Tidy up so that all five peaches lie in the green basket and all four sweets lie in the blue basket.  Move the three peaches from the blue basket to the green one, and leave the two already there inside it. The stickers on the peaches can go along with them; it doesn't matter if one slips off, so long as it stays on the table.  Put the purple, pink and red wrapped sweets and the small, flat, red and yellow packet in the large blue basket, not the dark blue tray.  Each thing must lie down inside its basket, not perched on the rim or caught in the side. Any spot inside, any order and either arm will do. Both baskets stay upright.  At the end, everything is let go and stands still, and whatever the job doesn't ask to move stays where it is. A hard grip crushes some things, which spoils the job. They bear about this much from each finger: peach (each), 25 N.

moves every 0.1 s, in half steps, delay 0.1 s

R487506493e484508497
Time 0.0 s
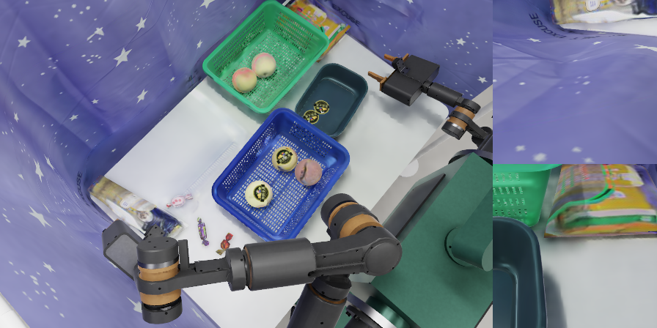C574 R597751402432535564568499573072e698763314 L440685264458583537560556443072e543639260

R450514477493502503500e440526485
R398512453489504506500e384544479
R350488427488502510500e338546471
R324450405491498514500e313530468
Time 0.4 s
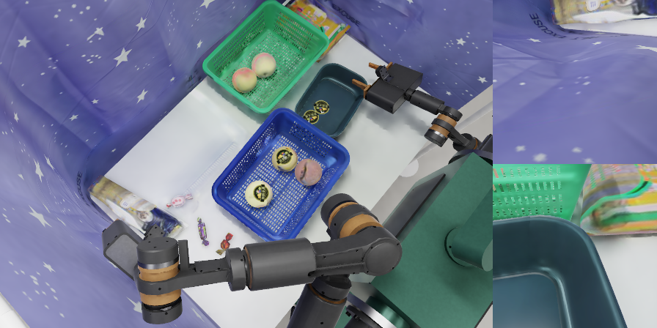C574 R581754394432537563569503572072e684768312 L440685264458583537560556443072e543639260

R322404394496496518500e309508467
R349376396502494517500e324488470
R388374412504496517500e362478476
R438414446501498513500e415480486
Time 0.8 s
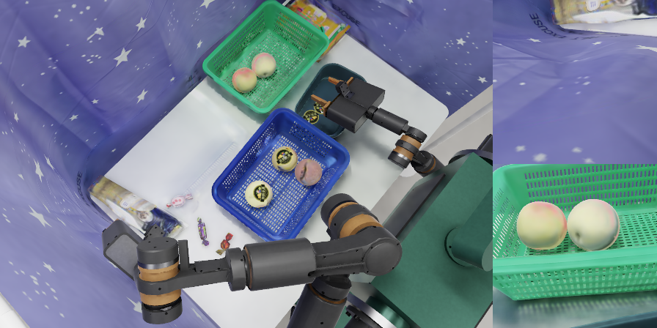C574 R544731370426529560565511575072e647770306 L440685264458583537560556443072e543639260

R478462479e467490493
R498492498
hold
R503500503
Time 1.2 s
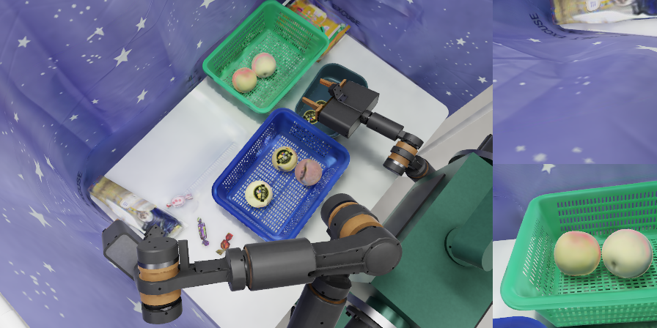C574 R541726368425527560564512575072e639768305 L440685264458583537560556443072e543639260

R503500503
R503500503
hold
R495500497e496500499
R475506484496496499500e487498505
R450514467493488496500e473498513
R429518450491482494500e461496520
R412524434490478492500e451494526
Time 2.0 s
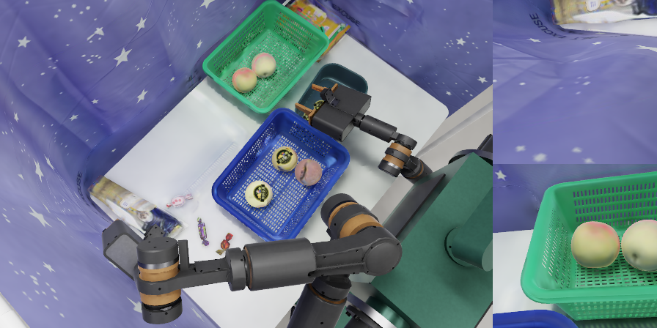C574 R532730361421532553559514579072e633767307 L440685264458583537560556443072e543639260

R400528421488474489500e442490530
R397532410487470485500e433484535
R402538403486470481500e428478538
R405542398487470477500e422470538
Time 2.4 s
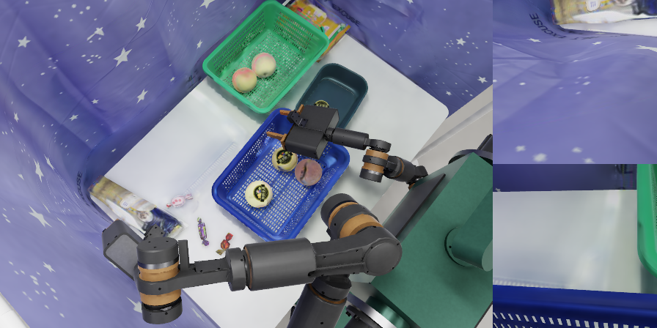C574 R513737345417545534545517588072e622764313 L440685264458583537560556443072e543639260

R416544396489470473500e420464540
R432546399491470467500e418456540
R448548409494474464500e418448538
R466546419494478462500e425444533
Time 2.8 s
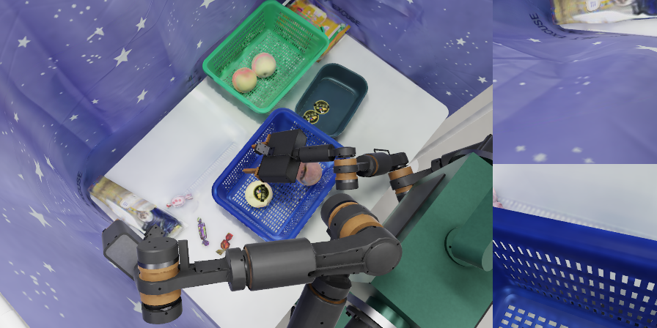C574 R496750320428568509527517595072e603755322 L440685264458583537560556443072e543639260

R481542435497480458500e426436531
R495536448501484459500e431434526
R508530463503490460500e440432524
R518522475503492460500e445432519
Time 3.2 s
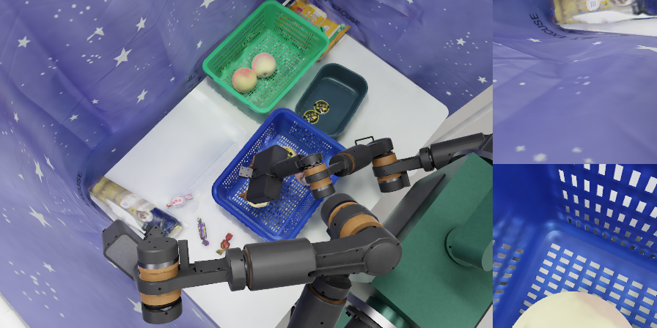C574 R495758309449586500520512597072e591743328 L440685264458583537560556443072e543639260

R524514485502494462500e452434514
R526506491503498466500e459438510
R527500498504500470500e466444507
R524496501504502474500e472450504
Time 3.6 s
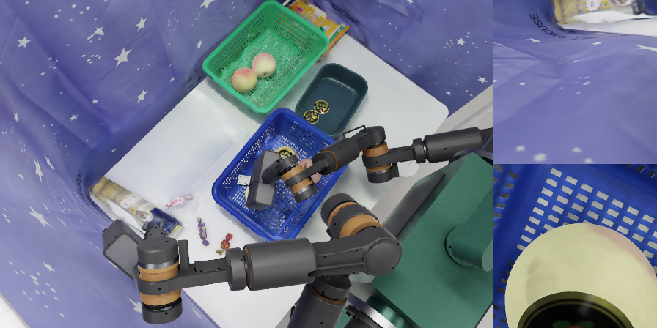C574 R500762305476597500519505598072e581730331 L440685264458583537560556443072e543639260

R522494503503502478500e479460502
R516494503503502486500e487472501
R508496502502502492500e494484501
Re498494500
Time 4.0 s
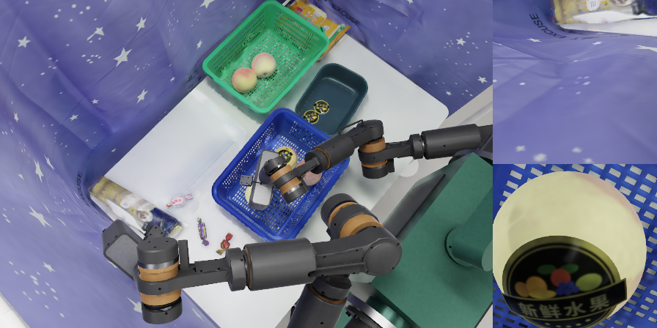C574 R505761306489599502521500598072e577723331 L440685264458583537560556443072e543639260

hold
hold
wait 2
R503512497
R503524495498500498500
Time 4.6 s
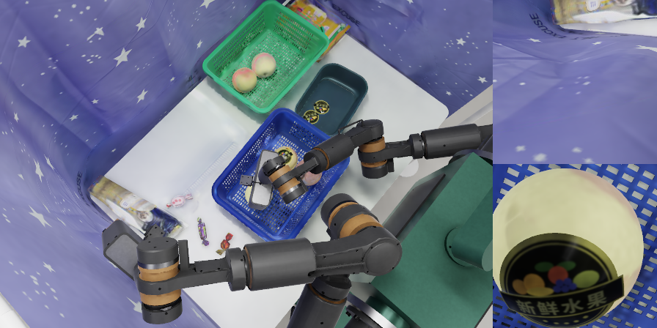C574 R505761306490600503521499598072e577722331 L440685264458583537560556443072e543639260

R505528497499500496500
R505526497499500496500
R503524495
R501514496
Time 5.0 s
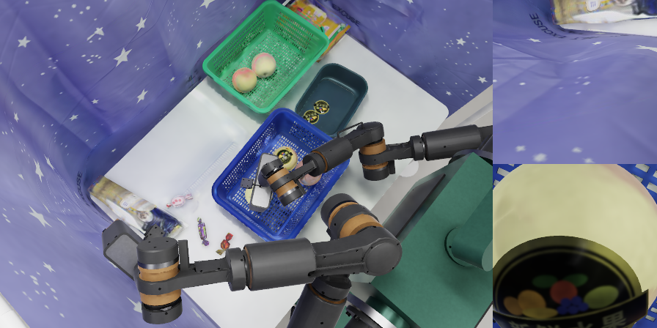C574 R506767304493600501522500598072e578724330 L440685264458583537560556443072e543639260

R500510500e503504486
R500512500e503506486
R503512497
R500510500
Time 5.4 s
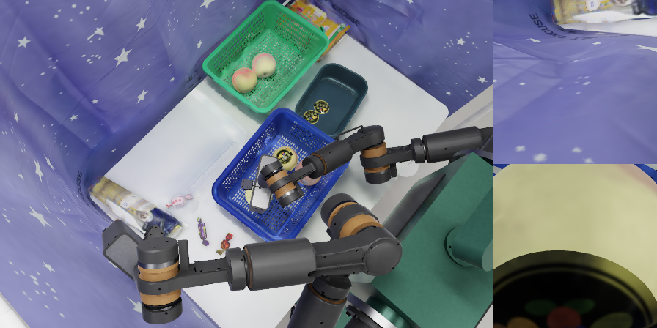C574 R506769305493600502522500598072e579726328 L440685264458583537560556443072e543639260

R500510500
R500510500
R500510500
R502508500
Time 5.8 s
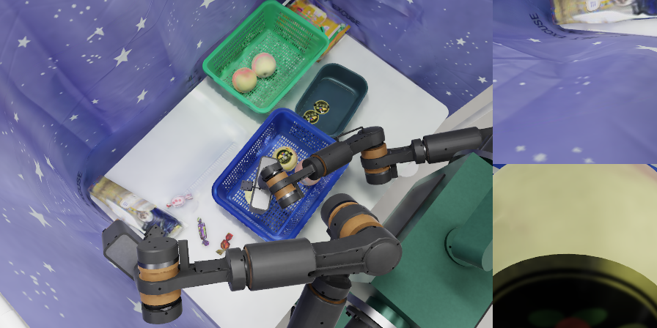C574 R505770304492600502521500598072e579726328 L440685264458583537560556443072e543639260

R502508500
R500508500
R500506500
R500504498
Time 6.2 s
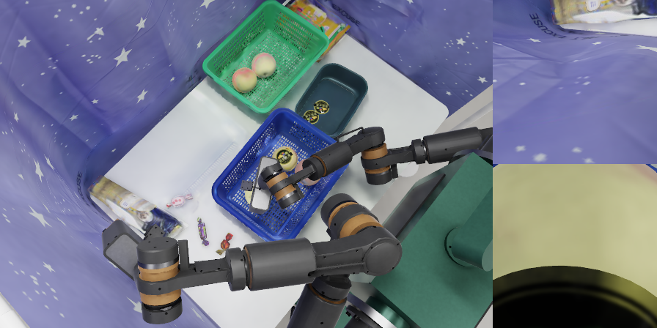C574 R505771305492600502521499598073e579727328 L440685264458583537560556443072e543639260

R500502498500500498495e500498490
R500500500500500498495
R500500498500500500495
R502498500500500500507
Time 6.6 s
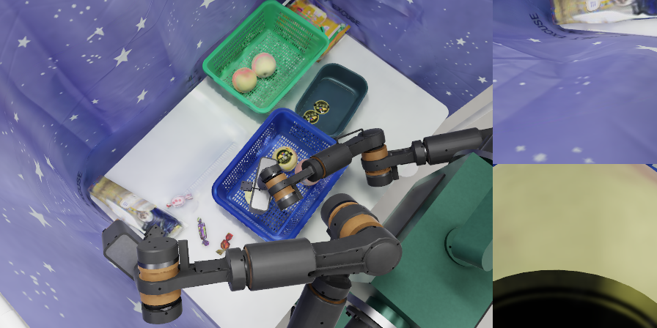C574 R505772305493600503521499598073e579727327 L440685264458583537560556443072e543639260

R502486500
R500476498
R500474498
R498474500
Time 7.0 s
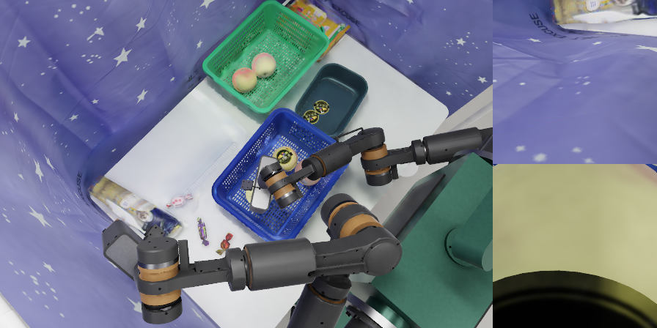C574 R506769305494600502521499598073e579726327 L440685264458583537560556443072e543639260

R498486500
R500496500
hold
hold
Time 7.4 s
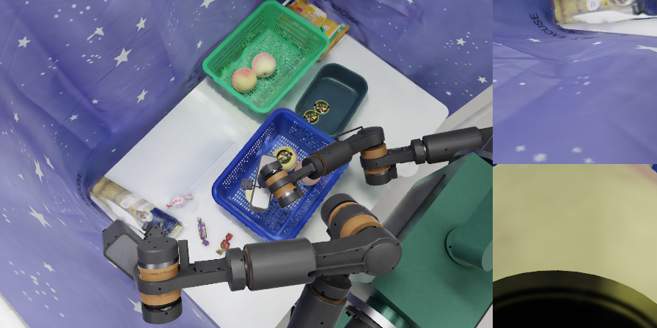C574 R506767305493600502521499598073e578724328 L440685264458583537560556443072e543639260

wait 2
R495482515501506504500e498496510
R482436555503522515500e493492531
R472386600505540526500e491484553
R477358624505548534500e490480563
R490368614503544533500e494482558
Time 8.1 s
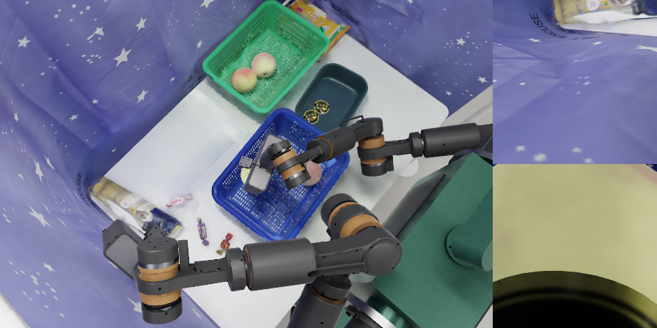C574 R502749319481598508541501591073e577722334 L440685264458583537560556443072e543639260

R498412575499530522500e496486538
R501466531500512508500e499494516
R501494506
hold
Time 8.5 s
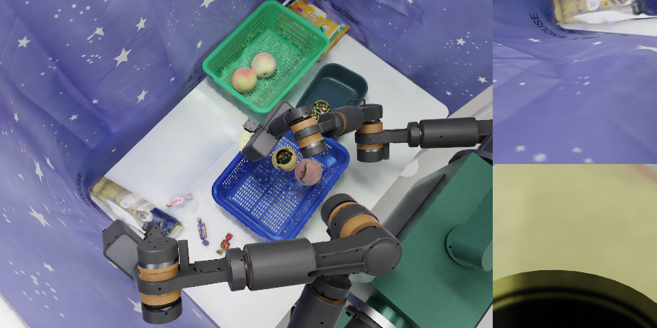C574 R502734333470595513557507582073e576720343 L440685264458583537560556443072e543639260

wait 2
R493504525499506504500e504506511
R478514593499520512500e514520540
R471528682504536521500e531536576
R485538750511548525500e548550598
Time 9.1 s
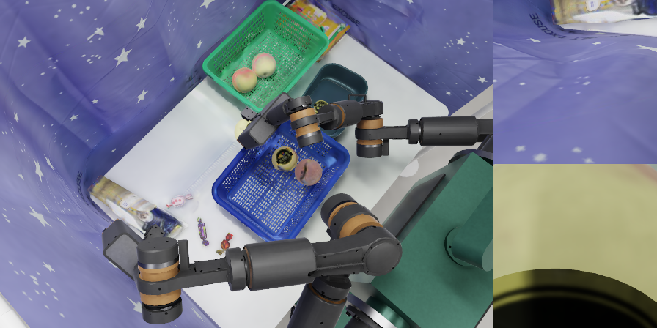C574 R498735347464592517565511576073e579723348 L440685264458583537560556443072e543639260

R513538798519554527500e567556609
R549530803526552524500e578554605
R580522783527546518500e582548593
R584508727526534514500e573538571
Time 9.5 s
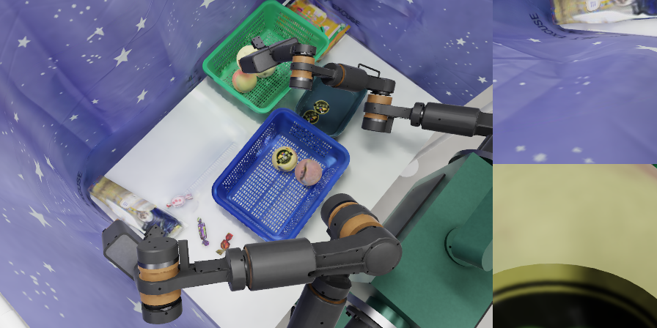C574 R503742408459579546586516549073e592733369 L440685264458583537560556443072e543639260

R560504632517520506500e546522541
R526502549506508501500e519508516
R505502507
hold
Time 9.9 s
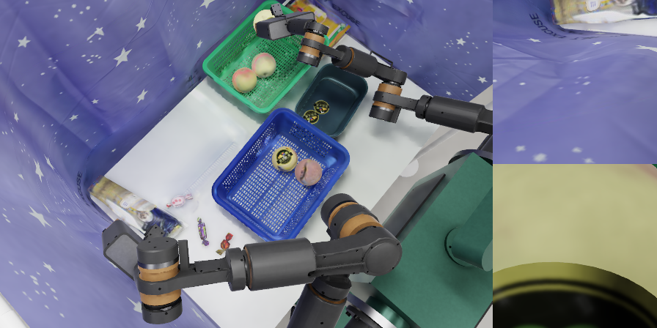C574 R513743433462572558591516539073e601739377 L440685264458583537560556443072e543639260

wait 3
R510550510497500495500e517518498
R533648526492500488500e549552492
R545666526491500486500e555558489
R530588513494500490500e530530494
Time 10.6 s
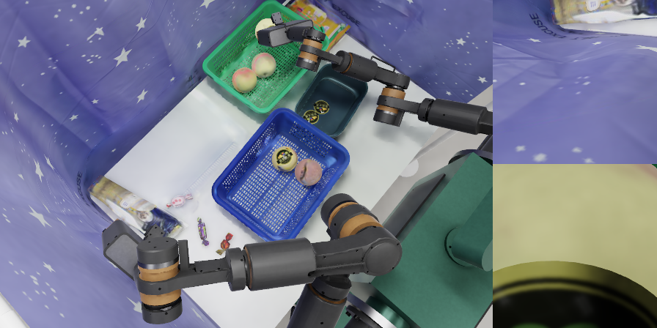C574 R517761436465575556591513539073e605743377 L440685264458583537560556443072e543639260

R506514501
hold
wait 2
R499510506
R496522511
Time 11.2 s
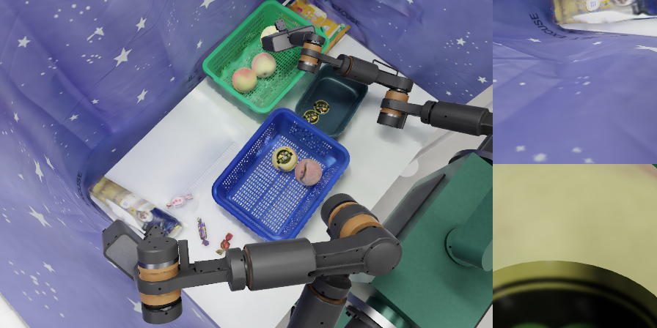C574 R519768437467577554591512539073e609747376 L440685264458583537560556443072e543639260

R495524513
R498518508500500500509
R500512502
R504508493485500493500
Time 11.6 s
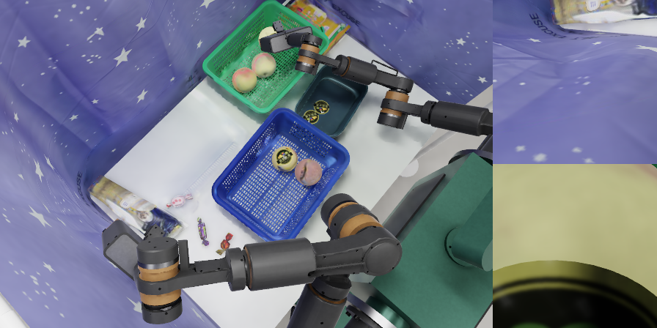C574 R518771439467577554591512539073e608746376 L440685264458583537560556443072e543639260

R507504487470498487500
R505498487464496486500
R505498487464496486500
R503496488466496487500
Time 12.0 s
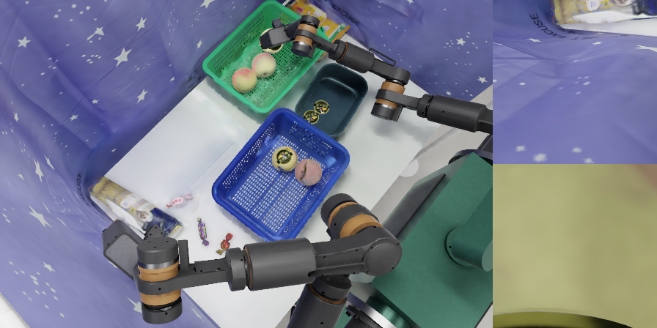C574 R519772436474591533592512538073e603738380 L440685264458583537560556443072e543639260

R503494488466494487500
R500492502496500499500
R493492513528504512500
R494504509536504514500
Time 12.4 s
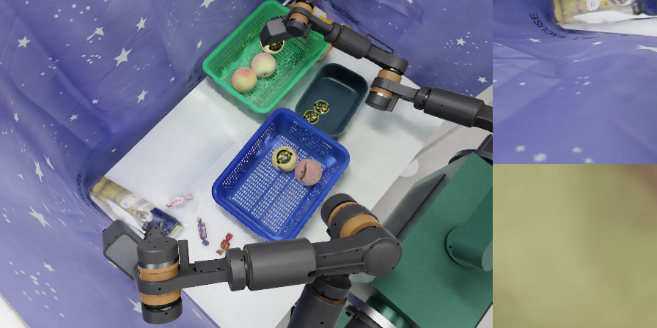C574 R519771436477594526592512538073e600732382 L440685264458583537560556443072e543639260

R496504511534504513500
R498504510534504513500
R498504510534504513500
R502506498502500500500
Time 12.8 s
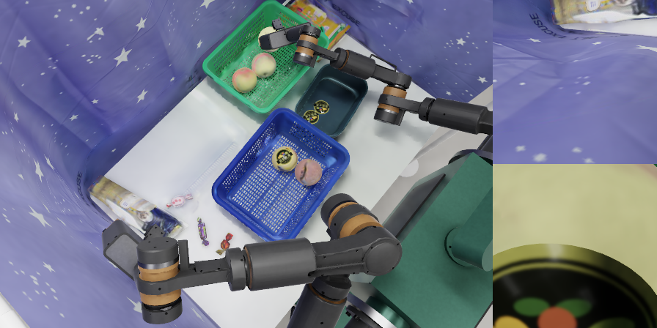C574 R518771439468580551591512539073e606743378 L440685264458583537560556443072e543639260

R507506487472496488500
R505498487464496486500
R507498487464496486500
R505496487467496485500
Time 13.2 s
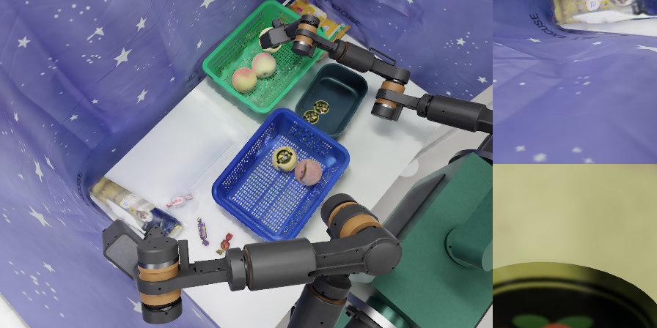C574 R519771437473589536591512539073e603739380 L440685264458583537560556443072e543639260

R505496487467496485500
R500496500496500499500
R493494513526504512500
R494498511533504515500
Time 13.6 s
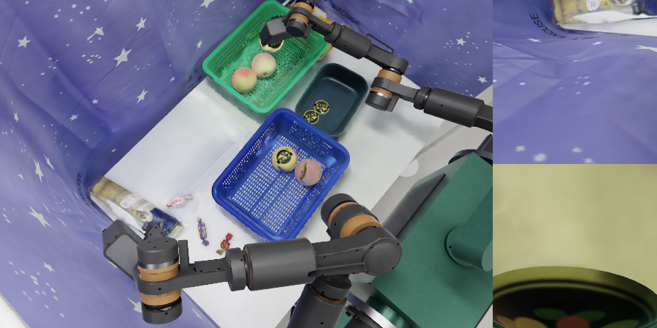C574 R519770436477594527591512539073e599732382 L440685264458583537560556443072e543639260

R496504509532504513500
R500506502517502508500
R499502504517502508500
R498500510527504510500
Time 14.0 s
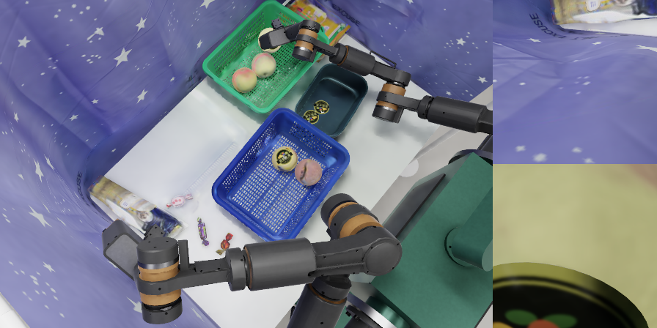C574 R518770438469582547591512539073e606743378 L440685264458583537560556443072e543639260

R499504506521504507500
R502492498507502504500
R503478497
R501474496
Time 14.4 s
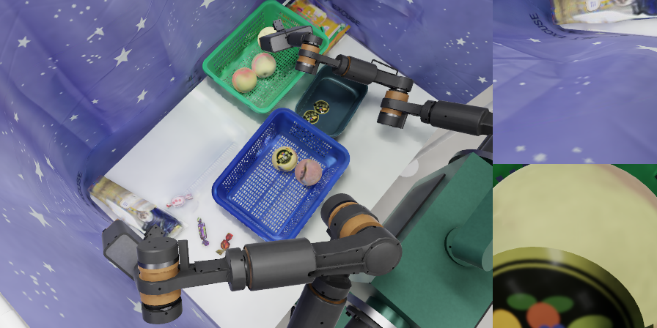C574 R518768438467577555592512538073e609746376 L440685264458583537560556443072e543639260

R500482498
R500496500
hold
hold
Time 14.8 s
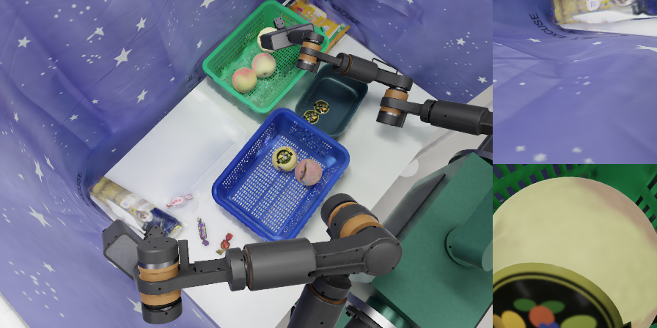C574 R518766438467576555592512538073e608745377 L440685264458583537560556443072e543639260

hold
R495496485496496499500e496496499
R482482441488488497500e484488497
R469464389483480494500e475480495
R464450343479468491500e465472490
R476440319478458489500e462470488
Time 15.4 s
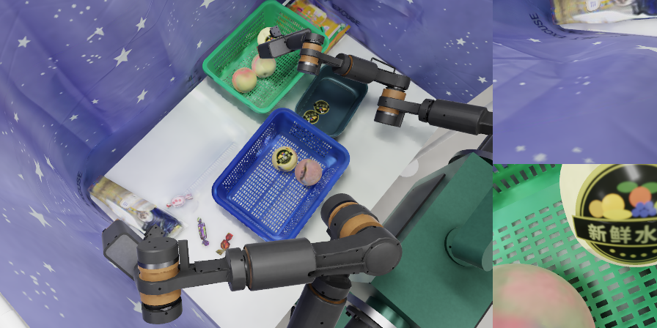C574 R514762421464583543587513547073e604743376 L440685264458583537560556443072e543639260

R495436305479450483500e458466487
R517438316486448481500e460464485
R532446343494452480500e466468487
R535460385498460483500e473474490
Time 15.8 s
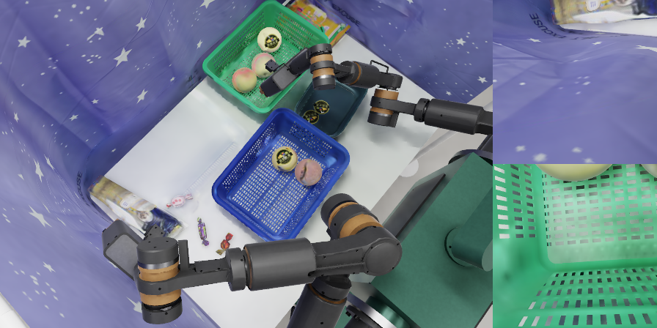C574 R516749381466593517567511574073e597736373 L440685264458583537560556443072e543639260

R522474435500474490500e485484493
R507490477500492498500e495494497
R501498496
hold
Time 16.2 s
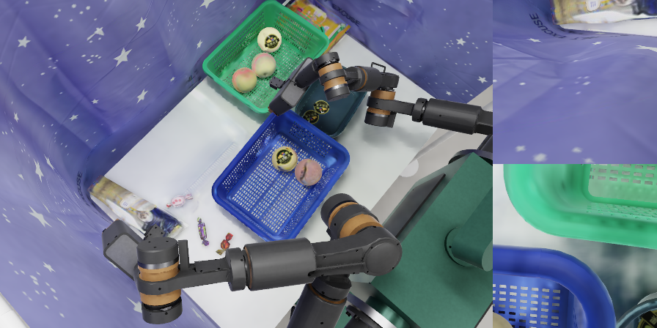C574 R519745369469594512555507583073e593733371 L440685264458583537560556443072e543639260

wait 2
R500518453500482492500e492498488
R507556352500444473500e474494460
R526582287500422461500e463490437
R532566331499438467500e471492445
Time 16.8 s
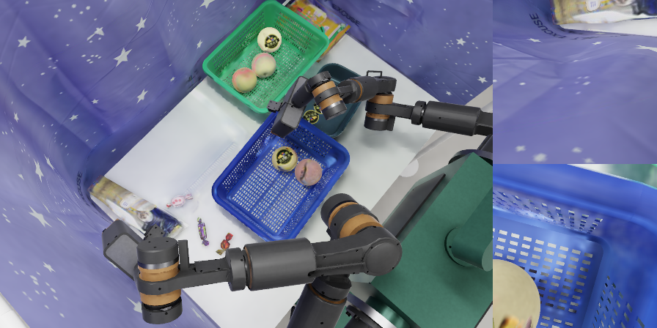C574 R521753348480598505531502595073e591732368 L440685264458583537560556443072e543639260

R517526430499474485500e487496475
R503504488
hold
hold
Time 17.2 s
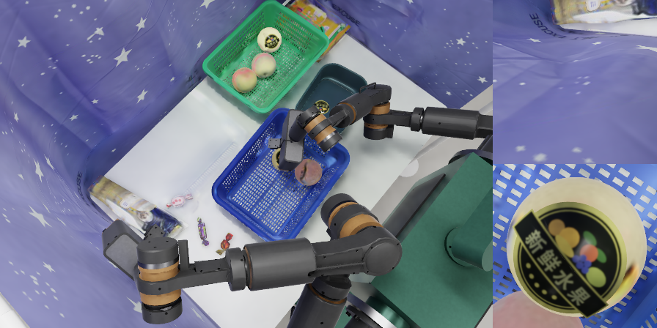C574 R524759332490600501512500599073e588732361 L440685264458583537560556443072e543639260

hold
R504512501
R506524499500500498500
R506528499501500496500
R506528499e508522481
R506526499499500496500e509524479
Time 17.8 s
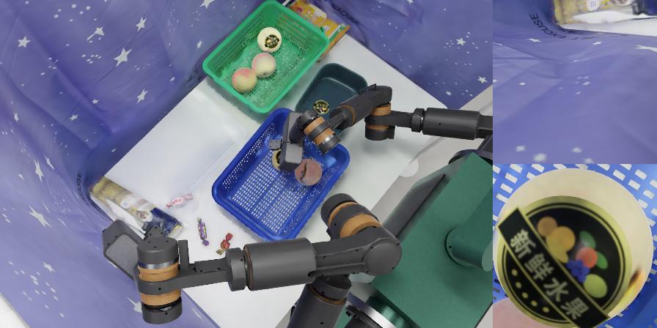C574 R525764334491600502513499599073e589734361 L440685264458583537560556443072e543639260

R507526497
R504516499
R500510498
R500510500
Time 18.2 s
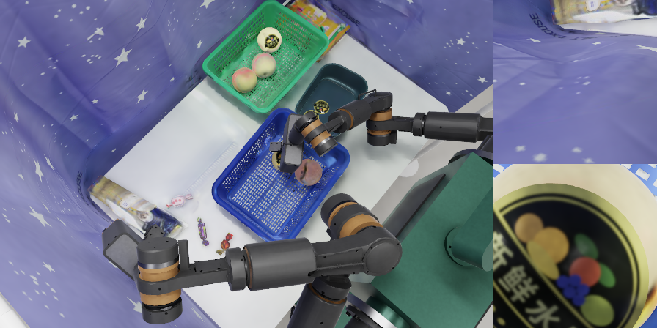C574 R526767333493600501513500599073e591738359 L440685264458583537560556443072e543639260

R500512500
R500512500e503512484
R500510500e504512482
R501510496
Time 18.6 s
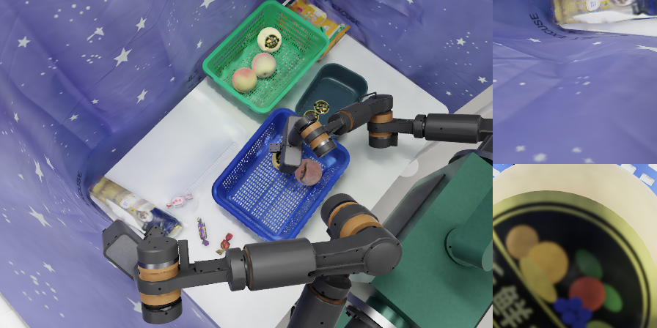C574 R526770333493600501512500599073e591739358 L440685264458583537560556443072e543639260

R500510500
R500508500
R502508500
R502508500
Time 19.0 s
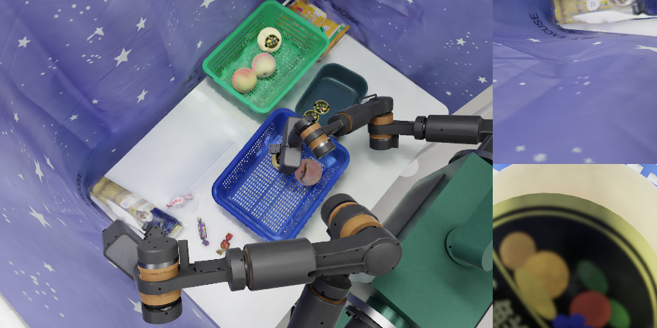C574 R526771332492600501512500599073e592740357 L440685264458583537560556443072e543639260

R500506500
hold
R500502500500500498507
R502500500
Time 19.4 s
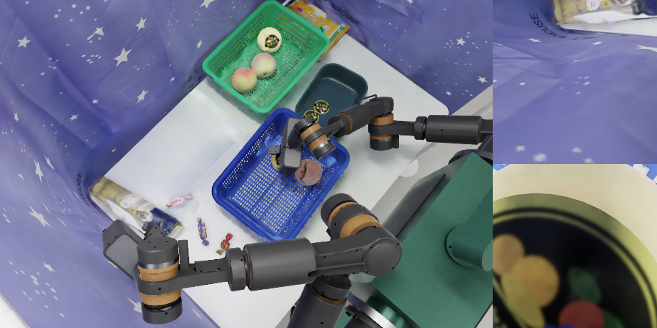C574 R525772332492600500512501599073e592741357 L440685264458583537560556443072e543639260

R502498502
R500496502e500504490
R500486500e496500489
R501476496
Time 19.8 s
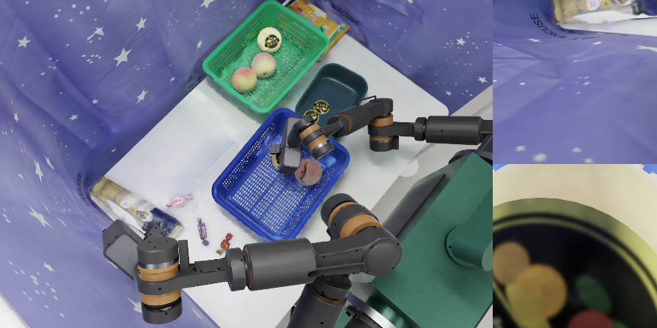C574 R526771333494600501513500599072e592740356 L440685264458583537560556443072e543639260

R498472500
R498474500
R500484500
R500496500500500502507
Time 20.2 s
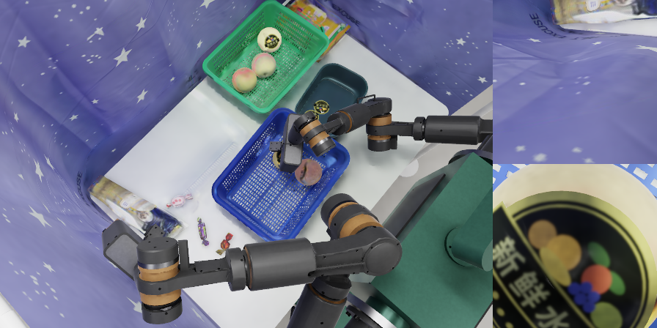C574 R526767333494600501512499599071e590739355 L440685264458583537560556443072e543639260

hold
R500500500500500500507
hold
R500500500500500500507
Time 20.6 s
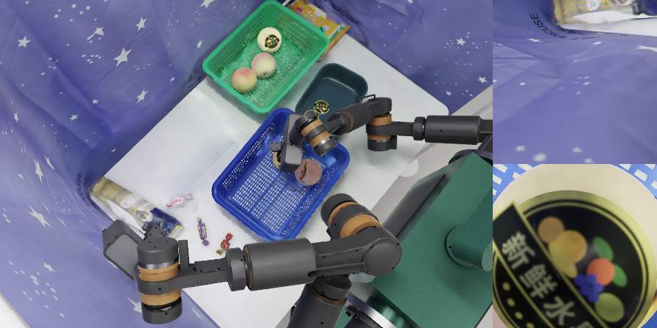C574 R526766333493600501512500599068e590739355 L440685264458583537560556443072e543639260

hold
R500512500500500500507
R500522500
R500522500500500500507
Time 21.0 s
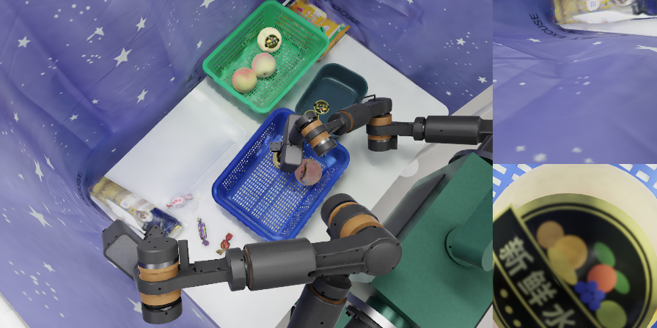C574 R526767333493600501512500599065e591739355 L440685264458583537560556443072e543639260

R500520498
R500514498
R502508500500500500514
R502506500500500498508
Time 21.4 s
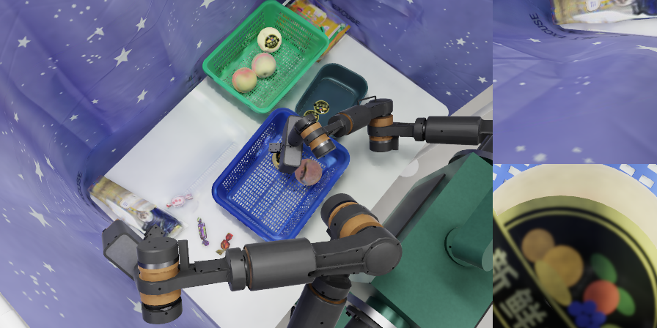C574 R526770333492600502513499599067e592741355 L440685264458583537560556443072e543639260

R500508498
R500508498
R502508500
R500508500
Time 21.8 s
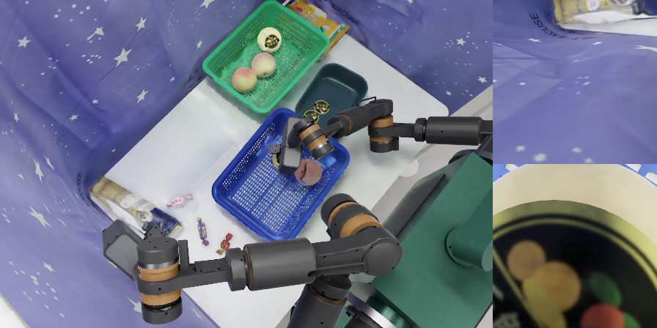C574 R526772333493600502513499599072e592741355 L440685264458583537560556443072e543639260

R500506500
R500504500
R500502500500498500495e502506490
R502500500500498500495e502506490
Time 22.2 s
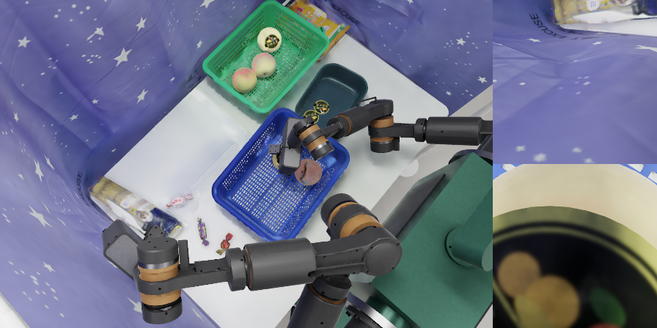C574 R526773333493600502513499599072e593742355 L440685264458583537560556443072e543639260

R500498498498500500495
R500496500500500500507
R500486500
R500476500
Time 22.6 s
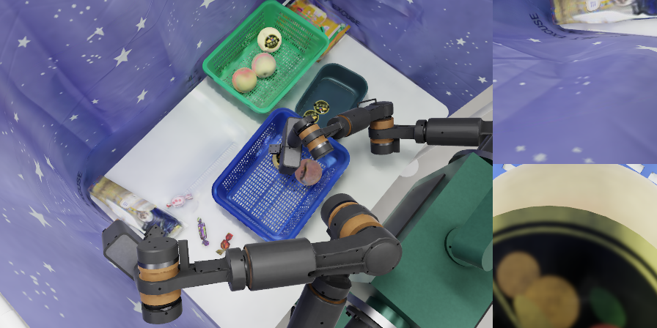C574 R526772333493600501512500599072e592742354 L440685264458583537560556443072e543639260

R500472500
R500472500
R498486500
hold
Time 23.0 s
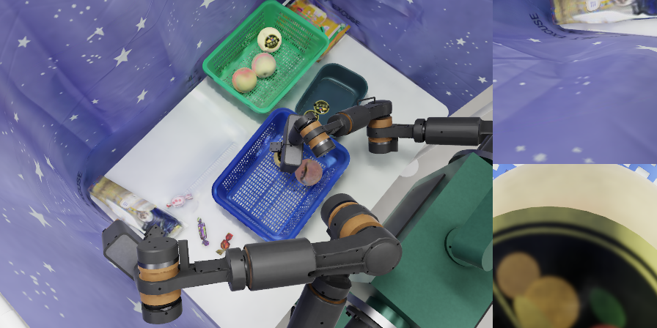C574 R526768333494600502512499599072e591740355 L440685264458583537560556443072e543639260

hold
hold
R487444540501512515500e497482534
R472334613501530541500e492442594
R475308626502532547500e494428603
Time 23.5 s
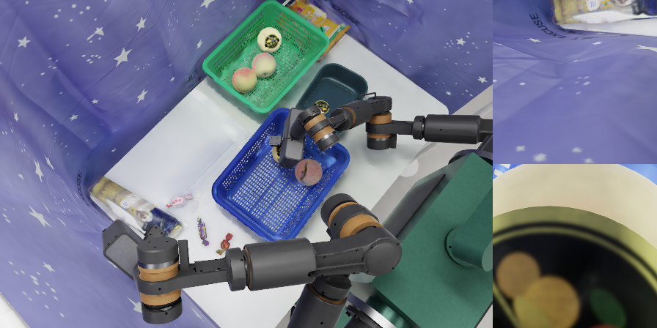C574 R524757339485599502519501598072e590737358 L440685264458583537560556443072e543639260

R491406559503514525500e500464549
R499478512501502506500
hold
hold
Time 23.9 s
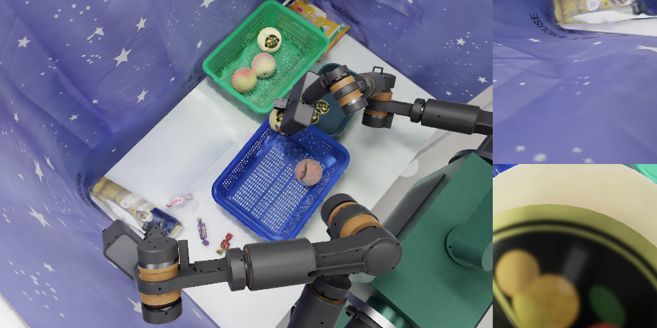C574 R522739352470595506529504596072e590730370 L440685264458583537560556443072e543639260

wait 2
R496502536502508502500e510504512
R498508631501528506500e532514540
R517514733502550511500e561526568
R551518783506560510500e577528578
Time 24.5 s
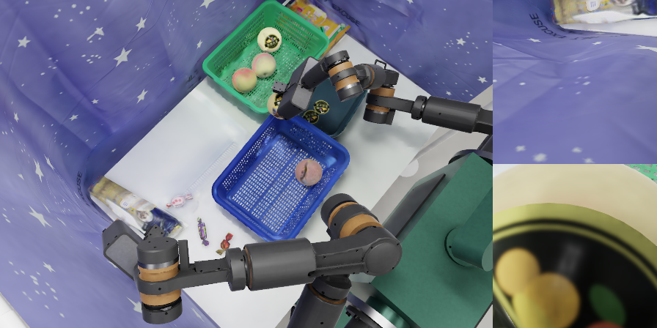C574 R523740378466593513547505588072e596732377 L440685264458583537560556443072e543639260

R578518764509556506500e575522569
R568516670508536502500e552516544
R533508566502514500500e523508517
R506500510
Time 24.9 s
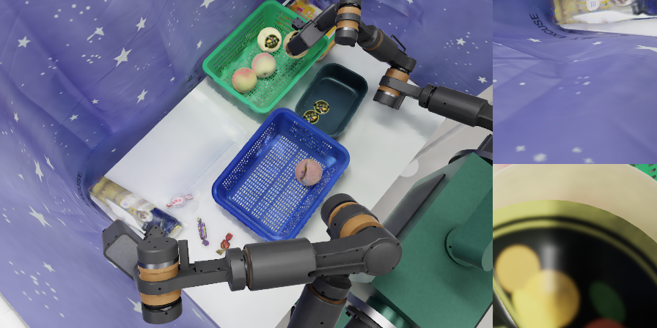C574 R535743416470592527570502572072e607736387 L440685264458583537560556443072e543639260

hold
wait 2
R496530509500506500500e506516491
R496596528500522498500e517546469
R505646536501530494500e527566453
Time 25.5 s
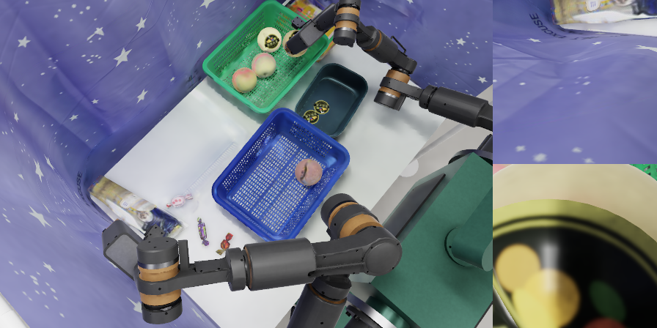C574 R534747418470591529573502569072e608738386 L440685264458583537560556443072e543639260

R511626523502522492500e523554460
R507556506499508496500e510520484
R500510500
hold
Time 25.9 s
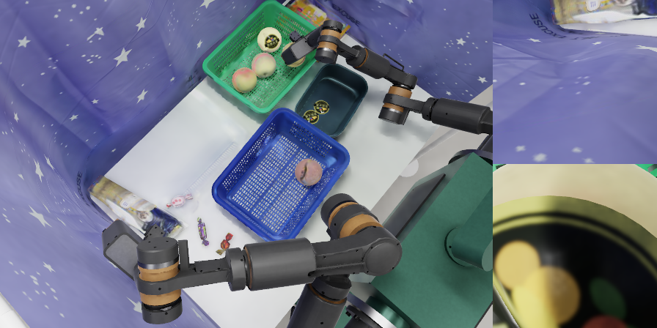C574 R535768422477592532581499559072e612747379 L440685264458583537560556443072e543639260

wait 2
R497512503
R494522509
R494526509
R496520507
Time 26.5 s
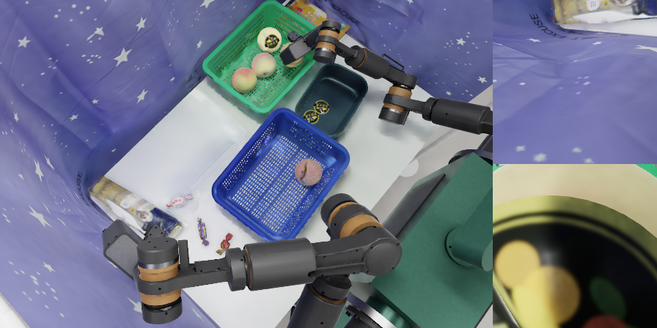C574 R534771424477592532581500559072e612747379 L440685264458583537560556443072e543639260

R499514504500500500514
R500510502
R505506495486500489500
R508502490474500480500
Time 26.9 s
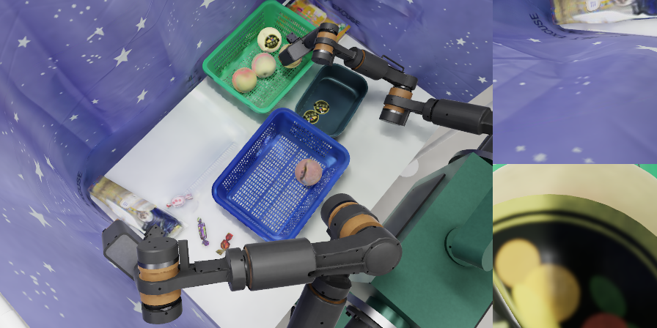C574 R534772424479594529581500559073e610745380 L440685264458583537560556443072e543639260

R506496489472500480500
R506496489470500479500
R506496489470500479500
R506496489470502477500
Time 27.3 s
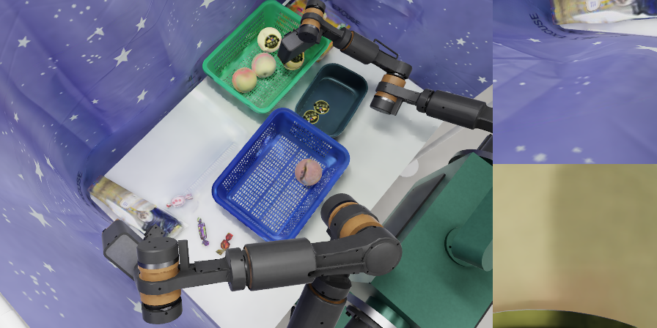C574 R536773422494599509581500559073e603736383 L440685264458583537560556443072e543639260

R498494502497502497500
R491494512525500518500
R494502511530498523500
R492500509530498523500
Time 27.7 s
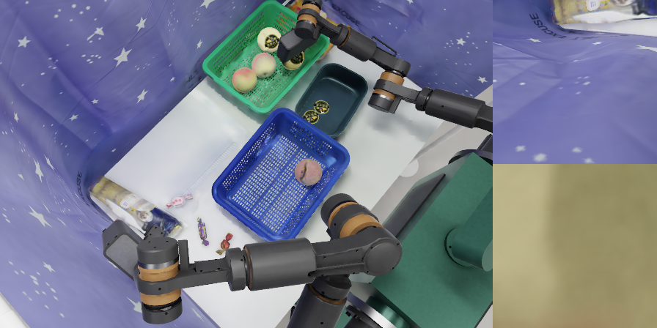C574 R535772422492599511581500559073e603736383 L440685264458583537560556443072e543639260

R494506509530500521500
R494504509530500521500
R502502500503500503500
R511504488475500482500
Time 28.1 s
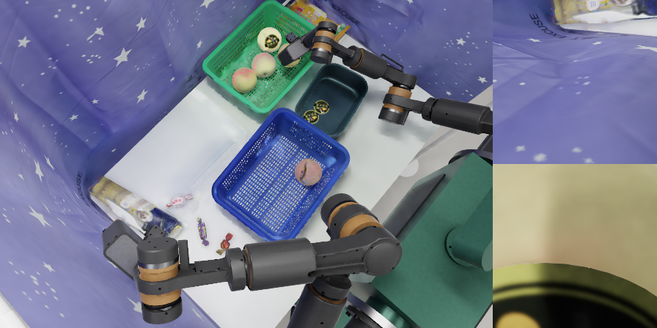C574 R534773424478593530581500559073e611746380 L440685264458583537560556443072e543639260

R506494489470500479500
R506496489468500477500
R506496489470500477500
R509496488470500477500
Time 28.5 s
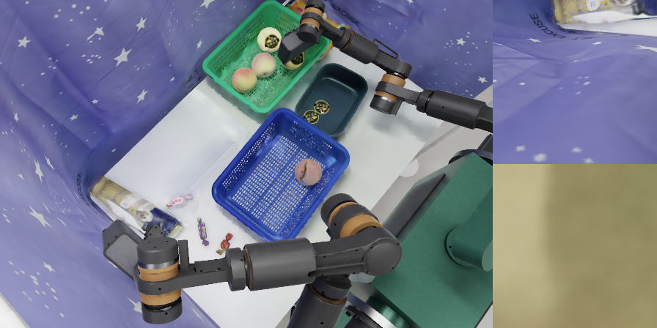C574 R536773421496600506581499559073e603736383 L440685264458583537560556443072e543639260

R498494500496500499500
R489492512524500520500
R491500512530500523500
R494502511530500521500
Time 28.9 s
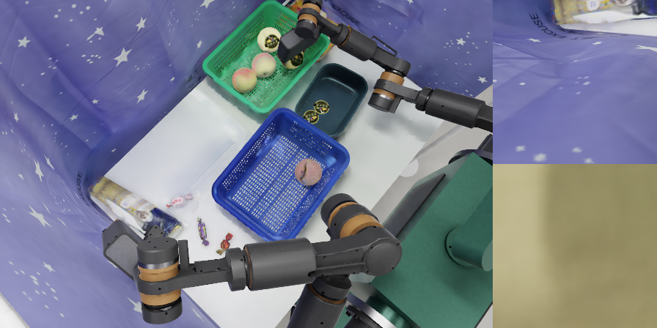C574 R535772422492599511581500559073e603736383 L440685264458583537560556443072e543639260

R494502511532500521500
R494504509530500523500
R502502498503500503500
R511506486474500480500
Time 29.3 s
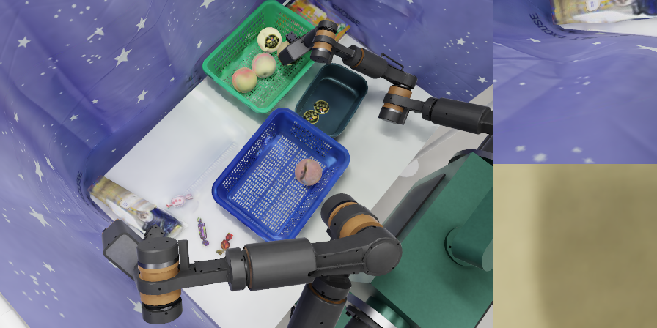C574 R534773423480594528581500559073e610744380 L440685264458583537560556443072e543639260

R506494491470500479500
R506494489470500479500
R508496490468500477500
R506494489470500477500
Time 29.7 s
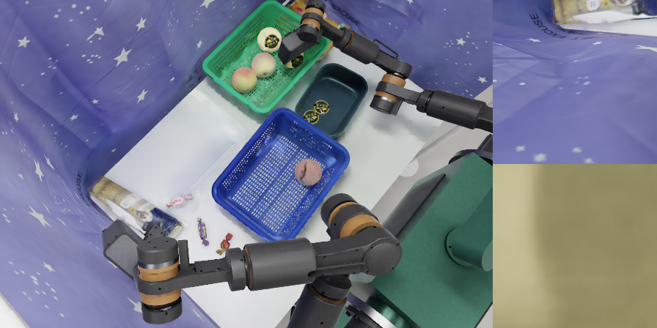C574 R536773421497600505581500559073e603736383 L440685264458583537560556443072e543639260

R498494500497500497500
R493494513525502518500
R496502511530500523500
R494504509530500523500
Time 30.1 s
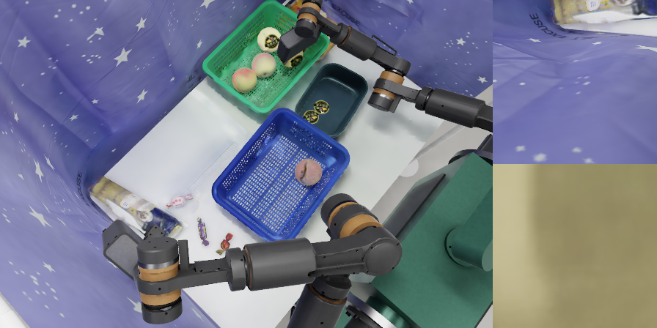C574 R535771422492599511581500559073e603735383 L440685264458583537560556443072e543639260

R492500509528500520500
R494502509527500518500
R497502505518500512500
R502494498505500503500
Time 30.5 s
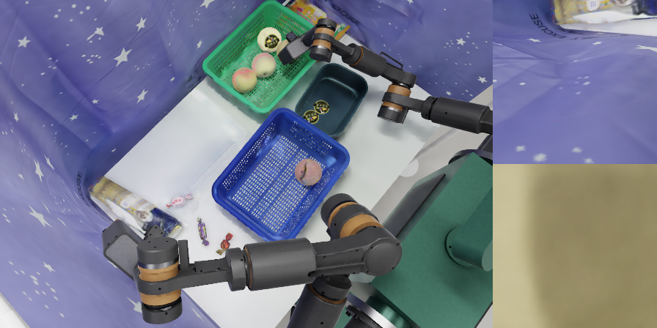C574 R534771424478593531581499559073e611746380 L440685264458583537560556443072e543639260

R503476497
R503470497
R500478498
R500492500
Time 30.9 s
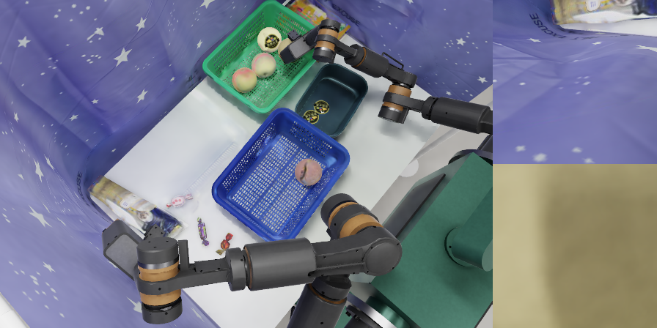C574 R534767423478592533581499559073e611746380 L440685264458583537560556443072e543639260

hold
Re496504491
Re496504491
hold
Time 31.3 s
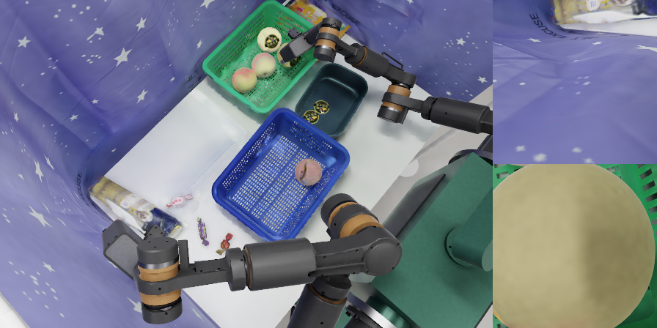C574 R534766424477591533581499558073e610746380 L440685264458583537560556443072e543639260

hold
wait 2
R491486477498496502500e494498499
R475454417493484505500e484488499
R472424357489472506500e474480496
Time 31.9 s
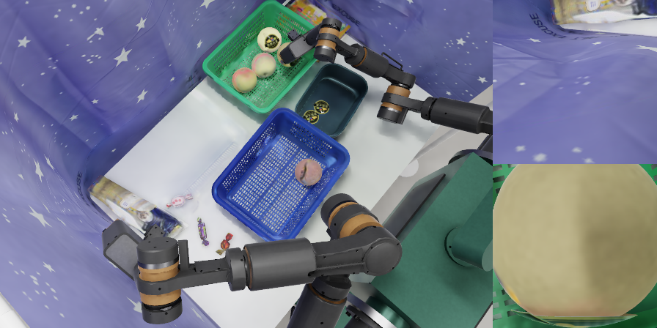C574 R533764419476592530579501561073e609745379 L440685264458583537560556443072e543639260

R483414335491464504500e469474493
R498424348496464501500e469476493
R507452399498476500500e478482495
R504482462500490500500e492494498
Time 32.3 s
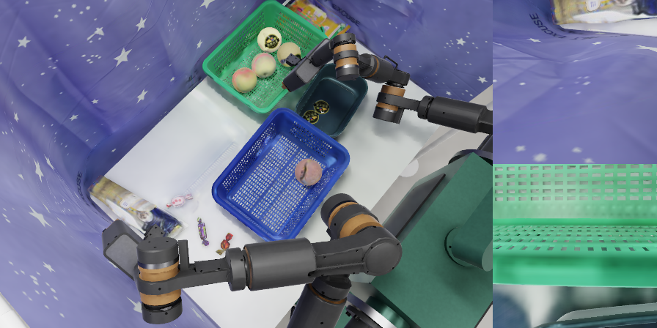C574 R531749387469593518563506578073e604741378 L440685264458583537560556443072e543639260

R501496494
hold
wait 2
R495500485500496500500e496498499
R486500442500482498500e489492496
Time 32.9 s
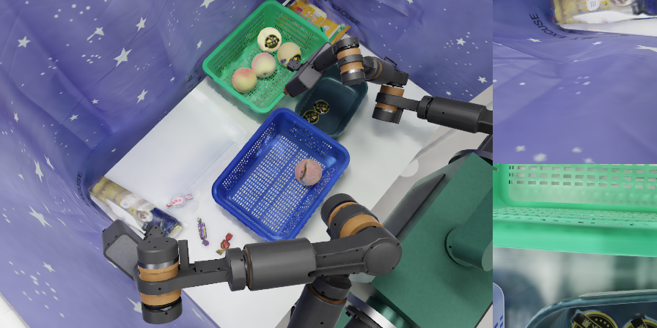C574 R531747383468593516560506580073e602739377 L440685264458583537560556443072e543639260

R481504389499466494500e480484489
R487510350498454489500e472478486
R505520327499448485500e469476481
R530532322500444480500e468476479
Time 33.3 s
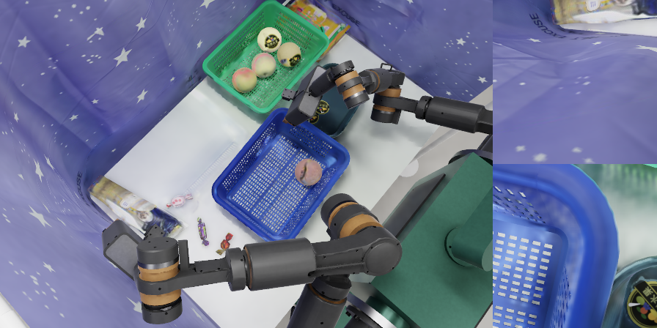C574 R529749358471596507536504593073e598736376 L440685264458583537560556443072e543639260

R551538341503448478500e470476479
R561538370503456478500e474478480
R559534406504466480500e479482483
R538522449503480488500e488490489
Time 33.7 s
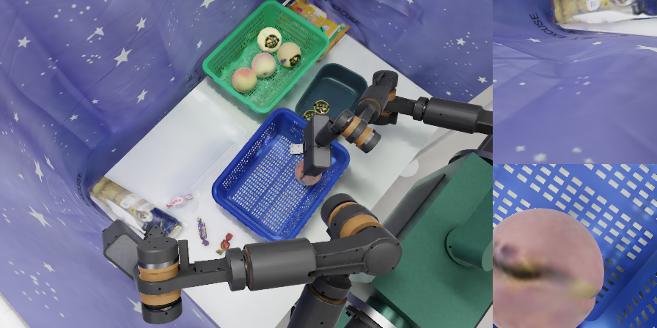C574 R540757326487599500501500600073e593732372 L440685264458583537560556443072e543639260

R514506481501494496500e495496495
R503500497
hold
hold
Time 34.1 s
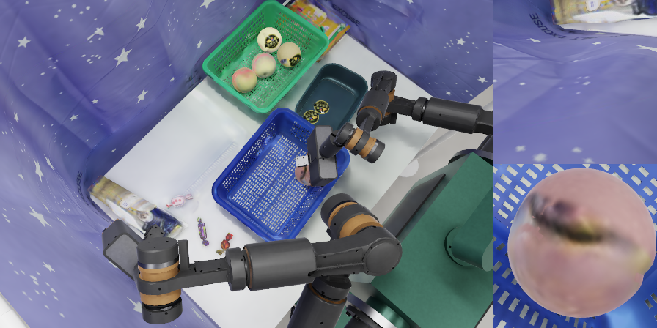C574 R543759321490599500496500600073e592731370 L440685264458583537560556443072e543639260

hold
R502512502500500498500
R503524503
R504528501501500496500e512534480
R503528503e514538474
R504528499498498498500
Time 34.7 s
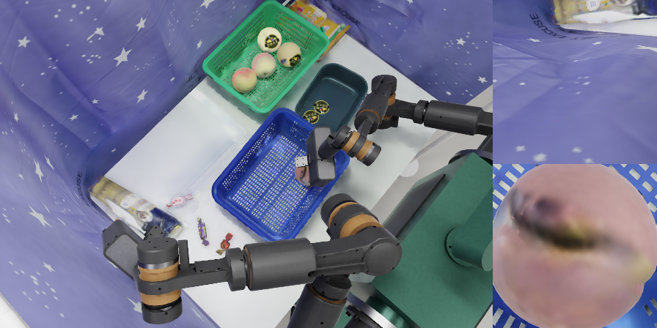C574 R543763322492600501496499600073e593734369 L440685264458583537560556443072e543639260

R506526501499498496500
R503516503
R500510500e507518485
R500510500e508522481
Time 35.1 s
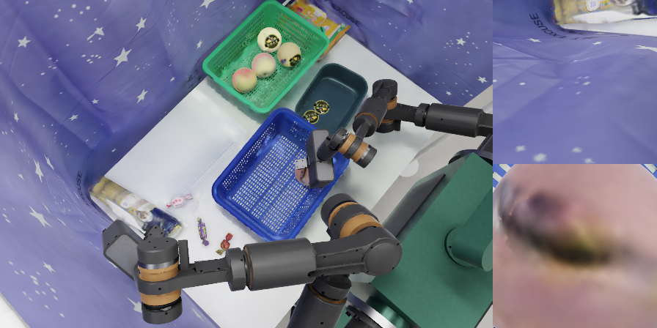C574 R544768322493600501495499600073e595738367 L440685264458583537560556443072e543639260

R500512498
R500512500
R500510500
R500510500
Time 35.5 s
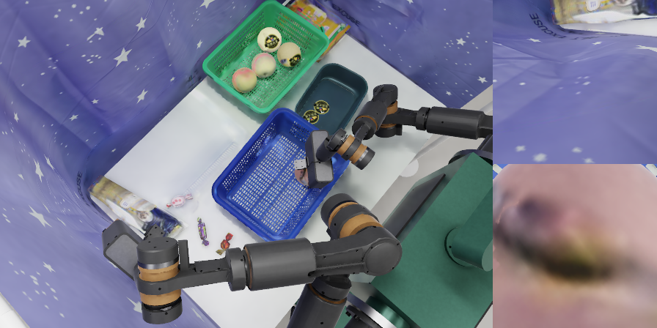C574 R544770322493600500495499600073e596740365 L440685264458583537560556443072e543639260

R502510500
R502508500e506512491
R500508500e506512489
R500508498
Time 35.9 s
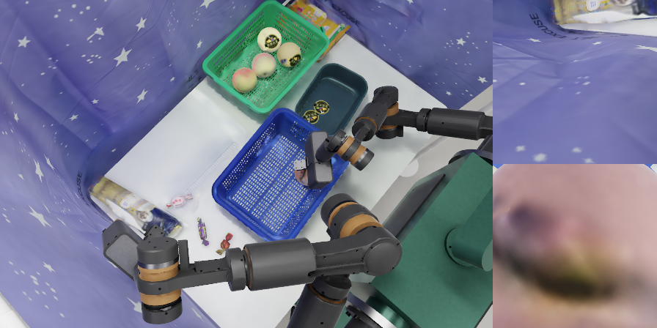C574 R544771322493600500495500600073e597742365 L440685264458583537560556443072e543639260

R500506500
R500504500
R502502500500500500495
R502500500500500500495
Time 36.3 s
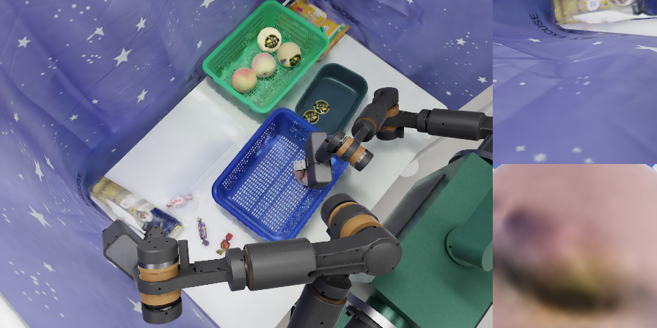C574 R544772322493600500495499600073e598743364 L440685264458583537560556443072e543639260

R500498500500500500495
R500498500500500500507
R500486498
R500476498
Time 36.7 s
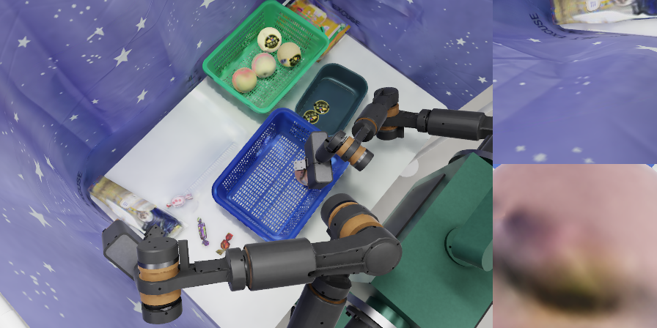C574 R544772322493600500495500600073e597742364 L440685264458583537560556443072e543639260

R500474498
R500474500
R500484500e495500487
R498496500e499506487
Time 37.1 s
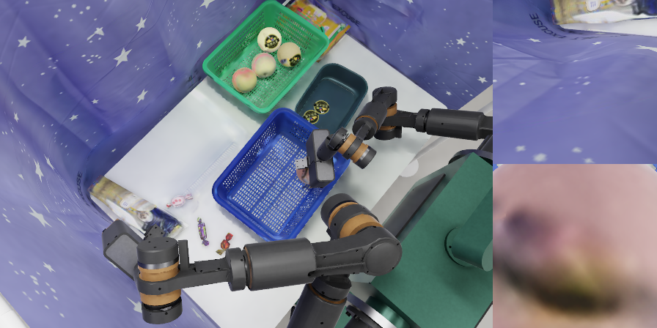C574 R544766322493600501495499600073e596741364 L440685264458583537560556443072e543639260

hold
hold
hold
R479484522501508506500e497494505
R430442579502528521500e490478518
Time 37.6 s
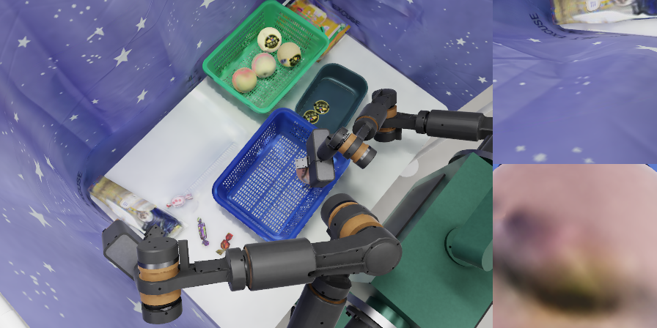C574 R543766324492600500497499600073e595740364 L440685264458583537560556443072e543639260

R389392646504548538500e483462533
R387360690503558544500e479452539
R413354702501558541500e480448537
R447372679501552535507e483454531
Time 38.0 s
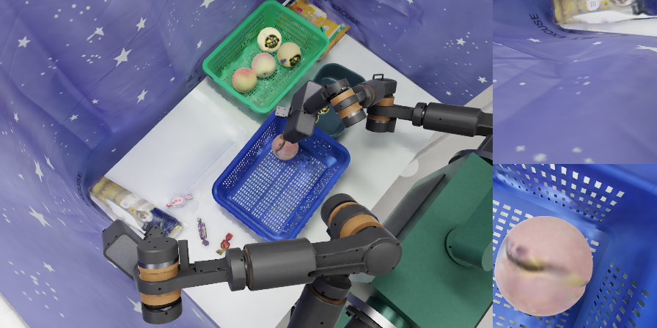C574 R522742355468594510532501595071e592734369 L440685264458583537560556443072e543639260

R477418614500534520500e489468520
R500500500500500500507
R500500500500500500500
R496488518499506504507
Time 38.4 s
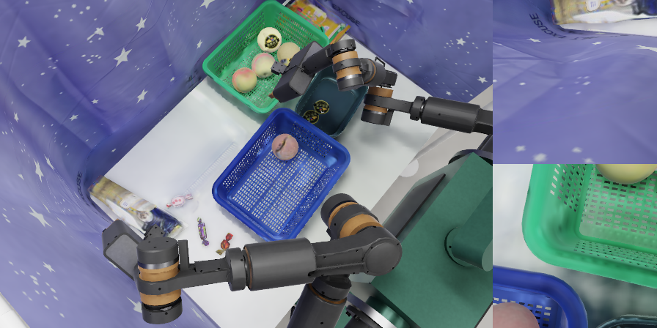C574 R518730373459590517547505588068e590729372 L440685264458583537560556443072e543639260

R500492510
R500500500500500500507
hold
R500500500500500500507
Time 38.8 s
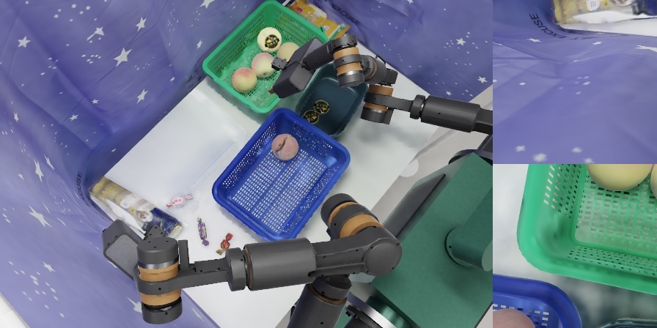C574 R517728375458589518549505587065e590728373 L440685264458583537560556443072e543639260

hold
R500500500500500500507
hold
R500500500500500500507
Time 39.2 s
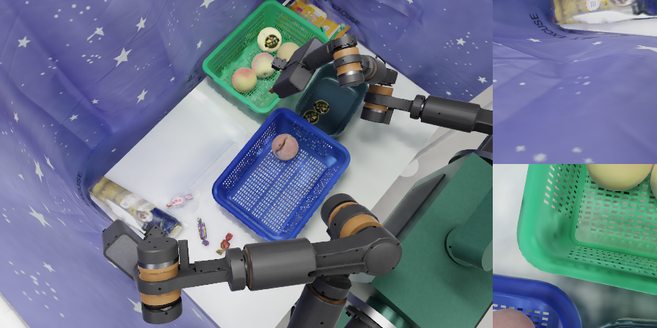C574 R517728375458589518549505587063e590728373 L440685264458583537560556443072e543639260

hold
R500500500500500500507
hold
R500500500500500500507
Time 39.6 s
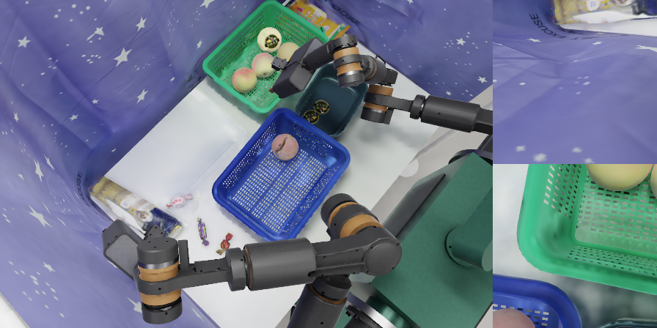C574 R517728375458589518549505587060e590728373 L440685264458583537560556443072e543639260

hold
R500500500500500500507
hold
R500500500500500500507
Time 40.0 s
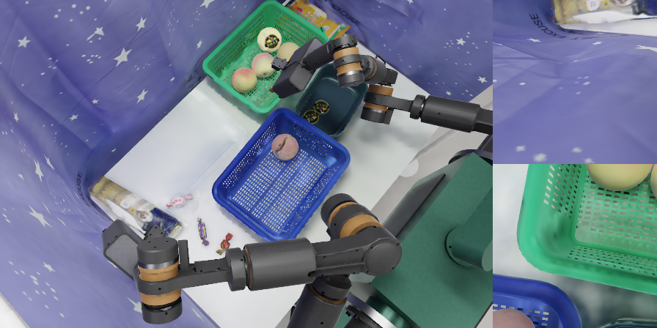C574 R517728375458589518549505587057e590728373 L440685264458583537560556443072e543639260

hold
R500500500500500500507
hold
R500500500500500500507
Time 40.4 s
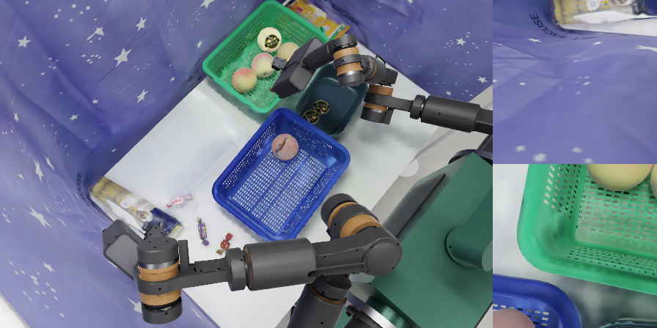C574 R517728375458589518549505587054e590728373 L440685264458583537560556443072e543639260

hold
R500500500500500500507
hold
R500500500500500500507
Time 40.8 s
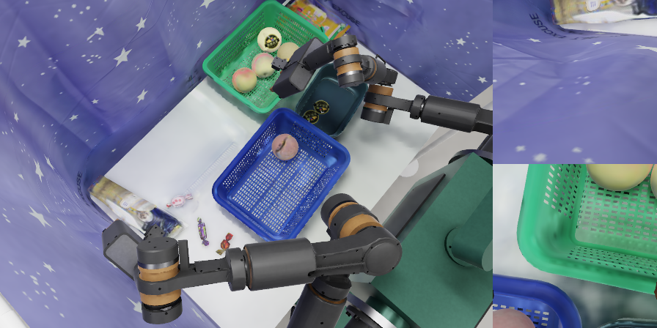C574 R517728375458589518549505587051e590728373 L440685264458583537560556443072e543639260

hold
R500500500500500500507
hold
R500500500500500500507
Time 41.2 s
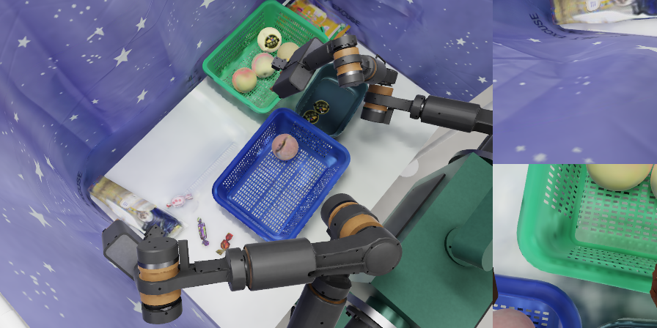C574 R517728375458589518549505587049e590728373 L440685264458583537560556443072e543639260

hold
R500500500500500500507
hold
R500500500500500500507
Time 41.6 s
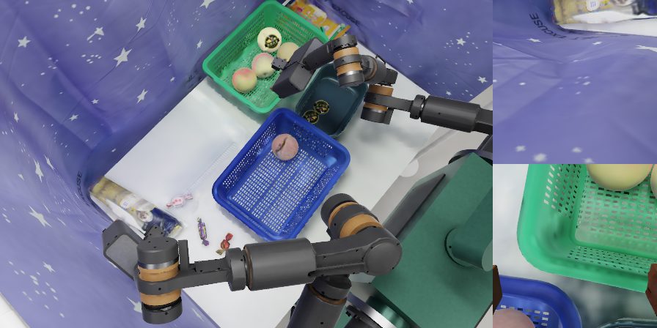C574 R517728375458589518549505587046e590728373 L440685264458583537560556443072e543639260

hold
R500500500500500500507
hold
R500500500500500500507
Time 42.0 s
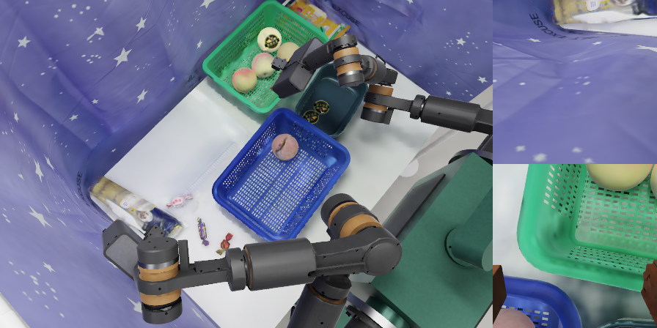C574 R517728375458589518549505587043e590728373 L440685264458583537560556443072e543639260

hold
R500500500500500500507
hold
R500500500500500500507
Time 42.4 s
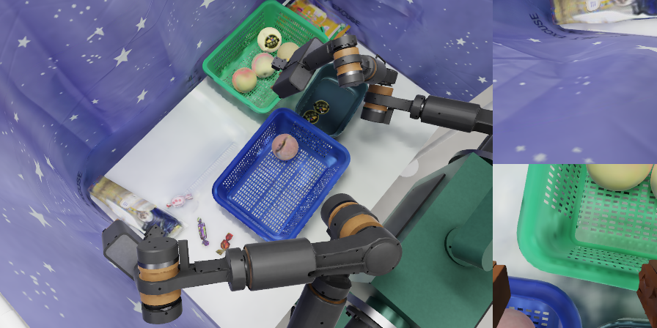C574 R517728375458589518549505587040e590728373 L440685264458583537560556443072e543639260

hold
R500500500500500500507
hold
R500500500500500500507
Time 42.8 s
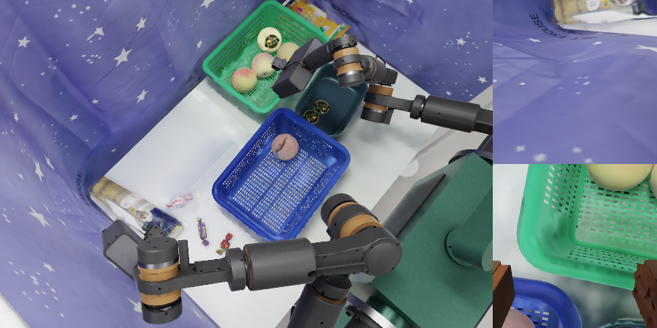C574 R517728375458589518549505587037e590728373 L440685264458583537560556443072e543639260

hold
R500500500500500500507
hold
R500500500500500500507
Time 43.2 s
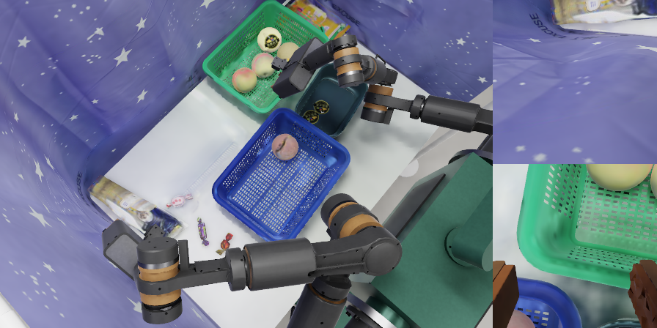C574 R517728375458589518549505587035e590728373 L440685264458583537560556443072e543639260

hold
R500500500500500500507
hold
R500500500500500500507
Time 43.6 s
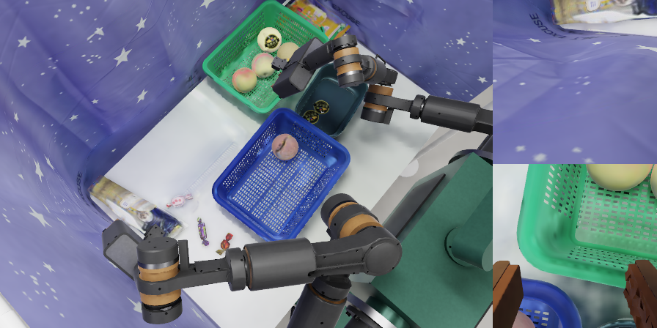C574 R517728375458589518549505587032e590728373 L440685264458583537560556443072e543639260

hold
R500500500500500500507
hold
R500500500500500500507
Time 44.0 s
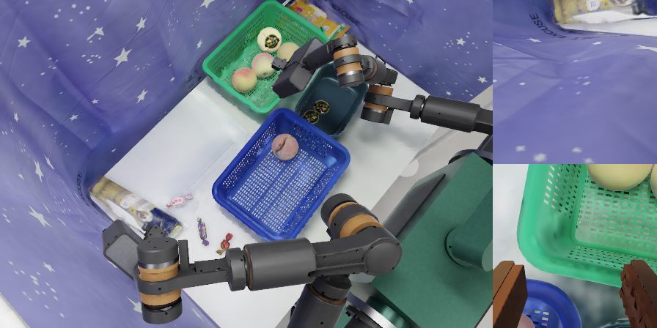C574 R517728375458589518549505587029e590728373 L440685264458583537560556443072e543639260

hold
R500500500500500500507
hold
R500500500500500500507
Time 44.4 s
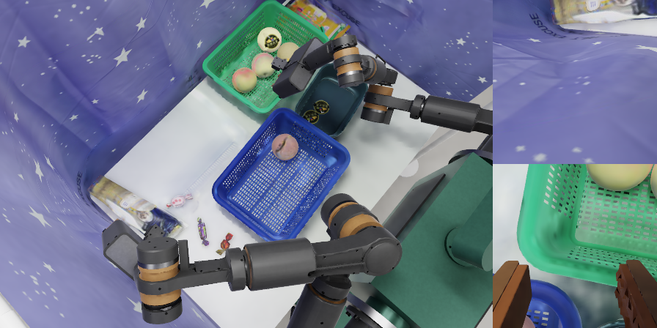C574 R517728375458589518549505587026e590728373 L440685264458583537560556443072e543639260

hold
R500500500500500500507
hold
R500500500500500500507
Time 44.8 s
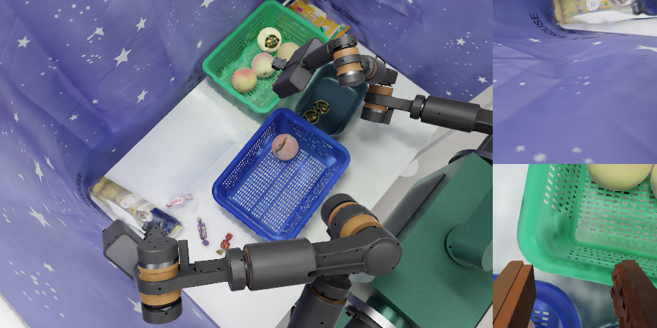C574 R517728375458589518549505587024e590728373 L440685264458583537560556443072e543639260

hold
R500500500500500500507
hold
R500500500500500500507
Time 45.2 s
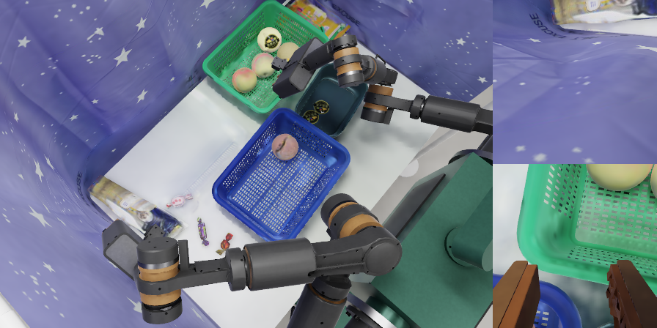C574 R517728375458589518549505587021e590728373 L440685264458583537560556443072e543639260

hold
R500500500500500500507
hold
R500500500500500500507
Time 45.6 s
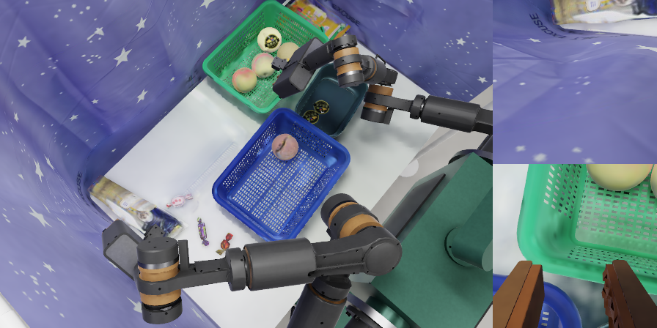C574 R517728375458589518549505587018e590728373 L440685264458583537560556443072e543639260

hold
R500500500500500500507
hold
R500500500500500500507
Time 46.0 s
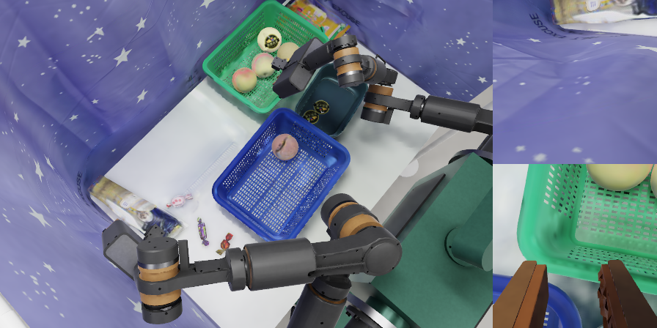C574 R517728375458589518549505587015e590728373 L440685264458583537560556443072e543639260

hold
R500500500500500500507
hold
R500500500500500500507
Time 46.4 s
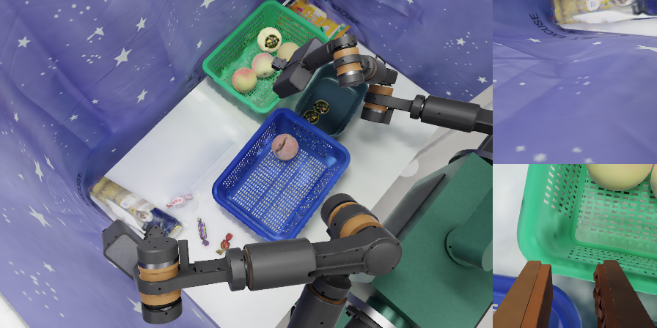C574 R517728375458589518549505587013e590728373 L440685264458583537560556443072e543639260

hold
R500500500500500500507
hold
R500500500500500500507
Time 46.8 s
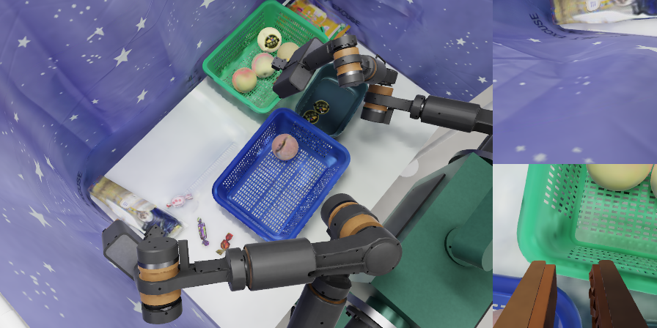C574 R517728375458589518549505587010e590728373 L440685264458583537560556443072e543639260

hold
R502500500500500500507
hold
R500500500500500500507
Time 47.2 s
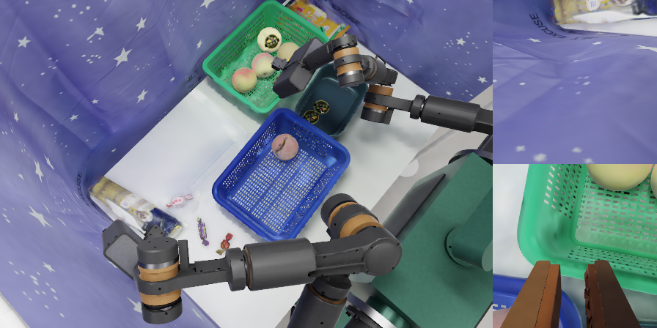C574 R517728375458589518549505587007e590728373 L440685264458583537560556443072e543639260

hold
R500500500500500500507
hold
R500500500500500500507
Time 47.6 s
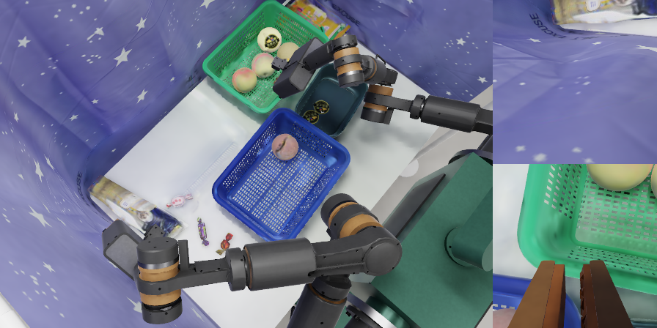C574 R517728375458589518549505587004e590728373 L440685264458583537560556443072e543639260

hold
R500500500500500500507
hold
R500500500500500500507
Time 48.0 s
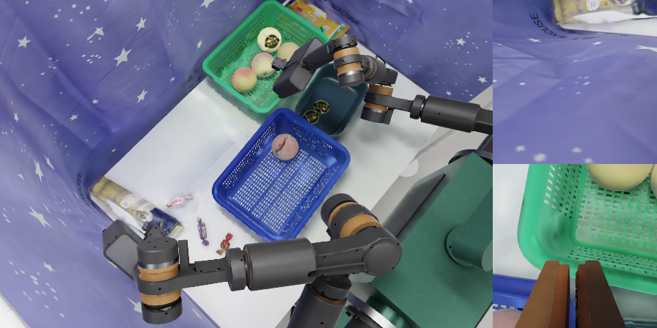C574 R517728375458589518549505587001e590728373 L440685264458583537560556443072e543639260

hold
R500500500500500500507
hold
R501502496498502498540
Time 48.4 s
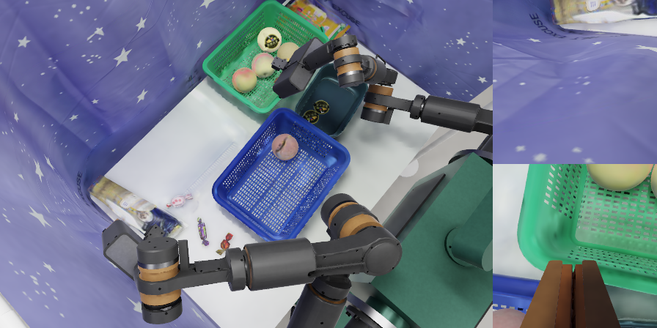C574 R517728375458589518549505587000e590728372 L440685264458583537560556443072e543639260

R502502492498502498540
R502500492500502500540
R501500494500502500540
R501502494498502500540e492508478
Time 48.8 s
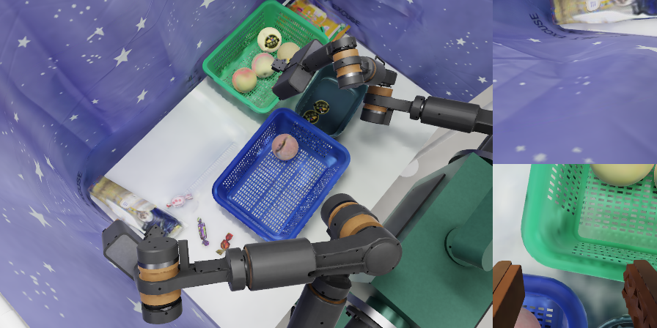C574 R518728374459590518550506586037e589728371 L440685264458583537560556443072e543639260

R501502494498502500529e491510474
R500502490498502500518
R502500492500502500506
R501500494
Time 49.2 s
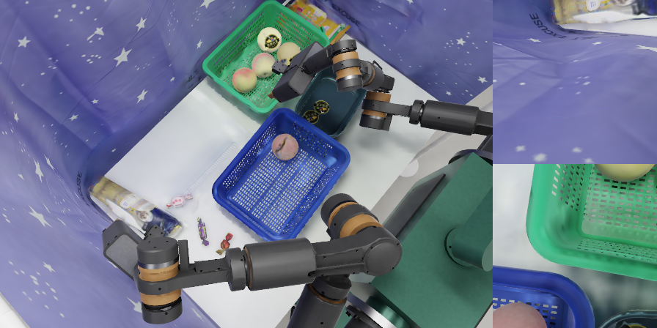C574 R518729372460590518552506585072e588729367 L440685264458583537560556443072e543639260

R501502494500502500500
R501502494498504500500e492504480
R501500494e491504477
R502502490
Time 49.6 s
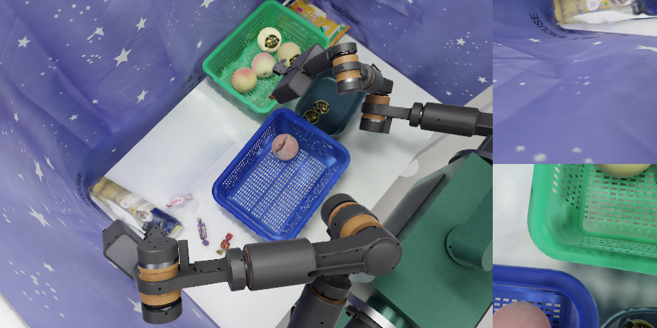C574 R518729371460590518554507584072e587730366 L440685264458583537560556443072e543639260

R502502492500502498500
hold
hold
hold
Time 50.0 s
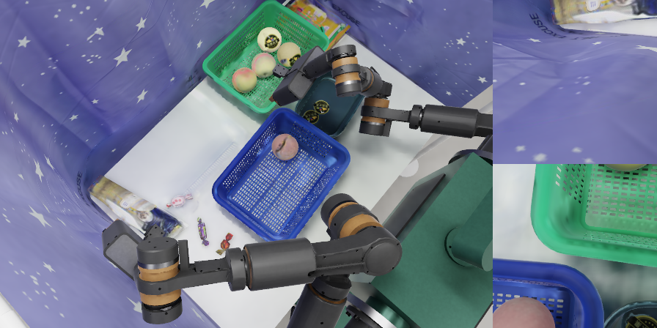C574 R519729370461590518554506584072e587730364 L440685264458583537560556443072e543639260

hold
R498500500e500500500
R497504493496504499500e500498502
R497508485494508499500e501498504
R496512481494512499500e501496504
R495518474493516496500e501496504
R496522471491518496500e499494506
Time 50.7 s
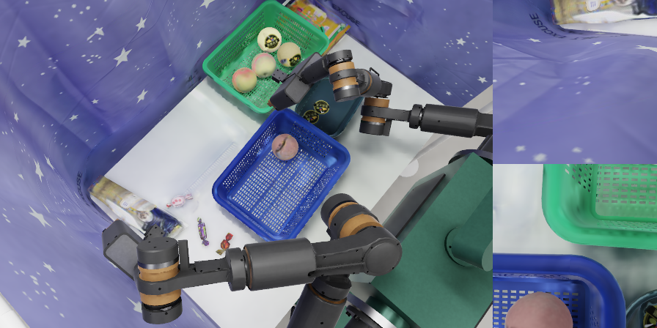C574 R518732366464592517560509579072e587730364 L440685264458583537560556443072e543639260

R499524469489522496500e501494506
R501528467487526493500e499492506
R501532465488528491500e498492508
R506538464490530492500e500492508
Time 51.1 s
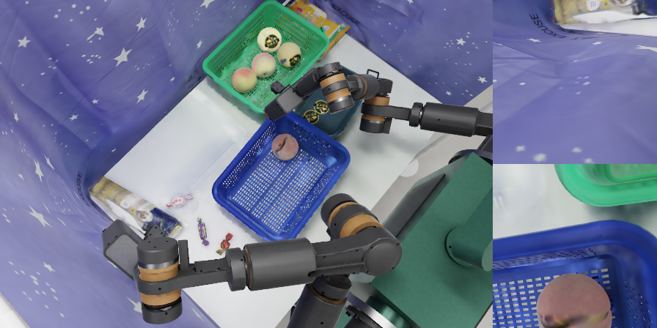C574 R518738358471595514575513565072e587728365 L440685264458583537560556443072e543639260

R509538467490530490500e500494508
R513540468490532488500e499492506
R515540470492534488500e501492506
R516540475492534488500e500492508
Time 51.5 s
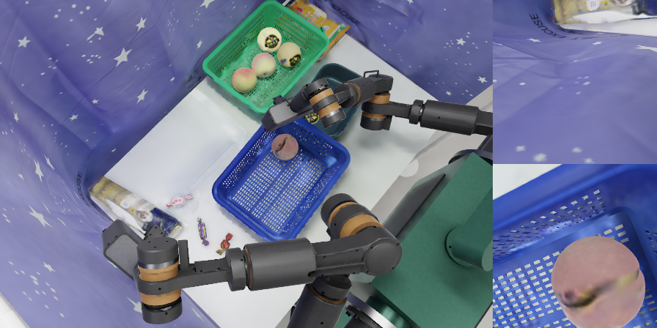C574 R521747350483598512591510540072e587726367 L440685264458583537560556443072e543639260

R517538477494532489500e501494506
R519536480496530489500e501494506
R518532483496528489500e501494506
R517526489498526491500e501496504
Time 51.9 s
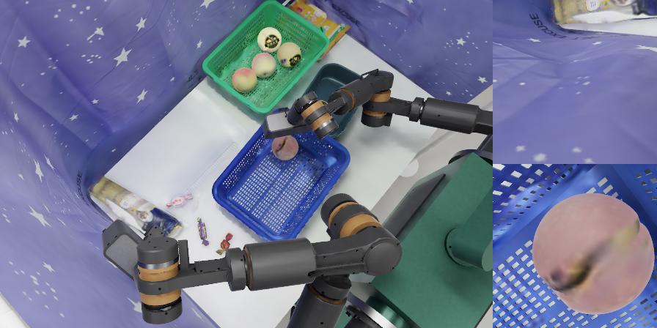C574 R525755345495599511598504517072e586725368 L440685264458583537560556443072e543639260

R514520491499522494500e502498502
R512516492499514494500e500498502
R507510495501508496500e500498502
Re500498502
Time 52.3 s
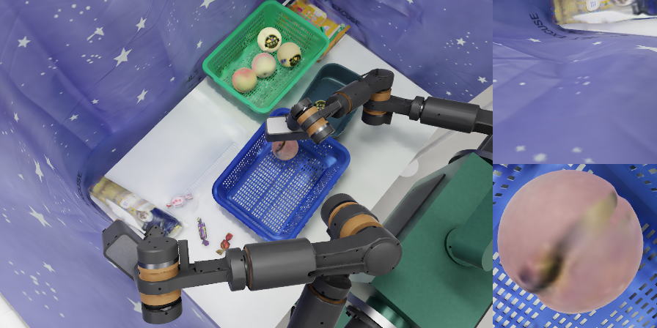C574 R527758344500599510600500506072e586724369 L440685264458583537560556443072e543639260

hold
hold
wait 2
R498512498498500500500
R497524497
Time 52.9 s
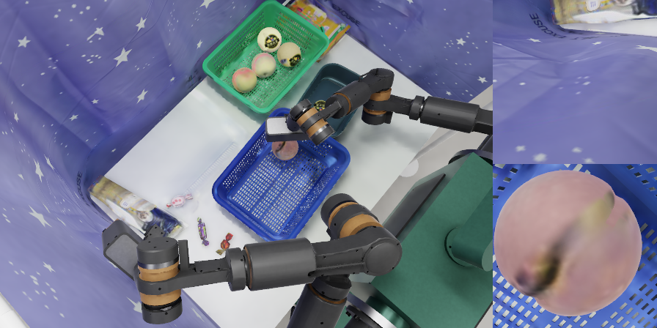C574 R527759344500599511600500505072e587725369 L440685264458583537560556443072e543639260

R498528498496500499500
R499528496e509536475
R499528496498500502500e509540469
R501528488496500501500
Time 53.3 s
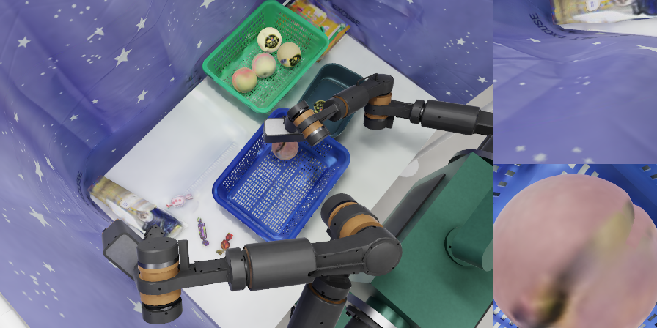C574 R526765343500600509600500504072e588729367 L440685264458583537560556443072e543639260

R501518496
R500512500
R500512500e502516482
R500512500e503518478
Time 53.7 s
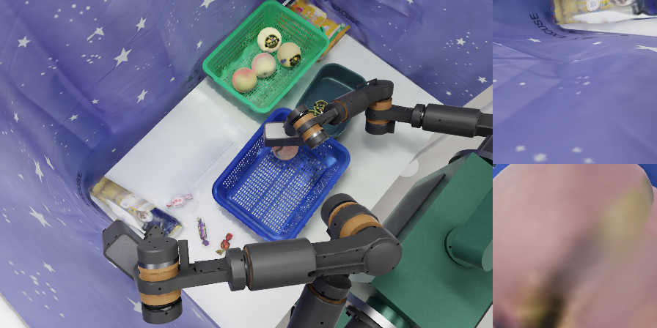C574 R526769343499600508600501504072e589733364 L440685264458583537560556443072e543639260

R501512496
R500512498
R500512498
R500510500
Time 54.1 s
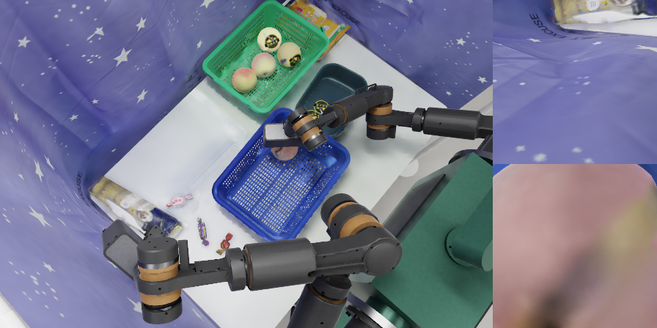C574 R526770343499600508600501505072e590735362 L440685264458583537560556443072e543639260

R500510502e503512484
R500510500e504514482
R501510496
R498510500
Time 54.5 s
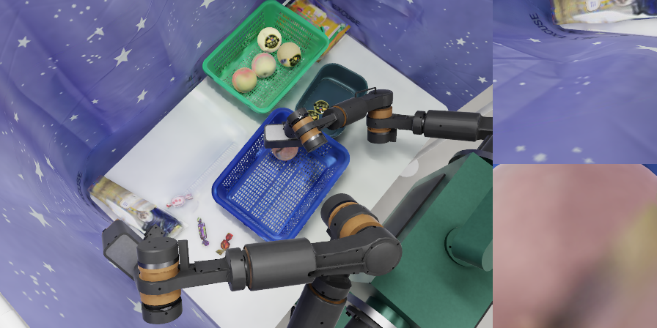C574 R526771343499600508600500505073e591737360 L440685264458583537560556443072e543639260

R498508500
R498508500498500500495
R498506500498500500495
R498504500500500500495e499506485
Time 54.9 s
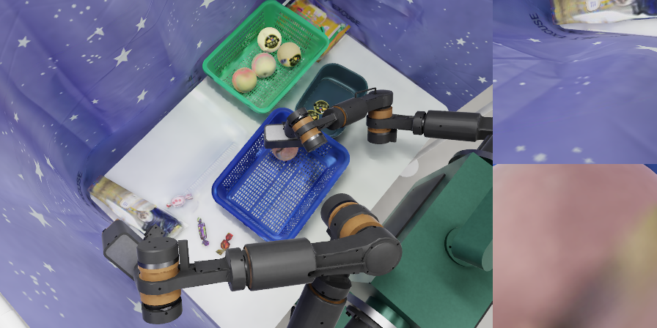C574 R527771343499600507600500505073e591737360 L440685264458583537560556443072e543639260

R498502502500500500507e499508484
R498490498
R498478500
R498474500
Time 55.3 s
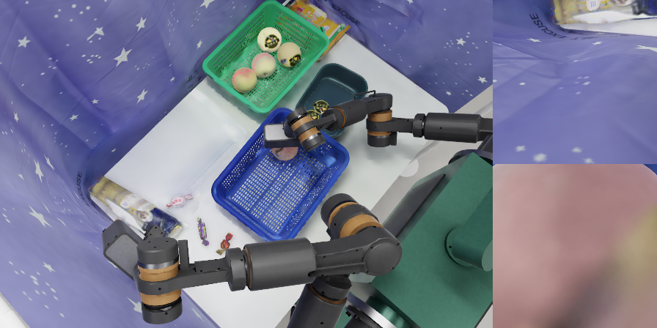C574 R526771343500600507600500505073e590738358 L440685264458583537560556443072e543639260

R500472500
R500480500
R498494500
Re499504487
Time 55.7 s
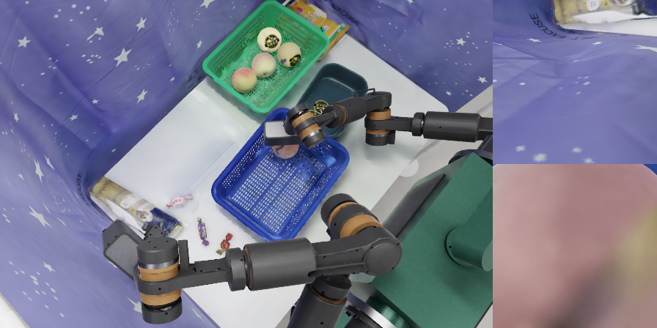C574 R526767343500600507600500505073e589736358 L440685264458583537560556443072e543639260

Re498504489
hold
hold
hold
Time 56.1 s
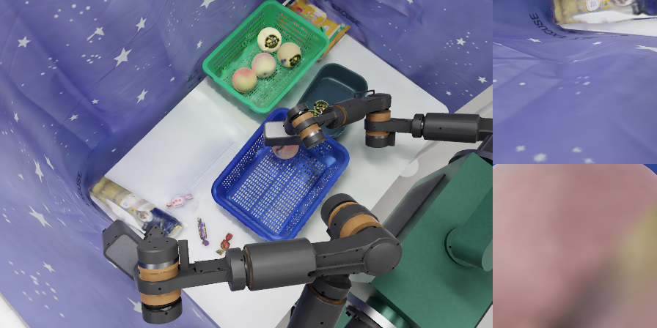C574 R526766342500600507600500505073e589736357 L440685264458583537560556443072e543639260

hold
hold
hold
R500486502501494504500e501498504
R498452508503482515500e502494519
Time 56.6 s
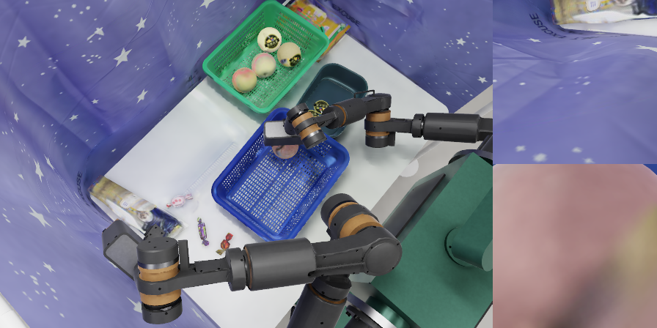C574 R526766342499600507600500506073e589736358 L440685264458583537560556443072e543639260

R499418516507472526500e505490534
R506400522510466531500e507486542
R512408519510468529500e508486539
R510440512508480520500e507492526
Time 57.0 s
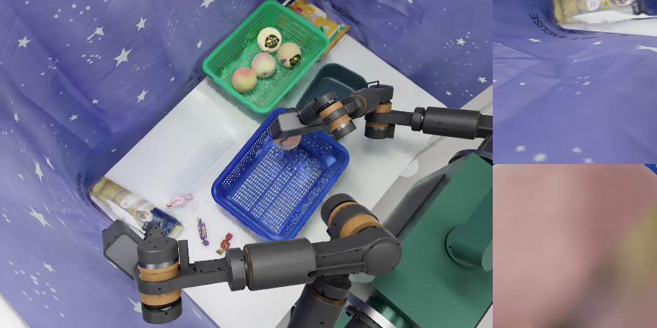C574 R527747346476597510593520530073e590734364 L440685264458583537560556443072e543639260

R505476505502492509500e502496511
R502496502
hold
hold
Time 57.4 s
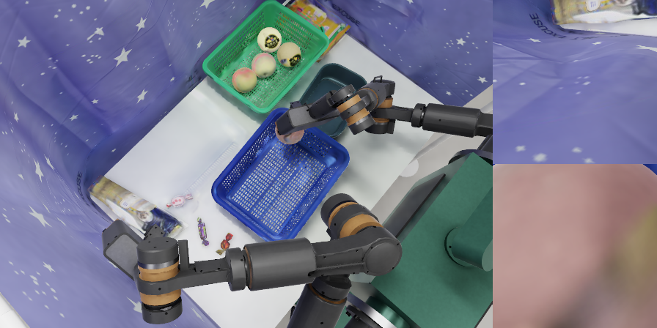C574 R528744347473596511592522533073e591733367 L440685264458583537560556443072e543639260

hold
R495498505e498498500
R483494521503496503500e499494504
R470486543505490503500e499492512
R462482563507486504500e499488516
R459478577509486506500e500488518
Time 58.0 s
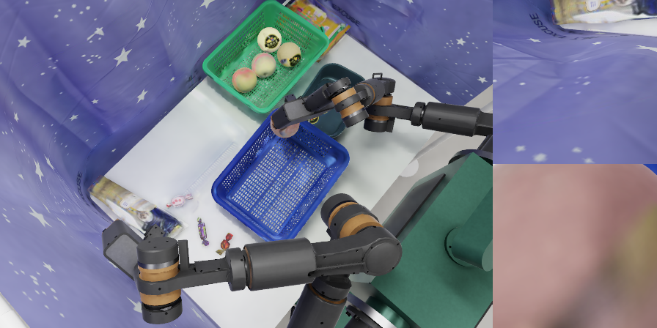C574 R524742353470595512589523540073e590732368 L440685264458583537560556443072e543639260

R459478583511486506500e500486518
R464480580511484504500e500486518
R472482574511486504500e501488516
R481486559510490502500e499490512
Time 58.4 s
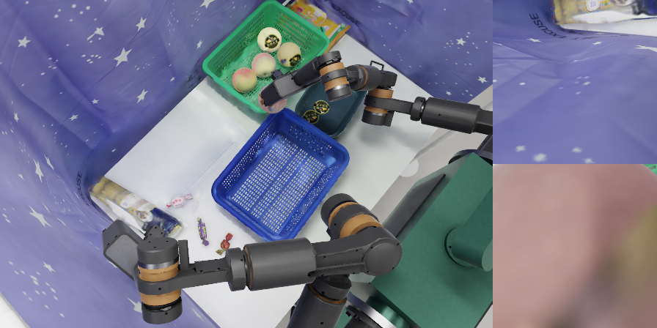C574 R515737370465592515582522552073e590729371 L440685264458583537560556443072e543639260

R490490537506494501500e498492508
R497498514e500498502
R500500502
hold
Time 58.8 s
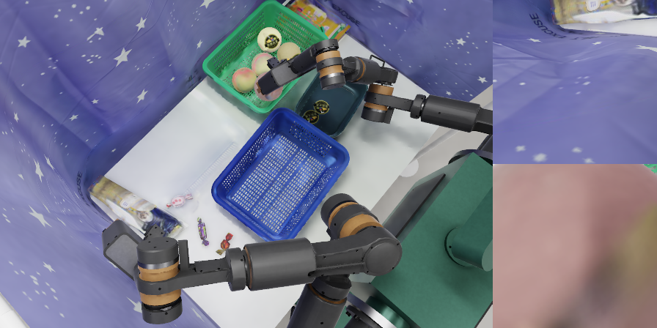C574 R513736377464591517580521556073e590728373 L440685264458583537560556443072e543639260

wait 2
R499508506e502504498
R496530518505496497500e507518495
R495556532510490494500e517532489
R501578543510486492500e524546485
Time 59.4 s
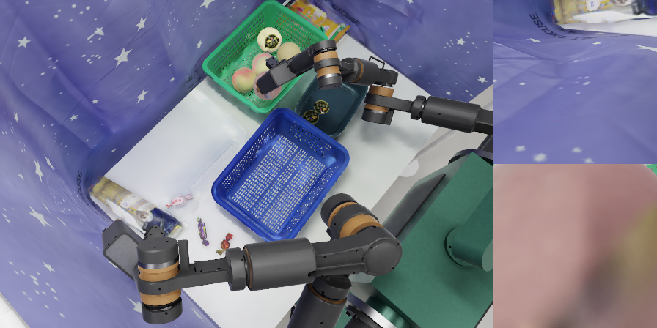C574 R512741380464591520578518561073e592732372 L440685264458583537560556443072e543639260

R506592548512484490500e530554482
R512598548515482487500e531552480
R517592545515482487500e531548480
R518574532511486488500e526538483
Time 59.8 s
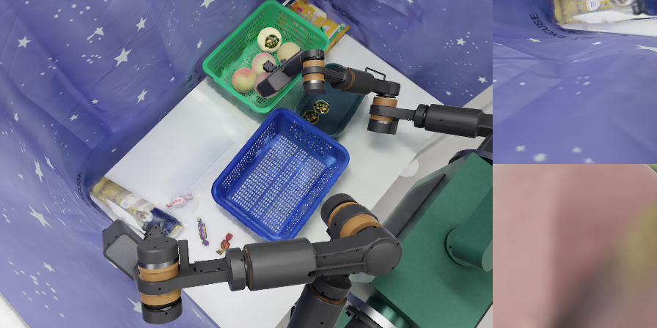C574 R514759390468592524571506571073e597740369 L440685264458583537560556443072e543639260

R513546517506492493500e517522489
R505520505e507510495
R502504500
hold
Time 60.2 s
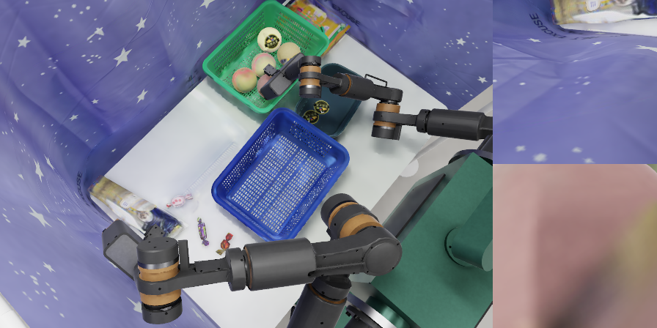C574 R516767393471592526567500574073e600745366 L440685264458583537560556443072e543639260

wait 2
R495512503
R493522505
R494526507
R497518505
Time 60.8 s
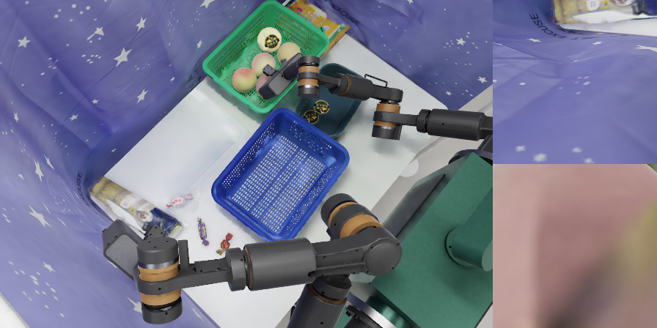C574 R514771394470592526567501574073e601746366 L440685264458583537560556443072e543639260

R500512502500500498509
R500510500
R505506497490500490500
R508502493480500479500
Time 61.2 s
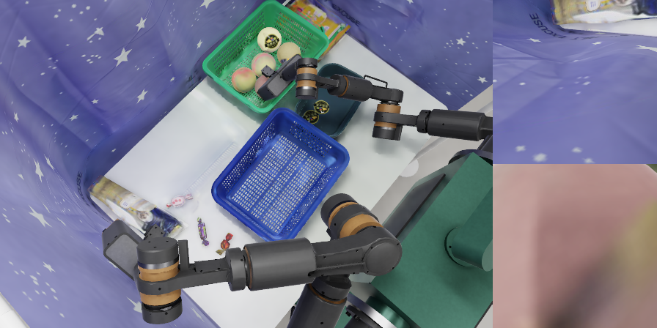C574 R514772395472592525567500574073e600745367 L440685264458583537560556443072e543639260

R508498491479500475500
R508498491479500475500
R506498491478500477500
R508498493479500475500
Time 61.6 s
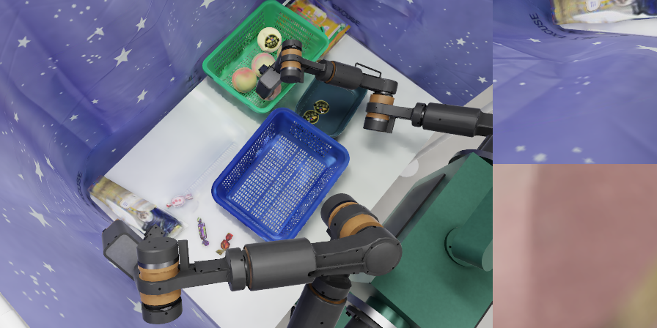C574 R516772393489599510567500574073e593736368 L440685264458583537560556443072e543639260

R500498500498500498500
R492496507518502520500
R495502505522502523500
R494504507522500523500
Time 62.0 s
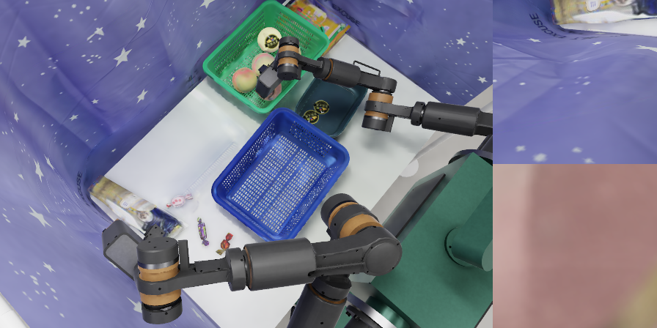C574 R516772393488599512567500574073e593735368 L440685264458583537560556443072e543639260

R492502507521498525500
R494504507521500525500
R500500498502500502500e502508490
R508502491482500480500e463464500
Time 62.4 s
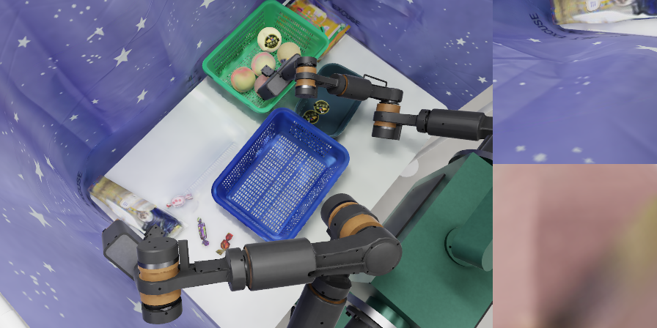C574 R514771395472593525567500574073e600744367 L440685264458583537560556443072e543639260

R506496491477500475500
R506494491478500477500
R508496493478500477500
R510498494477500475500
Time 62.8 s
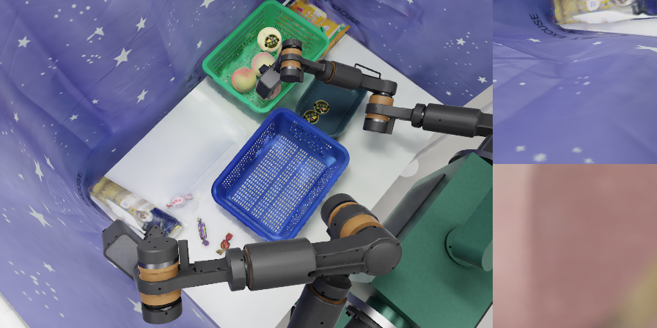C574 R516772393489599510567500574073e592736368 L440685264458583537560556443072e543639260

R500496500498500498500
R490494506519500518500
R493502505521500525500
R492502507521500525500
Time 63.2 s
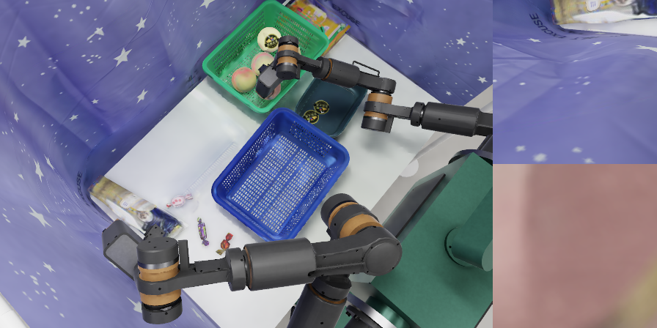C574 R516771393488599511567500575073e592735368 L440685264458583537560556443072e543639260

R494504507522500523500
R494502507522500523500
R500500498502500502500
R508502491481500482500
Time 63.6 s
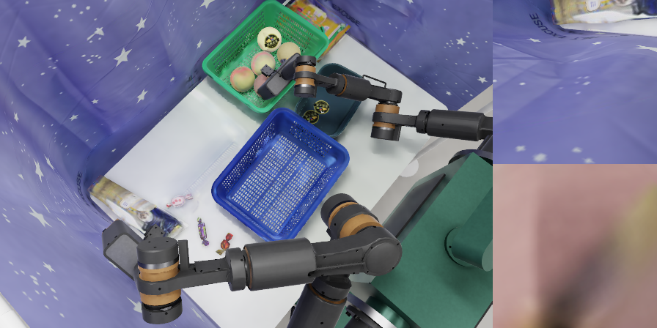C574 R514771394474593524567500574073e598743366 L440685264458583537560556443072e543639260

R508500493479500475500
R508494493478500477500
R508494493479502475500
R506494493479500475500
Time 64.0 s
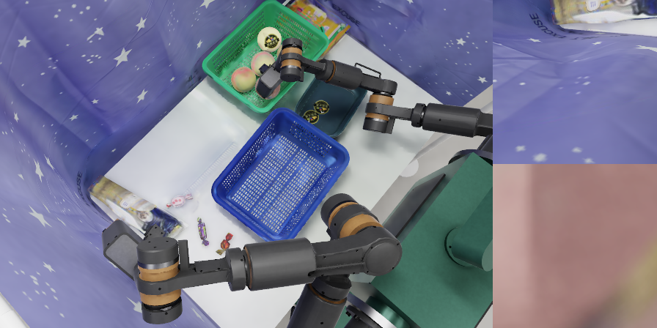C574 R516771393489599510567500574073e592735368 L440685264458583537560556443072e543639260

R500496500497500497500
R490492508518500520500
R492498507523500525500
R494502507521500525500
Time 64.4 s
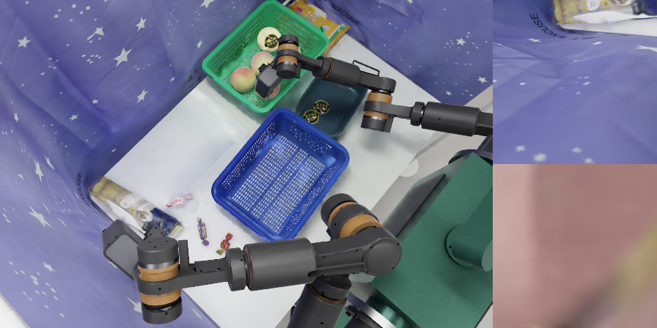C574 R516770393488599511567500574073e592735368 L440685264458583537560556443072e543639260

R492502507521500525500
R492502507522500523500e538552477
R500490502512500513500e518528483
R503478495
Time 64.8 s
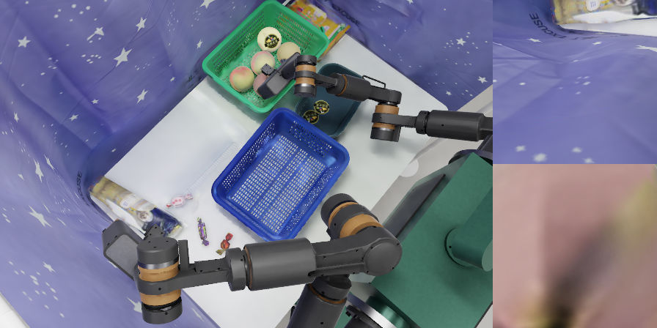C574 R515770395471592527567500574073e599745365 L440685264458583537560556443072e543639260

R503474497
R501480496
R500492498
hold
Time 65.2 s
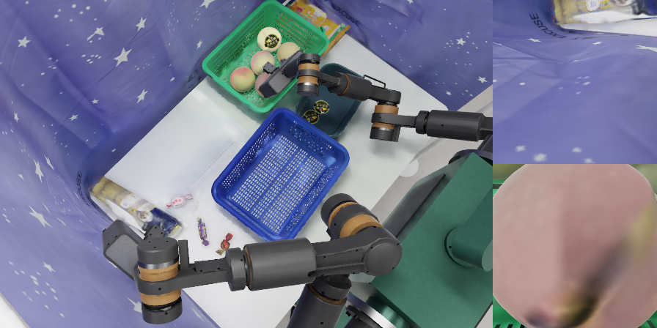C574 R515766394471592527567500574073e599745365 L440685264458583537560556443072e543639260

hold
hold
hold
R497460495e489480514
R500376482498500502500e464432545
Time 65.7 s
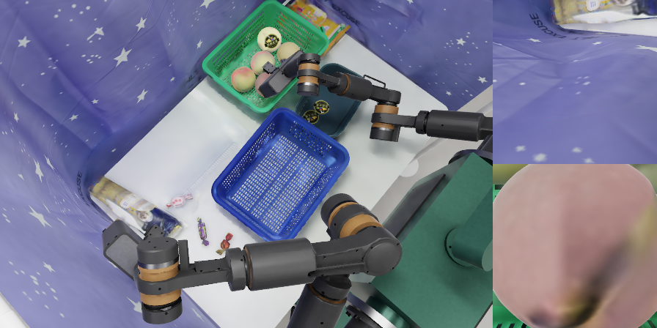C574 R515765394471592527567500574073e598743366 L440685264458583537560556443072e543639260

R510318473e452394563
R516350481504500501500e465408550
R508434493e483458521
R500486500
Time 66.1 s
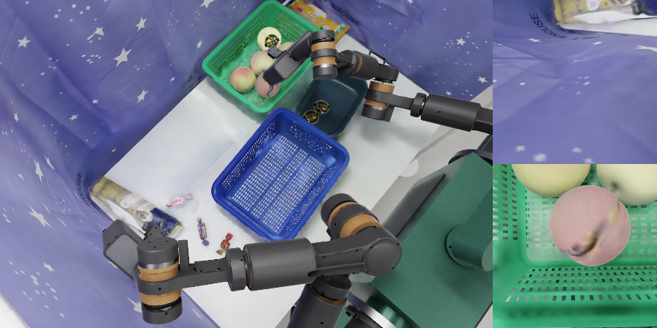C574 R517736389470592526567500574073e591728374 L440685264458583537560556443072e543639260

hold
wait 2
L498510502497500497500e496500501
L493536505490500492500e485498503
L488568510481500486500e470498506
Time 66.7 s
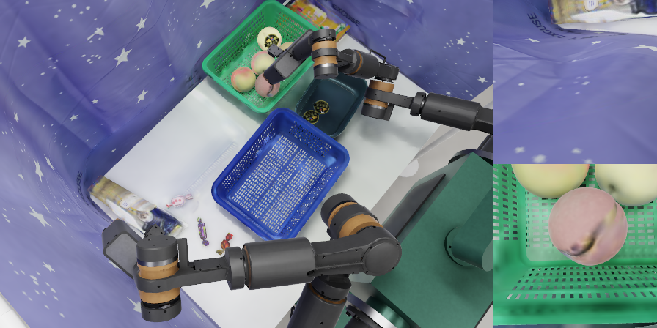C574 R517735389471592526567500574073e591727375 L439686264459584535560554441072e541639260

L484596517472502480500e457500509
L484620525466506476500e442502512
L488640536465510474500e432508514
L498650547467514474500e427514515
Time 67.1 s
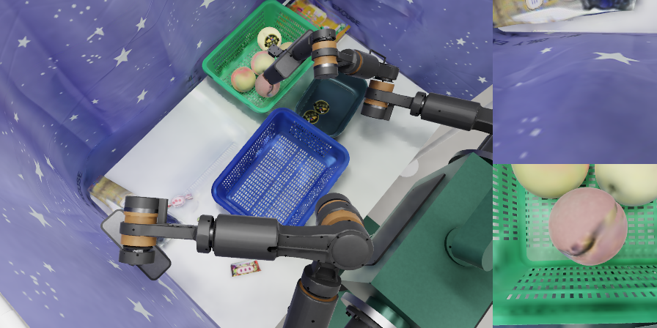C574 R517735389471592526567500574073e591727375 L435712269475596512565526429072e530640262

L508654559472518478500e427520515
L521656572478522481500e428526513
L536652581485522483500e430530513
L545634583494520482500e434532510
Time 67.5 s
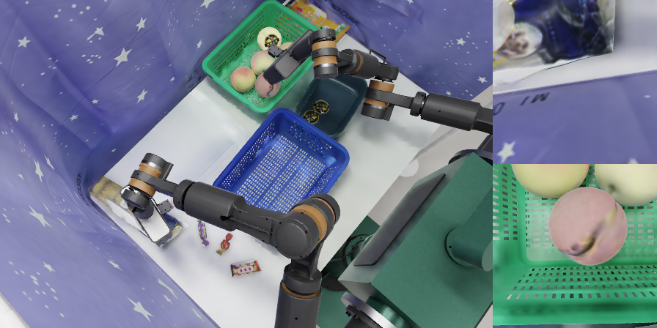C574 R517735389471592526567500574073e591727375 L439745284490599497556504417072e515645265

L550616582499518485500e443534508
L549592574504514489500e456530507
L544566561506510489500e466524505
L527538535504504493500e479516504
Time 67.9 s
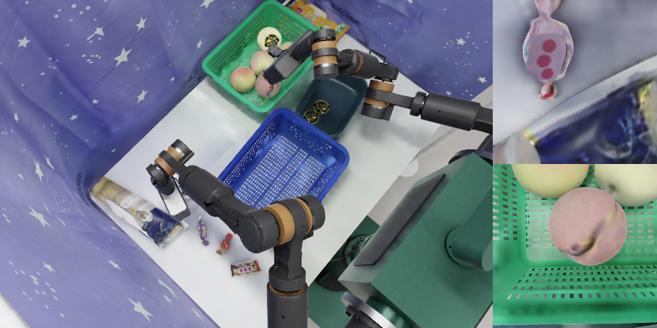C574 R517735389471592526567500574073e591727375 L448763299498600499547500412072e506650266

L510516512e492506500
L504504501
hold
hold
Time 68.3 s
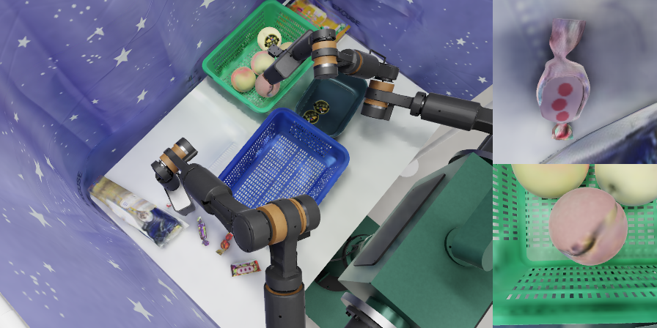C574 R517735389471592526567500574073e591727375 L450767302500600501546501411072e502654267

hold
L487528501500502500500e483522504
L462582498500508500500e453562508
L461596490498508500500e447572507
L484554488e473538502
L499514496
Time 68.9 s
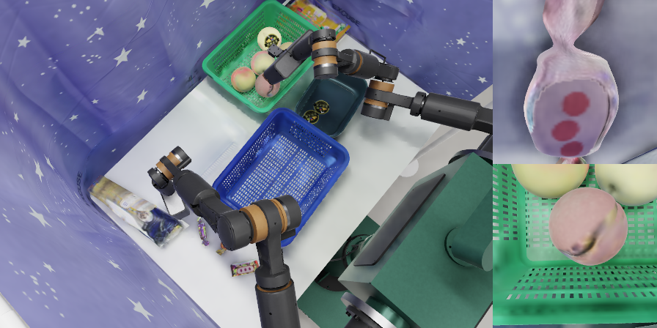C574 R517735389471592526567500574073e591727375 L444782301500600499542499409072e496662268

hold
hold
hold
L500502500500500500495
L498504502500500500495
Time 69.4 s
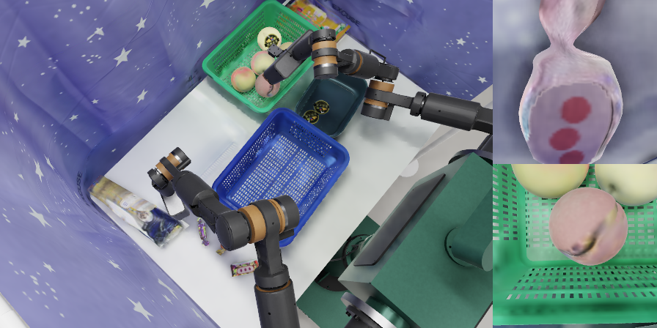C574 R517735389471592526567500574073e591727375 L444782301500600500542500409071e496663268

L498504502500500500489
L498504500500500500489
L498504500500500500489
L498504500500500500489
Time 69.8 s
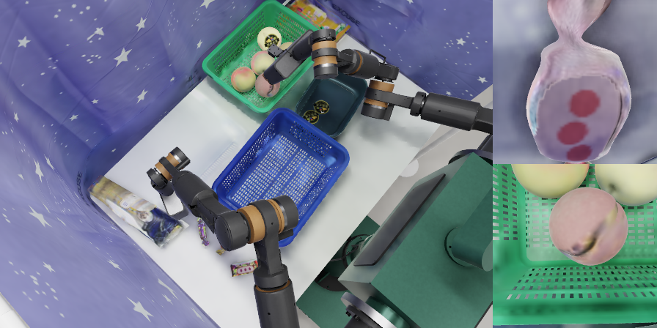C574 R517735389471592526567500574073e591727375 L443782301500600500542500409057e495663268

L500504500500500500489
L500504500500500500489
L498504500500500500489
L498504502500500500489
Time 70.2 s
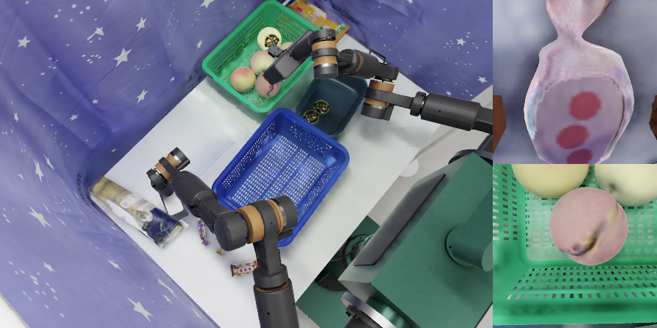C574 R517735389471592526567500574073e591727375 L443782301500600500542500409044e495663268

L500502500500500500489
L500500500500500500489
L500500500500500500489
L500500500500500500489
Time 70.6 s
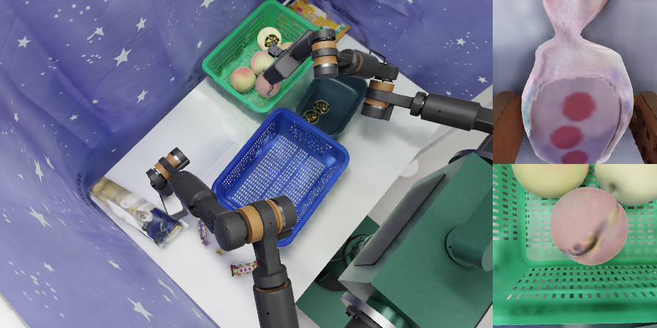C574 R517735389471592526567500574073e591727375 L443783301500600500542500409032e495664268

L500500500500500500495
L503494503500498500495e500492498
L512476509502496498495e499472494
L527450518505492497505e503446486
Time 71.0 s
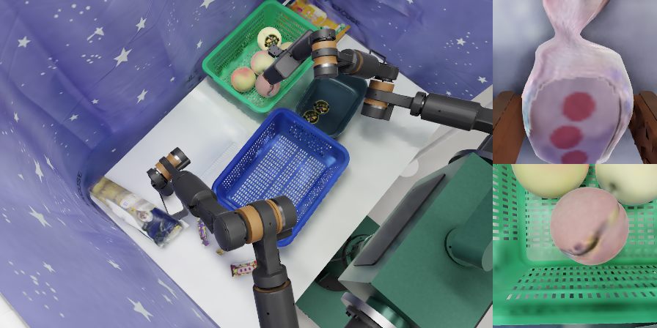C574 R517735389471592526567500574073e591727375 L445782302501600500543500410032e495660267

L542426525507490497500e509424477
L554410532509490498500e515408470
L569396533509492498500e523398460
L578390529508496500500e532396454
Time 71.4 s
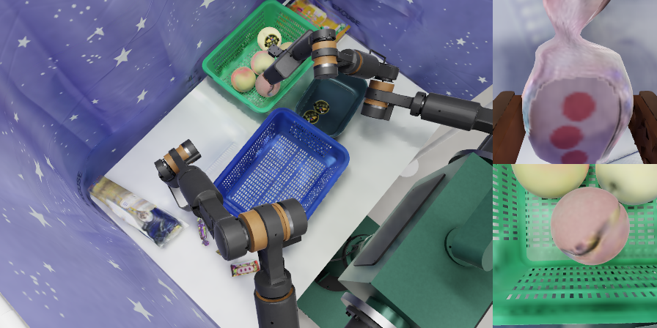C574 R517735389471592526567500574073e591727375 L454767307503600504550502413032e497646262

L583388524509500504500e540398447
L584392518509502506500e545406444
L582402510507504508500e547418445
L571420503504506509500e544434450
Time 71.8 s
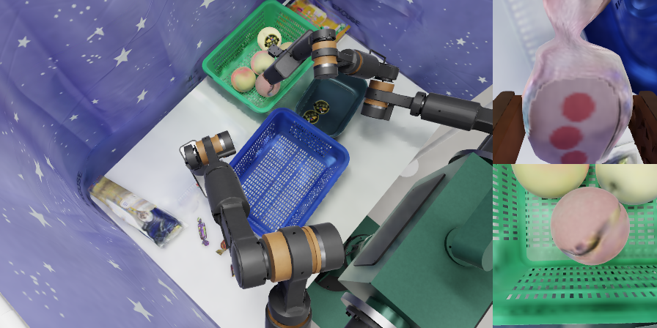C574 R517735389471592526567500574073e591727375 L472745311500600510550508414032e505627252

L553440499505506507500e535452461
L529464498503502505500e524472476
L511486498e510490490
hold
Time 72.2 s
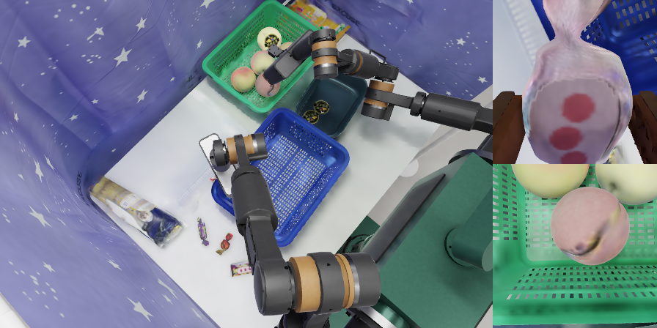C574 R517735389471592526567500574073e591727375 L482734311496599512548513413032e511617245

hold
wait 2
L512528501498500500500e501512513
L546598498491502502500e508542547
L592672483485506501500e518578580
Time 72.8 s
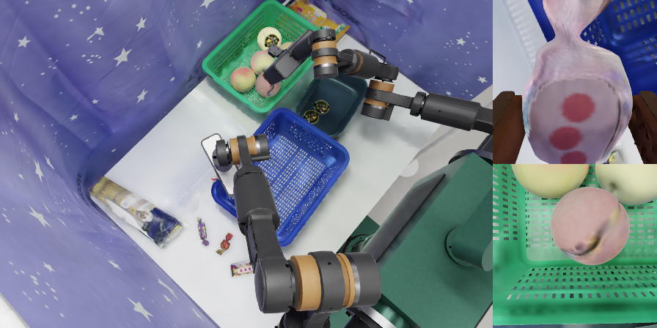C574 R517735389471592526567500574073e591727375 L485742311494599511548512413032e512622250

L631706461483510494500e527598592
L639686446484510490500e530598578
L602620453488508491500e522568550
L544548477495504497500e508528518
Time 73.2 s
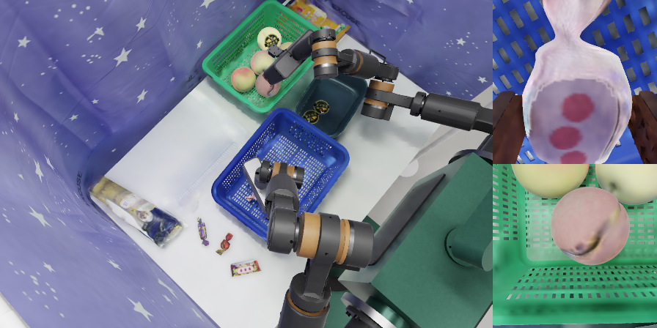C574 R517735389471592526567500574073e591727375 L509776303499600501543501410032e516636263

L507508495
hold
hold
hold
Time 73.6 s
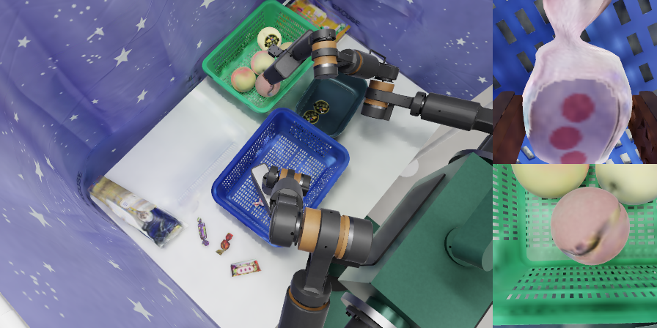C574 R517735389471592526567500574073e591727375 L512780302500600500542500409032e517640265

L500506500
L500512500
L500512500
L500510500500500500523
L500506500500500500523
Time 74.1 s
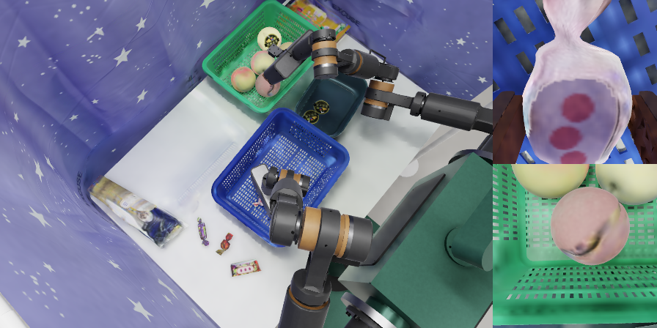C574 R517735389471592526567500574073e591727375 L511781302500600500542500409039e517640265

L500500500500500500515
L500498500
L500486500
L500476500
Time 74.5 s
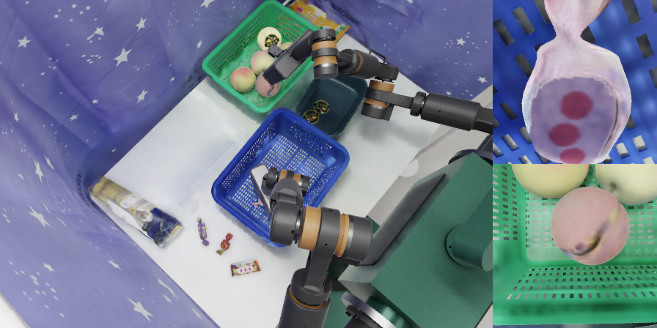C574 R517735389471592526567500574073e591727375 L512781302500600500542500409054e517640265

L500470500
L500482500
L500496502
hold
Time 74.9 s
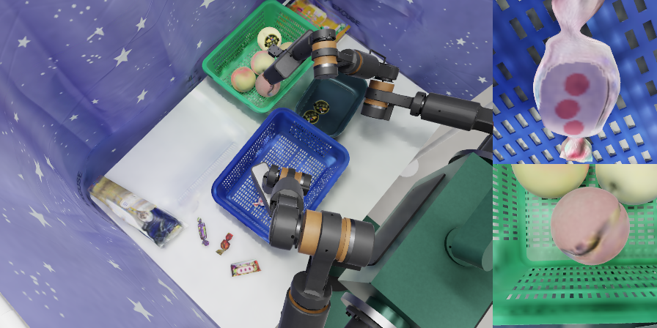C574 R517735389471592526567500574073e591727375 L512777302500600500542500409054e516635262

hold
L437444499503472505500e486460472
L322320480514412511500e465380398
L362354486512432509500e475404417
L381338464518426502500e485404390
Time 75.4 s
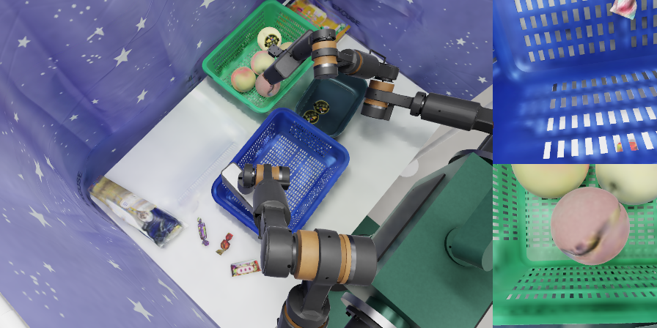C574 R517735389471592526567500574073e591727375 L489754300493600505573509433054e513622250

L392330442520414494500e486400374
L446406474515458497500e493448427
L491480494504494501500
hold
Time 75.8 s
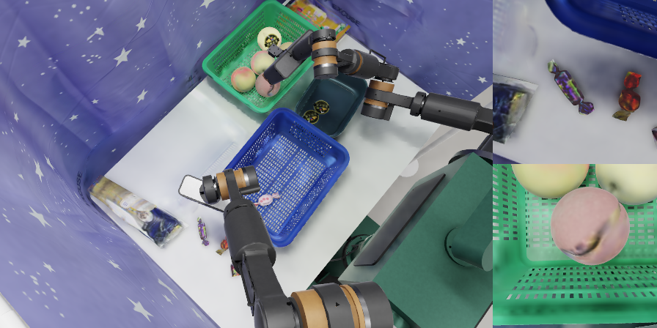C574 R517735389471592526567500574073e591727375 L476733292493599511593511465054e511610235

hold
hold
L490520498499488496500e489512514
L468570489496458489500e466542546
L447624472491428484500e449576577
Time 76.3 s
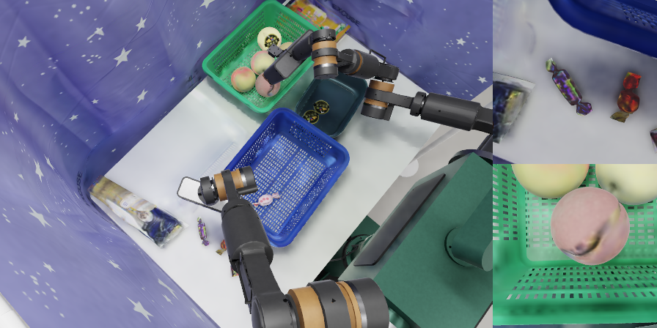C574 R517735389471592526567500574073e591727375 L472739291495599509597507478054e508615240

L440650456487418485500e446598589
L448640448488428491500e455598576
L468598460491452496500e473570549
L492540480494484499500e489530520
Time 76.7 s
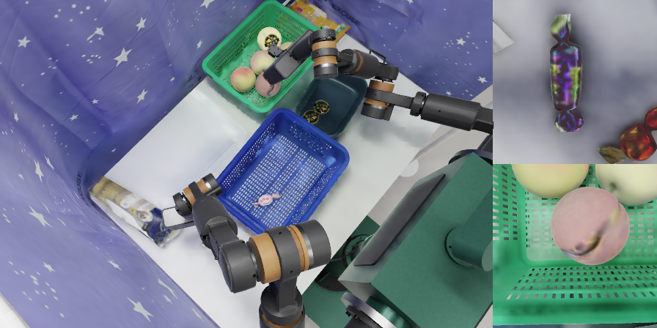C574 R517735389471592526567500574073e591727375 L463764283500600501596500526054e500629253

L499508496
hold
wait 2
L500510500502500500500e494504501
L501532494508502502500e482510500
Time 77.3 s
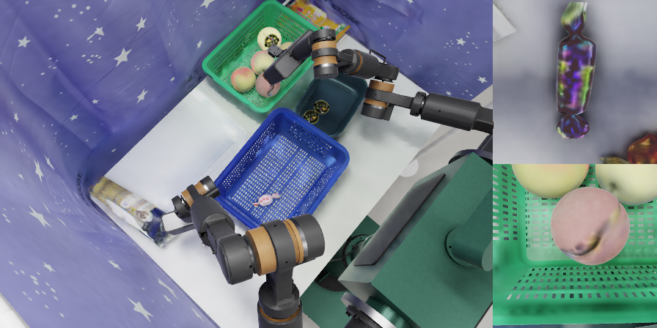C574 R517735389471592526567500574073e591727375 L462767282500600500595500531054e498633255

L503554486512504503500e471518502
L507562479512504503500e465524503
L509554479512504503500e469522503
L508536483508504502500e479516502
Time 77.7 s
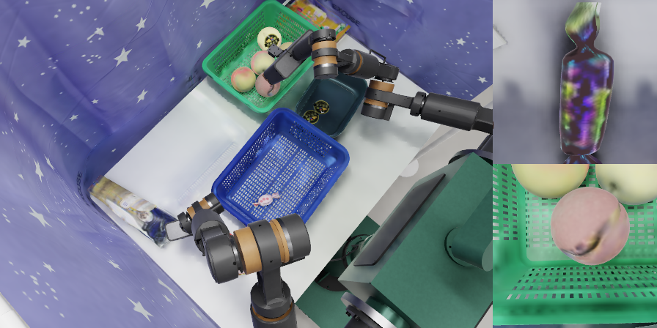C574 R517735389471592526567500574073e591727375 L462779279496599511596501528054e493636255

L504514491e492508500
L503504497
hold
hold
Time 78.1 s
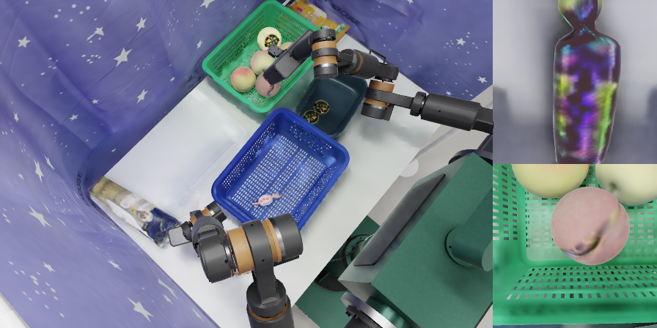C574 R517735389471592526567500574073e591727375 L462781278496599512596501527054e491637255

hold
L500502500500500500495
L500504500500500500495
L502504498500500500489
L502504498500500500489
L502504500500500500489
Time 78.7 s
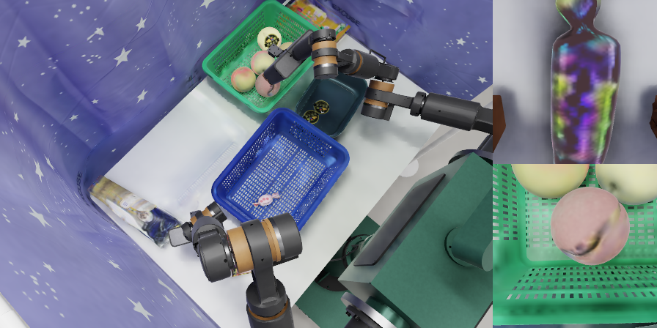C574 R517735389471592526567500574073e591727375 L462781278496599512596501527045e491638256

L502506500500500500492
L500506500
hold
L500502500500500500495
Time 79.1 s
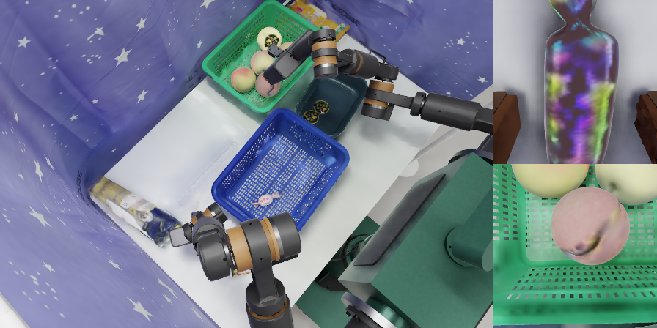C574 R517735389471592526567500574073e591727375 L463782278496599512596501527037e491639256

L502504500500500500495
L502504500500500500489
L500502500500500500489
L500500500500500500489
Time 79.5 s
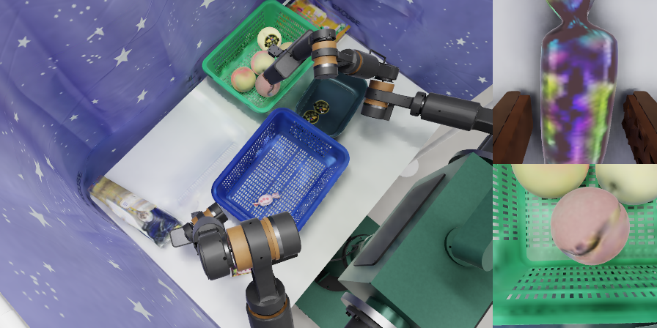C574 R517735389471592526567500574073e591727375 L463783278496599512596501527027e491639256

L500500500500500500489
L500500500500500500489
L500500500500500500489
L500500500500500500495
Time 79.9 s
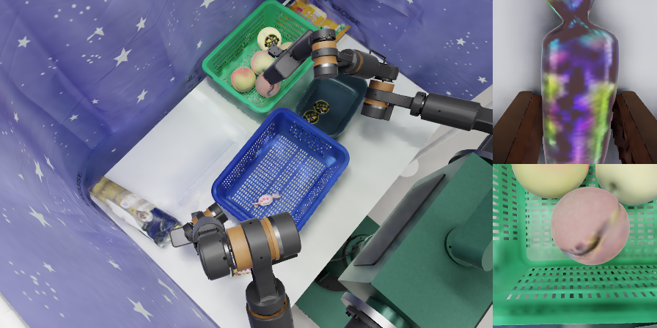C574 R517735389471592526567500574073e591727375 L463783278496599512596501527021e491639256

L500486500500500498495e500490492
L500450502500500498495e504460474
L500406502502502498505e513426450
L503370497505504497500e525400423
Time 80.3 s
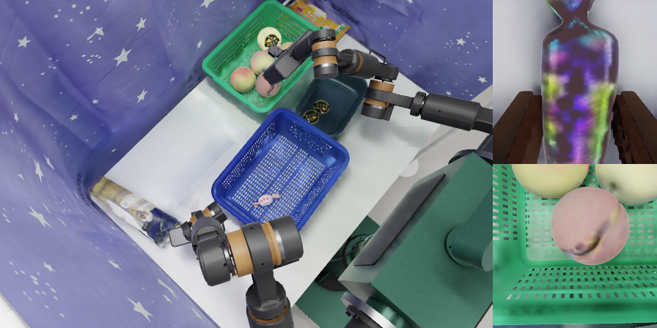C574 R517735389471592526567500574073e591727375 L464776278498599511596499527021e492633252

L510348490504504499500e535390403
L516340483504508501500e548390390
L524350476504510501500e553406387
L523368470503510505500e554424393
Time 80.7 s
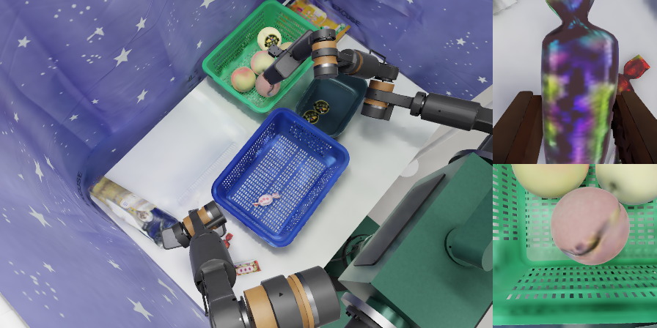C574 R517735389471592526567500574073e591727375 L467746274500599512598497522021e499612233

L520404474503508505500e545448414
L514442485e528470447
L506476493e511488476
L500494498
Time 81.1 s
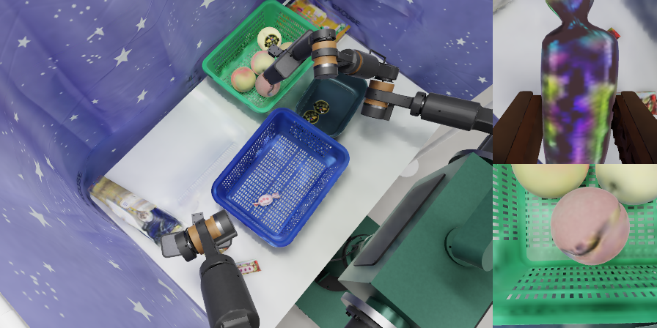C574 R517735389471592526567500574073e591727375 L471728269499599514599499517021e507602217

hold
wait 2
L499508514497504503500e501506516
L501528553494510509500e500524557
L516558604489520514500e501550607
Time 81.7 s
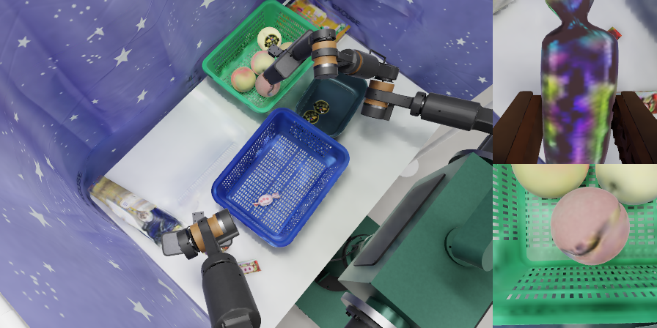C574 R517735389471592526567500574073e591727375 L471729272497599513599501515021e507604221

L549594644487528514500e504580642
L601630669490534510500e513610658
L658658667493536503500e524634655
L704664644497532493500e532642634
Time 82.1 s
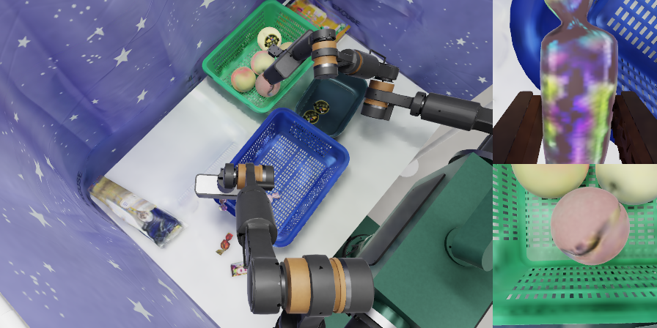C574 R517735389471592526567500574073e591727375 L490754309490599508599511490021e511624251

L718652609501528488500e543638605
L692616566503520486500e538610570
L630572532502512490500e526570538
L552528505499506496500e511526515
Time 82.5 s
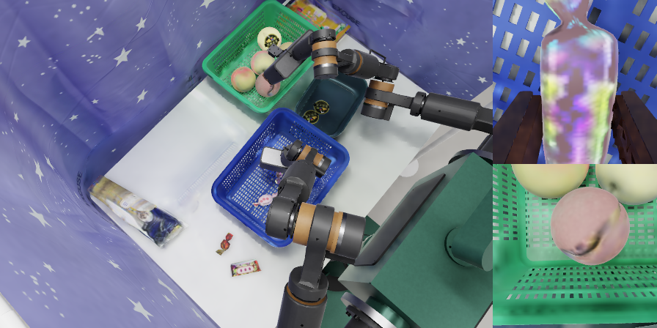C574 R517735389471592526567500574073e591727375 L530779325500600510597503475021e517646268

L509504498
hold
hold
hold
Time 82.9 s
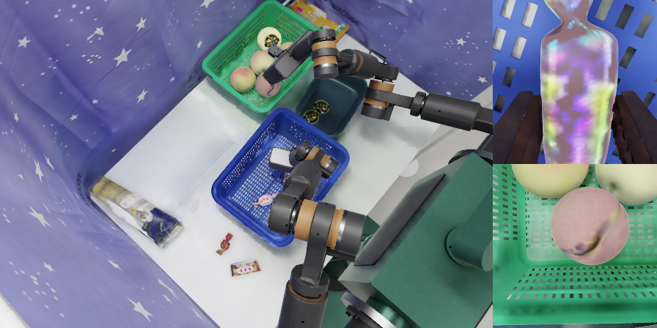C574 R517735389471592526567500574073e591727375 L530780325500600510597503475021e518649270

hold
L500506502
L500512500
L500514498
L500510500500500500534
L500506500500500500534
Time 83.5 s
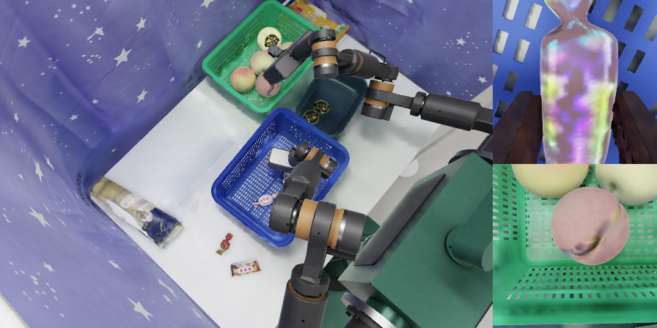C574 R517735389471592526567500574073e591727375 L530781326500599510597503475025e518650270

L500500500500500500525
L500498500500500500514e486500499
L500486500e482492496
L502476498
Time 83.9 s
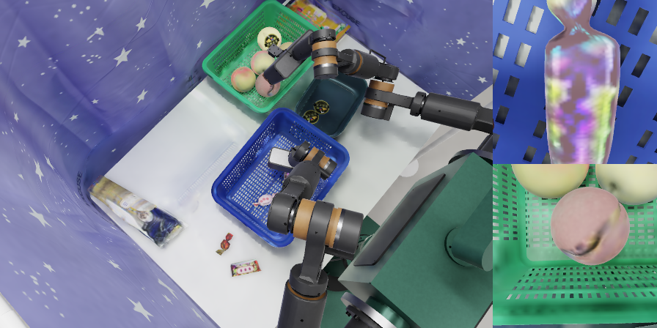C574 R517735389471592526567500574073e591727375 L530781326499599510597503475054e517650270

L500470502
L498482502
L498496502
hold
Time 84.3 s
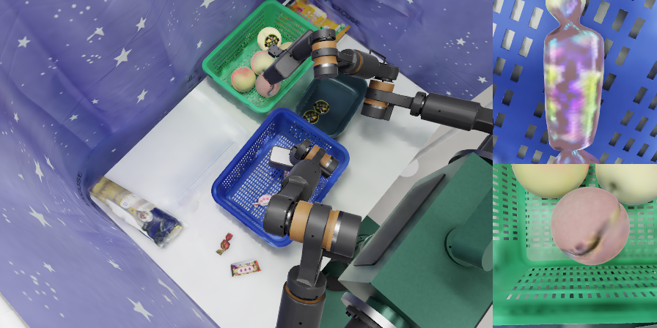C574 R517735389471592526567500574073e591727375 L530777326500600510597503475054e516647269

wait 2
L493494494498494500500e495494497
L470482479496476499500e494476489
L441464459494454501500e497454475
L419444441493434503500e498434463
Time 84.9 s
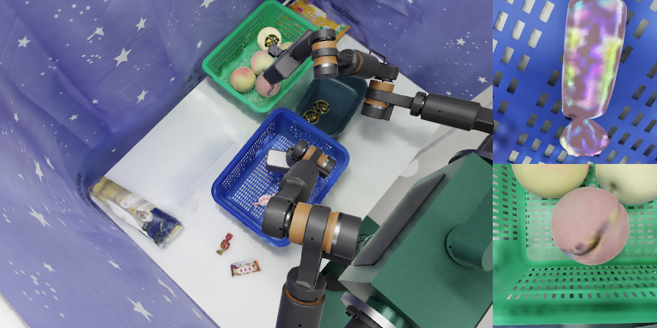C574 R517735389471592526567500574073e591727375 L526775322499600507599501488054e515644267

L407426427493418503500e501420449
L412416415496408501500e507414440
L421410409498402500500e513412429
L432408408500398500500e519416422
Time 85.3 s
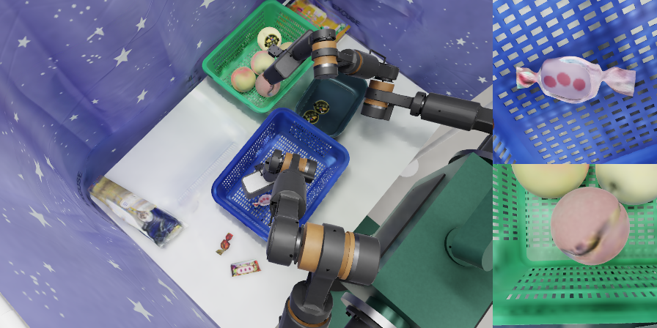C574 R517735389471592526567500574073e591727375 L508760305497600500586503551054e516627256

L448412411502400498500e521422421
L464420421505410495500e523434423
L479436438505426495500e523448433
L486454452503446497500e517464448
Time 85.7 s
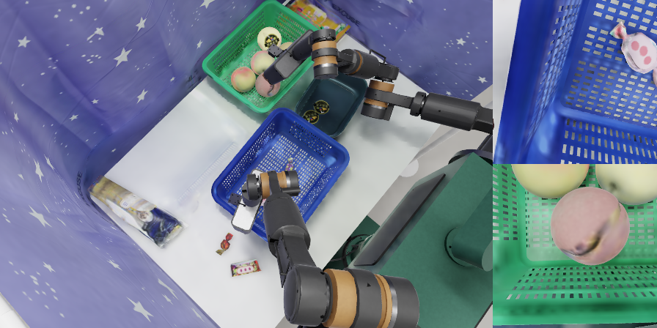C574 R517735389471592526567500574073e591727375 L499741285500600500524500597054e521612240

L493472474502468498500e511480470
L496488489502488498500e505492487
hold
hold
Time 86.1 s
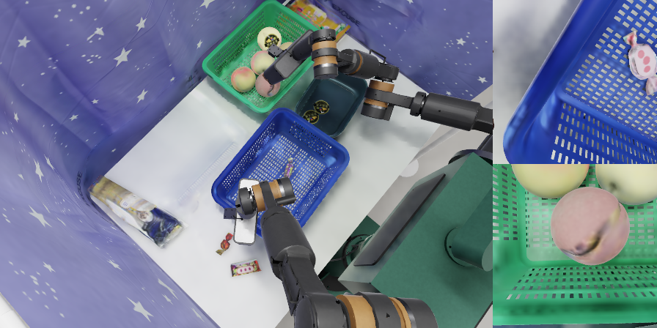C574 R517735389471592526567500574073e591727375 L498737281502600502509498600054e523608235

hold
hold
L493516494498486498500e496508511
L471552482497448493500e480526535
L445592461496408491500e461546559
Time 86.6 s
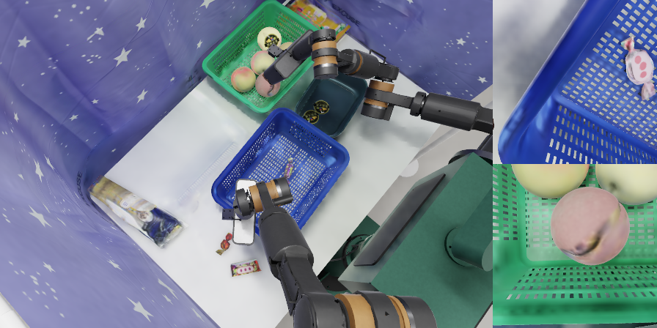C574 R517735389471592526567500574073e591727375 L496740281503600503498497600054e521610237

L429612442495386493500e452564571
L422614426492384500500e456572572
L428596419489402506500e466568562
L455560443493440505500e479546539
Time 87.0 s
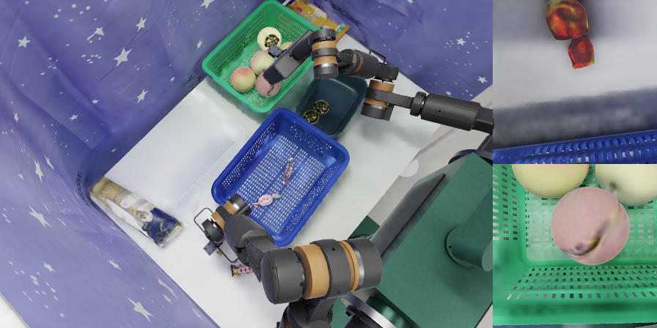C574 R517735389471592526567500574073e591727375 L479764267502600501420501560054e513622250

L485524474497476503500e493520515
L499506494
hold
hold
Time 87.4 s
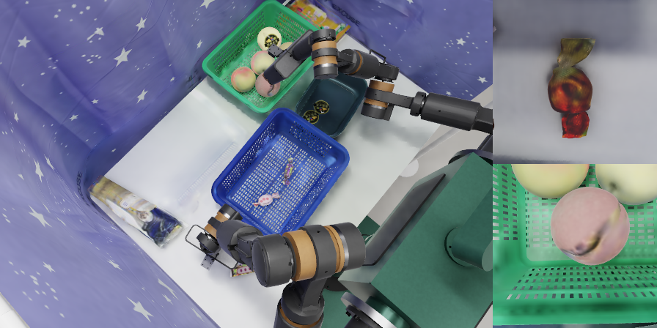C574 R517735389471592526567500574073e591727375 L477767263501600500414501551054e511627254

hold
L506528511e494522517
L522584529e489566549
L531596527498498498500e491576553
L523550509e496542528
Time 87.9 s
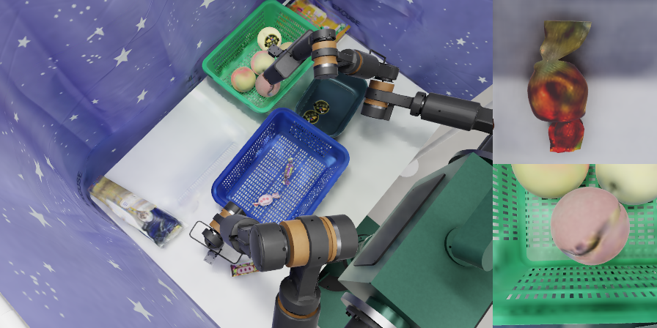C574 R517735389471592526567500574073e591727375 L479777267500600500414500551054e510633259

L506512501
hold
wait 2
L500502500500500500495
L500504500500500500495
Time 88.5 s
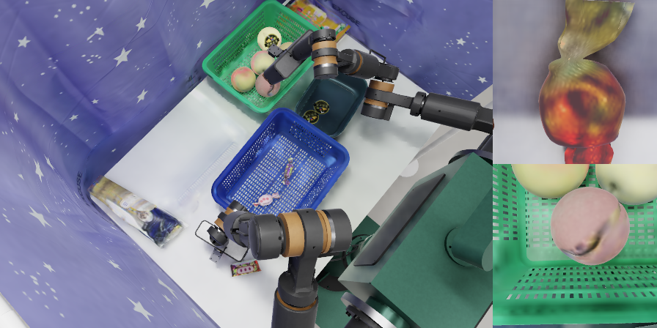C574 R517735389471592526567500574073e591727375 L481781268501600499414501551052e510638262

L500504502500500500489
L500504502500500500490
L500504502500500500495
L502506500
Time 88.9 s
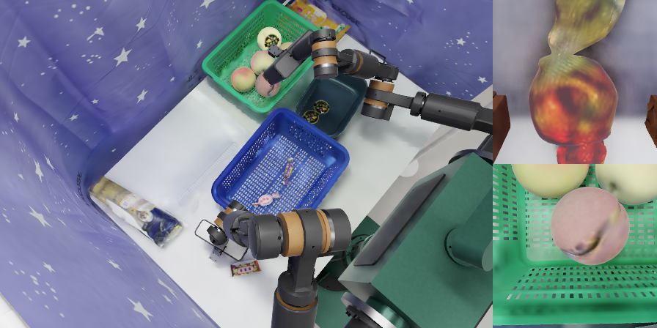C574 R517735389471592526567500574073e591727375 L480782268501600499414501551043e509638262

L502506500
L500504500
hold
L500504502500500500495
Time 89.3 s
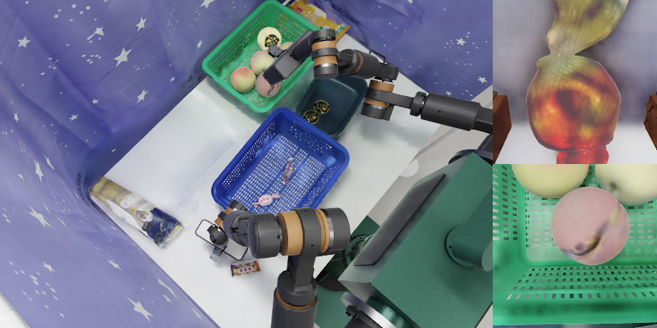C574 R517735389471592526567500574073e591727375 L481782268501600499414501551043e509639262

L500504502500500500495
L500504500500500500489
L500502500500500500489
L500502500500500500489
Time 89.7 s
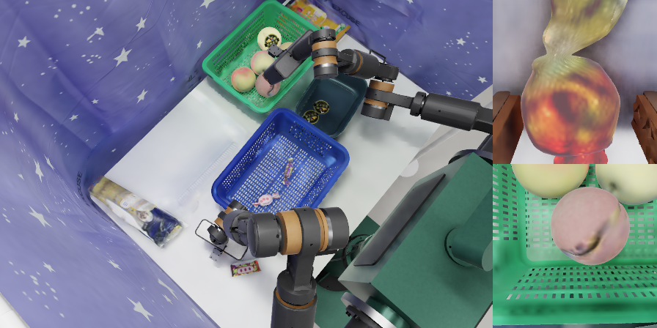C574 R517735389471592526567500574073e591727375 L481783269501600499414501551031e509639263

L500502500500500500489
L500500500500500500489
L500500500500500500489
L500500500500500500495
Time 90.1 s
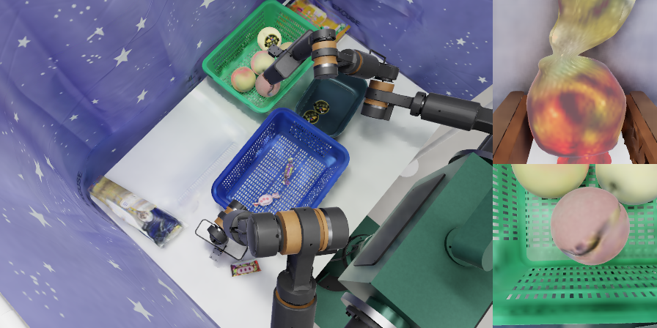C574 R517735389471592526567500574073e591727375 L481783269501600499414501551026e509639263

L500488502502504500495e499488494
L500458508504516499495e496458472
L503416515509530498505e493422445
L506382518513542499500e496394415
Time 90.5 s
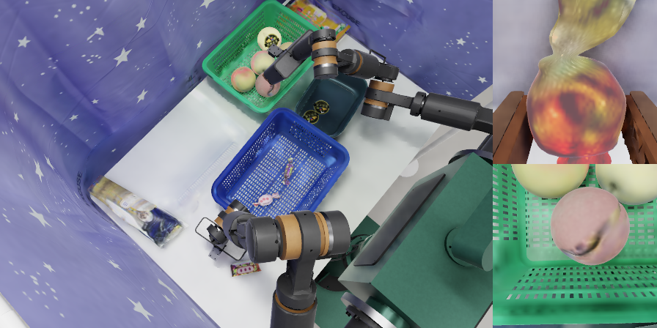C574 R517735389471592526567500574073e591727375 L481775270502600502421500561026e509630255

L510360519516552503500e506382389
L515352514519558508500e516384370
L514358509519558514500e525398366
L512376503515556517500e529420373
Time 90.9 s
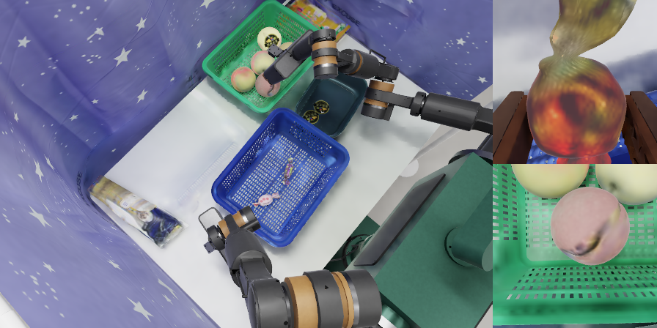C574 R517735389471592526567500574073e591727375 L484749272501599511448491585026e510611236

L512402503513546515500e526446397
L508440500508528510500e518468434
L502478500503508505500e507490475
L500496502
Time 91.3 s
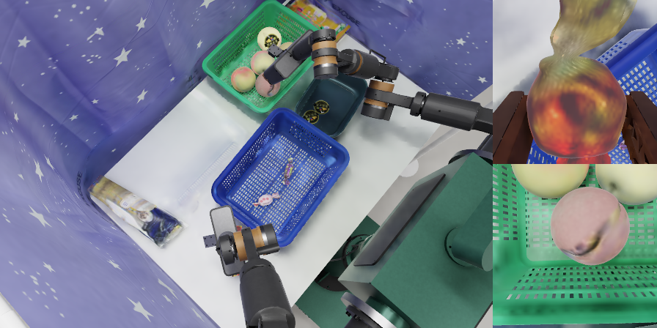C574 R517735389471592526567500574073e591727375 L486732272496598519475481595026e514600218

L500500500
hold
hold
L501506513498504502500e499506514
L504526546495512503500e493522552
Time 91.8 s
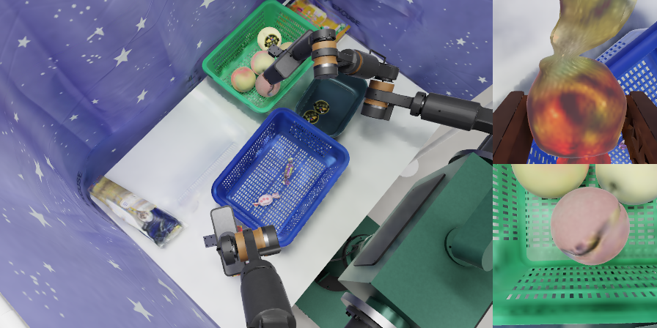C574 R517735389471592526567500574073e591727375 L486732272495598519476481595026e514601220

L510556586491520504500e487548597
L525588614489530504500e488576632
L547616631489536504500e491602645
L572638630489540504500e499624645
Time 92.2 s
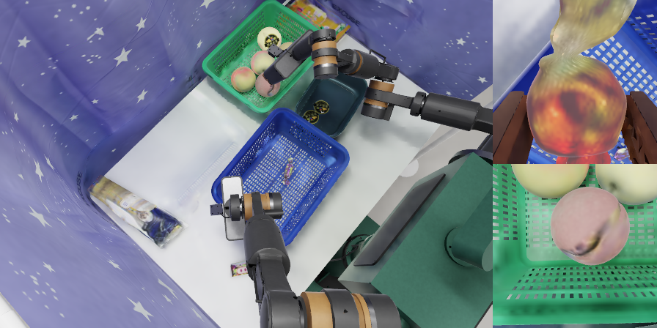C574 R517735389471592526567500574073e591727375 L489745293495599514494485599026e513613239

L595646619490540500500e509634629
L603634592493534496500e517626600
L598610568497528495500e521604572
L566568535498518498500e516564540
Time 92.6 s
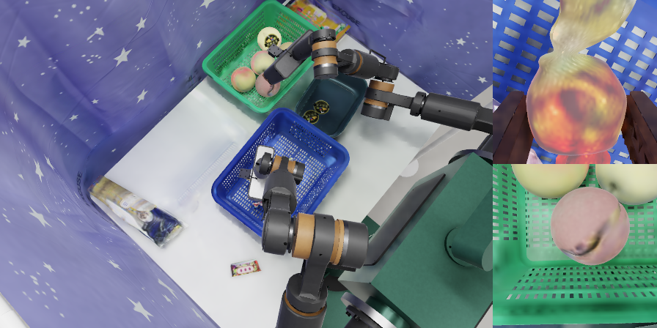C574 R517735389471592526567500574073e591727375 L508773317498599510522491597026e514637263

L526526512498508500500e507524514
L506506501
hold
hold
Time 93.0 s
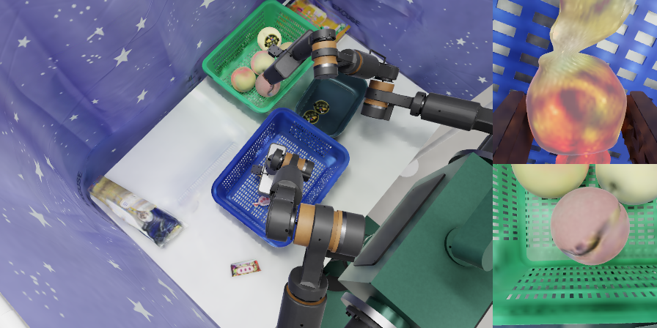C574 R517735389471592526567500574073e591727375 L514779319499600509527492596026e516644268

hold
L500506500
L500512500
L500512500
L500508500500500500537
L500506500500500500537
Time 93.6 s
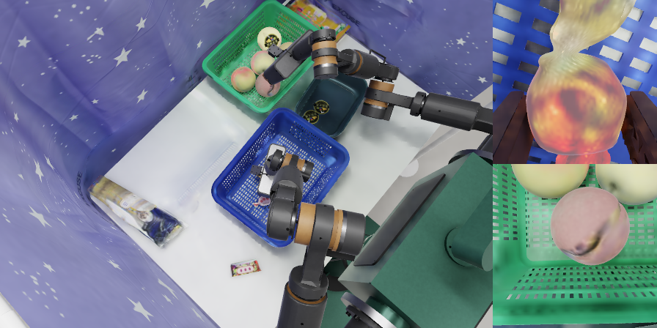C574 R517735389471592526567500574073e591727375 L514781319499600509527492596034e517645268

L500500500500500500528
L500496500500500500517
L500486500500500500506
L500476500
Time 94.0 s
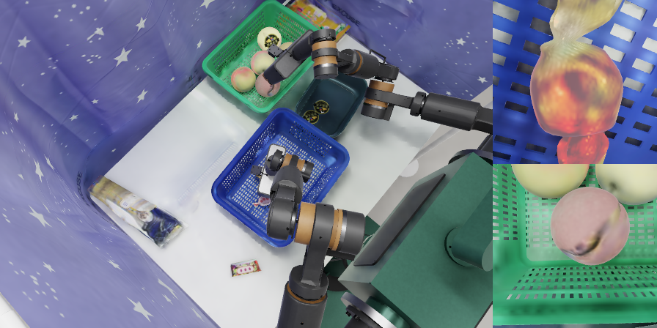C574 R517735389471592526567500574073e591727375 L514781319499600509527492596063e517645268

L500470502
L500482500
L500496502
hold
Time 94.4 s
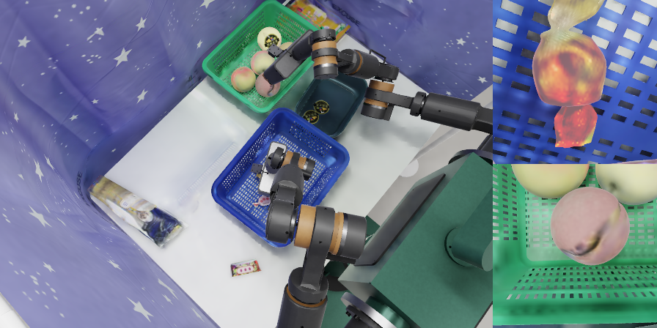C574 R517735389471592526567500574073e591727375 L514777320499600509527492596063e516642266

hold
L492488490500496500500e498486491
L472458467502486498500e492454472
L451422442502476498500e487418446
L442394418504470501500e489394420
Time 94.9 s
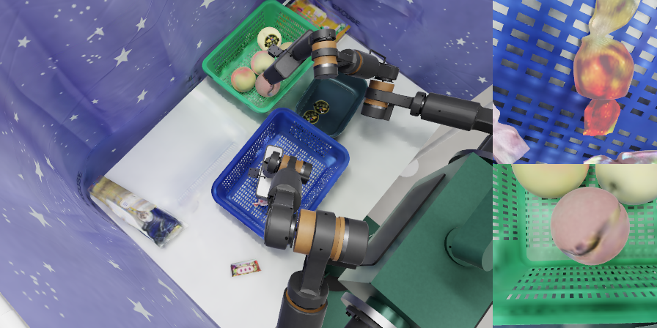C574 R517735389471592526567500574073e591727375 L510771314499600509520491598063e515636262

L444382400506466499500e496382395
L454384392506466499500e503388382
L466400394508470502500e511406384
L477422417508478502500e515430401
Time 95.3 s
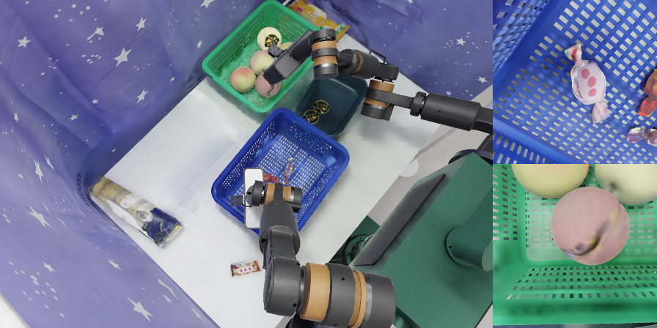C574 R517735389471592526567500574073e591727375 L500748292497599512495488599063e514614242

L487454446504486501500e510460437
L494482482e505486477
L498496498
hold
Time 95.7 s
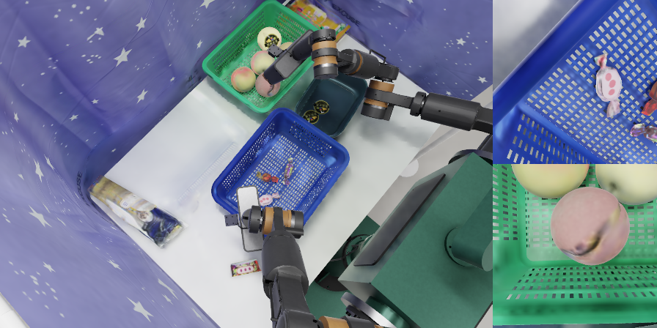C574 R517735389471592526567500574073e591727375 L497740283495599514486485598063e515606230

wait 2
L491520484498500498500e490506508
L472568441493500496500e470524534
L458612391484500497500e454546560
L462626353478500495500e449562573
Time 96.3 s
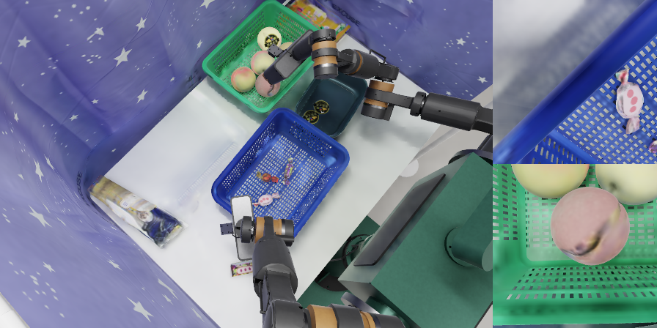C574 R517735389471592526567500574073e591727375 L493749275497599512486488598063e512609234

L477604352479500493500e455562566
L492562396485500495500e470544543
L497524456492500498500e490518516
L500506492
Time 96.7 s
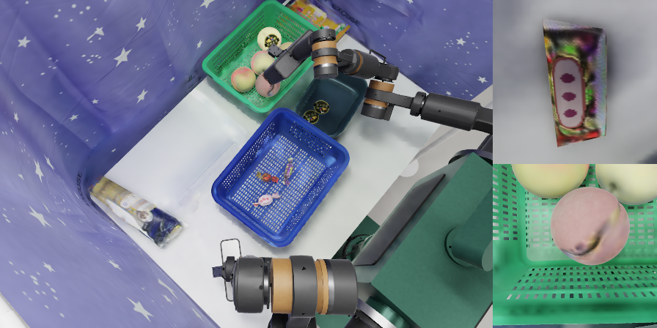C574 R517735389471592526567500574073e591727375 L489767249500600499487501599063e504619245

hold
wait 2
L507518504500498500500e506516520
L526556512500492500500e525556565
L543586509500490500500e540588588
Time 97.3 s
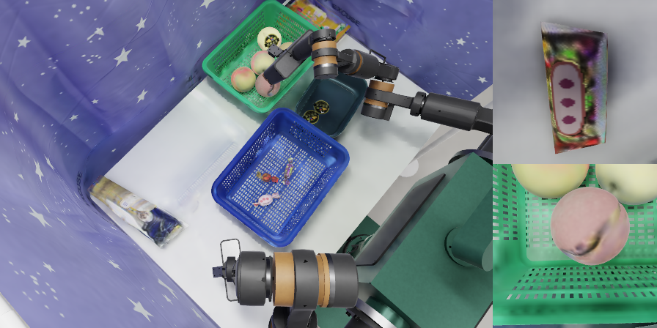C574 R517735389471592526567500574073e591727375 L491772251500600500483500599063e507624250

L537572500e536576569
L517532496e520536531
L505508497
hold
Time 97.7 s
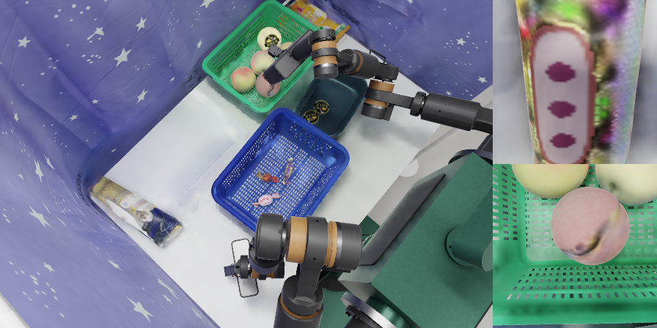C574 R517735389471592526567500574073e591727375 L496782251500600499481501598063e511634261

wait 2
L500502500500498500495
L500504500500498500495
L500504500500500500489
L500504500500500500490
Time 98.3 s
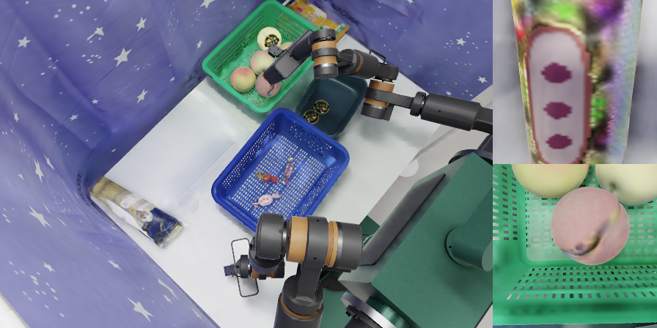C574 R517735389471592526567500574073e591727375 L496782251500600499481500598055e512634261

L500506500500500500495
L500506500
L500504500
L500504500
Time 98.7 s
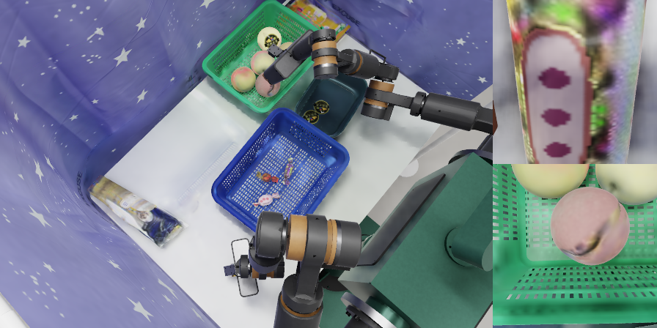C574 R517735389471592526567500574073e591727375 L496783251500600499481500598052e512635261

L502504500
L500504500500500500495
L500504500500500500495
L500504500500500500489
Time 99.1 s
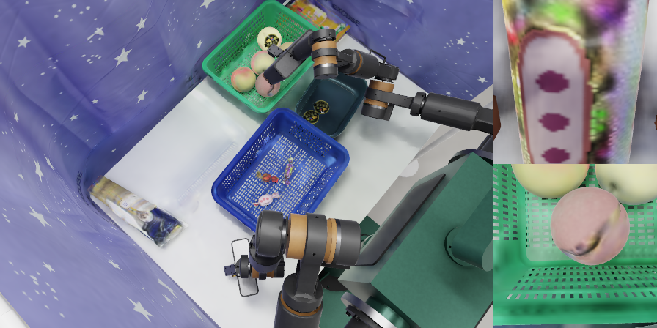C574 R517735389471592526567500574073e591727375 L496783251500600500480500598049e512636262

L500504500500500500489
L500502500500498500489
L500500500500498500489
L500500500500500500489
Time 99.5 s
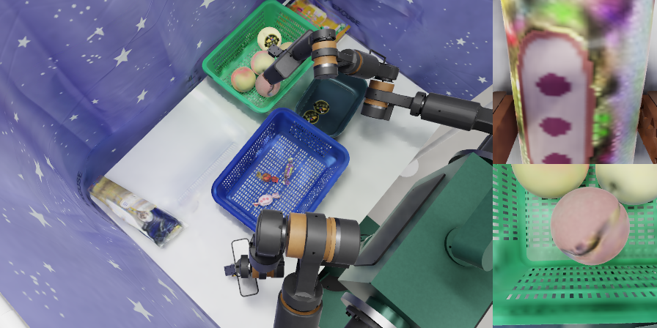C574 R517735389471592526567500574073e591727375 L496784251500600499480500598036e512637262

L500500500500500500489
L500500500500500500495
L499488504500502498495e492486490
L498458510501506496495e480450461
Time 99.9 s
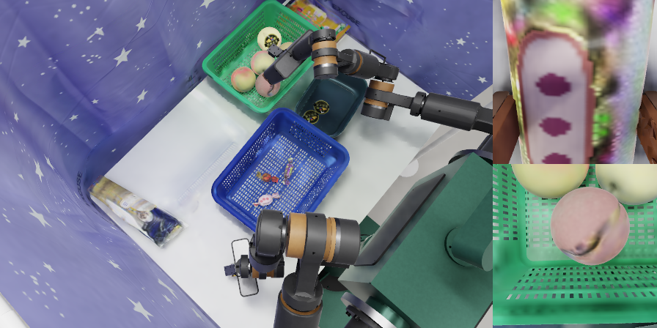C574 R517735389471592526567500574073e591727375 L496784251500600499481501598036e511635260

L498418520505512495505e469410424
L500384527510520494500e468384385
L503364525511528494500e470378354
L506360518513534497500e478390338
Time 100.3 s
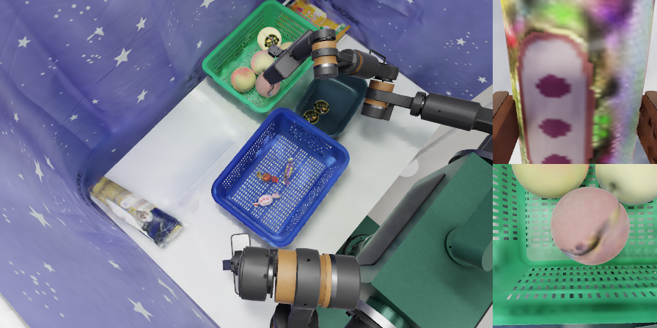C574 R517735389471592526567500574073e591727375 L496762255506600502496498600036e505616240

L508376512515534499500e490416346
L507400504514528503500e497442371
L504438499509518504500e500468416
L502476500504508501500e499488467
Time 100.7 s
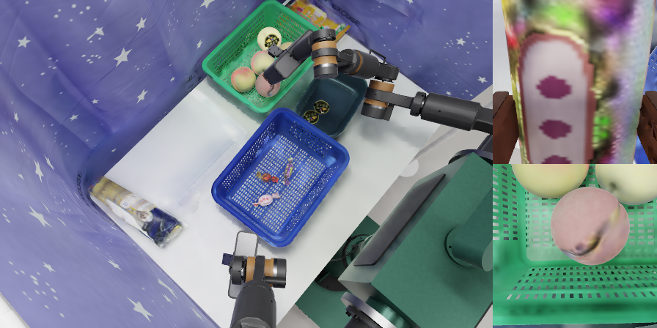C574 R517735389471592526567500574073e591727375 L498742255506599509516490598036e503602216

L500496502
hold
hold
hold
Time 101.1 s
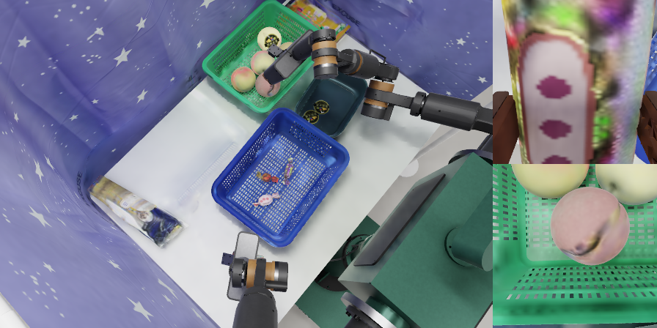C574 R517735389471592526567500574073e591727375 L498740255506599509518490598036e503601213

L503502507500504500500e501502506
L511508527500514500500e496510526
L521516556498528498500e489520551
L530526578499540496500e484534572
L539538594501548496500e483546590
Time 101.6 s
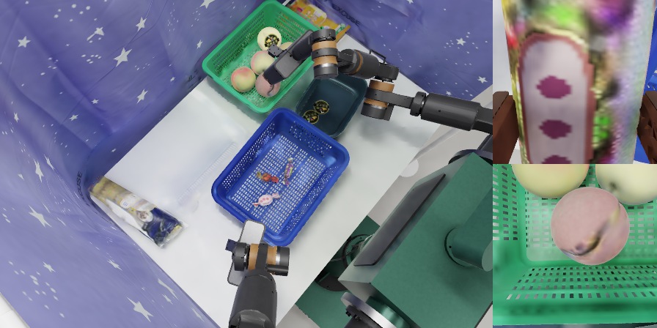C574 R517735389471592526567500574073e591727375 L502743267509599508537489592036e501606223

L551550607501558496500e482562601
L561560615501564494500e484578611
L569568615504566493500e489588608
L578574613506566493500e496598604
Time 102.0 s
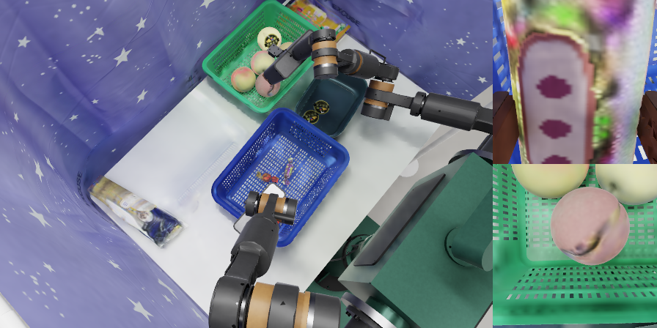C574 R517735389471592526567500574073e591727375 L514754292515599504576485564036e498620243

L587576607508564491500e502604597
L590576595508562490500e508606586
L589568583508556490500e511602572
L584562567508550491500e516594559
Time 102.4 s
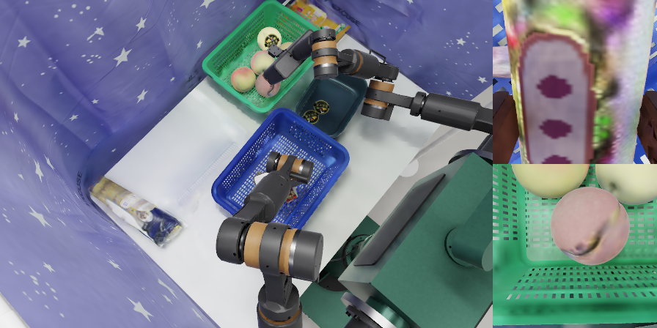C574 R517735389471592526567500574073e591727375 L529768311522597502594478526036e499638260

L573550553508540493500e517580545
L556536537507528495500e514558530
L535522520505516497500e511534517
L513510505e505514507
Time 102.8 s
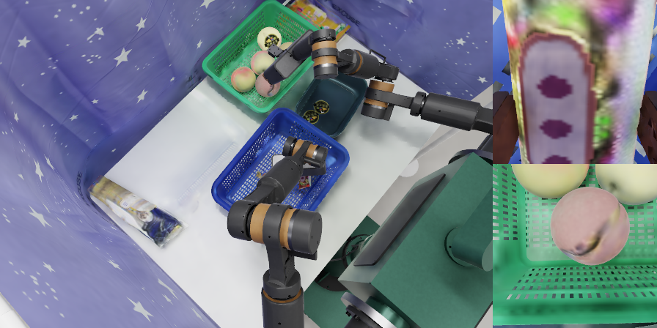C574 R517735389471592526567500574073e591727375 L542777321526596501596474499036e502653269

hold
hold
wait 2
L500506502
L500510500
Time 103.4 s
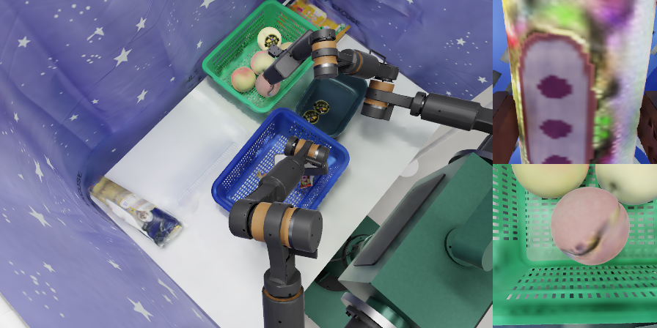C574 R517735389471592526567500574073e591727375 L544778322527596501596473497036e502654269

L500512498
L500508500500500500517
L500506500500500500517
L500502500500500500510
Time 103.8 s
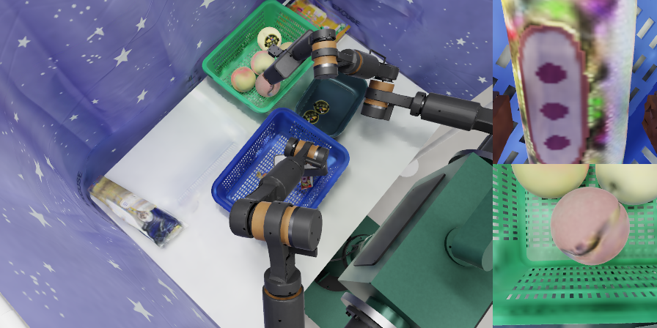C574 R517735389471592526567500574073e591727375 L544780322527596501596473497047e502656270

L500498500
L500486500
L500474500e511478494
L500472502e512474492
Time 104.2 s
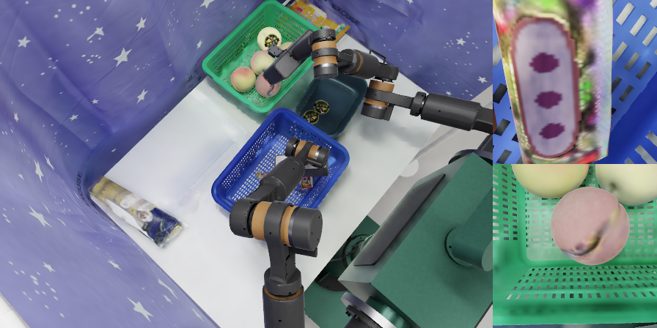C574 R517735389471592526567500574073e591727375 L544777322528596501596472498052e503655270

L497482503
L500496500
L500500500
hold
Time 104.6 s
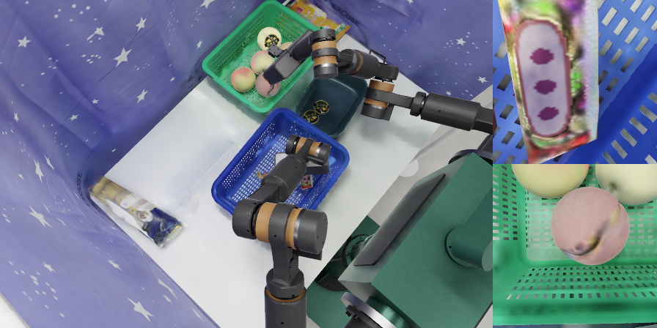C574 R517735389471592526567500574073e591727375 L544775322527596501596473497052e504651268

L487478505e495488493
L457422511500498502500e493450476
L438362513499496504500e494412454
L440322514e499396438
L460328506504502499500e505404438
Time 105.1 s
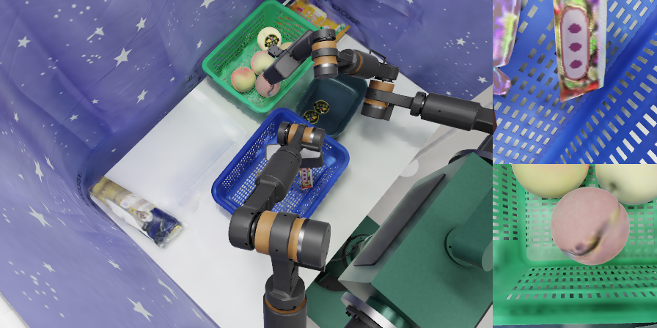C574 R517735389471592526567500574073e591727375 L535755322526597499597474499052e503641263

L482380500e506436454
L496454501e502476482
L498492502
hold
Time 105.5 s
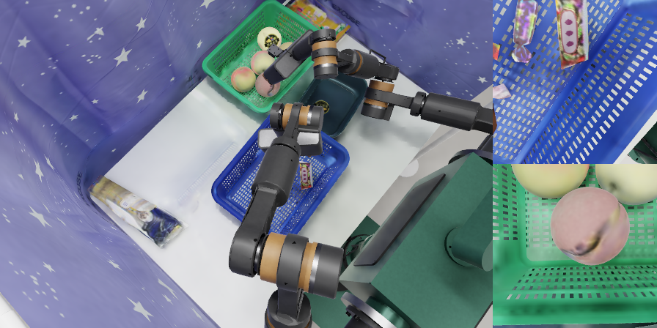C574 R517735389471592526567500574073e591727375 L531735323526596502596474497052e503628254

hold
hold
hold
hold
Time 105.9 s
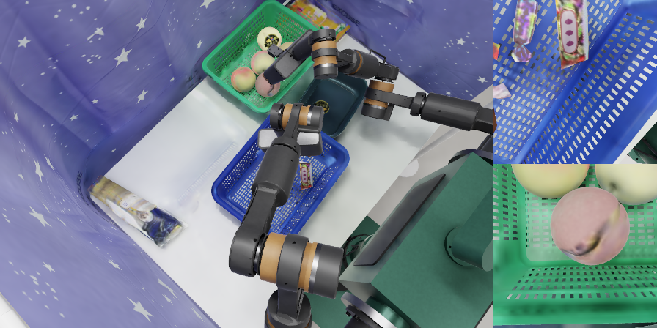C574 R517735389471592526567500574073e591727375 L531735323526596502596474497052e503628254

hold
hold
hold
hold
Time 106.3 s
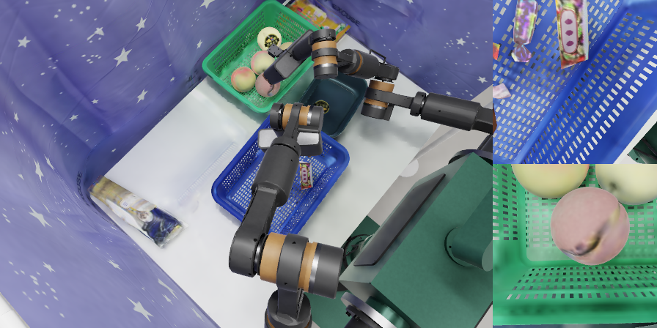C574 R517735389471592526567500574073e591727375 L531735323526596502596474497052e503628254

hold
hold
hold
hold
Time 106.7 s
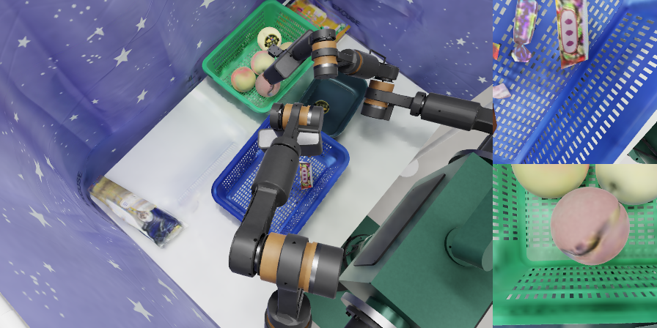C574 R517735389471592526567500574073e591727375 L531735323526596502596474497052e503628254

done
